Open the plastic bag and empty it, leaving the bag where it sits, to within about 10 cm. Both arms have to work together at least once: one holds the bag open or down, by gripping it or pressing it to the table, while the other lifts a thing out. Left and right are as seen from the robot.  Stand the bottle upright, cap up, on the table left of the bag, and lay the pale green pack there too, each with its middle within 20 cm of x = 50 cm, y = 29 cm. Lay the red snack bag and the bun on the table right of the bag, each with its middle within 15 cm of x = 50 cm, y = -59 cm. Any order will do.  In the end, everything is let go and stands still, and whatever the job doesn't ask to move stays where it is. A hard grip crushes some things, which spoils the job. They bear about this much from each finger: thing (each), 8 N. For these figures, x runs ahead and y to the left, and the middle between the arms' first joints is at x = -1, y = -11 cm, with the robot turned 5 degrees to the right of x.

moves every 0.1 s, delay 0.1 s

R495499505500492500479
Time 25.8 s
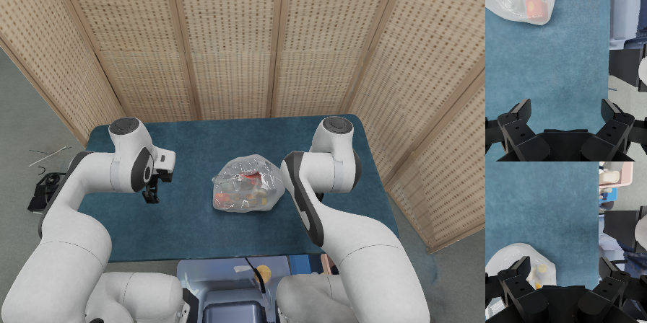C557 R552714356500600498496498400085e549628239 L426715359499600499497499400085e424628241

R489499510500483500479
R484499515500476500483
R481500518500472500491
R481501520499471500500
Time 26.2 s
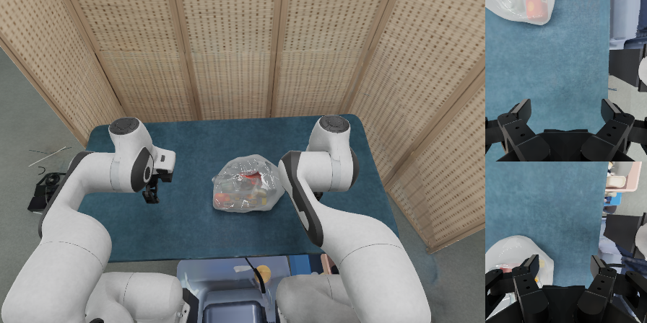C557 R549713358500600500510500401064e550628240 L426715359499600499497499400085e424628241

R483501521499470500500
R484501521498470500500
R485501521498469500500
R485502522499469500500
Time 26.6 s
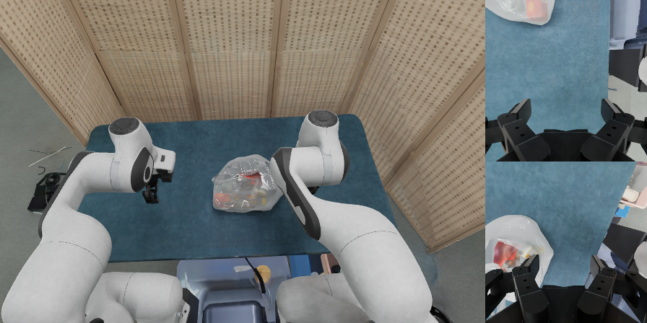C557 R542712363500600500541500409064e553626245 L426715359499600499497499400085e424628241

R485502522499469499500
R486502522499470499500
R486502522499470499500
R485502522499470499500
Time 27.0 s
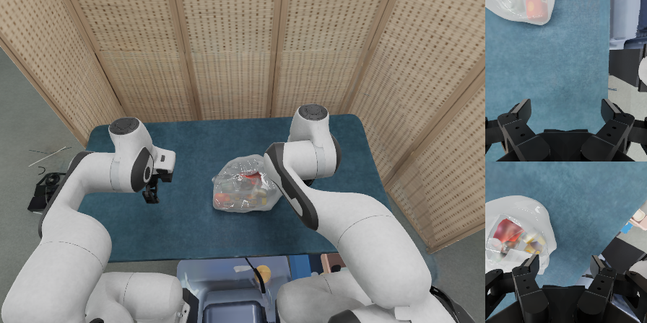C557 R537712367500600500566501425064e554624251 L426715359499600499497499400085e424628241

R485503522499469499500
R485503522499469499500
R485504522499469499500
R485504522499470499500
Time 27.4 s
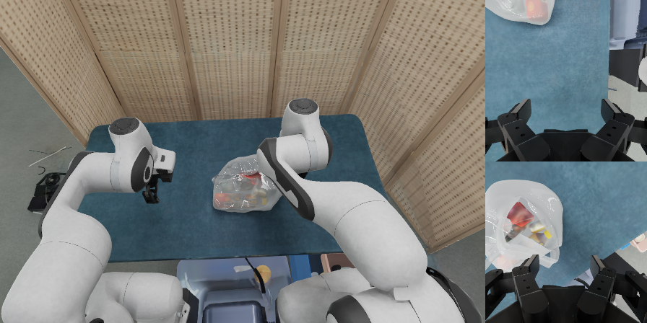C557 R531712372499600501585501447064e555622257 L426715359499600499497499400085e424628241

R485504523499470499500
R485504523499470499500
R485505523499469499500
R485505523499469498500
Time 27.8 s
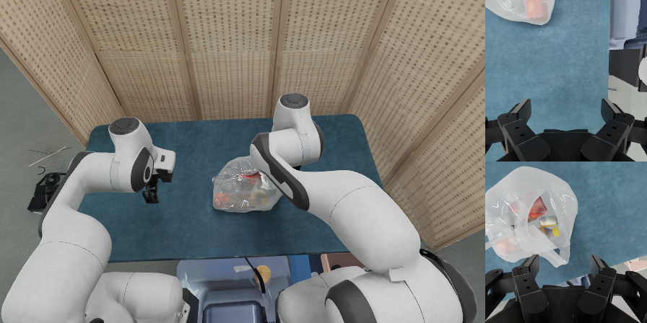C557 R526712377499600500597501474064e555621263 L426715359499600499497499400085e424628241

R485505523500470498500
R486505522500471498500
R488505520500474499500
R490505518499478499500
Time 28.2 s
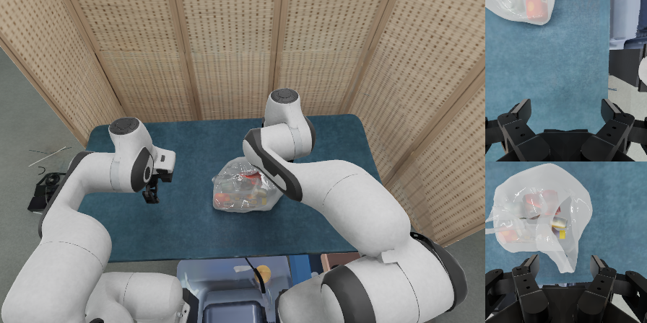C557 R521712381499600501600501499064e554621268 L426715359499600499497499400085e424628241

R494504514499485499500
R495504512499487499500
R495504511499488499500
R494504511499487499500
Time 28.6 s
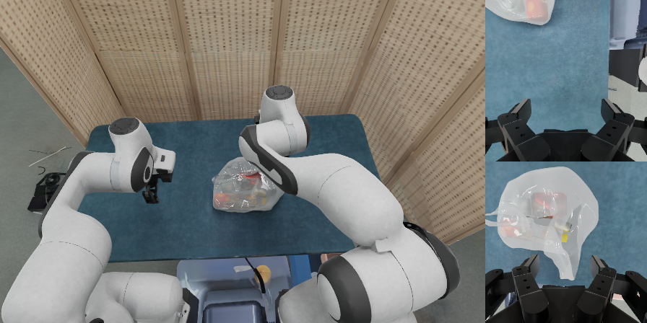C557 R519712384499600500599501514064e553620272 L426715359499600499497499400085e424628241

R494504511500487499500
R494504511500487499500
R496504509499490499500
R498504508499493499500
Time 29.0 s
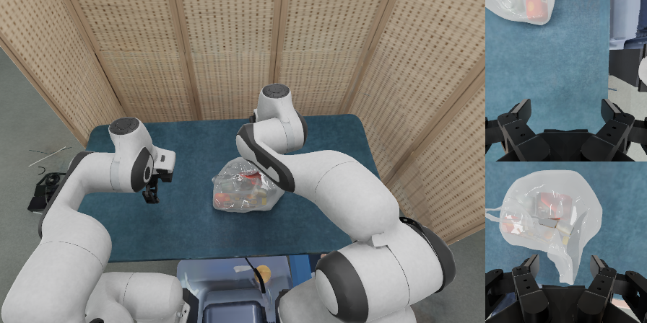C557 R517712385499600501597501526064e552620274 L426715359499600499497499400085e424628241

R500504506499496499500
R500504505499497499500
R500503504
R500503504
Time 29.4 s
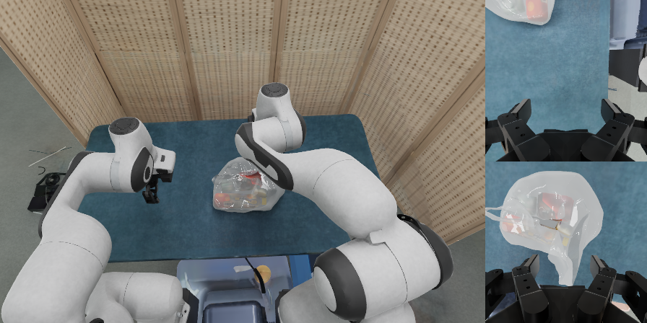C557 R516713386499600500596501527064e552620275 L426715359499600499497499400085e424628241

R501503503
R501502502
R501501501
hold
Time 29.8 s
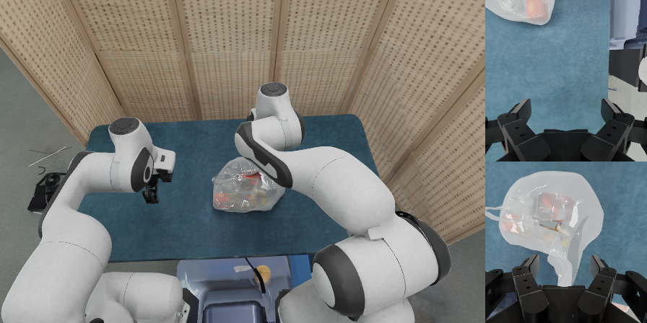C557 R516714387500600500596500529064e552620276 L426715359499600499497499400085e424628241

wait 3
R501499498
R501499498
R501499498
R501499498
R501499498
hold
hold
R503509488501498496500
R506519478502497493500
R507528467503495490500
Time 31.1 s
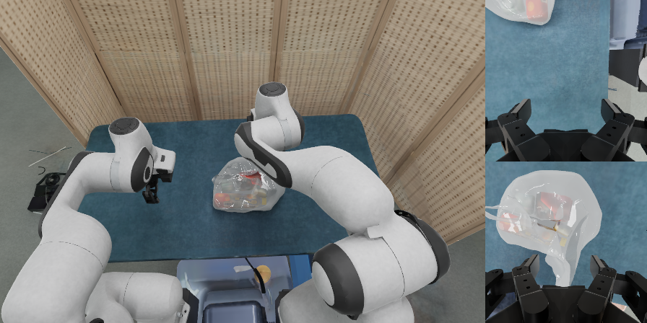C557 R518715386503600500595497531064e552620276 L426715359499600499497499400085e423628241

R505538470504497493500 L514502506500507500460
R503543478504499496500 L527503512501515500460
R501536487504501499500 L530504513501516500460
R503525494502501507500 L538506517500520501460
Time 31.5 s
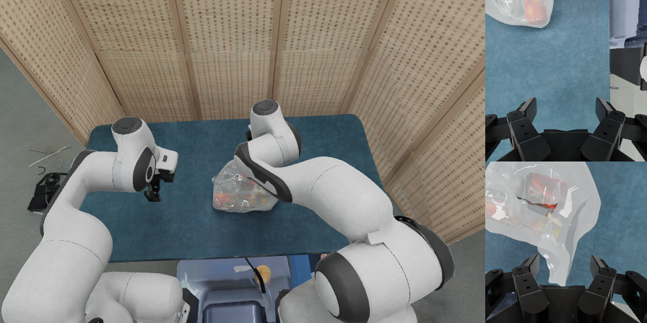C557 R520724380510600500593491535064e553620274 L429715360499600500491500400068e423628242

R505514500500501514500 L542507519500522500460
R505507503499500515500 L537506518500519500460
R506504504498499519500 L540507519500520500461
R505503503497498522500 L542507520500522499470
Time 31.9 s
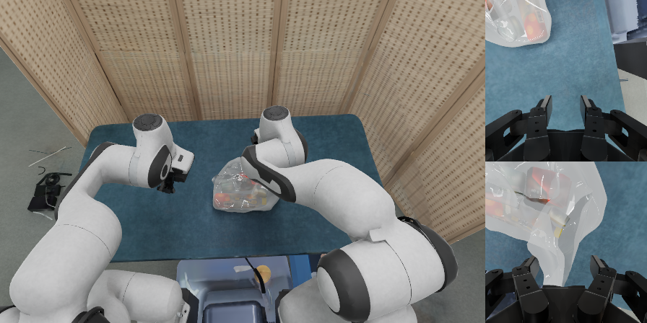C557 R523728379500600497593501536064e554620274 L440716365497600501470500404027e422625249

R501502503498499520500 L536506517500519499479
R502503504497499520500 L539506518500521499489
R501503504496498521500 L542507520500523499500
R499503504496498518500 L537506517500519499500
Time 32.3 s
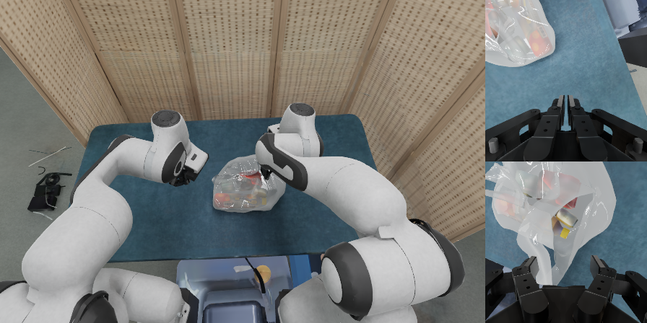C557 R526728379484598494591517537064e556620275 L449717369497600502454501411006e422623256

R501504506495498520460 L540507518499521500500
R502505508494498521460 L543509519500522500500
R500505508495498518460 L536508517500519500494
R503507510495498519464 L539510518500521500514
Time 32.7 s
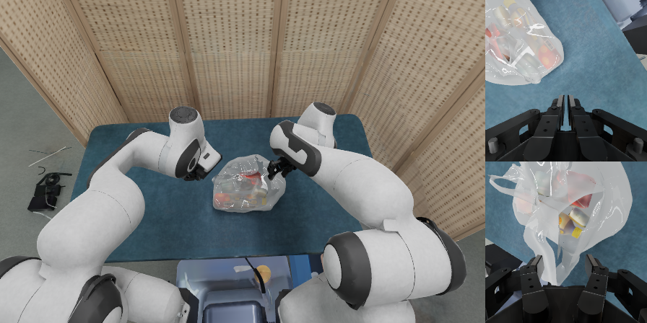C557 R528729379464592486584539538043e557621279 L461719375497600504436501423004e423621264

R503508511495498520473 L541511520500523500500
R501507511496499517482 L533509517500519500500
R503508512496499517491 L536511518500519500494
R503509512496499518500 L539513520500520500486
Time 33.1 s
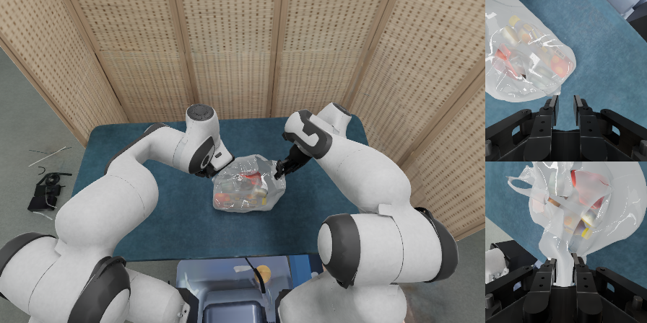C557 R530730379449584481575554538016e555621286 L470721379498600504423501436018e426620273

R503509512496499517500 L539513520500520501488
R506510513496499517500 L542516521500520501500
R506511513496499517500 L543519522501520501500
R506511513495499518500 L545521524501520501500
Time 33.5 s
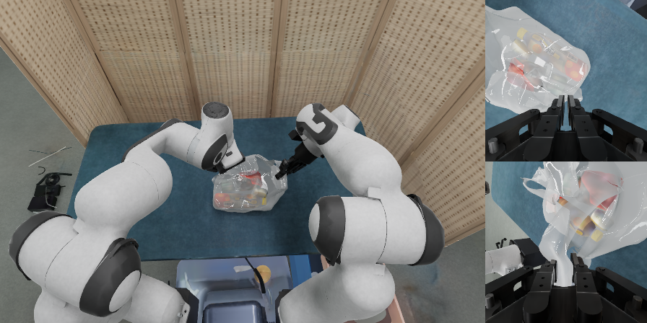C557 R530731380437573474564568536016e553623294 L481724384498600505413501451006e430621281

R505511513497500513500 L534517519501516501500
R505512514497500513500 L535519519501516501500
R504511513497500515500 L536520520501517501500
R504510513496500516500 L538520521501518501500
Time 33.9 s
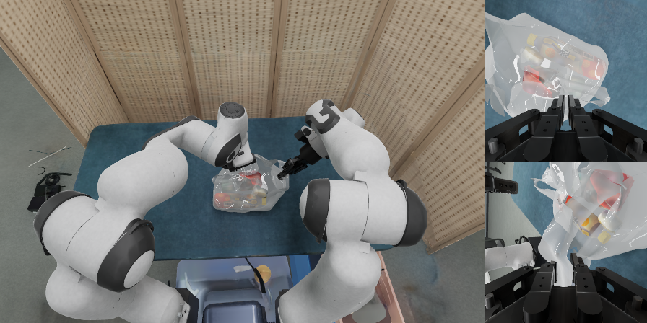C557 R532732380429563469554577534016e551626304 L491729389499600506406501465006e434622291

R506511513497501513500 L533518518501515501500
R505511513498501509500 L530517516501514501500
R502509512500502506500 L526515515501512501500
R500506511500502504500 L524513514501512501500
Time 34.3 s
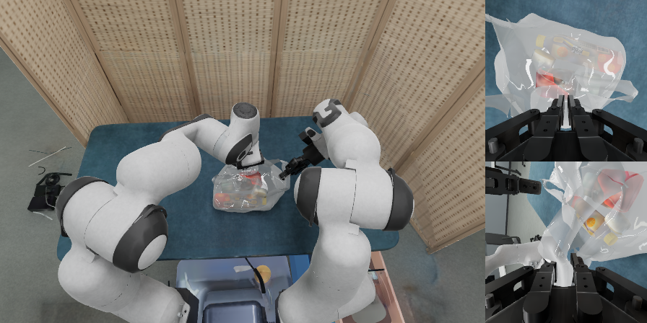C557 R533734381424556466546583532016e550629311 L499734393499600506403500477006e438624298

R499504509501502503500 L521511512501510500500
R499503509501502503500 L519510511501509500500
R499503507501502502500 L516509509501508500500
R500504504 L514508508501507501500
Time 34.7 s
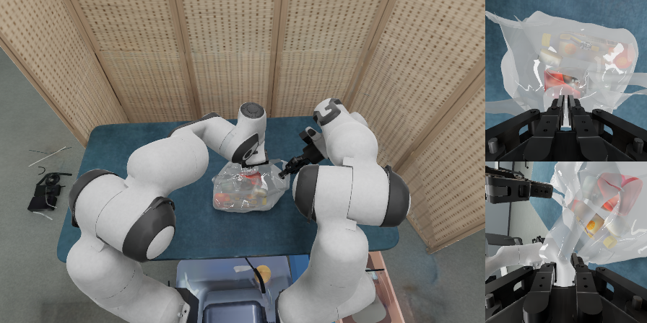C557 R533734383423554467545583532016e549630313 L504736395499600506401500484006e440626302

R499503502 L513507507501507501500
R499502501 L513507507501507500500
L512507507500506500500
L510506506501505500500
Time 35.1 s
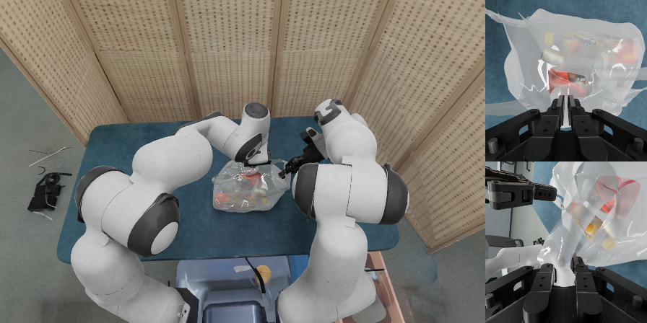C557 R533735384422554468544584532016e549630314 L507737396499600506401500488006e442627305

L507505505501504500500
L506504503501503500500
L505503503501503500500
L504503502501503500500
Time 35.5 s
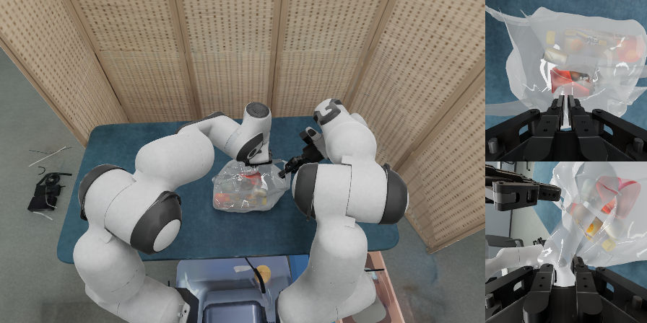C557 R533735384422554468544584532016e549630314 L507738397499600506401500489006e442628306

L504503502501503500500
L503503502
L502502501
L501501501
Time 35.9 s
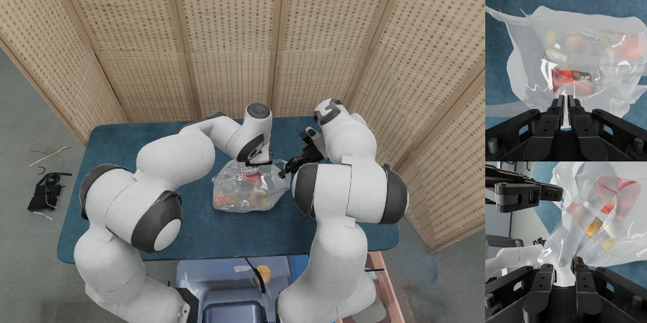C557 R533735384422554468544584532016e549630314 L508739398499600507400500491006e442628306

hold
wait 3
L499514498500499500500
L498528497500498500500
L497542495500497500500
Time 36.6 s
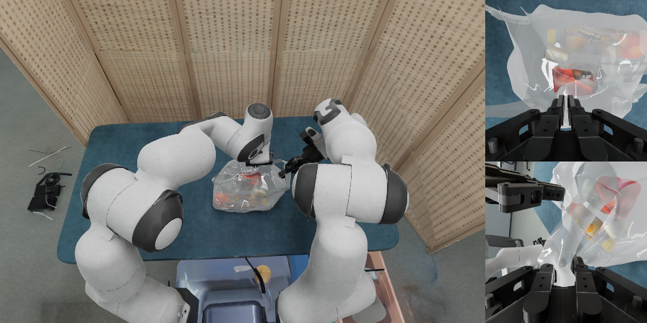C557 R533735384422554468544584532016e549630314 L509740398499600507400500492006e443629307

L495550493499495501500
L495540478492494500514
L496526465486494499514
L497510467487494498510
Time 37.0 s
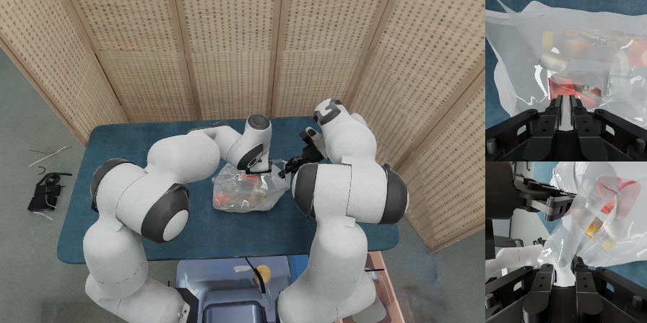C557 R533735384422554468544584532016e549630314 L508754394499600502400499490019e445631312

L497499460487492498500
L495494454488489499500
L492492450488487499500
L491492444489483501500
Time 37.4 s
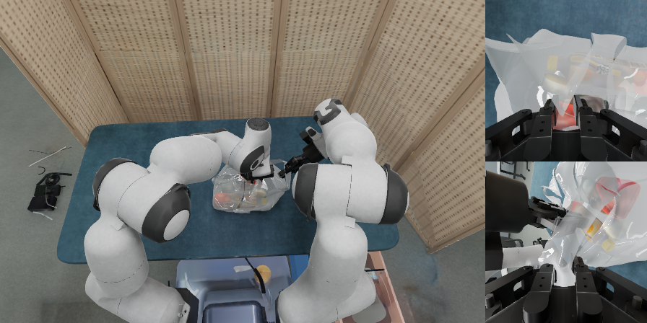C557 R533735384422554468545584532016e549630314 L510755386502600492401500485020e445631312

L490493441490481502500
L489494443492481502500
L489498442493480503500
L489500441494478504500
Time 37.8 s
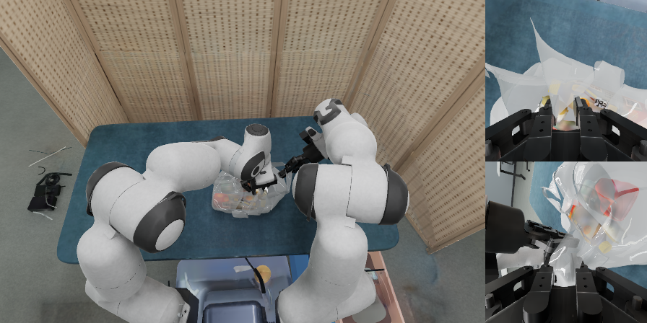C557 R533735384422554468545584532016e549630314 L511755371504599483405498469020e444628306

L491500446495480504500
L492496470499478504500
L492492492502475504500
L492489511505473504500
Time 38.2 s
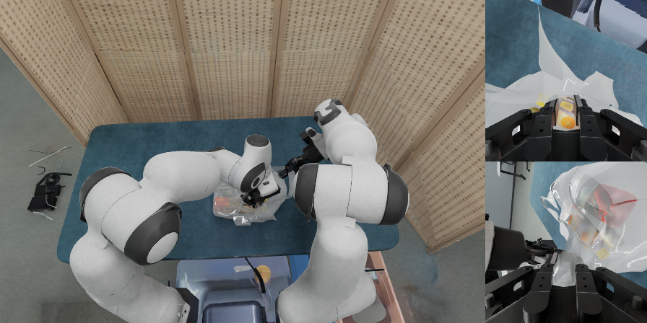C557 R533735384422554468544584532016e549630314 L510756362503598480411493455020e443627302

L492488521507472504500
L491489525507472505500
L492489527507472505500
L494491527507472504491
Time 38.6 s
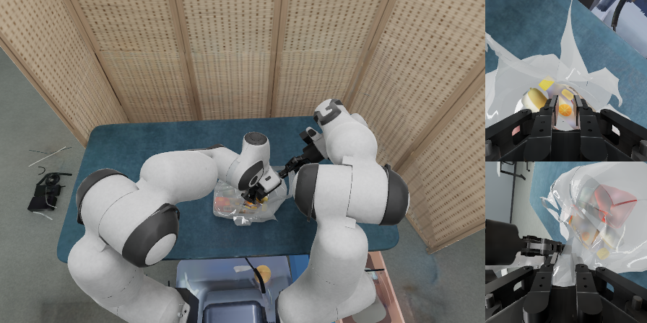C557 R533735384422554468545584532016e549630314 L509754368503599487425493434020e442626301

L495493527507472504491
L496496525506473503494
L498498522505476502500
L499500519504479502500
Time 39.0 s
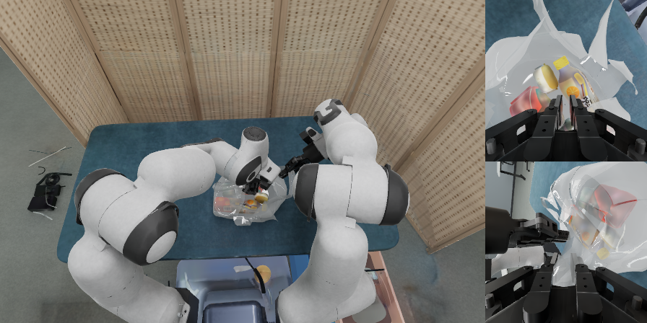C557 R533735384422554468545584532016e549630314 L507751376502600494444496417011e442626302

L500501513502485502500
L500502510502487502500
L500502510502488501500
L499501510502488501500
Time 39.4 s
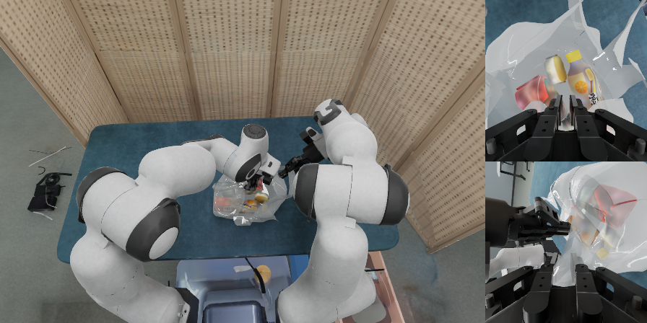C557 R533735384422554468545584532016e549630314 L507751380501600497457498410011e442627303

L499501511502487501500
L499501511502487502500
L499501509502489502500
L500501506502492501500
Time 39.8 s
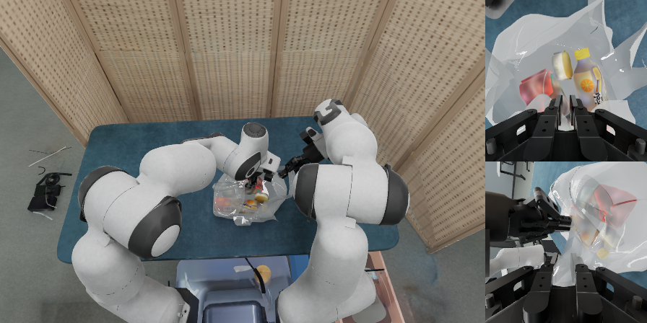C557 R533735384422554468545584532016e549630314 L507751383501600499464499407011e443627304

L500501503501494501500
L499501502501495501500
L499501501500496501500
L499501501500496500500
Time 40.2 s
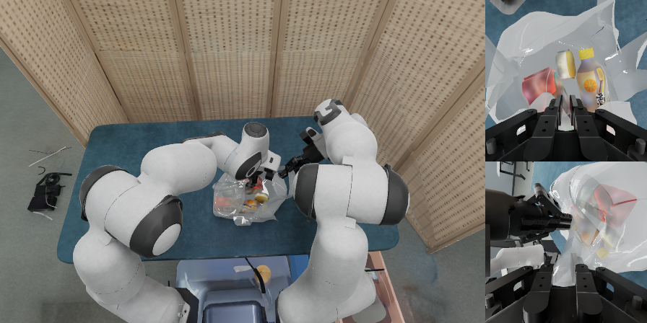C557 R533735384422554468545584532016e549630314 L507751384500600500468500405011e443628305

hold
hold
hold
hold
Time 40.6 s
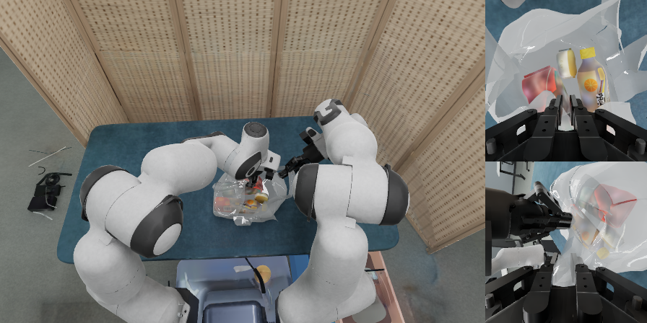C557 R533735384422554468545584532016e549630314 L507751384500600500470500405011e443628305

hold
L487506496
L473511493
L470512492
L462504498500501500519
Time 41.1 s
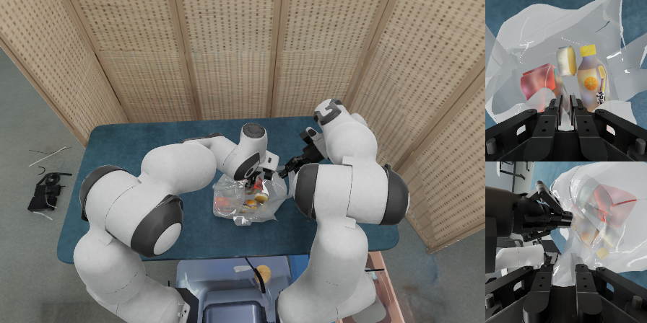C557 R533735384422554468545584532016e549630314 L503754384500600500472500404011e442627305

L458493506500502500519
L456485512500503499516
L453481514500503499507
L451481512500503499500
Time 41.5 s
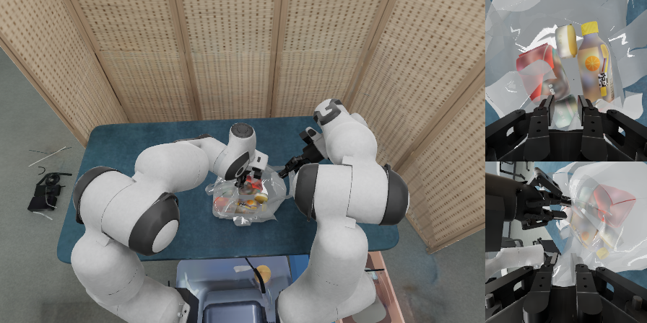C557 R533735384422554468545584532016e549630314 L493753389499600501472501404030e440627304

L453482508499503499500
L452486504498503499500
L450490502498503499500
L452493500497503499500
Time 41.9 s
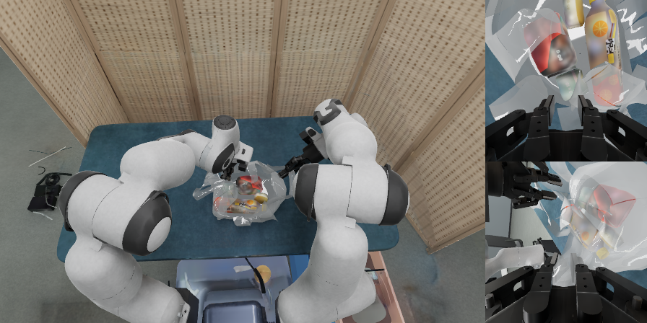C557 R533735384422554468545584532016e549630314 L480750394499600502472502404030e436625303

L451495500497503499500
L451496501497503499500
L453496500498503499500
L481494492498506499500
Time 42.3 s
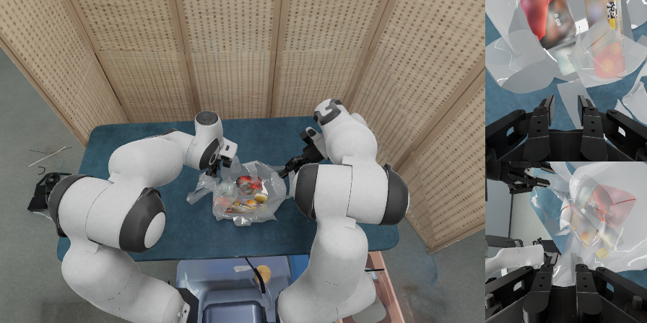C557 R533735384422554468545584532016e549630314 L466750398499600502472501404030e434625302

L509493483498511499500
L534491476498514499500
L535492476498513499500
L537492475498514499500
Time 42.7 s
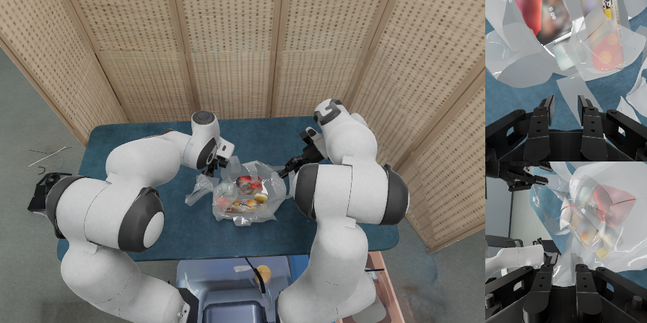C557 R533735384422554468545584532016e549630314 L468750397499600502466501406030e433625302

L536492476498515500500
L537491476498516500500
L538492475499521500490
L537493474499526501490
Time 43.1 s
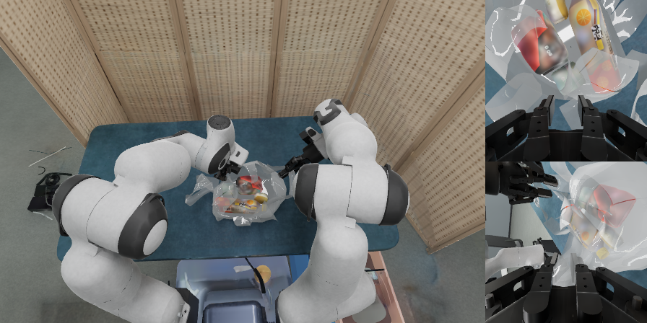C557 R533735384422554468545584532016e549630314 L483749391500600502452502412027e436625300

L534495473500529502493
L532496473500531502500
L520496481500523502500
L518497483500521502500
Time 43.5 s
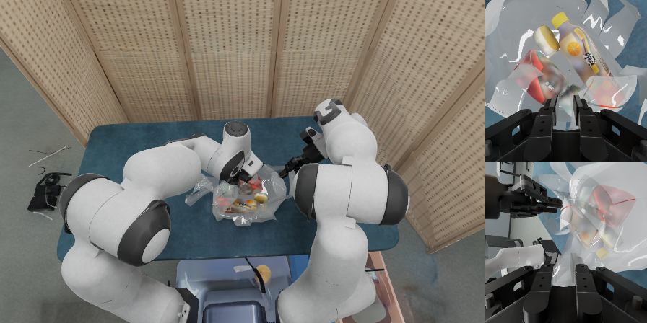C557 R533735384422554468545584532016e549630314 L495749384500600503431502427020e438625299

L515497485501520502500
L515498486501520502500
L511498489501516501500
L510498490501514501500
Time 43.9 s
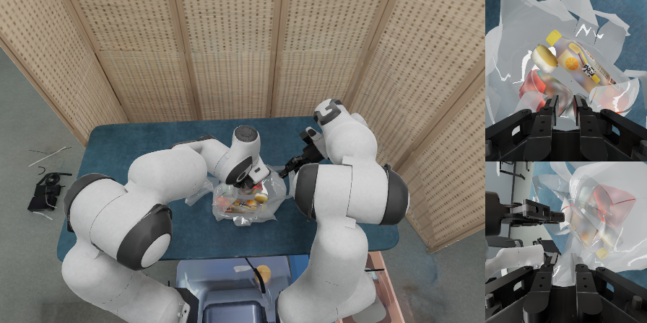C557 R533735384422554468545584532016e549630314 L500749381499600504421502439020e439625298

L509498492501513501500
L508499492501513501500
L508499493500512501500
L508499493500511500500
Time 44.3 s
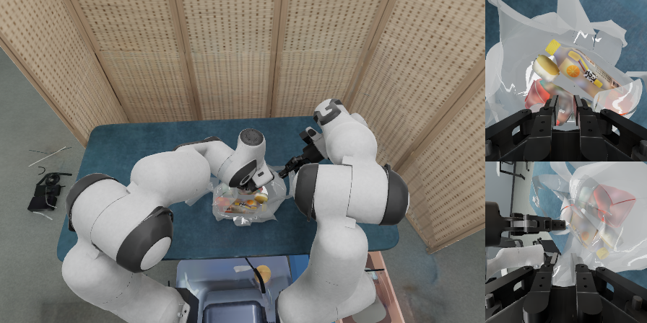C557 R533735384422554468545584532016e549630314 L503749379499600504416501446020e440625298

L507499494500511500500
L507500494501510500500
L507500495501509501500
L504500496500508501500
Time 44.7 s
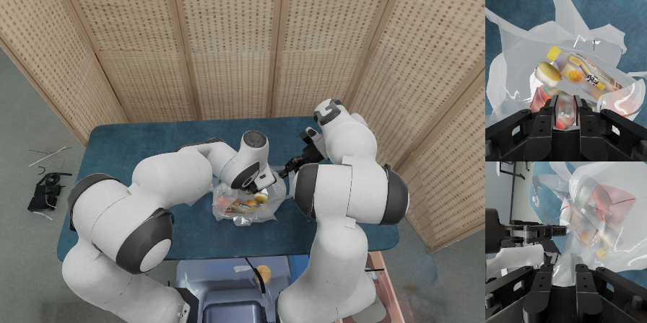C557 R533735384422554468545584532016e549630314 L505749377499600505413502452020e440625298

L502500497500506500500
L500500499500505500500
L499500500500504500500
L499500500500504500500
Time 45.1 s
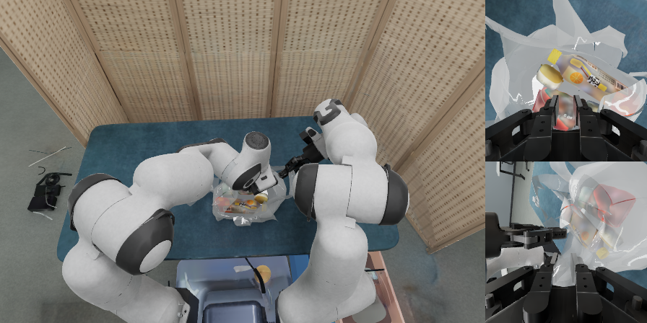C557 R533735384422554468545584532016e549630314 L507749377499600505411502454020e441625298

L500506500503506501500
L500512500507508502500
L500518499510509502500
L499522497511508502500
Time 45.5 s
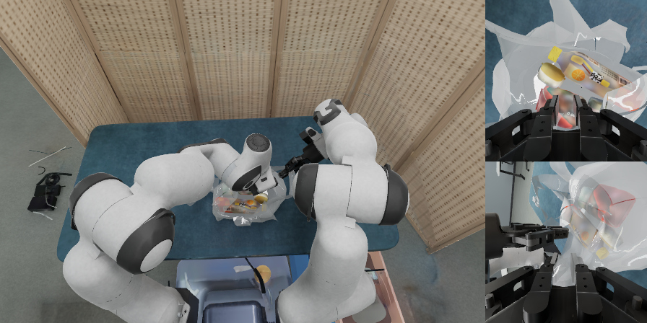C557 R533735384422554468545584532016e549630314 L507750378498600510408502460020e441625298

L499529497516506503500
L500534498520505503500
L500534502523504503500
L500533506524502503500
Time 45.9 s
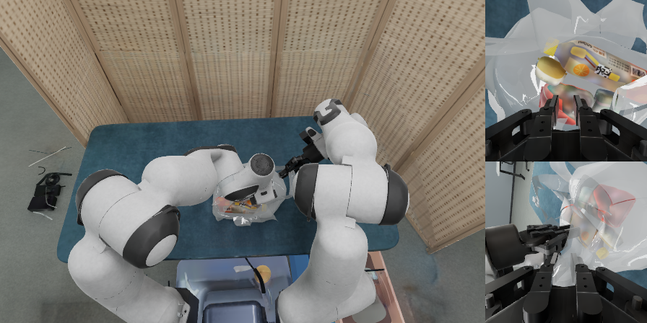C557 R533735384422554468545584532016e549630314 L507758379495596528405504470020e443626301

L498521518518501502500
L497510528512500501500
L497489537504498499500
L495474542498497498500
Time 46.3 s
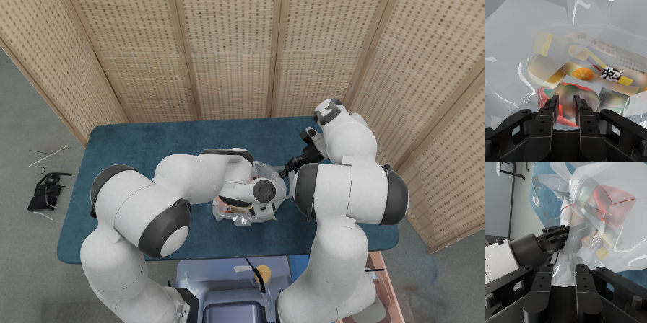C557 R533735384422554468545584532016e549630314 L506765382493590544404505474020e447629305

L494468538495497497500
L490466537490496497514
L487466535485494496514
L488471528486495497511
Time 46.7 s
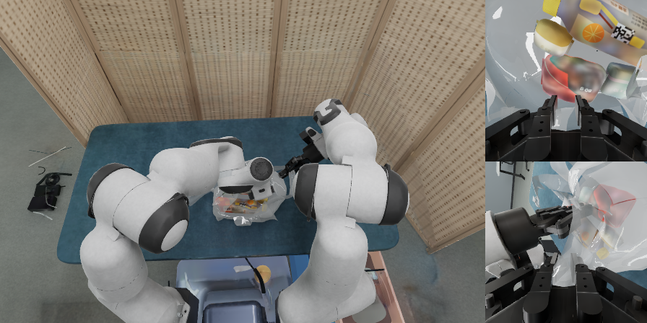C557 R533735384422554468545584532016e549630314 L505758393495592538405507470028e445629307

L486476530484493497514
L485481531483492497512
L488487525484493498509
L490492531484492498508
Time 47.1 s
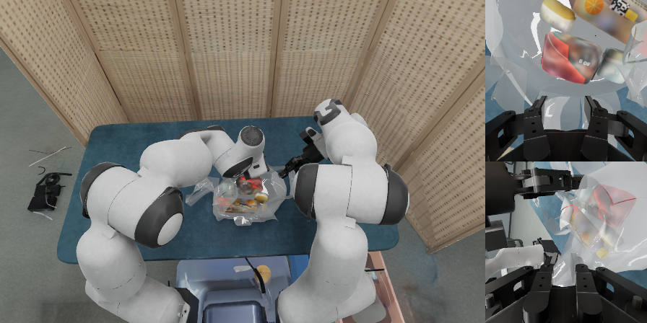C557 R533735384422554468545584532016e549630314 L500749404497597522408506461046e442630310

L491498535482490497508
L494500532484491497508
L494505537485489497500
L494508540486487497500
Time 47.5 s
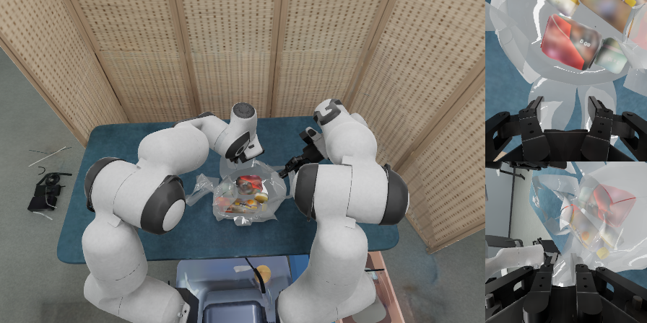C557 R533735384422554468545584532016e549630314 L495748414498600509413503451054e442633317

L497508530489490498500
L503501507492486498500
L508494484495482499500
L511488465496477499500
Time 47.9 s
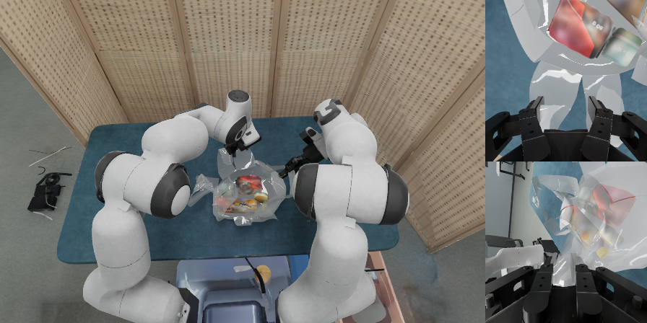C557 R533735384422554468545584532016e549630314 L494751421500600502420501440054e442637323

L511484454497474500500
L507484446498473500500
L502486441498472500500
R500500500500500500484 L499488440498472500500
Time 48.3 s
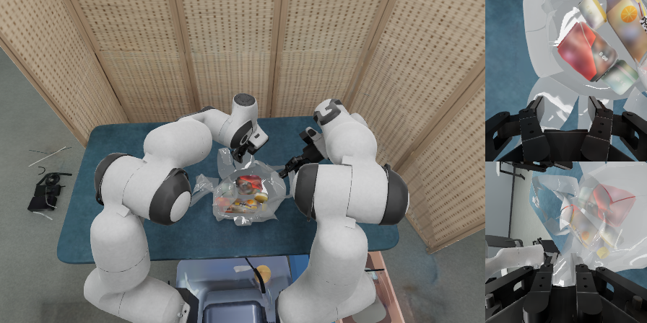C557 R533735384422554468545584532016e549630314 L500749410500600501436500423054e443635318

R500500500500500500484 L497491440498471500500
R500500500500500500487 L496493440497472501518
R500500500500500500494 L496495440496473501518
R500499500500500500495 L496495452496479501514
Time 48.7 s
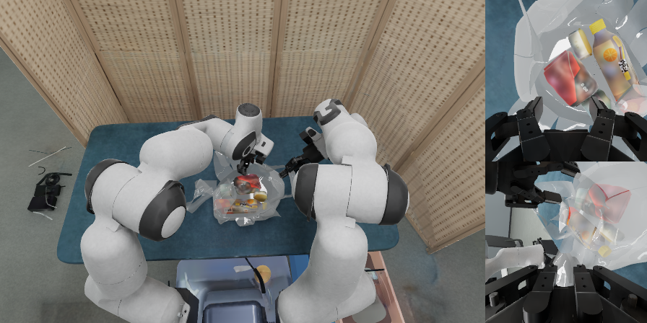C557 R533735384422554468545584532005e549630314 L502747396499600498458497409066e443630310

R500499500500500500495 L495496451495480501506
L495496449494478502500
L495495456494482502500
L495497455493481502500
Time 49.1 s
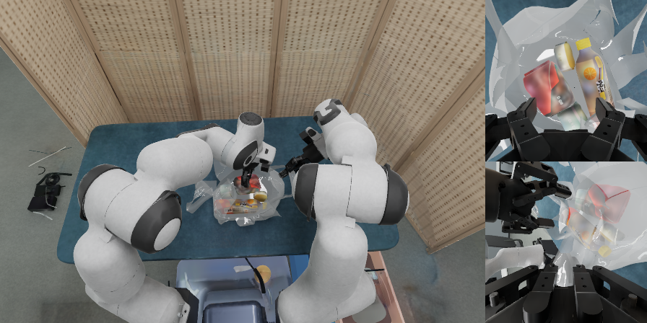C557 R533735384422554468545584532005e549630314 L502748386499600494473494404072e442628306

L496498456493479502500
L495498464494483502500
L495505471495488501500
L495509478497493501500
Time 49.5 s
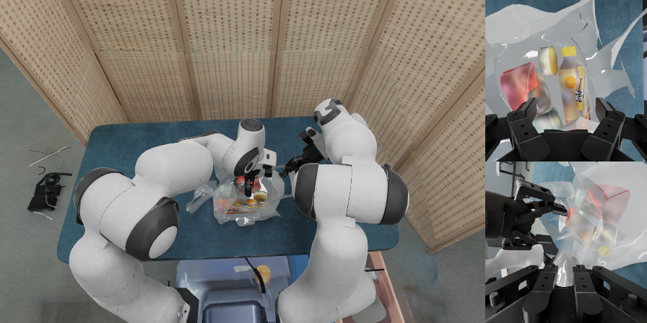C557 R533735384422554468545583532005e549630314 L503750377499599488489488401072e441626303

L496512482498495501500
L498513485499496500500
L500513488499497500500
L501512490499497499500
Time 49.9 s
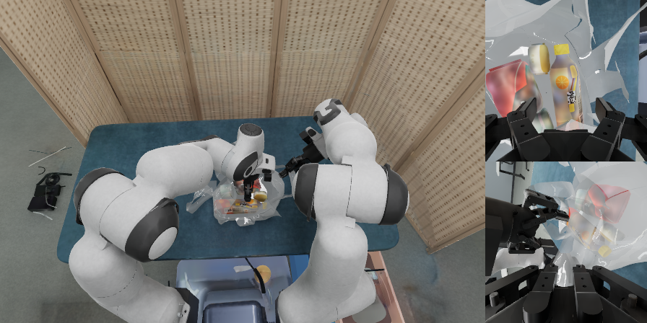C557 R533735384422554468545583532005e549630314 L502753374498599487491486401072e442627303

L501511491499497499500
L502511491500497499500
L502510491500497499500
L502509491500497500500
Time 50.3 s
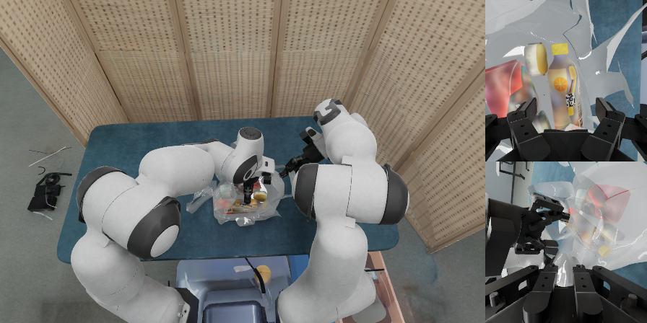C557 R533735384422554468545583532005e549630314 L502756373498599487491486401072e442627304

L502506492499497500500
L501503493
L501501494
L501500495
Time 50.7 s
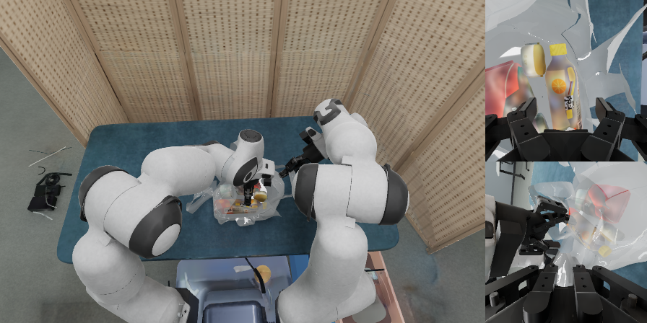C557 R533735384422554468545584532005e549630314 L502758372498599486491486401072e443627304

L501500495
L501500495
L501500495
L501500496
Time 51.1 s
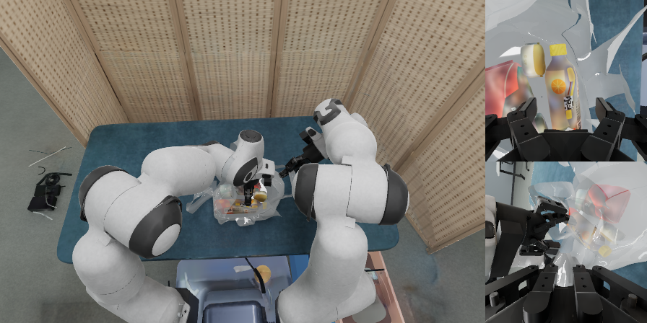C557 R533735384422554468545584532005e549630314 L502758372498599486493486401072e443627304

L501499497
L500499498
L500498499
L499498500
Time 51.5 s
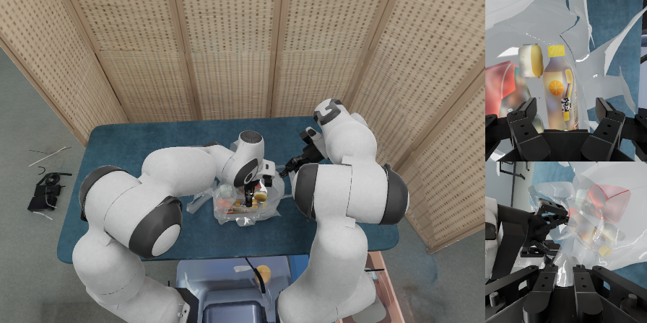C557 R533735384422554468545584532005e549630314 L502758371499599485494485401072e443627304

L499498500
L499498500
L499498500
L499499500
L499499500
hold
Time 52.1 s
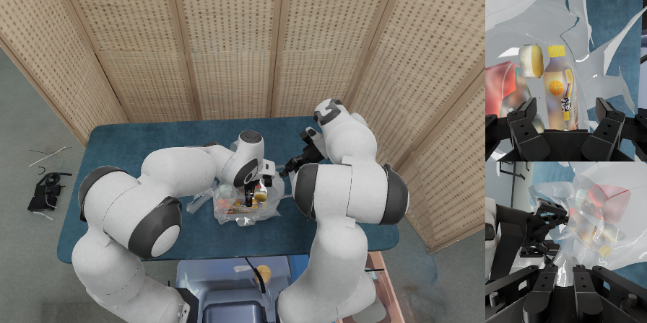C557 R533735384422554468545584532005e549630314 L502758371499599486494486401072e443627304

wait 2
L500514500500495500500
L502527500500490500500
L502541500500491500500
L503552501500494500500
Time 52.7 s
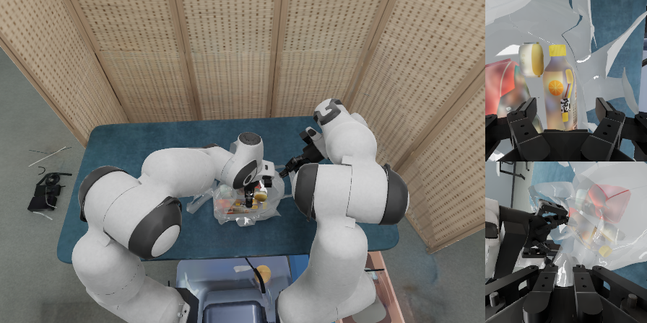C557 R533735384422554468545584532005e549630314 L502761371500599487500487401072e443628306

L503543502499497500500
L503540503
L503537505
L504530506
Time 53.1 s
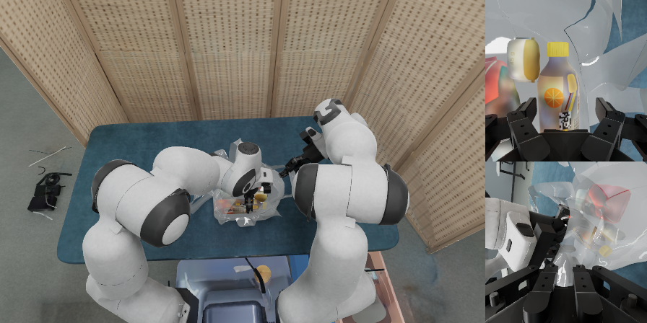C557 R533735384422554468545584532005e549630314 L502773369501599486502486401072e446631311

L503525506
L503518507
L503512507
L503508508501500501473
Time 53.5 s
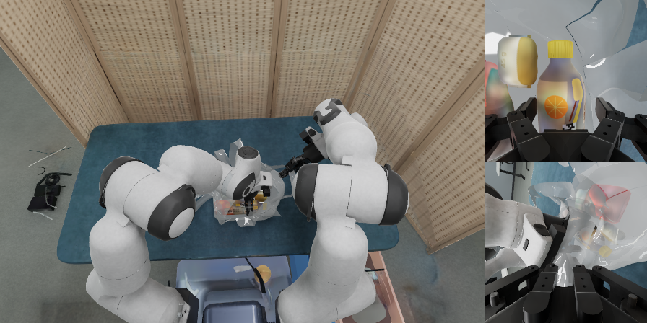C557 R533735384422554468545584532005e549630314 L502777369502599485503485401072e447633314

L503507508501500501473
L503507507501500501477
L503507506501501501485
L502507505500501501488
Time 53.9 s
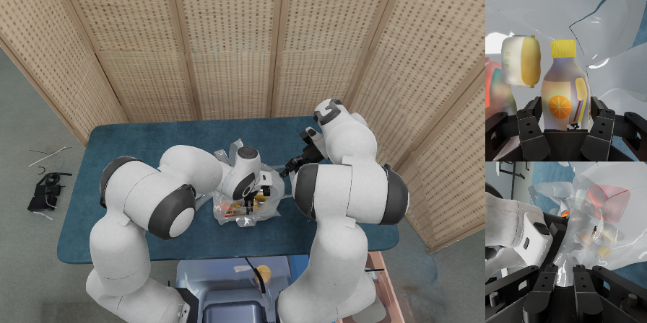C557 R533735384422554468545584532005e549630314 L502777370502599486503486401057e448633314

L502507505500501501488
L501507504500500501488
L500507503
L500507502
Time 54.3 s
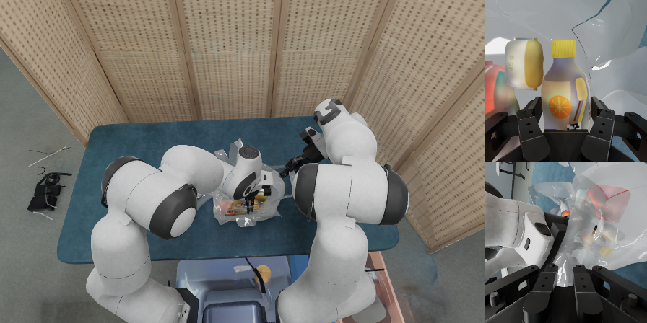C557 R533735384422554468545584532005e549630314 L503777371501599487503487401057e448634315

L499507502
L499507501
L499507501
L499507501
L499507501
L499507501
L504493501
L510479501
L512462501
L511448499
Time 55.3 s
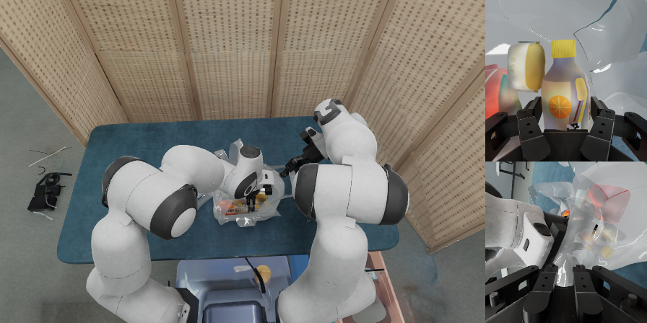C557 R533735384422554468545584532005e549630314 L505775372501599487503487401057e448633313

L505434498
L499426496
L492422493
L488420491
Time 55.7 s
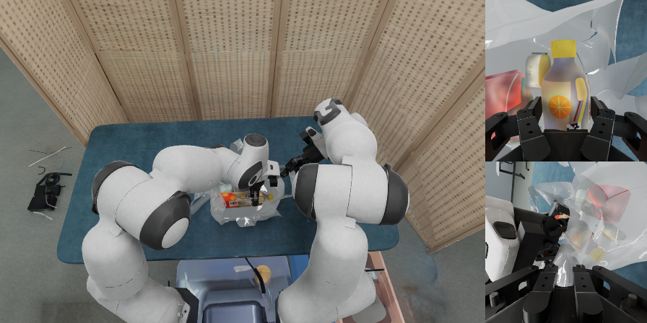C557 R533735384422554468545584532005e549630314 L507758374500599488502488401057e445629306

L485421490
L483422491
L485444492
L489465492
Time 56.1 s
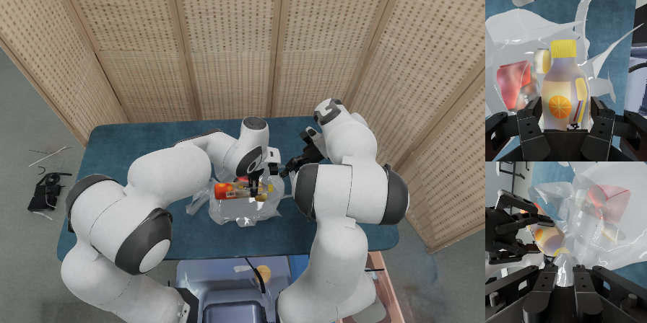C557 R533735384422554468545584532005e549630314 L505739373500599488504488401057e439624297

L492485491497501499490
L494495491496501499490
L495498492496501499490
L495498492496502499490
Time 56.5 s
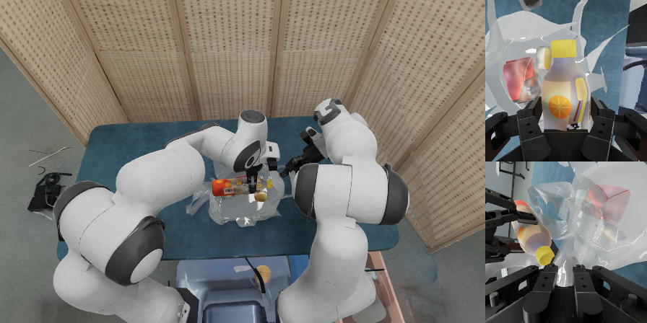C557 R533735384422554468545584532005e549630314 L504734373500599488505488401057e437623293

L495498494497502499490
L496497496
L498497497
L500497497
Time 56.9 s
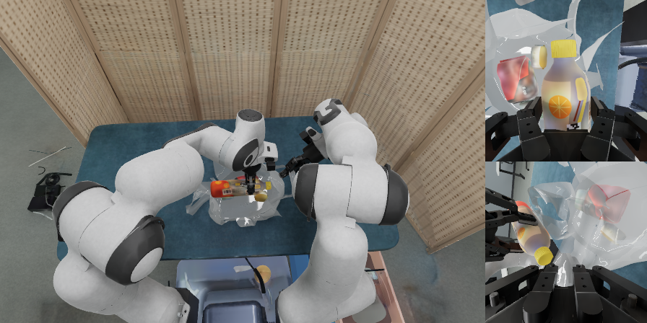C557 R533735384422554468545584532005e549630314 L503734372501599485503485401057e437623293

L500497497
L500498498
hold
hold
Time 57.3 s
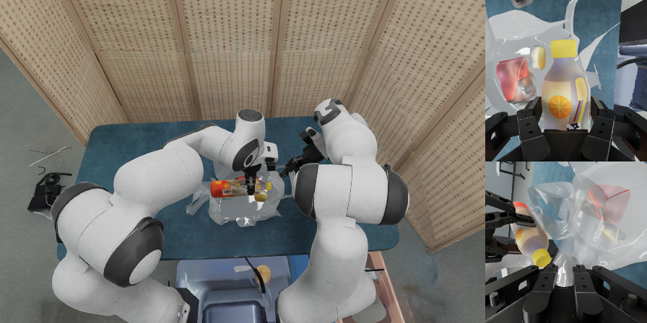C557 R533735384422554468545584532005e549630314 L503733371501599486502486401057e437623292

hold
hold
hold
hold
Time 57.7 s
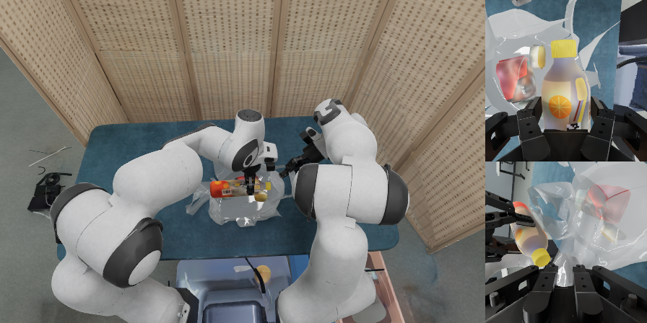C557 R533735384422554468545584532005e549630314 L503733371501599486503486401057e436622291

hold
L489494506503497495490
L477488511506495489490
L470484514507494487490
L461480516509493485490
L458478516510492483490
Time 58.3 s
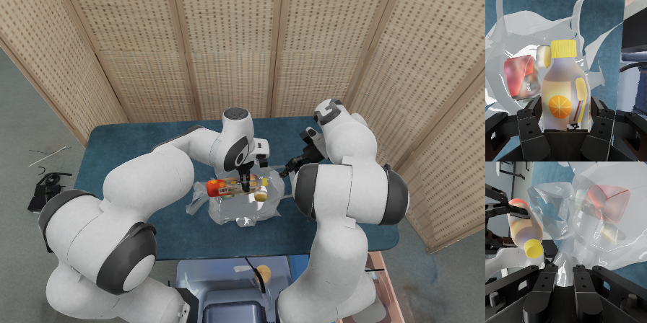C557 R533735384422554468545584532005e549630314 L498730374510599489506488401057e433621287

L463481513510493484490
L462481513510493484490
L462481513511493484490
L467482512510493485490
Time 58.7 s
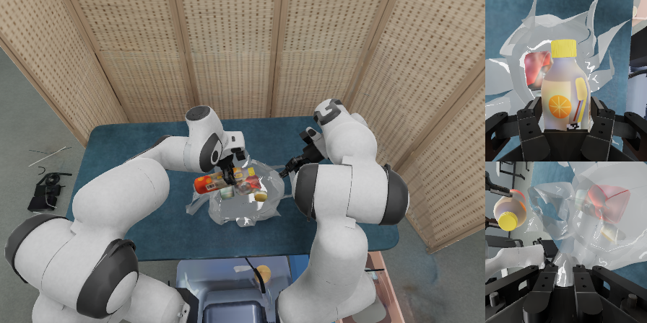C557 R533735384422554468545584532005e549630314 L485724379528596500514496401057e426620276

L464483514510492484490
L462484515510492483490
L466486514509493485490
R500500500500500500540 L463489515510493485490
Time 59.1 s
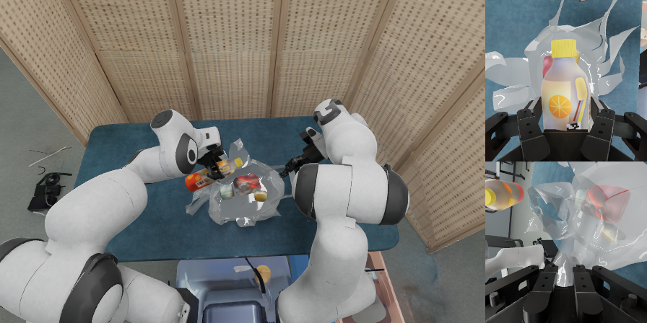C557 R533735384422554468545584532005e549630314 L476719382541591510520501402057e421621269

R500500500500500500540 L462490516510492484490
R500500500500500500540 L467493514509493486490
R500500499500500500540 L465496514509493486490
R500501499500500500540 L463499516509493486490
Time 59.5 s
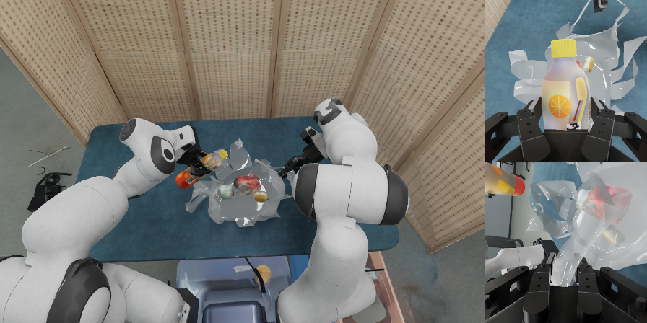C557 R533735384422554468545584532028e549630313 L464717386553582521529506404057e416621265

R500501499500500500540 L461500518509493485490
R506494501498504498540 L459504519509493485490
R511488504496509495536 L460508520509493486490
R516481506495513493528 L460511521508494486490
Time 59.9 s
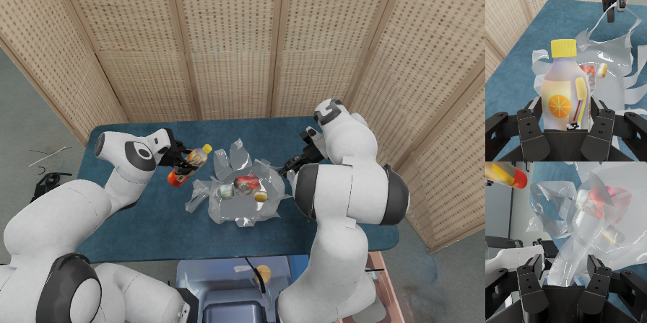C557 R533734384422554469546583531061e550630313 L451717391563570533537509408057e412622265

R514482503496511494520 L473510516505496490490
R512481502495511493512 L473513517505496490490
R509483501494512492500 L472513520505496489490
R509485501493513491500 L466515524506496488490
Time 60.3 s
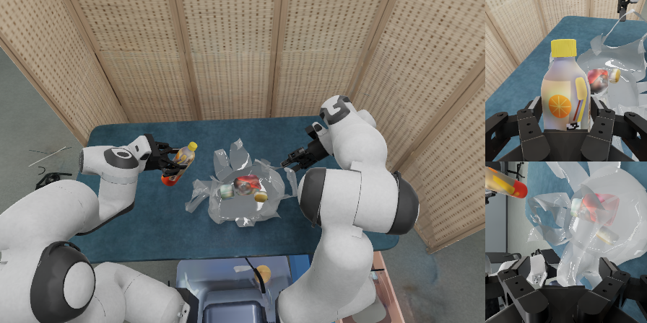C557 R536729388422558478555581521085e552627307 L440719394570557543546511412057e409622268

R507489498494510492500 L470513522505497491490
R506491497494510491500 L467515525505496492490
R505494496493511490500 L466515527505496491490
R504495497493512490500 L461517529506495489490
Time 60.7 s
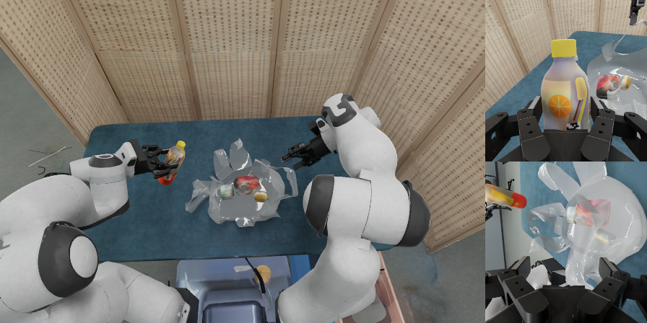C557 R537725390423563485562578510085e553625301 L430722397574545550552510415057e410622276

R503496495494509492500 L467517525505496492490
R502495496494510492500 L464520525505496493490
R502495496493511491500 L462521526505496492490
R502495498493512489500 L456522527506496490490
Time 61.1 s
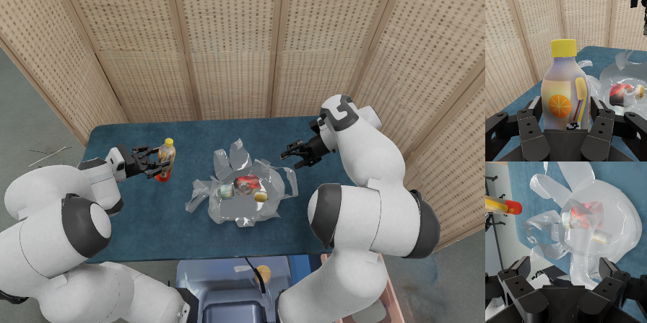C557 R537724391426567491567574498085e554623295 L421724402576531558558509419057e413623290

R501495497494509491500 L462522523504497494490
R500495497494510491500 L460525523503497494490
R499495498494511491500 L460525523504497493490
R499496499493513489500 L457524525505496491490
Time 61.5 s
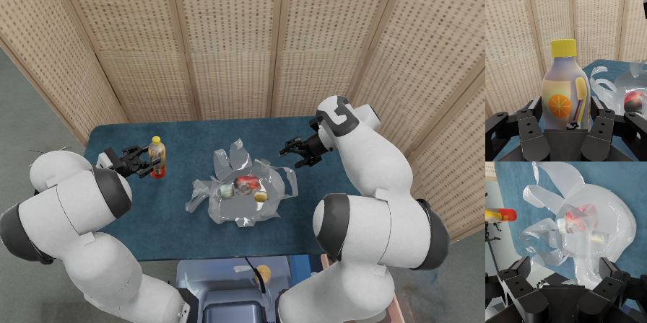C557 R536722392431572497572569487085e556622290 L409727406574518564564507424057e416627307

R499496498494509491500 L465524520503498494490
R497496498494511490500 L467529520503498492490
R497497499493513489500 L468531520504498490490
R497498499493513489500 L470530520505498490490
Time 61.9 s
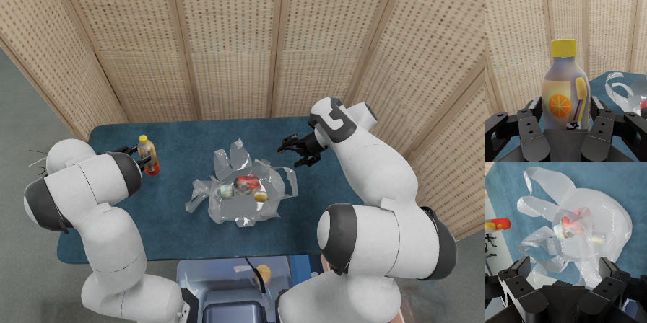C557 R535721393436577501574562474085e556621285 L398731410571506570570505428057e415635322

R493498499492516488500 L476539516503500494490
R490499500492518487500 L482546513501502497490
R483503501491521485500 L491550510499503499490
R477506502490522484500 L497551508499504500490
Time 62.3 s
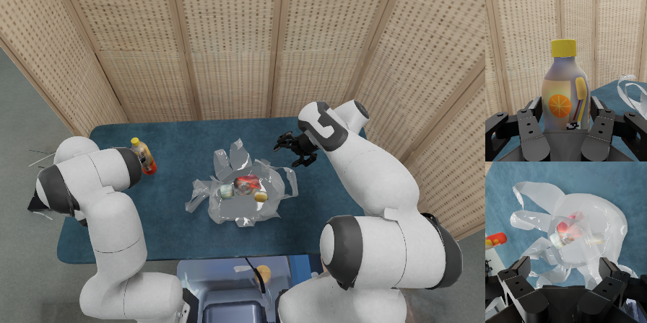C557 R531721394446584506574551456085e556621281 L391741413569500572572503431057e410645333

R471511502490522484500 L501539506499504501490
R467515502490523484500 L502526504499504501490
R465519502490523484500 L502515504500503501490
R465521502490523484500 L501508503
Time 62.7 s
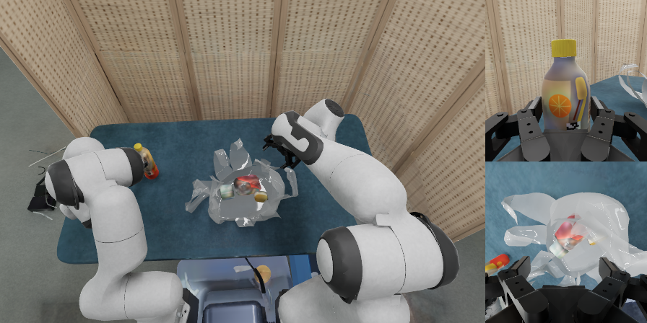C557 R520724394460591509568536436085e554620280 L391749414570500572572502430057e408652338

R465523504490523484500 L501506503
R466525507490523484500 L501506502
R469528509490524483500 L501507502
R472530511490524483500 L501506501
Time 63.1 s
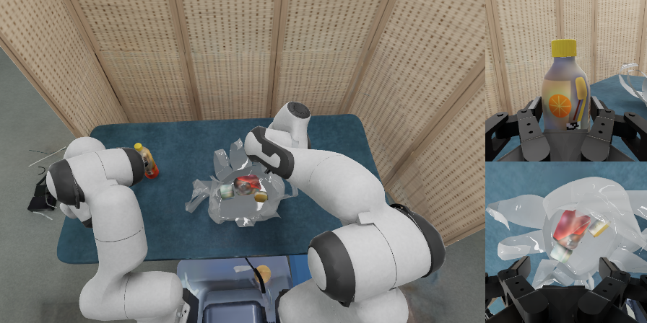C557 R510728393473596509556523421085e550621282 L391749414570500571571503430057e408652339

R477537514491521485500 L501505500
R482543515492519487500 L501502499
R487545515494516488500
R494544515495512490500
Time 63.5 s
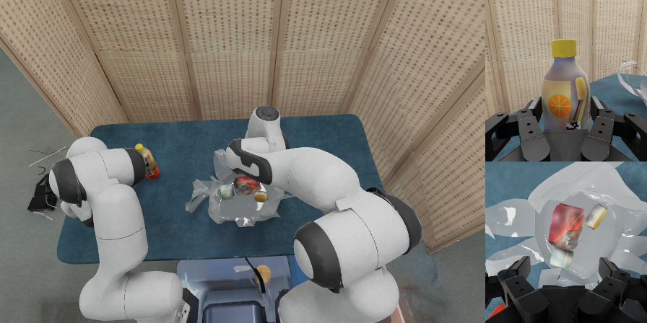C557 R501737392487599505540510409085e545622289 L391751415571500570570503429057e408654340

R498540514496509491500
R501533513496507493500
R502527512497506494500
R502522511498505494500
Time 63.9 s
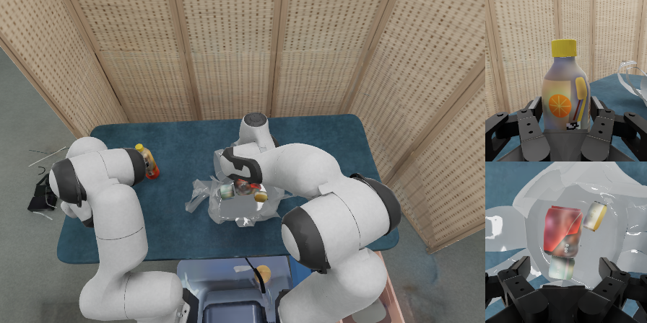C557 R500748393494600502531504405085e540624297 L391751415571500570570503429057e408654340

R502519510498503495500
R501517510498503495500
R501516510498502495500
R501516510499502495500
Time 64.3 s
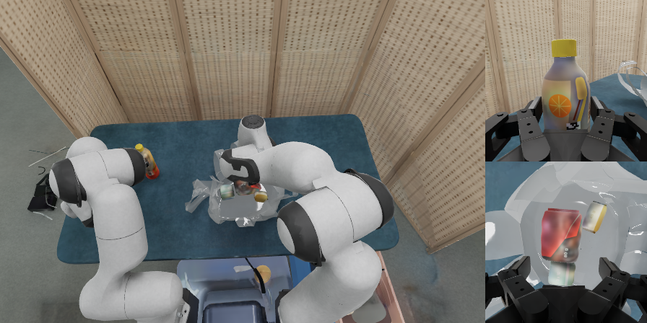C557 R500752393496600501527502404085e539625300 L391751415571500570570503429057e408654340

R501517509499502495500
R502515509499502496500
R502512509499501496500
R502509509499500496500
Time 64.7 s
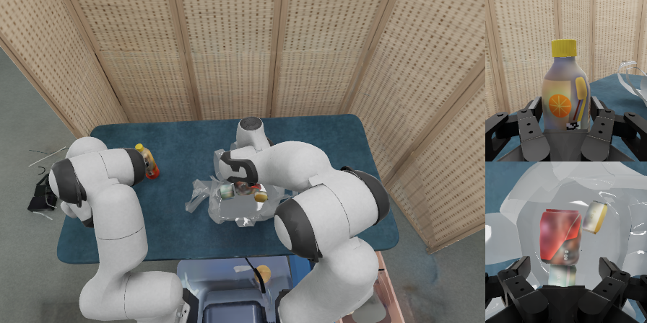C557 R500754393497600501526501403085e538626302 L391751415571500570570503429057e408654340

R502507509499500497500
R502506509499500497500
R502506509499500497500
R502506507499500497500
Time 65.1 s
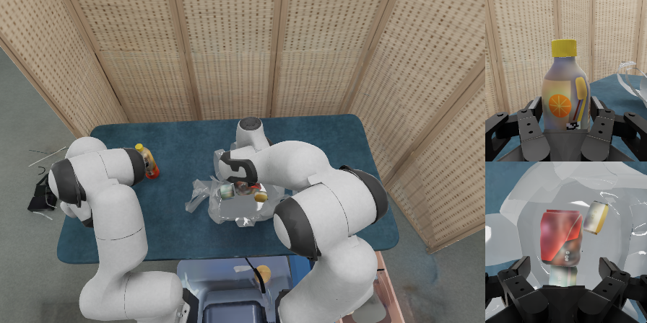C557 R500754394498600501525501403085e537626303 L391750414571500570570503429057e408654340

R502505505
R502503502
hold
R502498498
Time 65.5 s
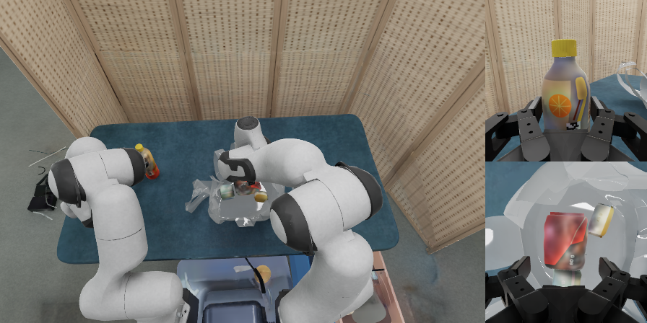C557 R500757396500600500526501403085e536627305 L391750414571500570570503429057e408654340

R502497498
R502497498
R502497498
R502497498
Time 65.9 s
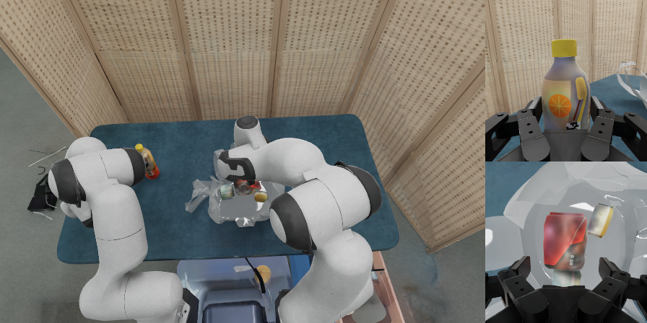C557 R500756396500600500525500403085e536628305 L391750414571500570570503429057e408654340

R501497498
R501497498
R501498498
R500498498
R500499498
R500500498
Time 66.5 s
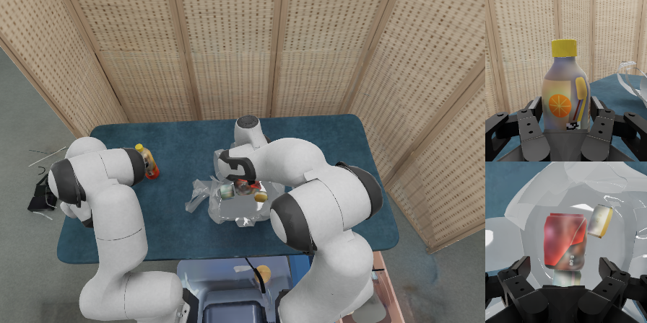C557 R500756396500600500525500403085e536627305 L391750414571500570570503429057e408654340

R500500498
R500501498
R500501498
hold
hold
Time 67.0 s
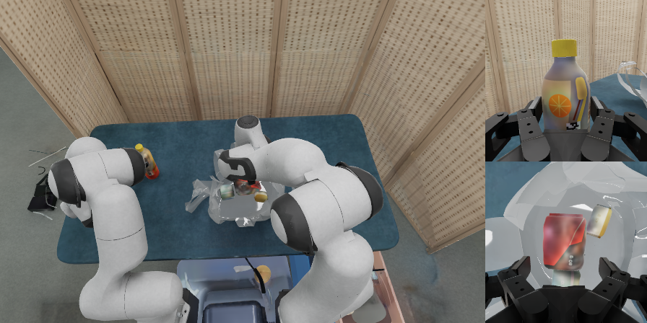C557 R500756396500600500525500403085e536627305 L391750414571500570570503429057e408654340

hold
hold
hold
R500515500501503500500 L500500501500500500528
R501530499501507500500 L500500501500500500528
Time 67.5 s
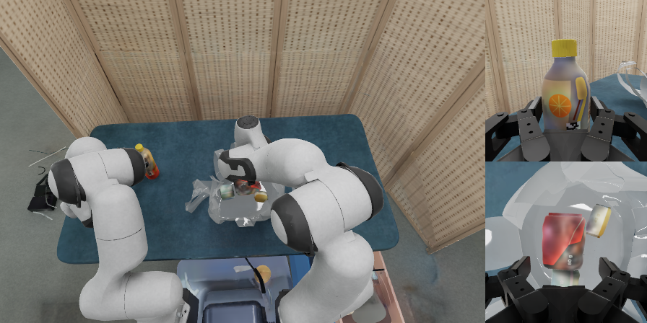C557 R500756395500600499525499403085e536627305 L391750414571500570570503429057e408654340

R500533500501507500500 L500500501500500500527
R499544502500506500500 L500501501500500500519
R498550504500504500500 L500501501500500500510
R497544506
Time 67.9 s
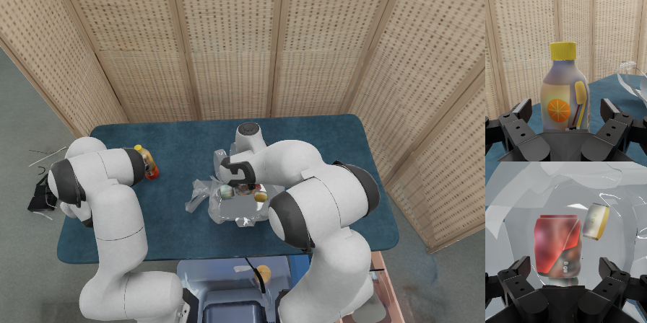C557 R501763393500600499521499402085e535629307 L391750414571500570570503429084e408653340

R497539507 L490499490
R496534508 L479497480
R496530509 L469495470
R496526509 L470490464497502505500
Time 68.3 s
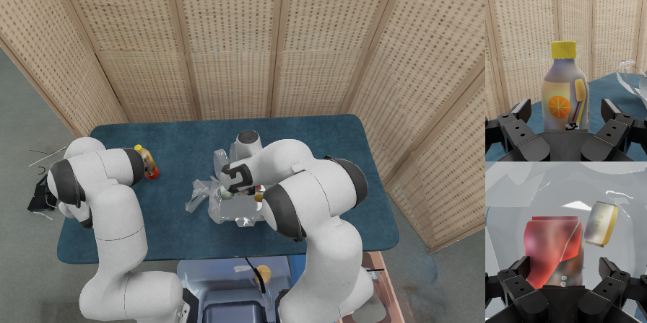C557 R501773393501600499520499402085e533632313 L389751412571502570570503429085e407653339

R497526507 L477485461495503509500
R497523506 L490479464493505514500
R497521505 L502476468491505518500
R497518504499502501491 L510475471490506521500
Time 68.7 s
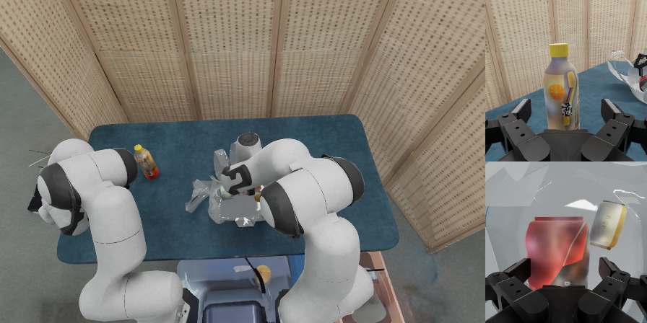C557 R501775394500600501520501402085e532633315 L381749401573514567567505426085e406648334

R497517504499502501491 L515474472489506521500
R497515502499501500494 L517474472489506521500
R498512501 L517474472489505520500
R498508502 L518475473489504519500
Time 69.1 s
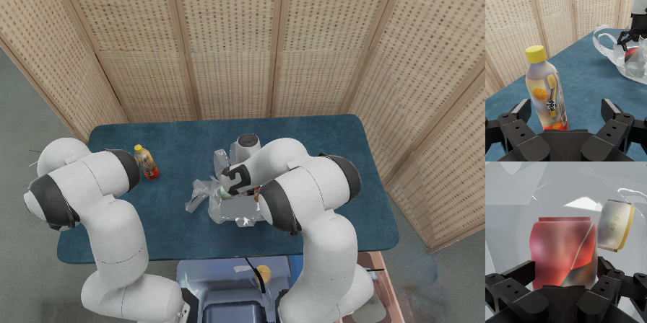C557 R501778394501600500520500402076e531635317 L383743393570544556557512419085e414633316

R498506502 L520475474489503518500
R498489502 L524475477491502515495
R498473502 L528474481493502512495
R498465502 L527474485497501508500
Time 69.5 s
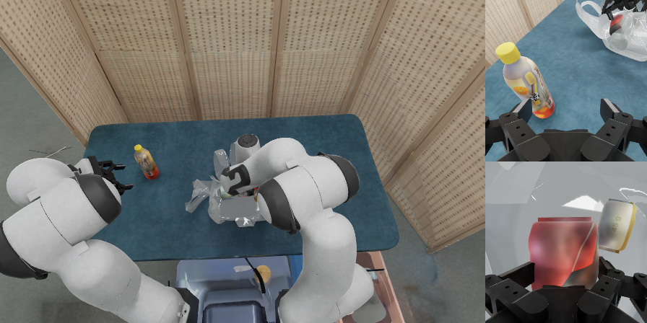C557 R501779395501600500520500402076e531635317 L387740386560567543548512413080e411623291

R499451501 L529477486496501509500
R499439500 L529481485495501511500
R500439498 L526486486494501511500
R501436497 L529489487493501513500
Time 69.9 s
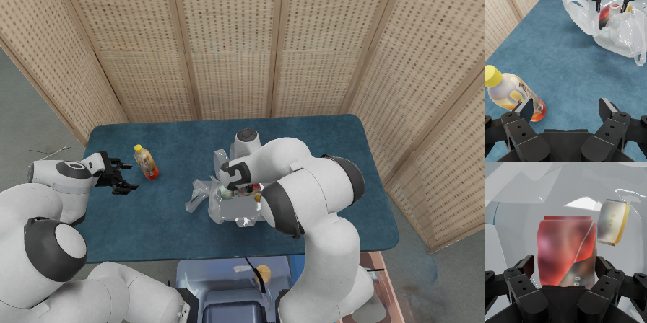C557 R500769396500600500519500402076e533632313 L396734384554576537542513410080e405623271

R502436496 L530493486491501514500
R503442495 L528495487491500513500
R503441495 L529496487491500514500
R504440495 L530498487491500515500
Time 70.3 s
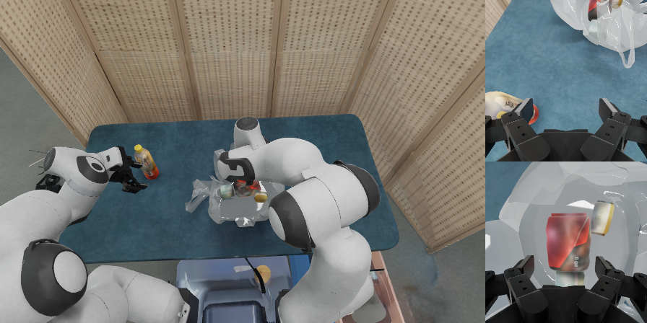C557 R499755396500600500519500402076e536627305 L406732382544585529536513408080e408623264

R504444495 L526499487491500514500
R504441495 L528499487491500515500
R505440495 L528499487490500516500
R505444495 L525500487490499514500
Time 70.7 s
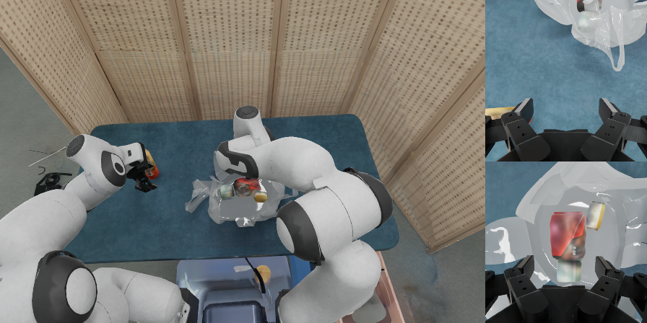C557 R499744396499600500519500402076e539625299 L415730380532592521531511405080e412623261

R505457495 L527500486489499515500
R506471495 L525500485489499515500
R506482494 L522499486489499514500
R506488494 L513499489491498510500
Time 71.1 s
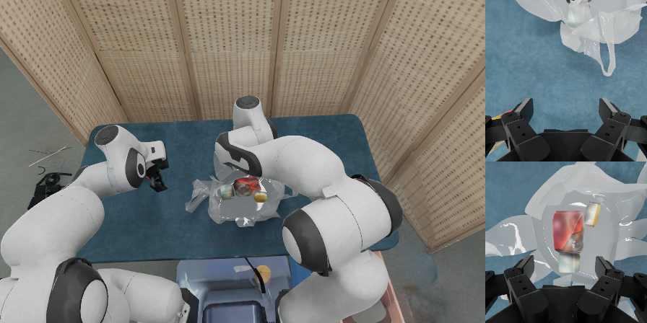C557 R499734396499600500519500402076e541623295 L425730379518597514526509404080e416622261

R506489495 L508498491491498509500
R506488495 L505499492492498508500
R505488496 L505500493492497508500
R504489497 L505501494492497507500
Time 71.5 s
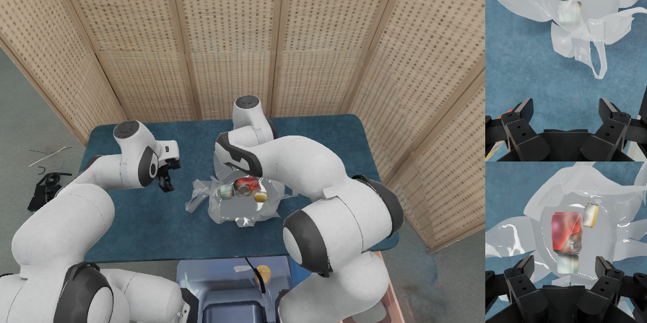C557 R500733396500600500519500402076e541623294 L431728377510599509522507403080e419622261

R503493498 L504501495492497507500
R502497498 L503502495492497507500
R501502499 L503503496493497507500
R501504499 L503503496493497507500
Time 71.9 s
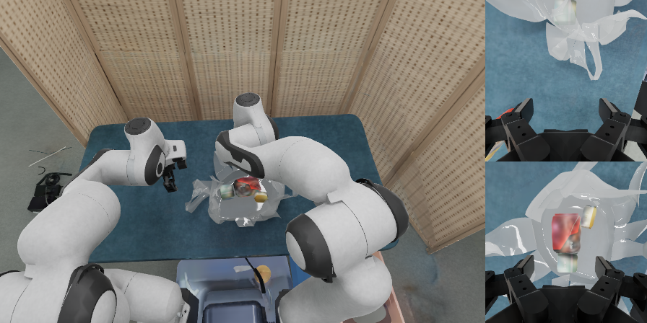C557 R500730395500600500519500402076e542623292 L434728376505600506521505402080e420622261

R501504499 L501504497493496505500
R500503500 L499504498494496504500
R500502501 L497504498494496503500
R500501502 L495504498495496503500
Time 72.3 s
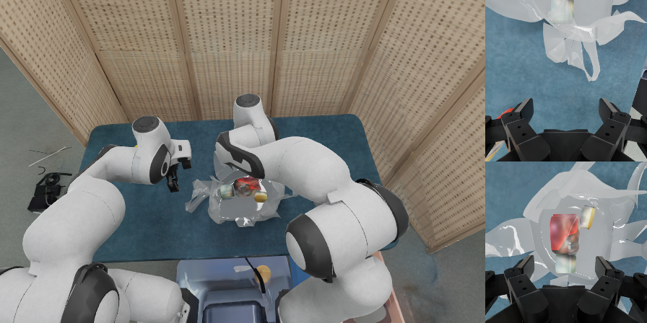C557 R500731394501600500519500402076e542623292 L436728376502600505520504402080e421621262

R499501502 L495504498495496503500
R499501502 L495503498495496502500
R499501502 L496503499496496502500
R499501502 L497502500497497501500
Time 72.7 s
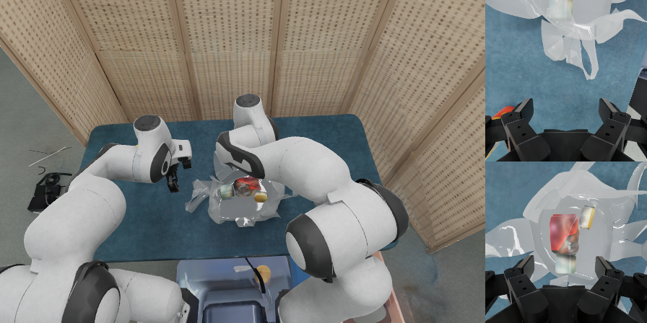C557 R501731395501600500519500402076e542623292 L435728375501600502522501403080e421621263

R499501502 L498502501
R499501502
R499501502
hold
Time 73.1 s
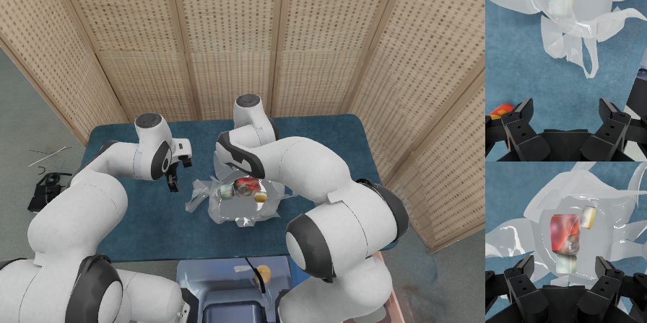C557 R501731395500600500519500402076e542623292 L435729375500600500524500403080e421621265

hold
hold
hold
hold
hold
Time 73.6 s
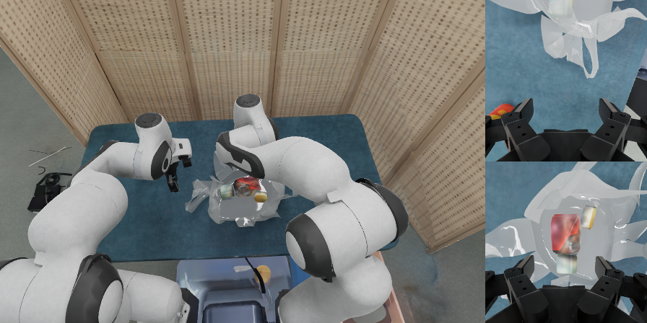C557 R500731395500600500519500402076e542623293 L435729375500600500524500403080e421621265

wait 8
L500501498
L500501498
R499514499500501501509
R499529499500501501509
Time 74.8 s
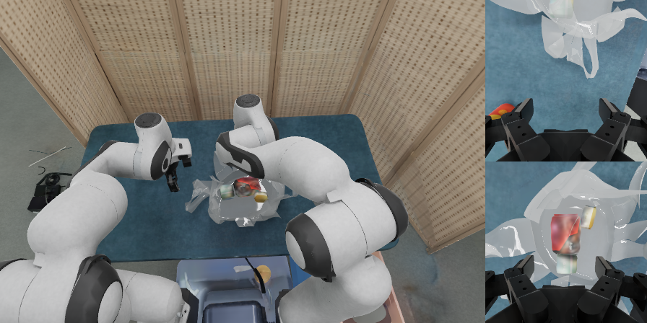C557 R500732395500600500519500402079e542623294 L435729375500600500524500403080e421621265

R499540497500501500506
R500550495
R499553494
R499550494
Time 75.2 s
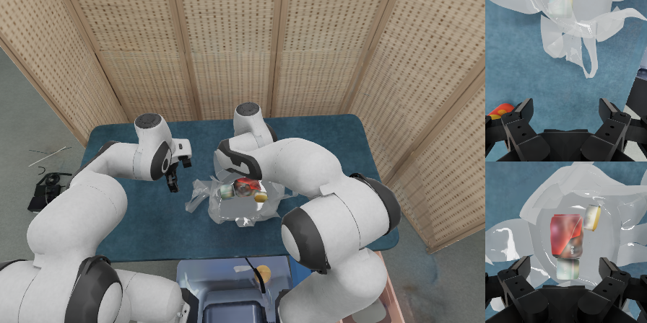C557 R500744395500600501519501402085e540624298 L435729375500600500524500403080e421621265

R499549494499502501500
R499549495
R498546495
R498547495
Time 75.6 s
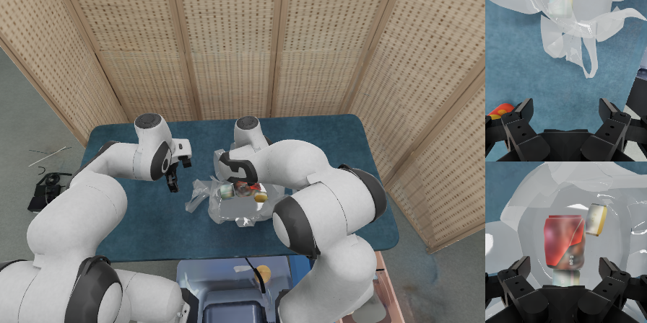C557 R501756394501600501520500402085e537627304 L435729375500600500524500403080e421621265

R497544496499503501500
R497540496499503501500
R496534497499503501500
R496523497
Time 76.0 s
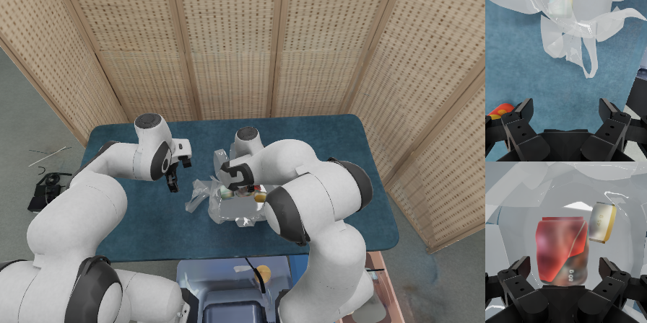C557 R501770394502600500519500402085e533631311 L435729375500600500524500403080e421621265

R496518498
R496515498
R496513499
R496513499
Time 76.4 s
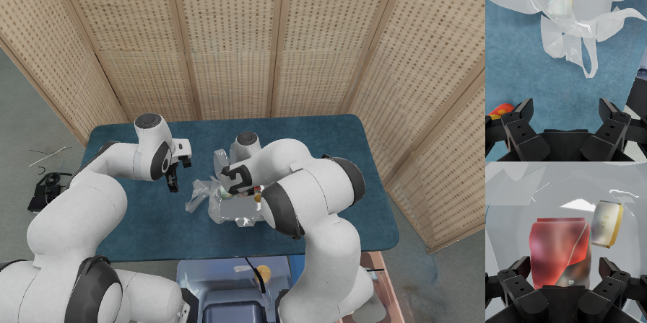C557 R501775394502600500519500402085e532633315 L435729375500600500524500403080e421621265

R496513499
R496511498
R496513497
R496513498
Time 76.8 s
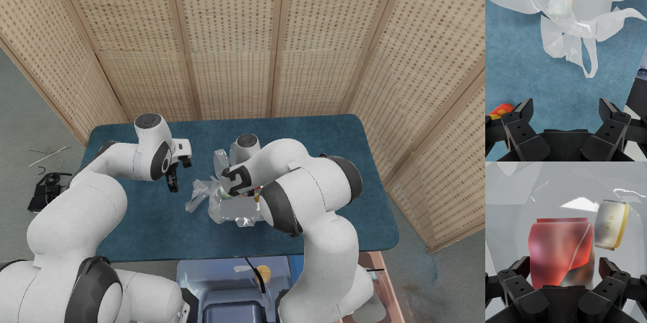C557 R501777394502600501519500402085e531634316 L435729375500600500524500403080e421621265

R496511498
R495508499
R495505499
R495503499500502502491
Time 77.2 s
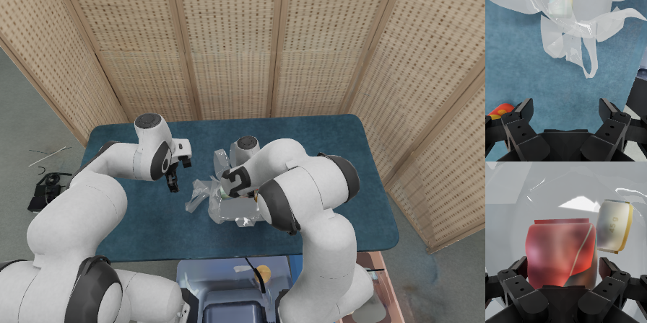C557 R501779393502600500519500402085e531635317 L435729375500600500524500403080e421621265

R495502499500502502491
R495502499500502502494
R495503498
R496503498
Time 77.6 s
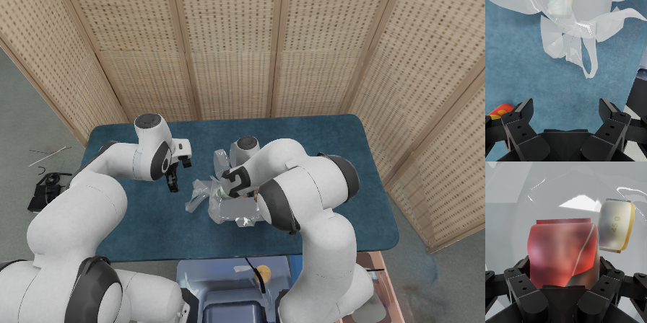C557 R501779394501600501518501402076e531635317 L435729375500600500524500403080e421621265

R498503498
R500503498
R501503499
R501503499
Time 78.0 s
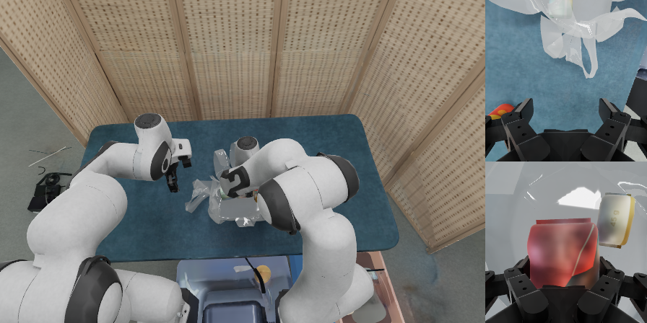C557 R500779394500600501517501401076e531635317 L435729375500600500524500403080e421621265

R501503499
R501502499
R501502499
R501502499
R501502499
R501502499
R501502499
R501502499
R501502499
R501502499
R501502499
R501502499
R501502499
R501502499
R501502499
R501502499
R501502499
R501502499
R501502499
R501502499
R501502499
R501502499
R501502499
R501502499
R501502499
R501502499
R501502499
R501502499
R501502499
R501502499
R501502499
R501502499
R501502499
R501502499
R501502499
R501502499
R501502499
R501502499
R501502499
R501502499
R501502499
R501502499
R501502499
R501502499
R501502499
R501491499
R501480499
R501459499
R502437499
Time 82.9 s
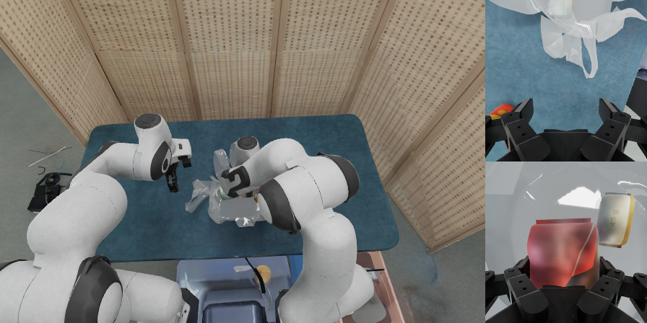C557 R499779394500600501517501401076e531635317 L435729375500600500524500403080e421621265

R502419498
R503429498
R505426496
R506426493
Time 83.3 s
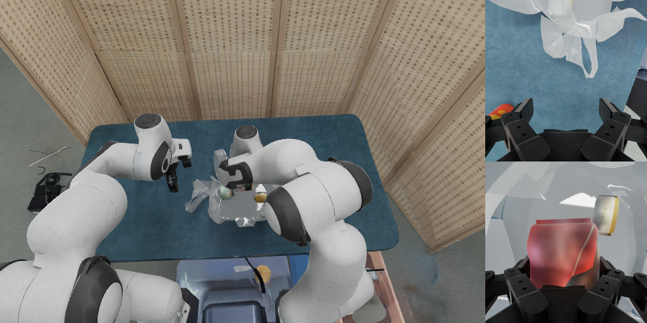C557 R498762395499600501517501401076e535629308 L435729375500600500524500403080e421621265

R506421493
R506415494
R506412494
R507433494
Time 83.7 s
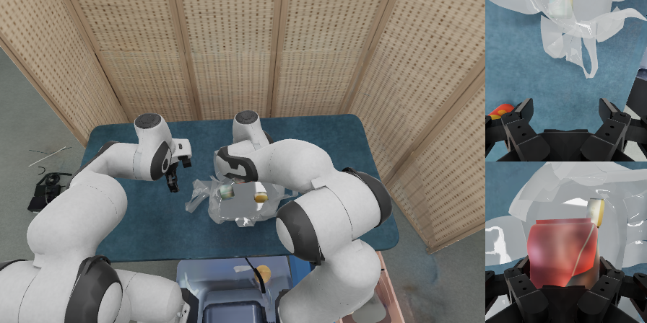C557 R498745395499600500517501402076e539625299 L435729375500600500524500403080e421621265

R508455494
R509476493
R509488493
R508491494
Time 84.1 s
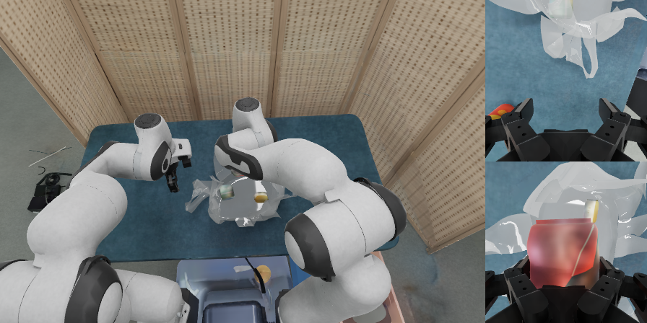C557 R498734395498600501517502402076e542623293 L435729375500600500524500403080e421621265

R508491494
R507490496
R505490497
R504491499
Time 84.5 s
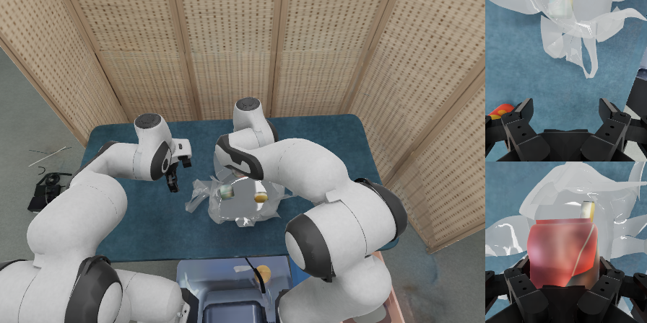C557 R499733393499600500517500401076e542623292 L435729375500600500524500403080e421621265

R503494500
R502498500
hold
R500503500
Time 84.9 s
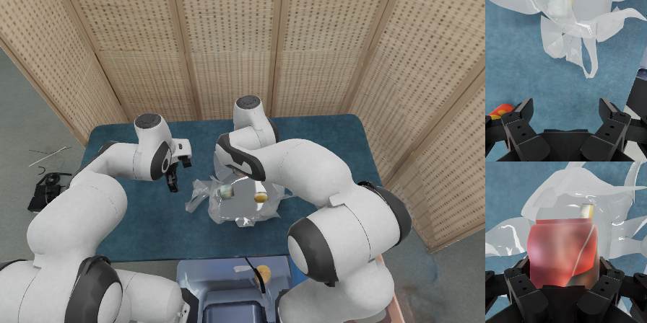C557 R500731393500600501517501401076e543622291 L435729375500600500524500403080e421621265

R500503500
R500503500
R500503500
R500503500
R500503501
R499502501
R499502501
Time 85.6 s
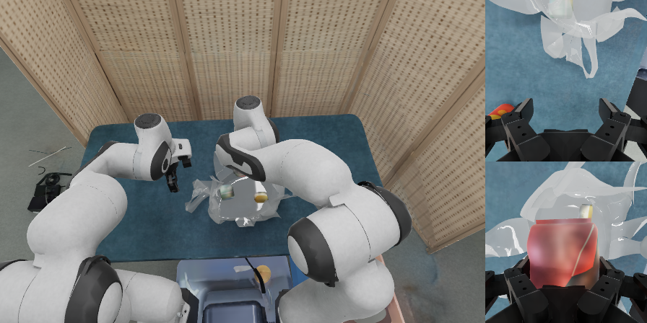C557 R500731393500600500517500401076e543622291 L435729375500600500524500403080e421621265

R499501502
R499501502
R499500502
R499500502
R499500502
R499500502
R505493514
R512487526
R518481537
R517485531
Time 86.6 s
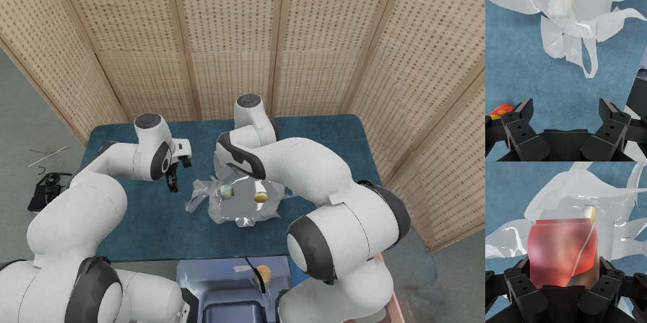C557 R501730396500600502516502401076e542622292 L435729375500600500524500403080e421621265

R519486532498498500500
R520486532497497500500
R523484536497497500500
R518488528497497500500
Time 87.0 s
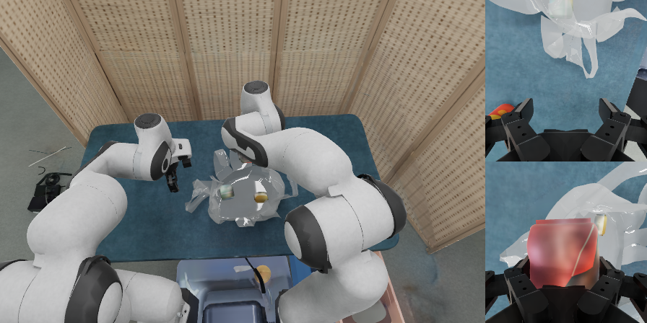C557 R506725406500600503515503401076e542624296 L435729375500600500524500403080e421621265

R521492529497497500500
R524496530497497500500
R529497533497497500500
R523498526497497501500
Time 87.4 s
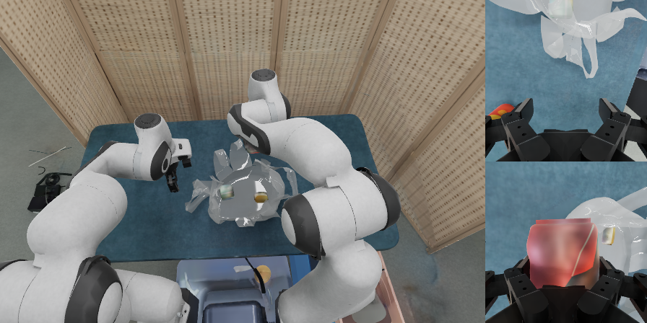C557 R513723415501600503515502401076e542625302 L435729375500600500524500403080e421621265

R525501525497497501500 L511499502500501502500
R527505525497497501500 L522497505500501503500
R531507527497497502500 L532496507499501504500
R524505521497497502500 L527497506499500504500
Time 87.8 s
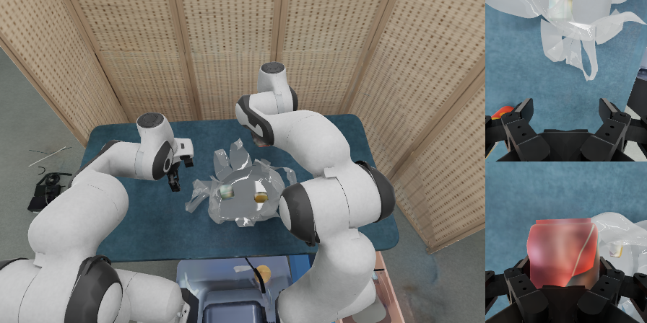C557 R522724424502600502515502401076e542628309 L439728376500600501521501402080e422621266

R527507519497497502500 L528498506498499505500
R528508518497497503500 L528498505498498505500
R533509519498497503500 L531497506498498506500
R524506515498497504500 L523497503498497506500
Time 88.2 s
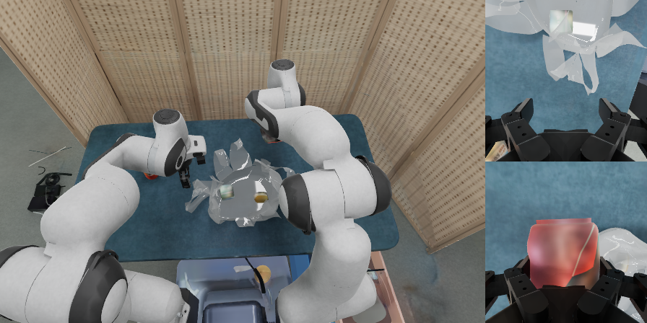C557 R532727430503600502515501401076e543631314 L448727379497600501520502402080e424620270

R527508512498498504500 L524497504497498506500
R529510509498499504500 L524497504497498507500
R535512508499499504500 L528496506498498508500
R526509506499499504500 L521497505498498507500
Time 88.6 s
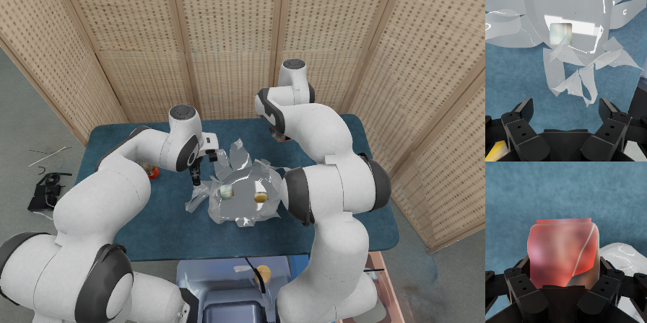C557 R541730433504600501514500401076e544633317 L455726380495600500519501402080e425620274

R528510503500499504500 L523497505498498507500
R529511501500500504500 L524497505498498507500
R534514498501500505500 L527497507498498508500
R526511498501499505500 L521497505499498507500
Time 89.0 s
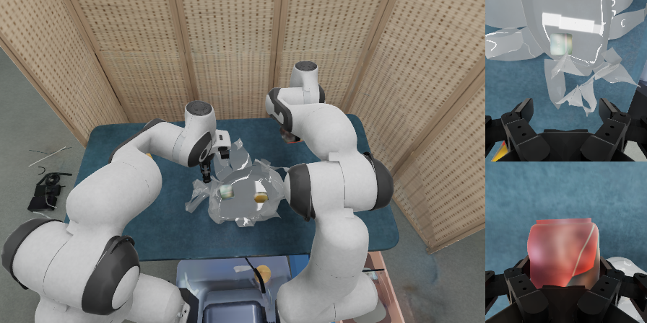C557 R553734433504600499512499401076e546634319 L464725383492600499518500402080e428620279

R528513495501499505500 L523499506499498508500
R530514492501500504500 L524501506498498508500
R534516490501500504500 L528502507498498509500
R525513492501500504500 L521501506499498508500
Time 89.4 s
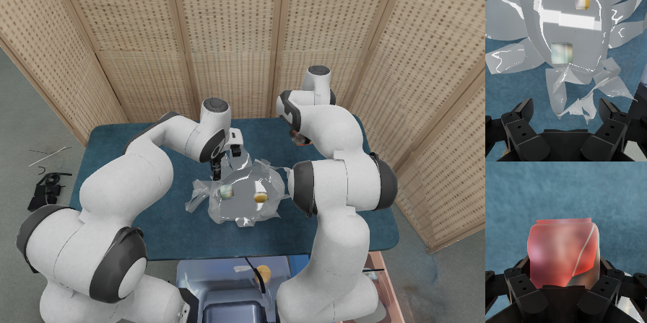C557 R563738432504600499510499401076e549635321 L472725385488599498517500402080e431621285

R526515492501500504500 L522505507499498508500
R528517492501500504500 L523508508499498508500
R532520491501500504500 L526510508499498508500
R525516493501500504500 L520508506499497507500
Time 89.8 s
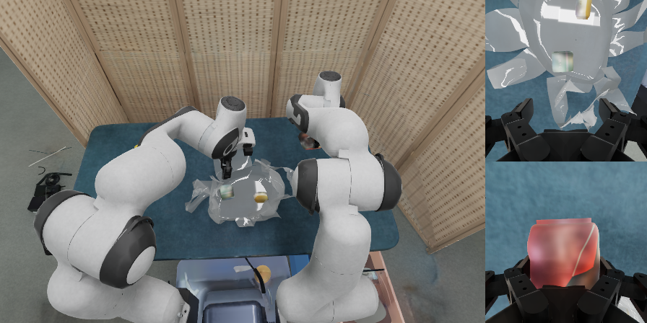C557 R573743430504600499508498400076e551635321 L480727387484599497516500401080e434622291

R524521493502500504500 L519513507499497507500
R522526494502500504500 L517517507499498507500
R523533494502499504500 L519521508499498508500
R517526495501499504500 L514516506500498507500
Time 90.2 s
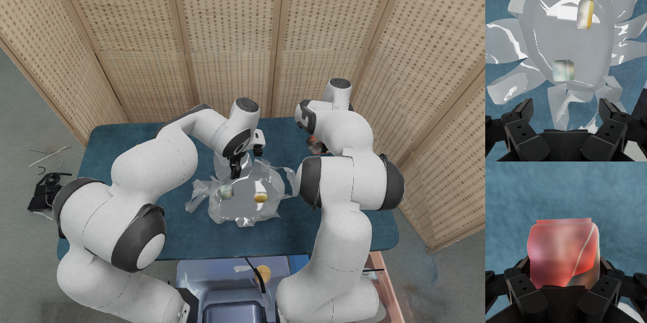C557 R581750428503600499507499400076e554637324 L486732389481598496516499401080e437624298

R512531497501499504500 L510520505500498506500
R506536499502499504500 L506524504500498506500
R503542500502498503500 L503529505501498505500
R501533500502498503500 L502522504501497504500
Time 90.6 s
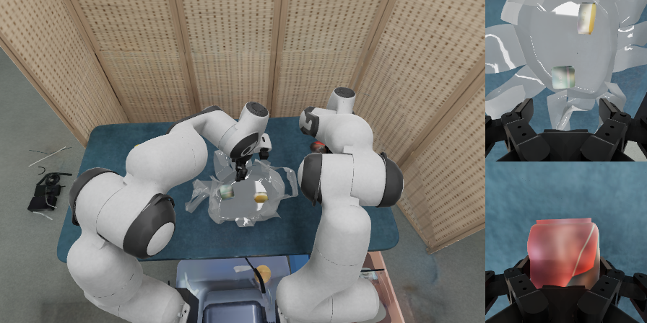C557 R585760427503600499506499400076e555640328 L489739390477597495516498401080e440627304

R500536500502498503500 L499525504502497503500
R498535501502498504500 L496526503502498502500
R498535502502499504500 L493526503503498502500
R497532501502499504500 L491524502503498502500
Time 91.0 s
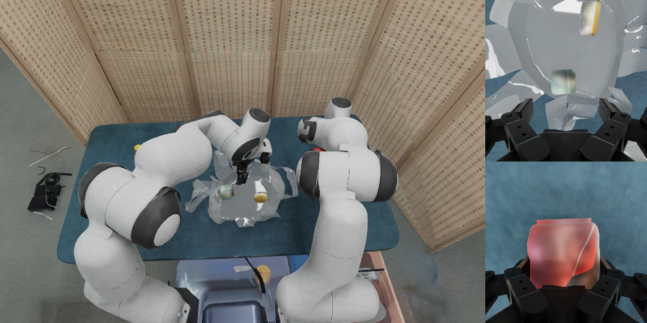C557 R586771427503600499506498400076e555644332 L490747390476597494516497401080e442629309

R498524502502499504500 L489523501503498502500
R497516503502498504500 L489520501503498502500
R498510503502498504500 L489518500503498502500
R498505504502499504500 L490515500502497502500
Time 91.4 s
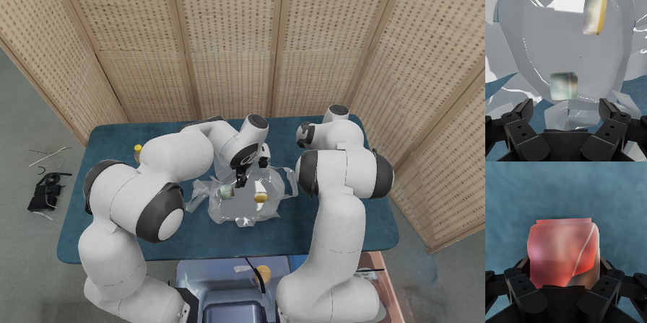C557 R586778426503600498507498400076e556647335 L488753390476597494515498401080e442630311

R498504504502499504500 L491513500502497502500
R498504504502499503500 L491511501503498501500
R497505505502499503500 L492510501503498501500
R497505505502499503500 L491510501503498501500
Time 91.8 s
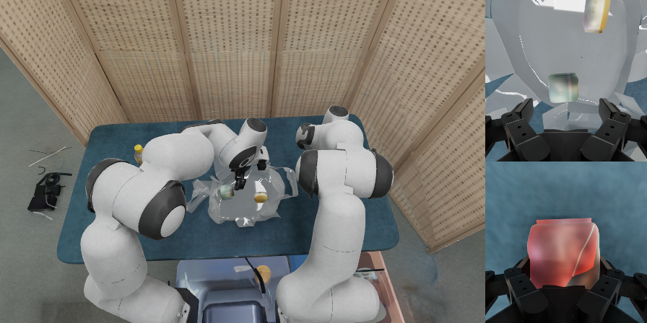C557 R586779426503600498506498400076e556648335 L487756390476597494516497401080e443631313

R497505505502499503500 L491509501503498502500
R498504504502499504500 L492507501503498502500
R498504504502499504500 L493504501503498502500
R498504504502499504500 L494502501502498501500
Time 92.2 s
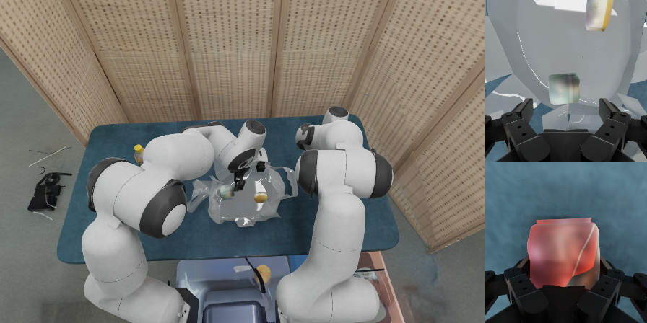C557 R586779426503600498506498400076e556648336 L486759390475597494516498401080e443631313

R498504504502499503500 L494501501502498501500
R498504504502499503500 L495501501502498501500
R498504504501499503500 L495501501502498501500
R498504503 L495501500502498501500
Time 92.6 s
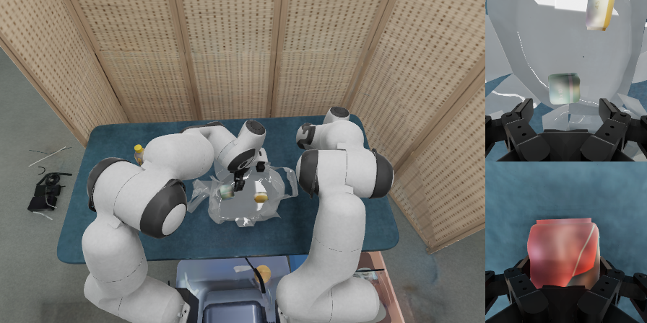C557 R586779427501600500507500400076e557648336 L486759390475597494516498401080e443632314

R498503502 L497500499
R498503501 L499500499
R498503501 L500499498
R498503501 L501498498
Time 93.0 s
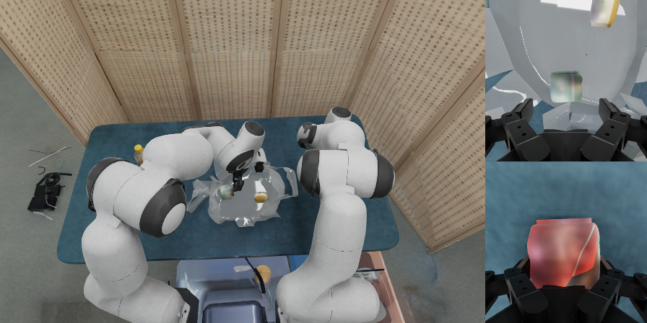C557 R586780427500600500507500400076e557649336 L485760390474597495518500402080e443632314

R498503500 L501498499
R498503500 L500498499
R498503500 L499498500
R498503500 L499498500
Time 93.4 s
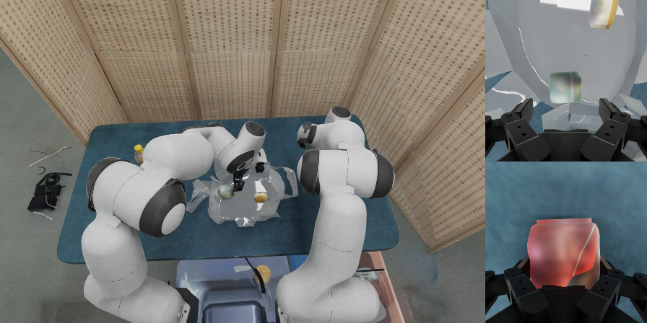C557 R586780427500600500507500400076e557649336 L485760390475597495518500402080e442631314

R498503500 L499498500
R498503500
R498503500
R498503499
R498503499
R498503499
R498503499500500500509 L497515500500498500500
R498503499500500500509 L494529500500497500500
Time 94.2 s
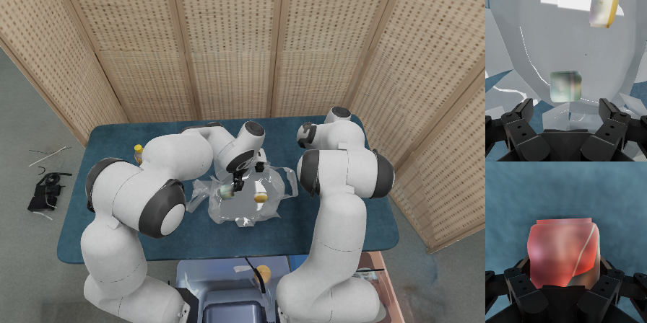C557 R586780427500600500507500400077e557649336 L485759390475597495518500402080e442631313

R499502500500500500506 L493534501500496500500
L492544502500497500500
R502495501 L491549504
R502493501 L492545504
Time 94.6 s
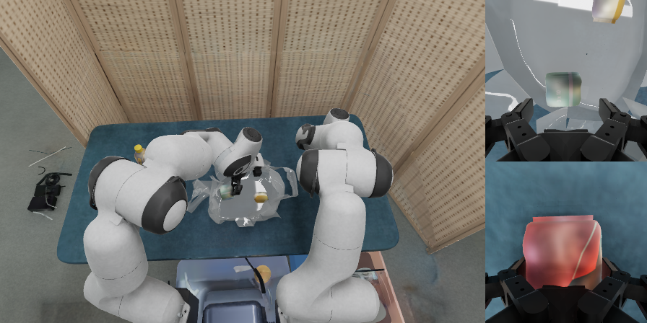C557 R585782427500600500508500400085e557650337 L483767389475597495520500402080e443633316

R502479500 L494539504
R502465498 L495532505
R501452496 L496528505
R500455493 L497521505
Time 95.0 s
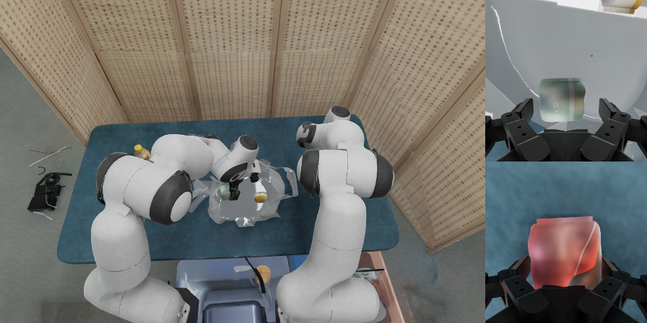C557 R585777430500600502507502400085e557648335 L480778388475597495520500402080e444637321

R499452491 L498517505
R499452489497500499500 L499515505
R499450487496499499500 L499513505
R500459487496499498500 L499512505
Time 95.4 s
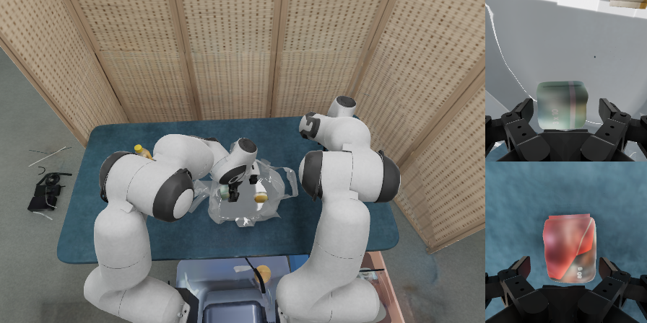C557 R585765430498600503507503400085e557643330 L480780388475597495520500402080e444638323

R496458488496500497500 L499511505
R492457489496500497500 L499509505
R488453490496500497500 L499508505
R490461490496501497500 L500508505
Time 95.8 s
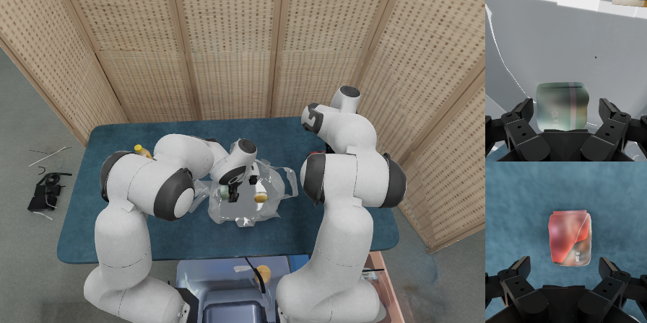C557 R583753430497600503509503400085e556639325 L479781388475597494520500402080e444638324

R484463491496503494485 L500507505500499500476
R479465491496505492485 L500507505500499500476
R472465492496505491489 L501505504500499501479
R476472492496505492500 L503503503500499501488
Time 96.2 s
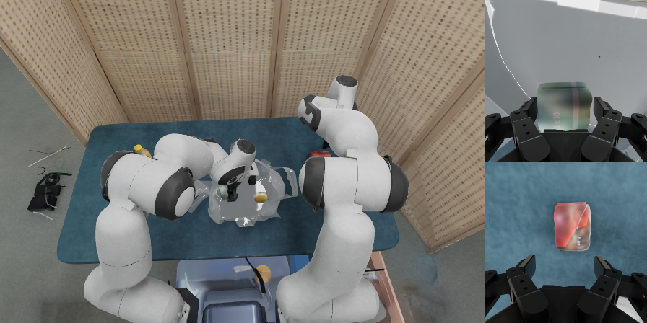C557 R576742431500600503508503400070e554635321 L478783389475597494521500402058e445639324

R474473493496505492500 L504501503
R473475493496506491500 L503500501
R469475494496506490500
R475479494497505491500
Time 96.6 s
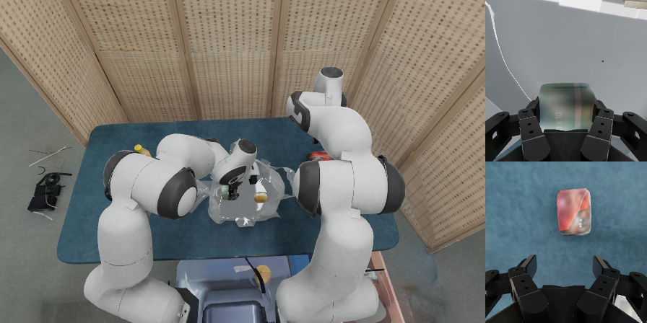C557 R568736432504600502506502400070e551633319 L480783389475597495522501402055e446640325

R473478495497505491500 L498500499
R472477495497506491500 L498499499
R470476495497506490500 L498499499
R475478495497505491500 L498499499
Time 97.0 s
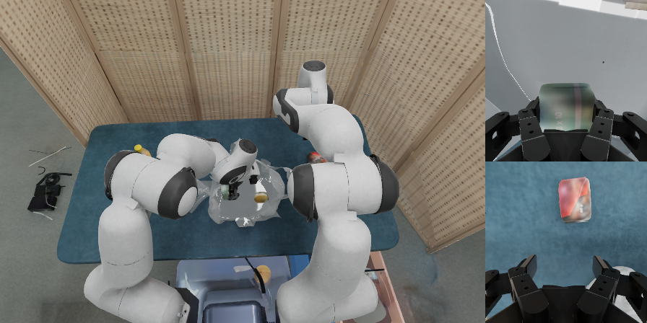C557 R556730433509600501503501400070e547633317 L480783390475597495522500402055e446640325

R477480495498505492500 L498500499
R482482495498505492500 L499500499
R486484495498505492500
R489485494498505492500
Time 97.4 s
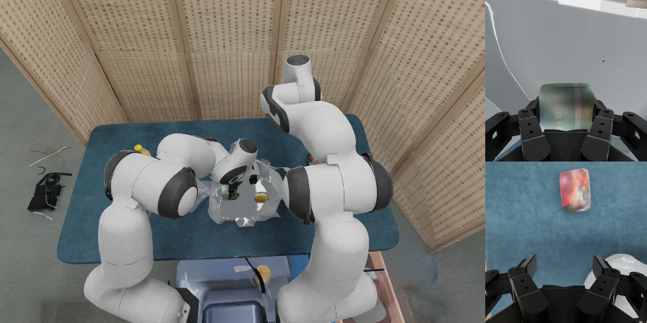C557 R548726434513599501502501400070e544632317 L480783389474596494522500402055e446640325

R491487494498505493500
R494489494498504493500
R496491495498504493500
R497491495498504493500
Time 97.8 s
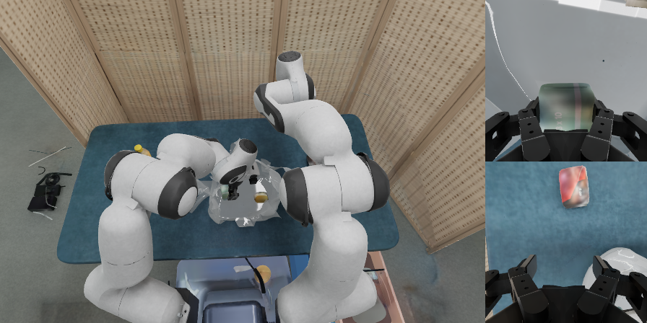C557 R544723434515599501501501400070e543632317 L479783389474596494522500402055e446640325

R497492495498504494500
R497492496498504494500
R499494496498504494500
R502496496498503494500
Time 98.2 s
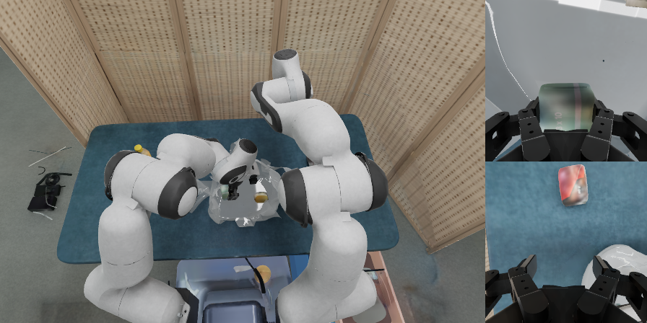C557 R541721434515599500500500400070e542632317 L479783389474596494522500402055e446640325

R504497496499503494500
R505498496499503494500
R505499496499503494500
R505499496499503494500
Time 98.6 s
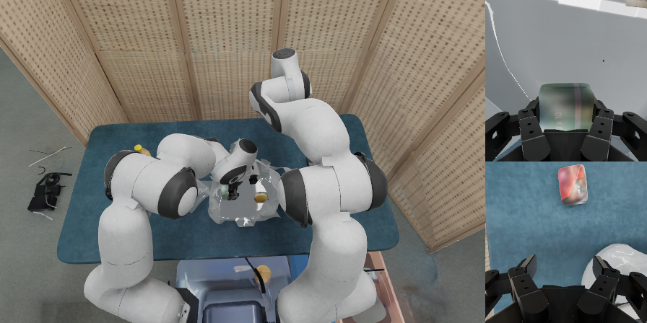C557 R541721434517599500499500400070e542632317 L479783389474596494522500402055e446640325

R503499496499503495500
R501499498499502497500
hold
hold
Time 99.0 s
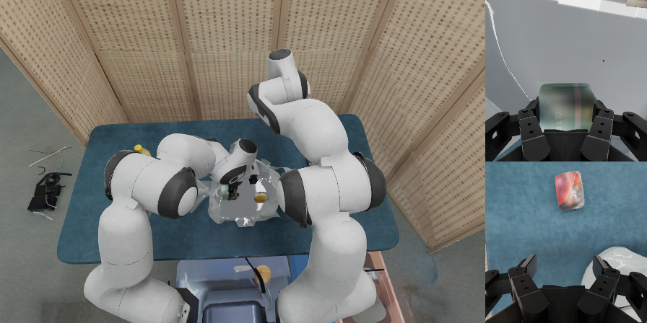C557 R542720433521598499497499400070e542633317 L479783389474596494522500402055e446640325

R502500501
R502501501
R502501501
hold
hold
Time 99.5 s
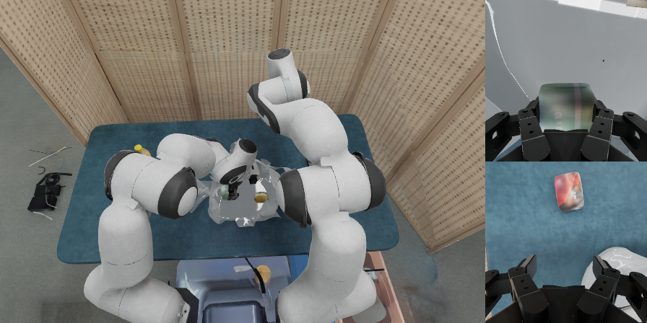C557 R542720433521598499497499400070e541633317 L479783389474596494522500402055e446640325

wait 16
L503490500
L505480500
L505480500
L503482501
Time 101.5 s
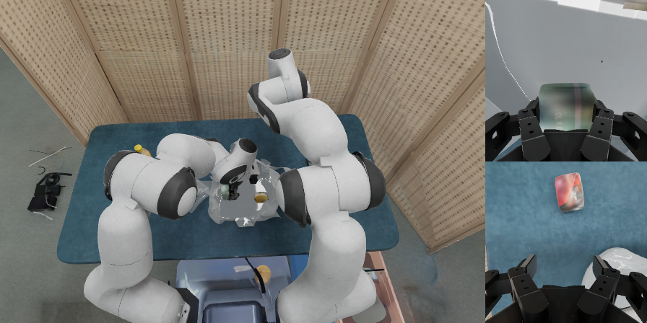C557 R542720433521598499497499400070e541633317 L480782389475597494522500403055e445639325

L501486502
L499490501
L499493501
L499493500
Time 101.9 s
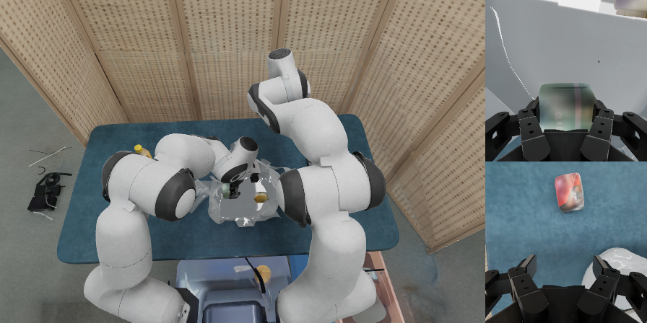C557 R542720433521598499497499400070e541633317 L481780389475597494522500402055e445638323

L500493501
L500494501
L501496501
hold
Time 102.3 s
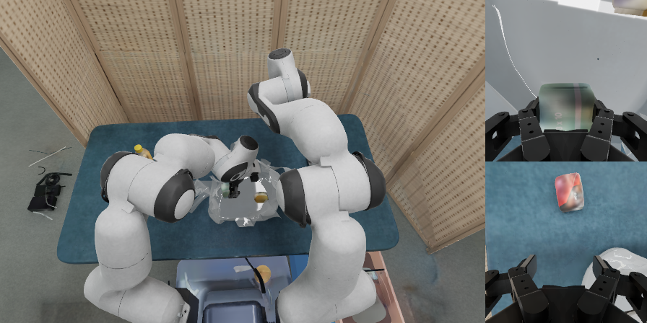C557 R542720433521598499497499400070e541633317 L480778389474597494522500402055e445638323

hold
L500502500
L500502500
L500502500
L500502500
L500502500
L500502500
L500502500
L500502500
L500502500
L500502500
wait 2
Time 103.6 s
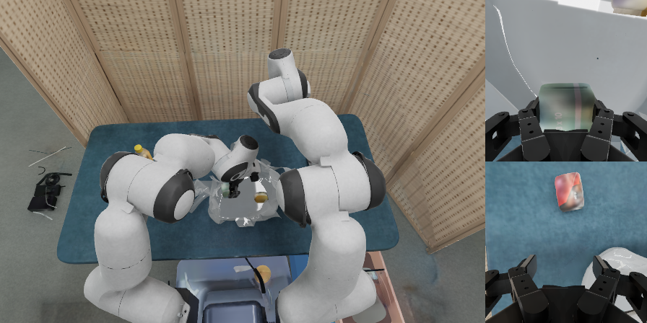C557 R542720433521598499497499400070e541633317 L480778389474596494522500402055e445638322

hold
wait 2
L506486502501500497500
L512472502501500494500
L516461503502501493500
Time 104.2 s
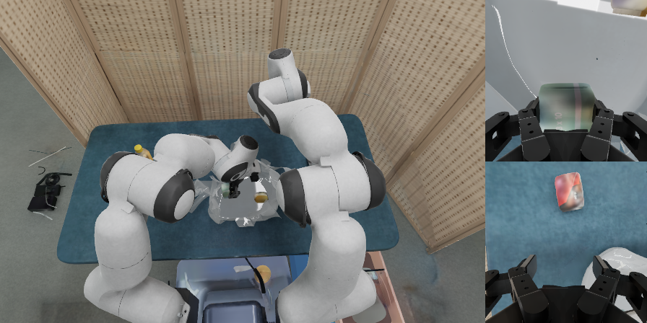C557 R542720433521598499497499400070e541633317 L481778389476597493522499403055e444637321

L520452503504501488500
L521448502504501484500
L517453499504500483500
L510453497504500487500
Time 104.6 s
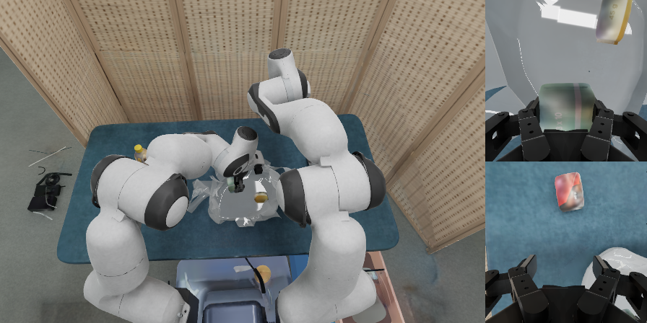C557 R542720433521598499497499400070e541633317 L490765391489599496522498402055e442633315

L505453495503501491500
L504451495503501493500
L499449493502501496500
L493447491
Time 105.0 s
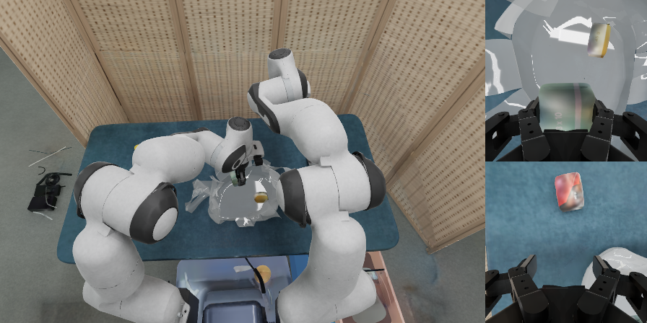C557 R542720433521598499497499400070e541633317 L492752392498600499522499402055e439628307

L489446490
L490459491
L482463491
L474466490
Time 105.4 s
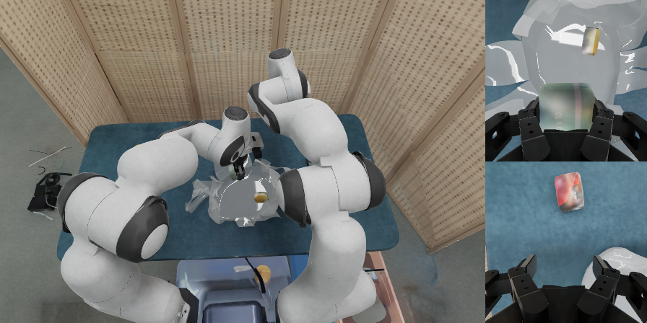C557 R542720433521598499497499400070e541633317 L491740391499600499522500402055e436625300

L466465489
L470473490
L464476488
L459480487
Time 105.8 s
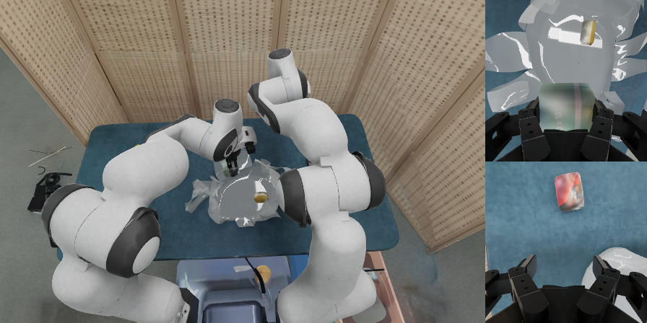C557 R542720433521598499497499400070e541633317 L484731390499600499522499402055e434622293

L453481485
L461485487
L459488487501500503500
L456492487500500505500
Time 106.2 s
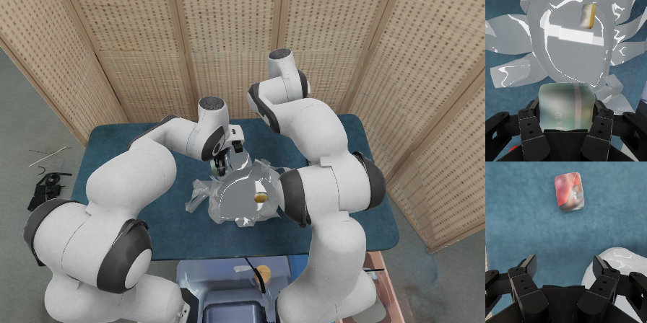C557 R542720433521598499497499400070e541633317 L474727388498600499522499402055e431621286

L450494487500500506500
L458496490500500506500
L455498491501500506500
L453500491501501507500
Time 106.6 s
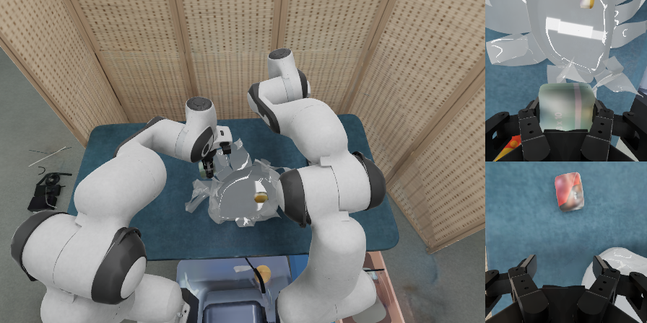C557 R542720433521598499497499400070e541633317 L462726385495600497522498403055e429620281

L447502490500501508500
L457501491500501506500
R490499488500501499500 L456503492501502506500
R480499477 L455506493501502506500
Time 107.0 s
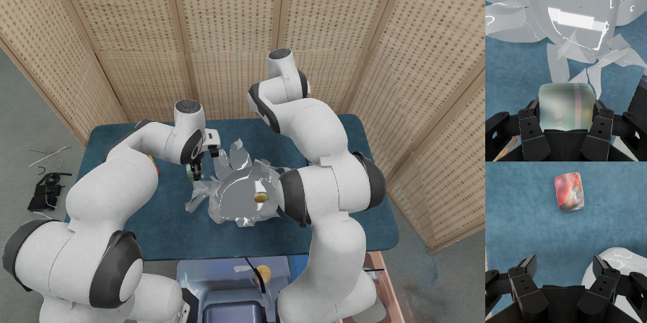C557 R542720433521598499497499400070e541632316 L451728383491599496522498403055e428620278

R471499467500502497500 L450509493501503507500
R475498470500503497500 L460507494502503505500
R475497468501503495500 L460510496502503505500
R477497466501503494500 L459513498503504504500
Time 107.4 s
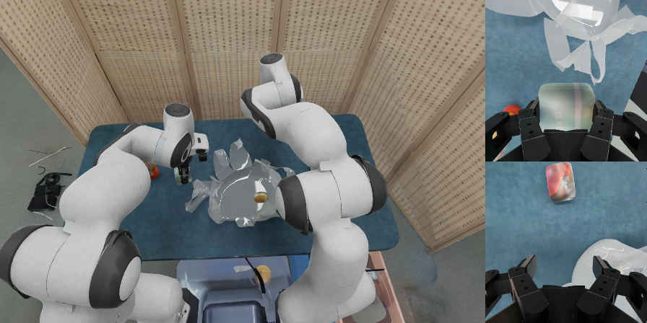C557 R533720425521598497497498400070e540630311 L439731381487599494521497402055e427620277

R476497463501504493500 L454516499503505505500
R482497469501503494500 L462513499503504504500
R481496468501503494500 L462515499503504504500
R480496466501504493500 L461517500503505504500
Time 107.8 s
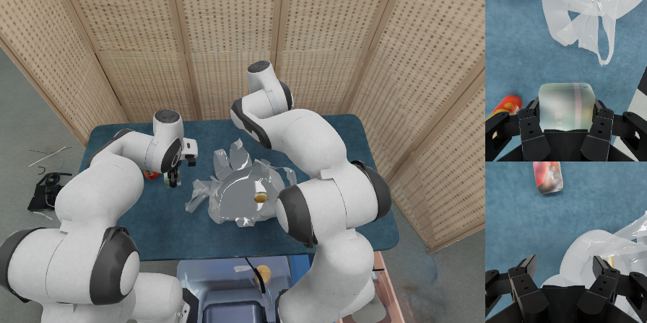C557 R525720416523597497496498400070e540627305 L428736380484599495518498402055e426620277

R477496463501504492500 L457520501502506505500
R482496470502504493500 L465517501502504504500
R481496469502503493500 L464520502502504504500
R481496467502504493500 L464523503502505504500
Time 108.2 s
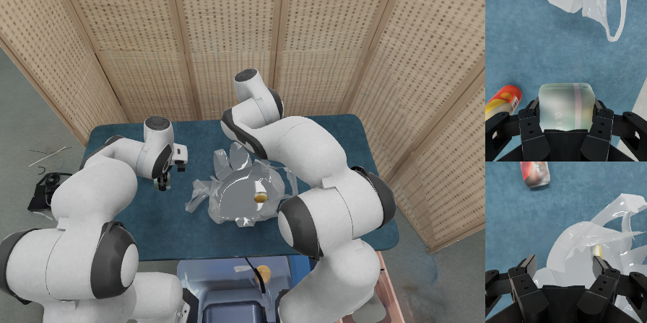C557 R518720407525597496494498400070e540625300 L418741380480598496515499401055e425620279

R478497463502504492500 L460526502501506505500
R483497471502503492500 L468521502501505504500
R484505471502503492500 L470526502501504503500
R486512472502503492500 L471530503502504503500
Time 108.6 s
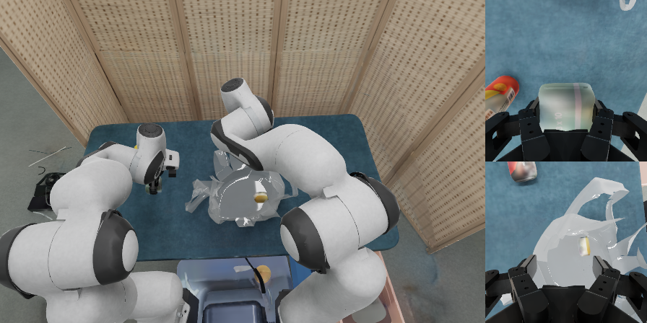C557 R510721397528596496493497400070e540624296 L409747379477597496511499401055e424621284

R485519469502504492500 L469537503501505503500
R490515477502503493500 L476530502501504503500
R494522483503502494500 L482535502501502502500
R498529489504502496500 L488538503
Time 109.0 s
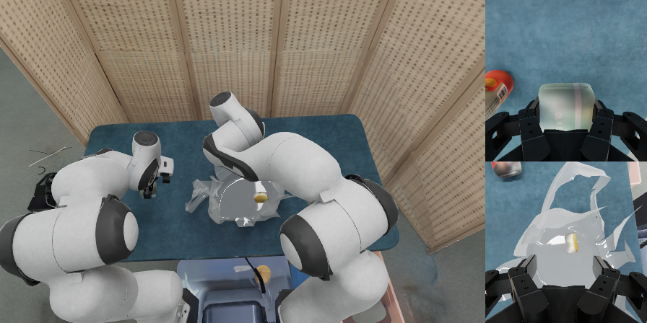C557 R506726389531595493491496400070e539623294 L402755379475597497508499400055e423621290

R500538491505501497500 L491544503
R501531494504501497500 L493536503
R501535496504501496500 L496539502
R500539499504501496500 L497541504
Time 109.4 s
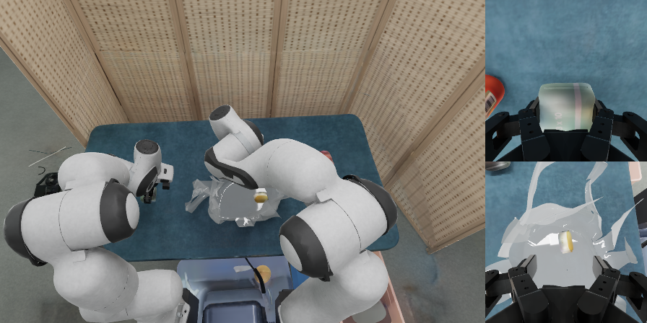C557 R506737384531595493490496401070e539624295 L400768378475597496506498400055e420624300

R500543501504501496500 L497543505
R500538502504501496500 L498537506
R500535502503501497500 L498528507
R499530504503500497500 L498519508
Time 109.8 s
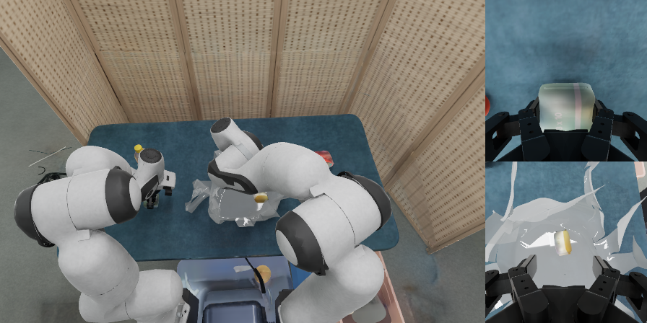C557 R507748382532595494490497401070e537624297 L400778377475597496506498400055e419627309

R499526505504500497500 L498512509
R500523505504500497500 L498509508
R499520505504501497500 L499507507
R499517506503501497500 L499506506
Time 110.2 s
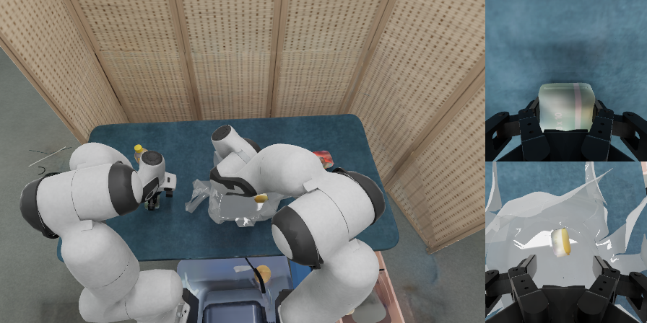C557 R507753381532594494490497401070e536625300 L399781378475597496507498400055e418629313

R499515506503501498500 L500506506
R499514507503500498500 L500505506
R499514507503500498500 L500505506
R500514506503501497500 L500506506
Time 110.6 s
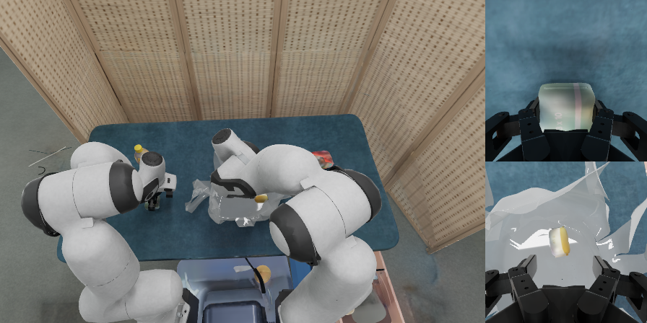C557 R507757381532595494490497401070e535626301 L399782378475597496507498400055e418630314

R500512507503501497500 L500505506
R500509507504501497500 L501504505
R499507508504500498500 L501503505
R499505508504500498500 L501502505
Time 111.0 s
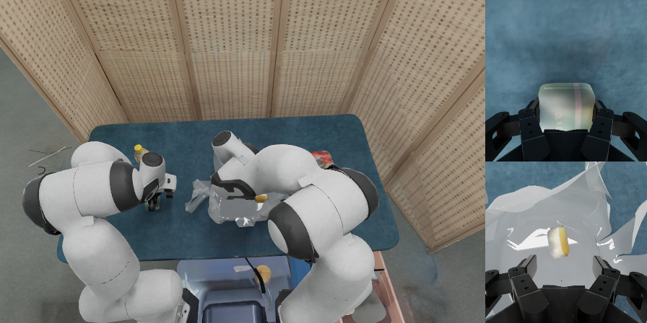C557 R507759380533594494490497401070e534627302 L399783378475597496507498400055e418630315

R499504508503500498500 L501502505
R500504508503500498500 L501502505
R499504506502501498500 L501502505
R499503505 L501502504
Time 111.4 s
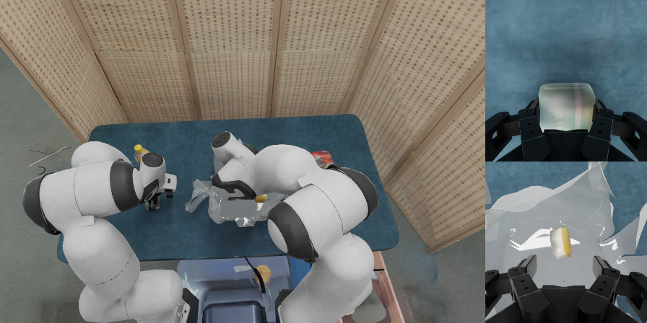C557 R507759381534594496490499400070e534627303 L399783379474597498507500400055e418630315

R499502504 L501501502
R499500504
R499499504
R500499502
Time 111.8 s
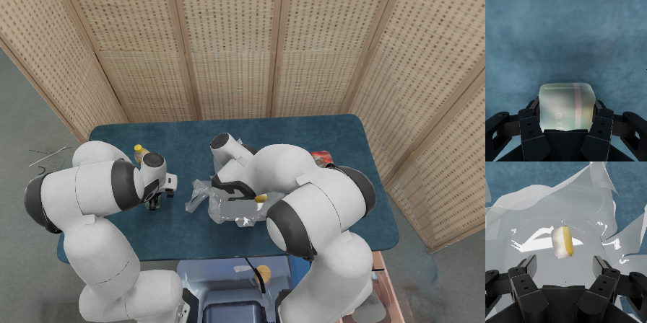C557 R507760382534594496489500401070e534627304 L399784379474597498507500400055e418631315

hold
hold
hold
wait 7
R502507500495495498488 L500500500500500500525
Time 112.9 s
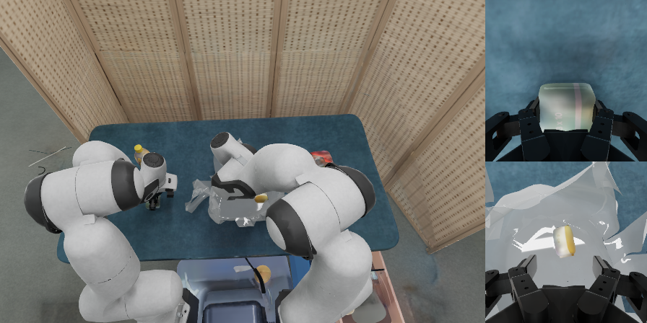C557 R507760383534594496489500401070e533628304 L399784379474597498507500400055e418631315

R504514501491490496488 L500500500500500500525
R505521502487485495491 L500500500500500500522
R506525505484483494500 L500500500500500500513
R509532505487487495500 L503485500
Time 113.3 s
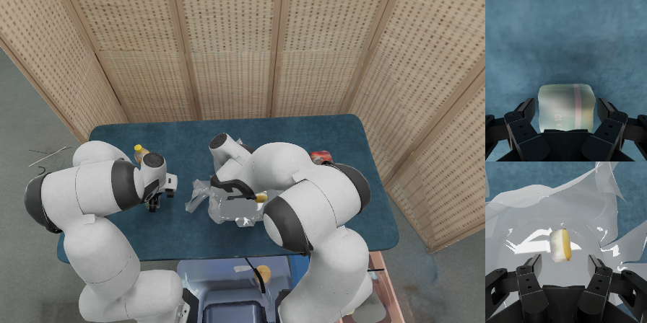C557 R508764381540591491499491400058e531630308 L399784379474597498507500400081e418630315

R512537505491491497500 L507470500
R513536504495494498500 L509462500
R513533503497496500500 L510450497
R511529504499496501500 L508444491
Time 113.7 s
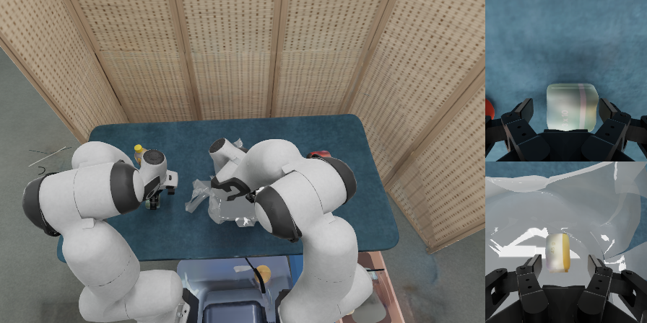C557 R512774380545588486504483402058e528634315 L401778382474597500508502400080e419628311

R509523504500497502500 L507447487
R507517504500498502500 L504446482
R506513504501498502500 L503446479498502500500
R505510504501498502500 L502451478497502499500
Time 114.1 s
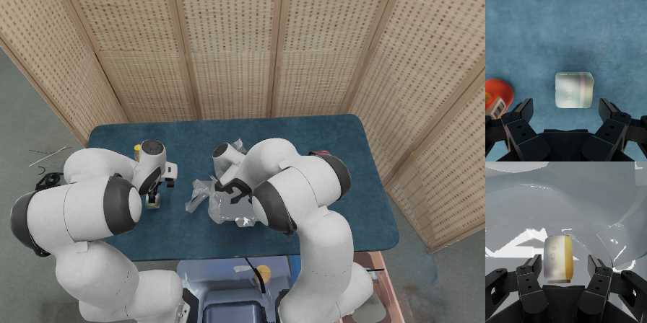C557 R514780380545588485505481402058e528637319 L402764382473596500509502400080e421624299

R504507504501498502500 L501449477498502499500
R503505504501498502500 L501448477
R503503504501498502500 L501452477
R502502504502498502474 L501451477
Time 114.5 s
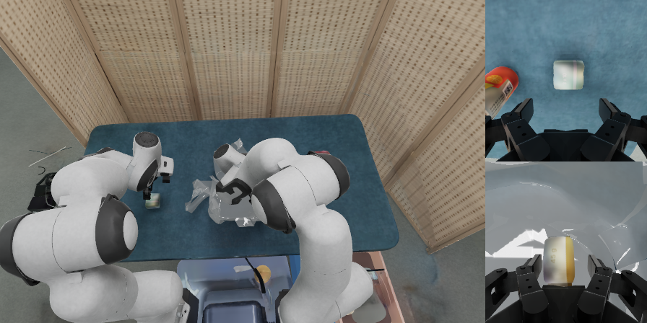C557 R515781380545588485505481402058e527637319 L401751380473596500508502400080e423621285

R502502504502498502474 L501450476
R502502504502498502477 L502455477498502499500
R503502502501499502486 L503468480498502499500
R502501501500499501495 L504481483498502498500
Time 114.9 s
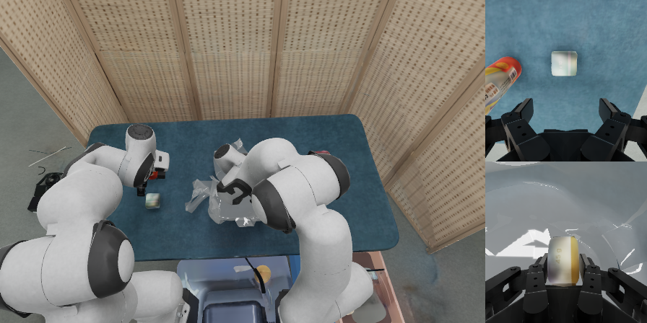C557 R515781381544589487506483402034e527637319 L401740377473596500508502400080e424620275

L504492485497501498500
L504498486497501498500
R495490500 L504499487497501498500
R490480501 L504499488497501498500
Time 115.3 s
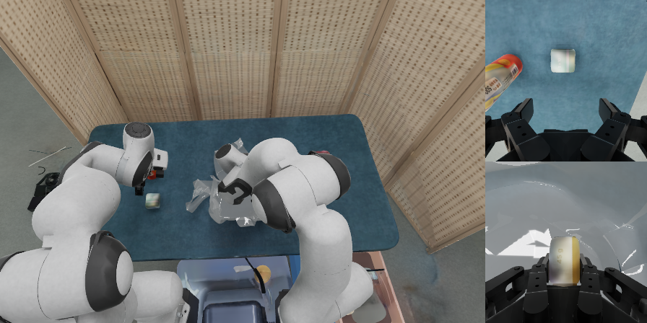C557 R515782382543589487507483402032e528637319 L401737376473596500508502400080e424620271

R484467503 L503497490498501498500
R479455505 L502496493
R476448504 L501497496
R477443502 L501498498
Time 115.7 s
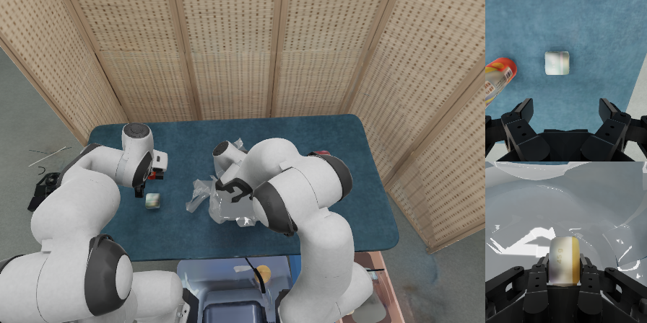C557 R512774384544589490509485402032e528635316 L402736373475597498508500400080e424620269

R479442500
R482444498497502500500
R486444496497502501500
R488444495497502501500
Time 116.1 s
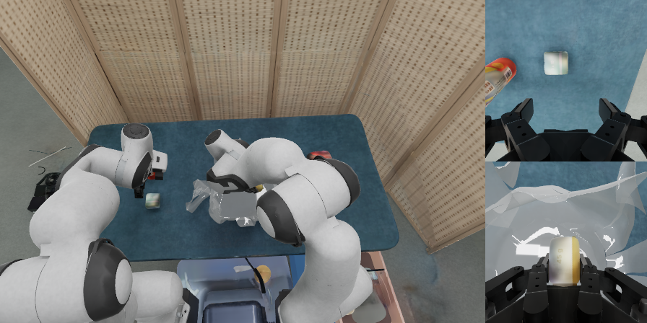C557 R508759386544589490509485402032e530631310 L402736373475597498507500400080e425621268

R490447494497502501500
R491458493497502501500
R491464492497502500500
R491469491497502500500
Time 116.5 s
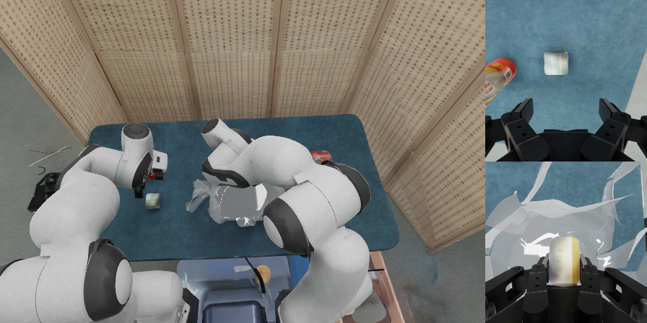C557 R507747387544589491509486401032e532628305 L402736373475597499507500400080e425621268

R491472491496502500500 L499501502
R491473492496502501500 L499501502
R491475492497502501500
R492477492497502501500
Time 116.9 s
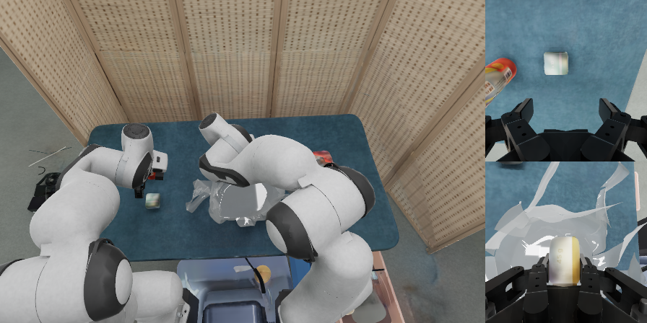C557 R507742387544589491509485401032e533627303 L402736373475597498507500400080e425621268

R492479492497502501500
R492480491497502501500 L499500502
R491481492496502501500 L499500502
R491481491496502501500 L499499502
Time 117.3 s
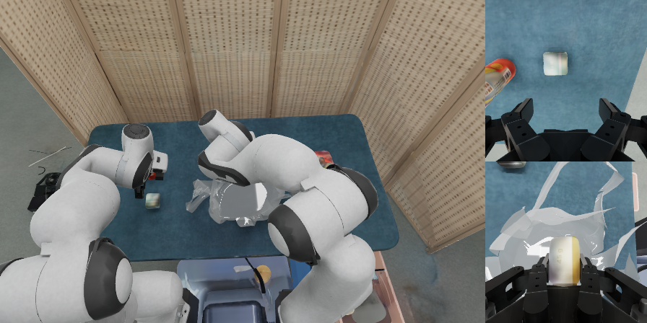C557 R507739387544589491509486401032e534626301 L402736373475597498507500400080e425621269

R491484492497502501500 L499499502
R492487492497502501500
R492489491497502501500
R493490491496502501500
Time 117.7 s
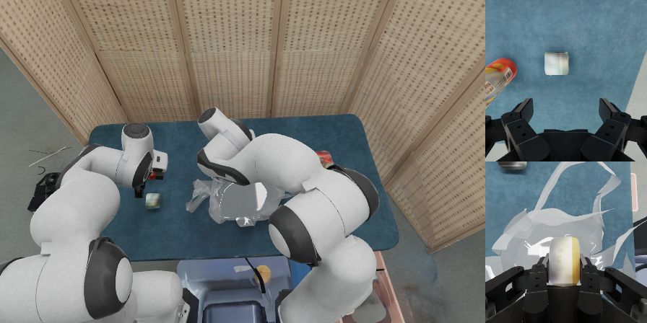C557 R506737387544589491509486401032e534626301 L402736373475597498507500400080e425621269

R493490491496502501500
R493490491497502501500
R493491493
R496494496
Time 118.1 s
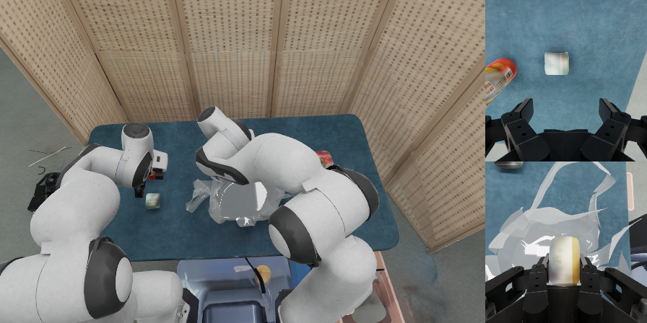C557 R505736385543589488507483402032e534626301 L402736373475597498507500400080e425620269

R499497498
hold
R502502500
R502502501
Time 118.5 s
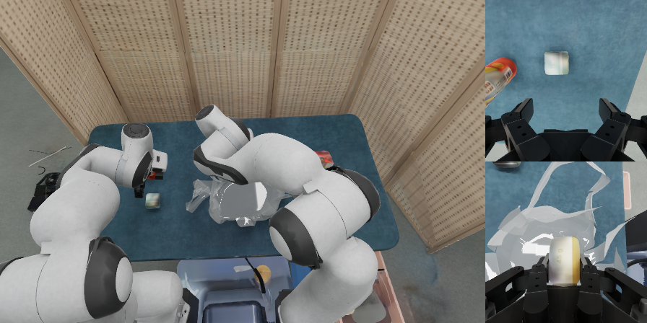C557 R504734384543589488507483402032e535626300 L402736373475597498507500400080e425620269

R501502501
R501502501
R501502500
R501502500
R500502500
R500502500
R500502500
R500502500
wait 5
R514489513
R529477525
R539471532
R544468533
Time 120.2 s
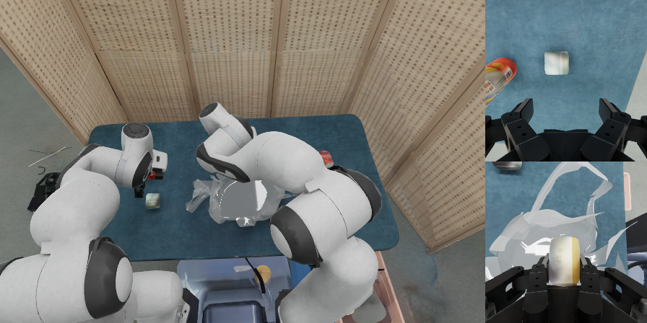C557 R509732389541590487507483402032e536626301 L402736373475597498508500400080e425620269

R545468529
R546473522500499497500
R547477517500499496500
R549480513500499496500
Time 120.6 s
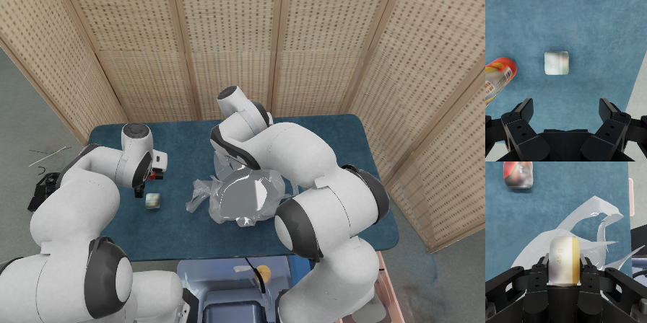C557 R521726397540591486507482402032e539626302 L402736373475597498508500400080e425620269

R552484510500499496500
R553486507501499496500
R554489505501499496500
R554492504501498497500
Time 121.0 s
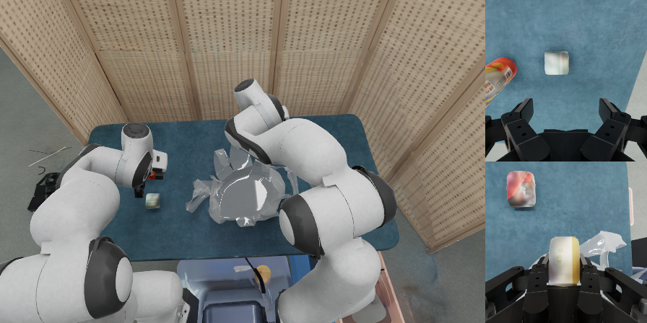C557 R536724401541590485506481402032e541625302 L402736373475597498508500400080e425620269

R553494502502498498500
R553496502502498498500
R553499500502498498500
R553502499502498497500
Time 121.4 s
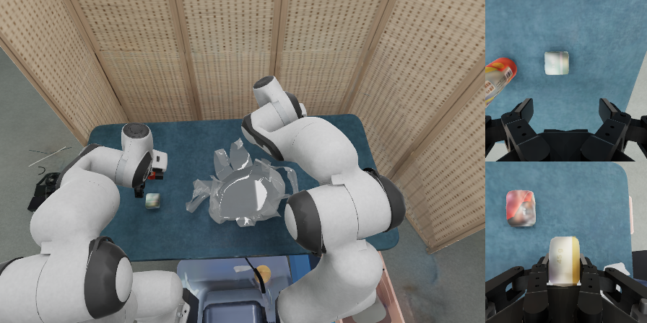C557 R550725403541590484505481402032e544625302 L402736373475597498508500400080e425620269

R552505498502498497500
R550509496502498497500
R548513495502498498500
R547515495502497498500
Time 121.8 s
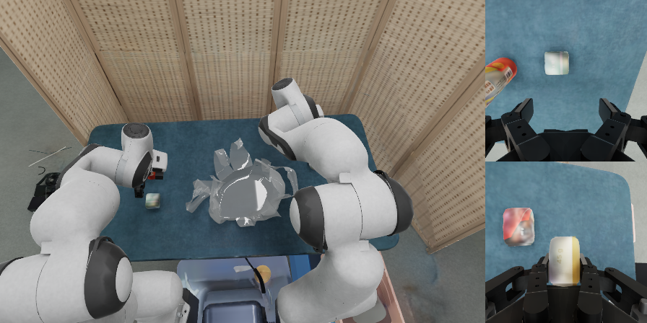C557 R565728403541590485505481402032e547625302 L402736373475597498508500400080e425620269

R545519494502497498500
R544522493502498498500
R543525493501498497500
R541529494501498497500
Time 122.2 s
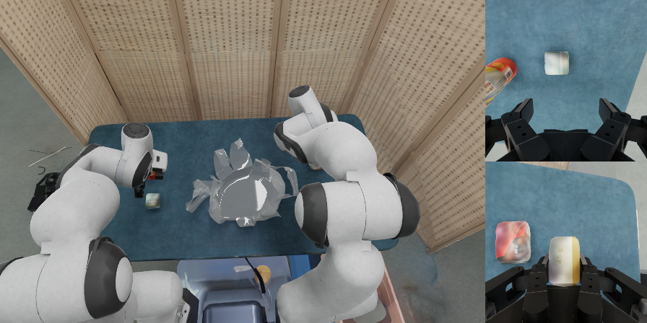C557 R577735401541590486506482402032e549625303 L402736373475597498508500400080e425620269

R539532495501498497500
R537534496501498497500
R532538496501498497500
R528540497501498498500
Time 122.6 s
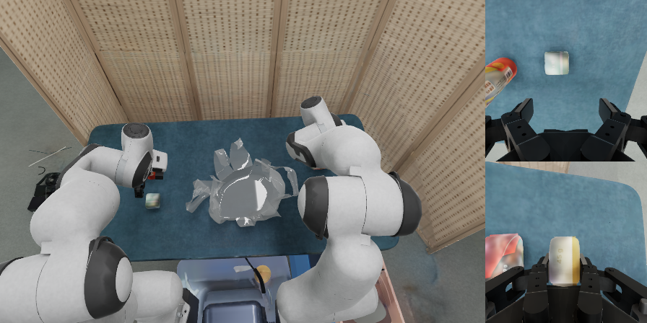C557 R587744399541590486505482402032e551627306 L402736373475597498508500400080e425620269

R525542497500498498500
R518544498500498497500
R512546499500498497500
R507547500501498497500
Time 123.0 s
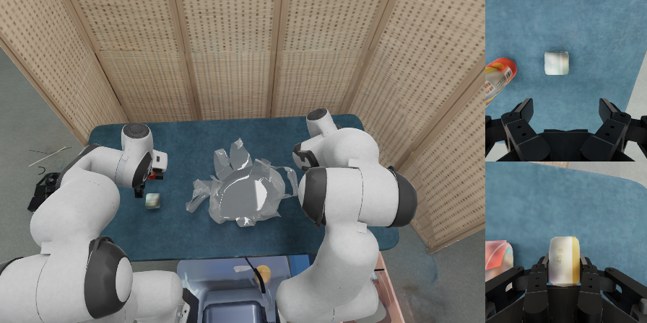C557 R592757398541590486506482402032e552630312 L402736373475597498508500400080e425620269

R504548500502499497500
R503548500502500496500
R503546500502500496500
R504540502502500496500
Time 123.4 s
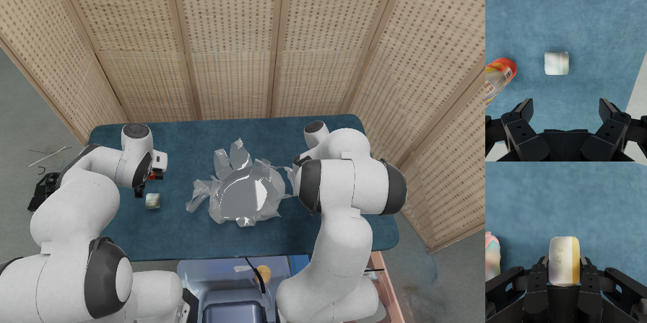C557 R592773396541590486508481402032e552635321 L402736373475597498508500400080e425620269

R505534503502500497500
R506520505502501497500
R507509507502501496500
R508500509503500496532
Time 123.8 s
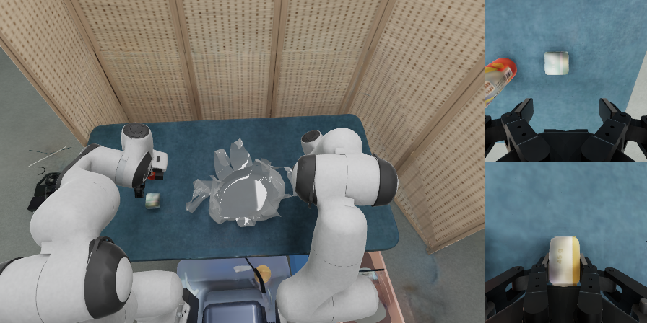C557 R591782395540590485508481402032e552639326 L402736373475597498508500400080e425620269

R508499508502500496532
R507500507502500496529
R507500507502500496521
R506500506502500497513
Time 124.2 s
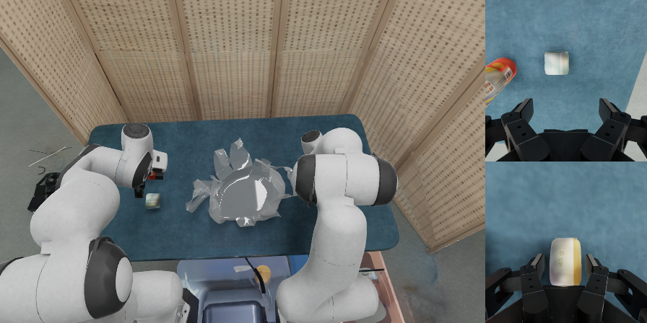C557 R592782396541590486508481402055e552639326 L402736373475597498508500400080e425620269

R503500504
R501500503
hold
R498499500
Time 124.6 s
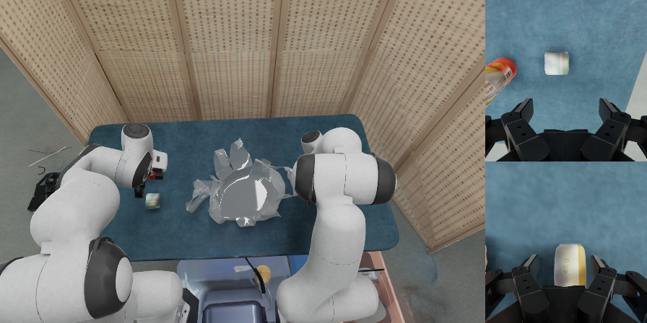C557 R594782397543589487507483402064e552640327 L402736373475597498508500400080e425620269

hold
hold
hold
hold
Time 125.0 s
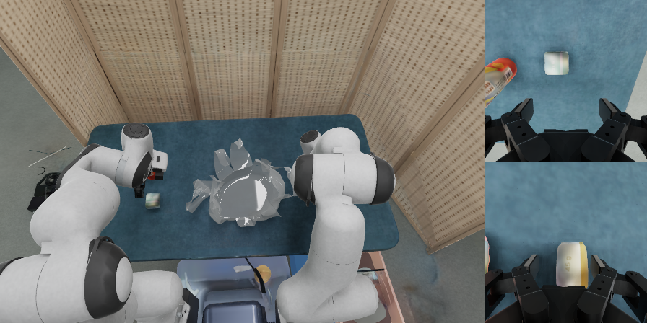C557 R593782397543589488507483402064e551639326 L402736373475597498508500400080e425620269

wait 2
R490479502
R481458505
R480435506
R481419505
R486411501
R491411497498501503500
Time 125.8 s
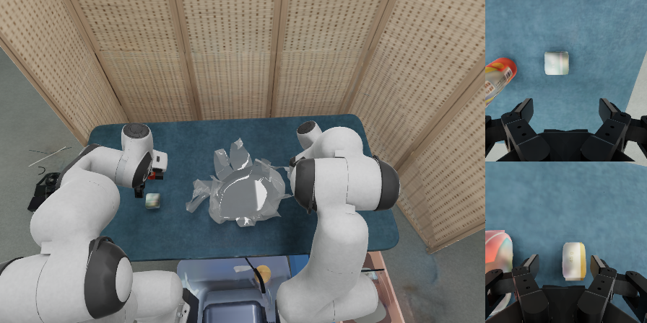C557 R590767401546588489507484401064e550634320 L402736373475597498508500400080e425620269

R494414494498500504500
R495417494497500504500
R493442493497499504500
R491466493497499504500
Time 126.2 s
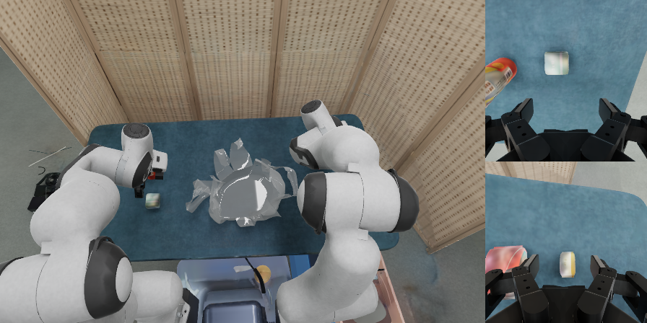C557 R591740402547588490506485401064e551627306 L402736373475597498508500400080e425620269

R490488492497499505500
R490499492496499505500
R490502492496499504500
R491501493496499504500
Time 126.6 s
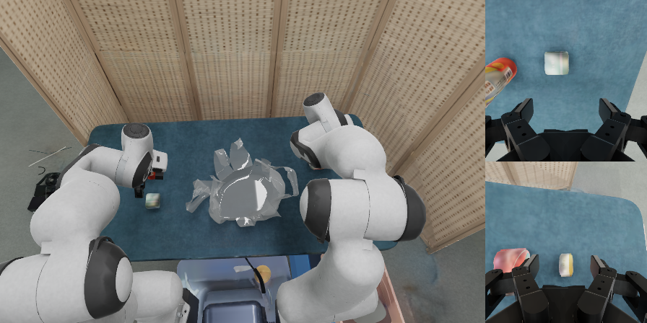C557 R591736402546588490506486401064e551625303 L402736373475597498508500400080e425620269

R492500494497499503500
R496499496498500502500
R499498498
R501498499
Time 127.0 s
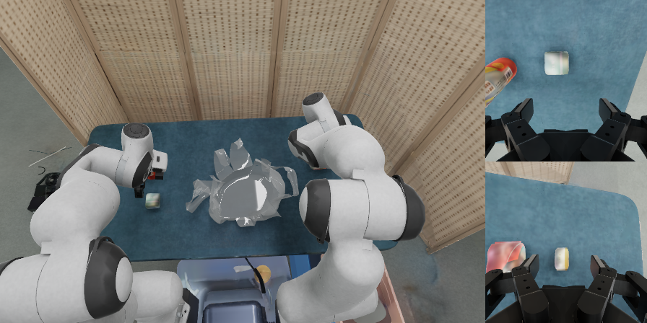C557 R588737400544589487507482402064e551625303 L402736373475597498508500400080e425620269

R502497500
R502497501
R501497501
R500498501
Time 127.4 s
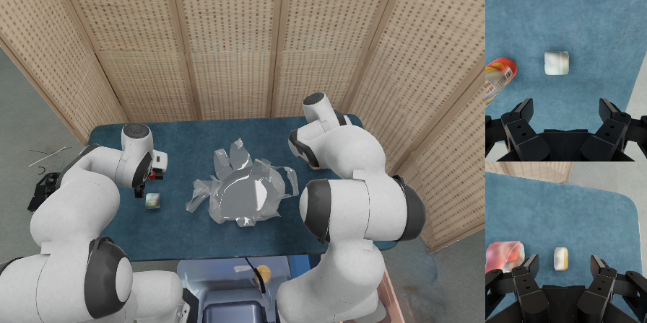C557 R589737400543589487507482402064e551625302 L402736373475597498508500400080e425620269

hold
hold
hold
hold
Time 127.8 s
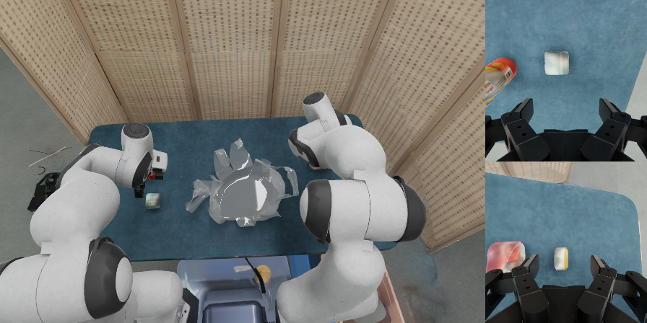C557 R588736400543589487507483402064e551625302 L402736373475597498508500400080e425621269

hold
hold
hold
hold
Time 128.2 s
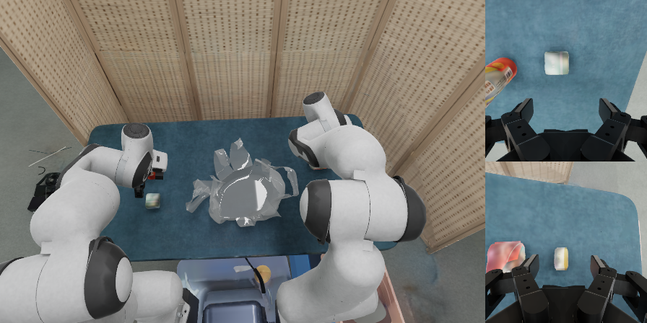C557 R588736400543589487507483402064e551625302 L402736373475597498508500400080e425621269

hold
hold
hold
hold
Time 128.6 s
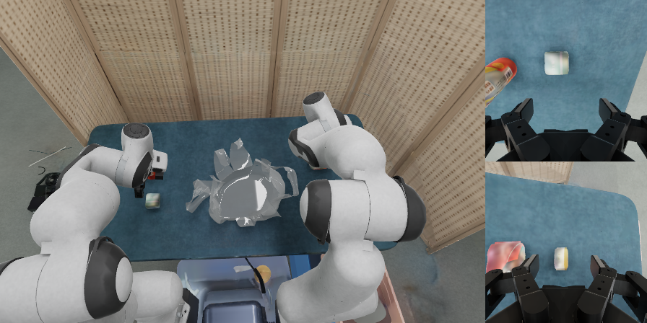C557 R588736400543589487507483402064e551625302 L402736373475597498508500400080e425621269

hold
hold
hold
hold
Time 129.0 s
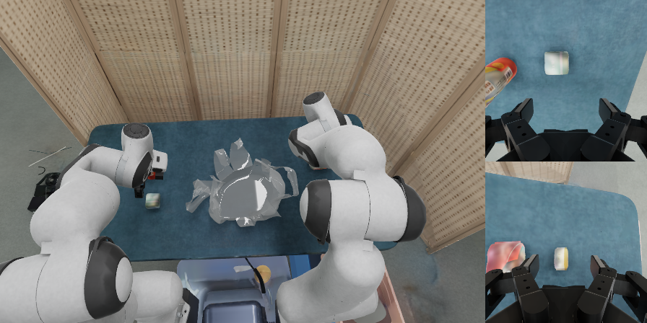C557 R588736400543589487507483402064e551625302 L402736373475597498508500400080e425621269

done
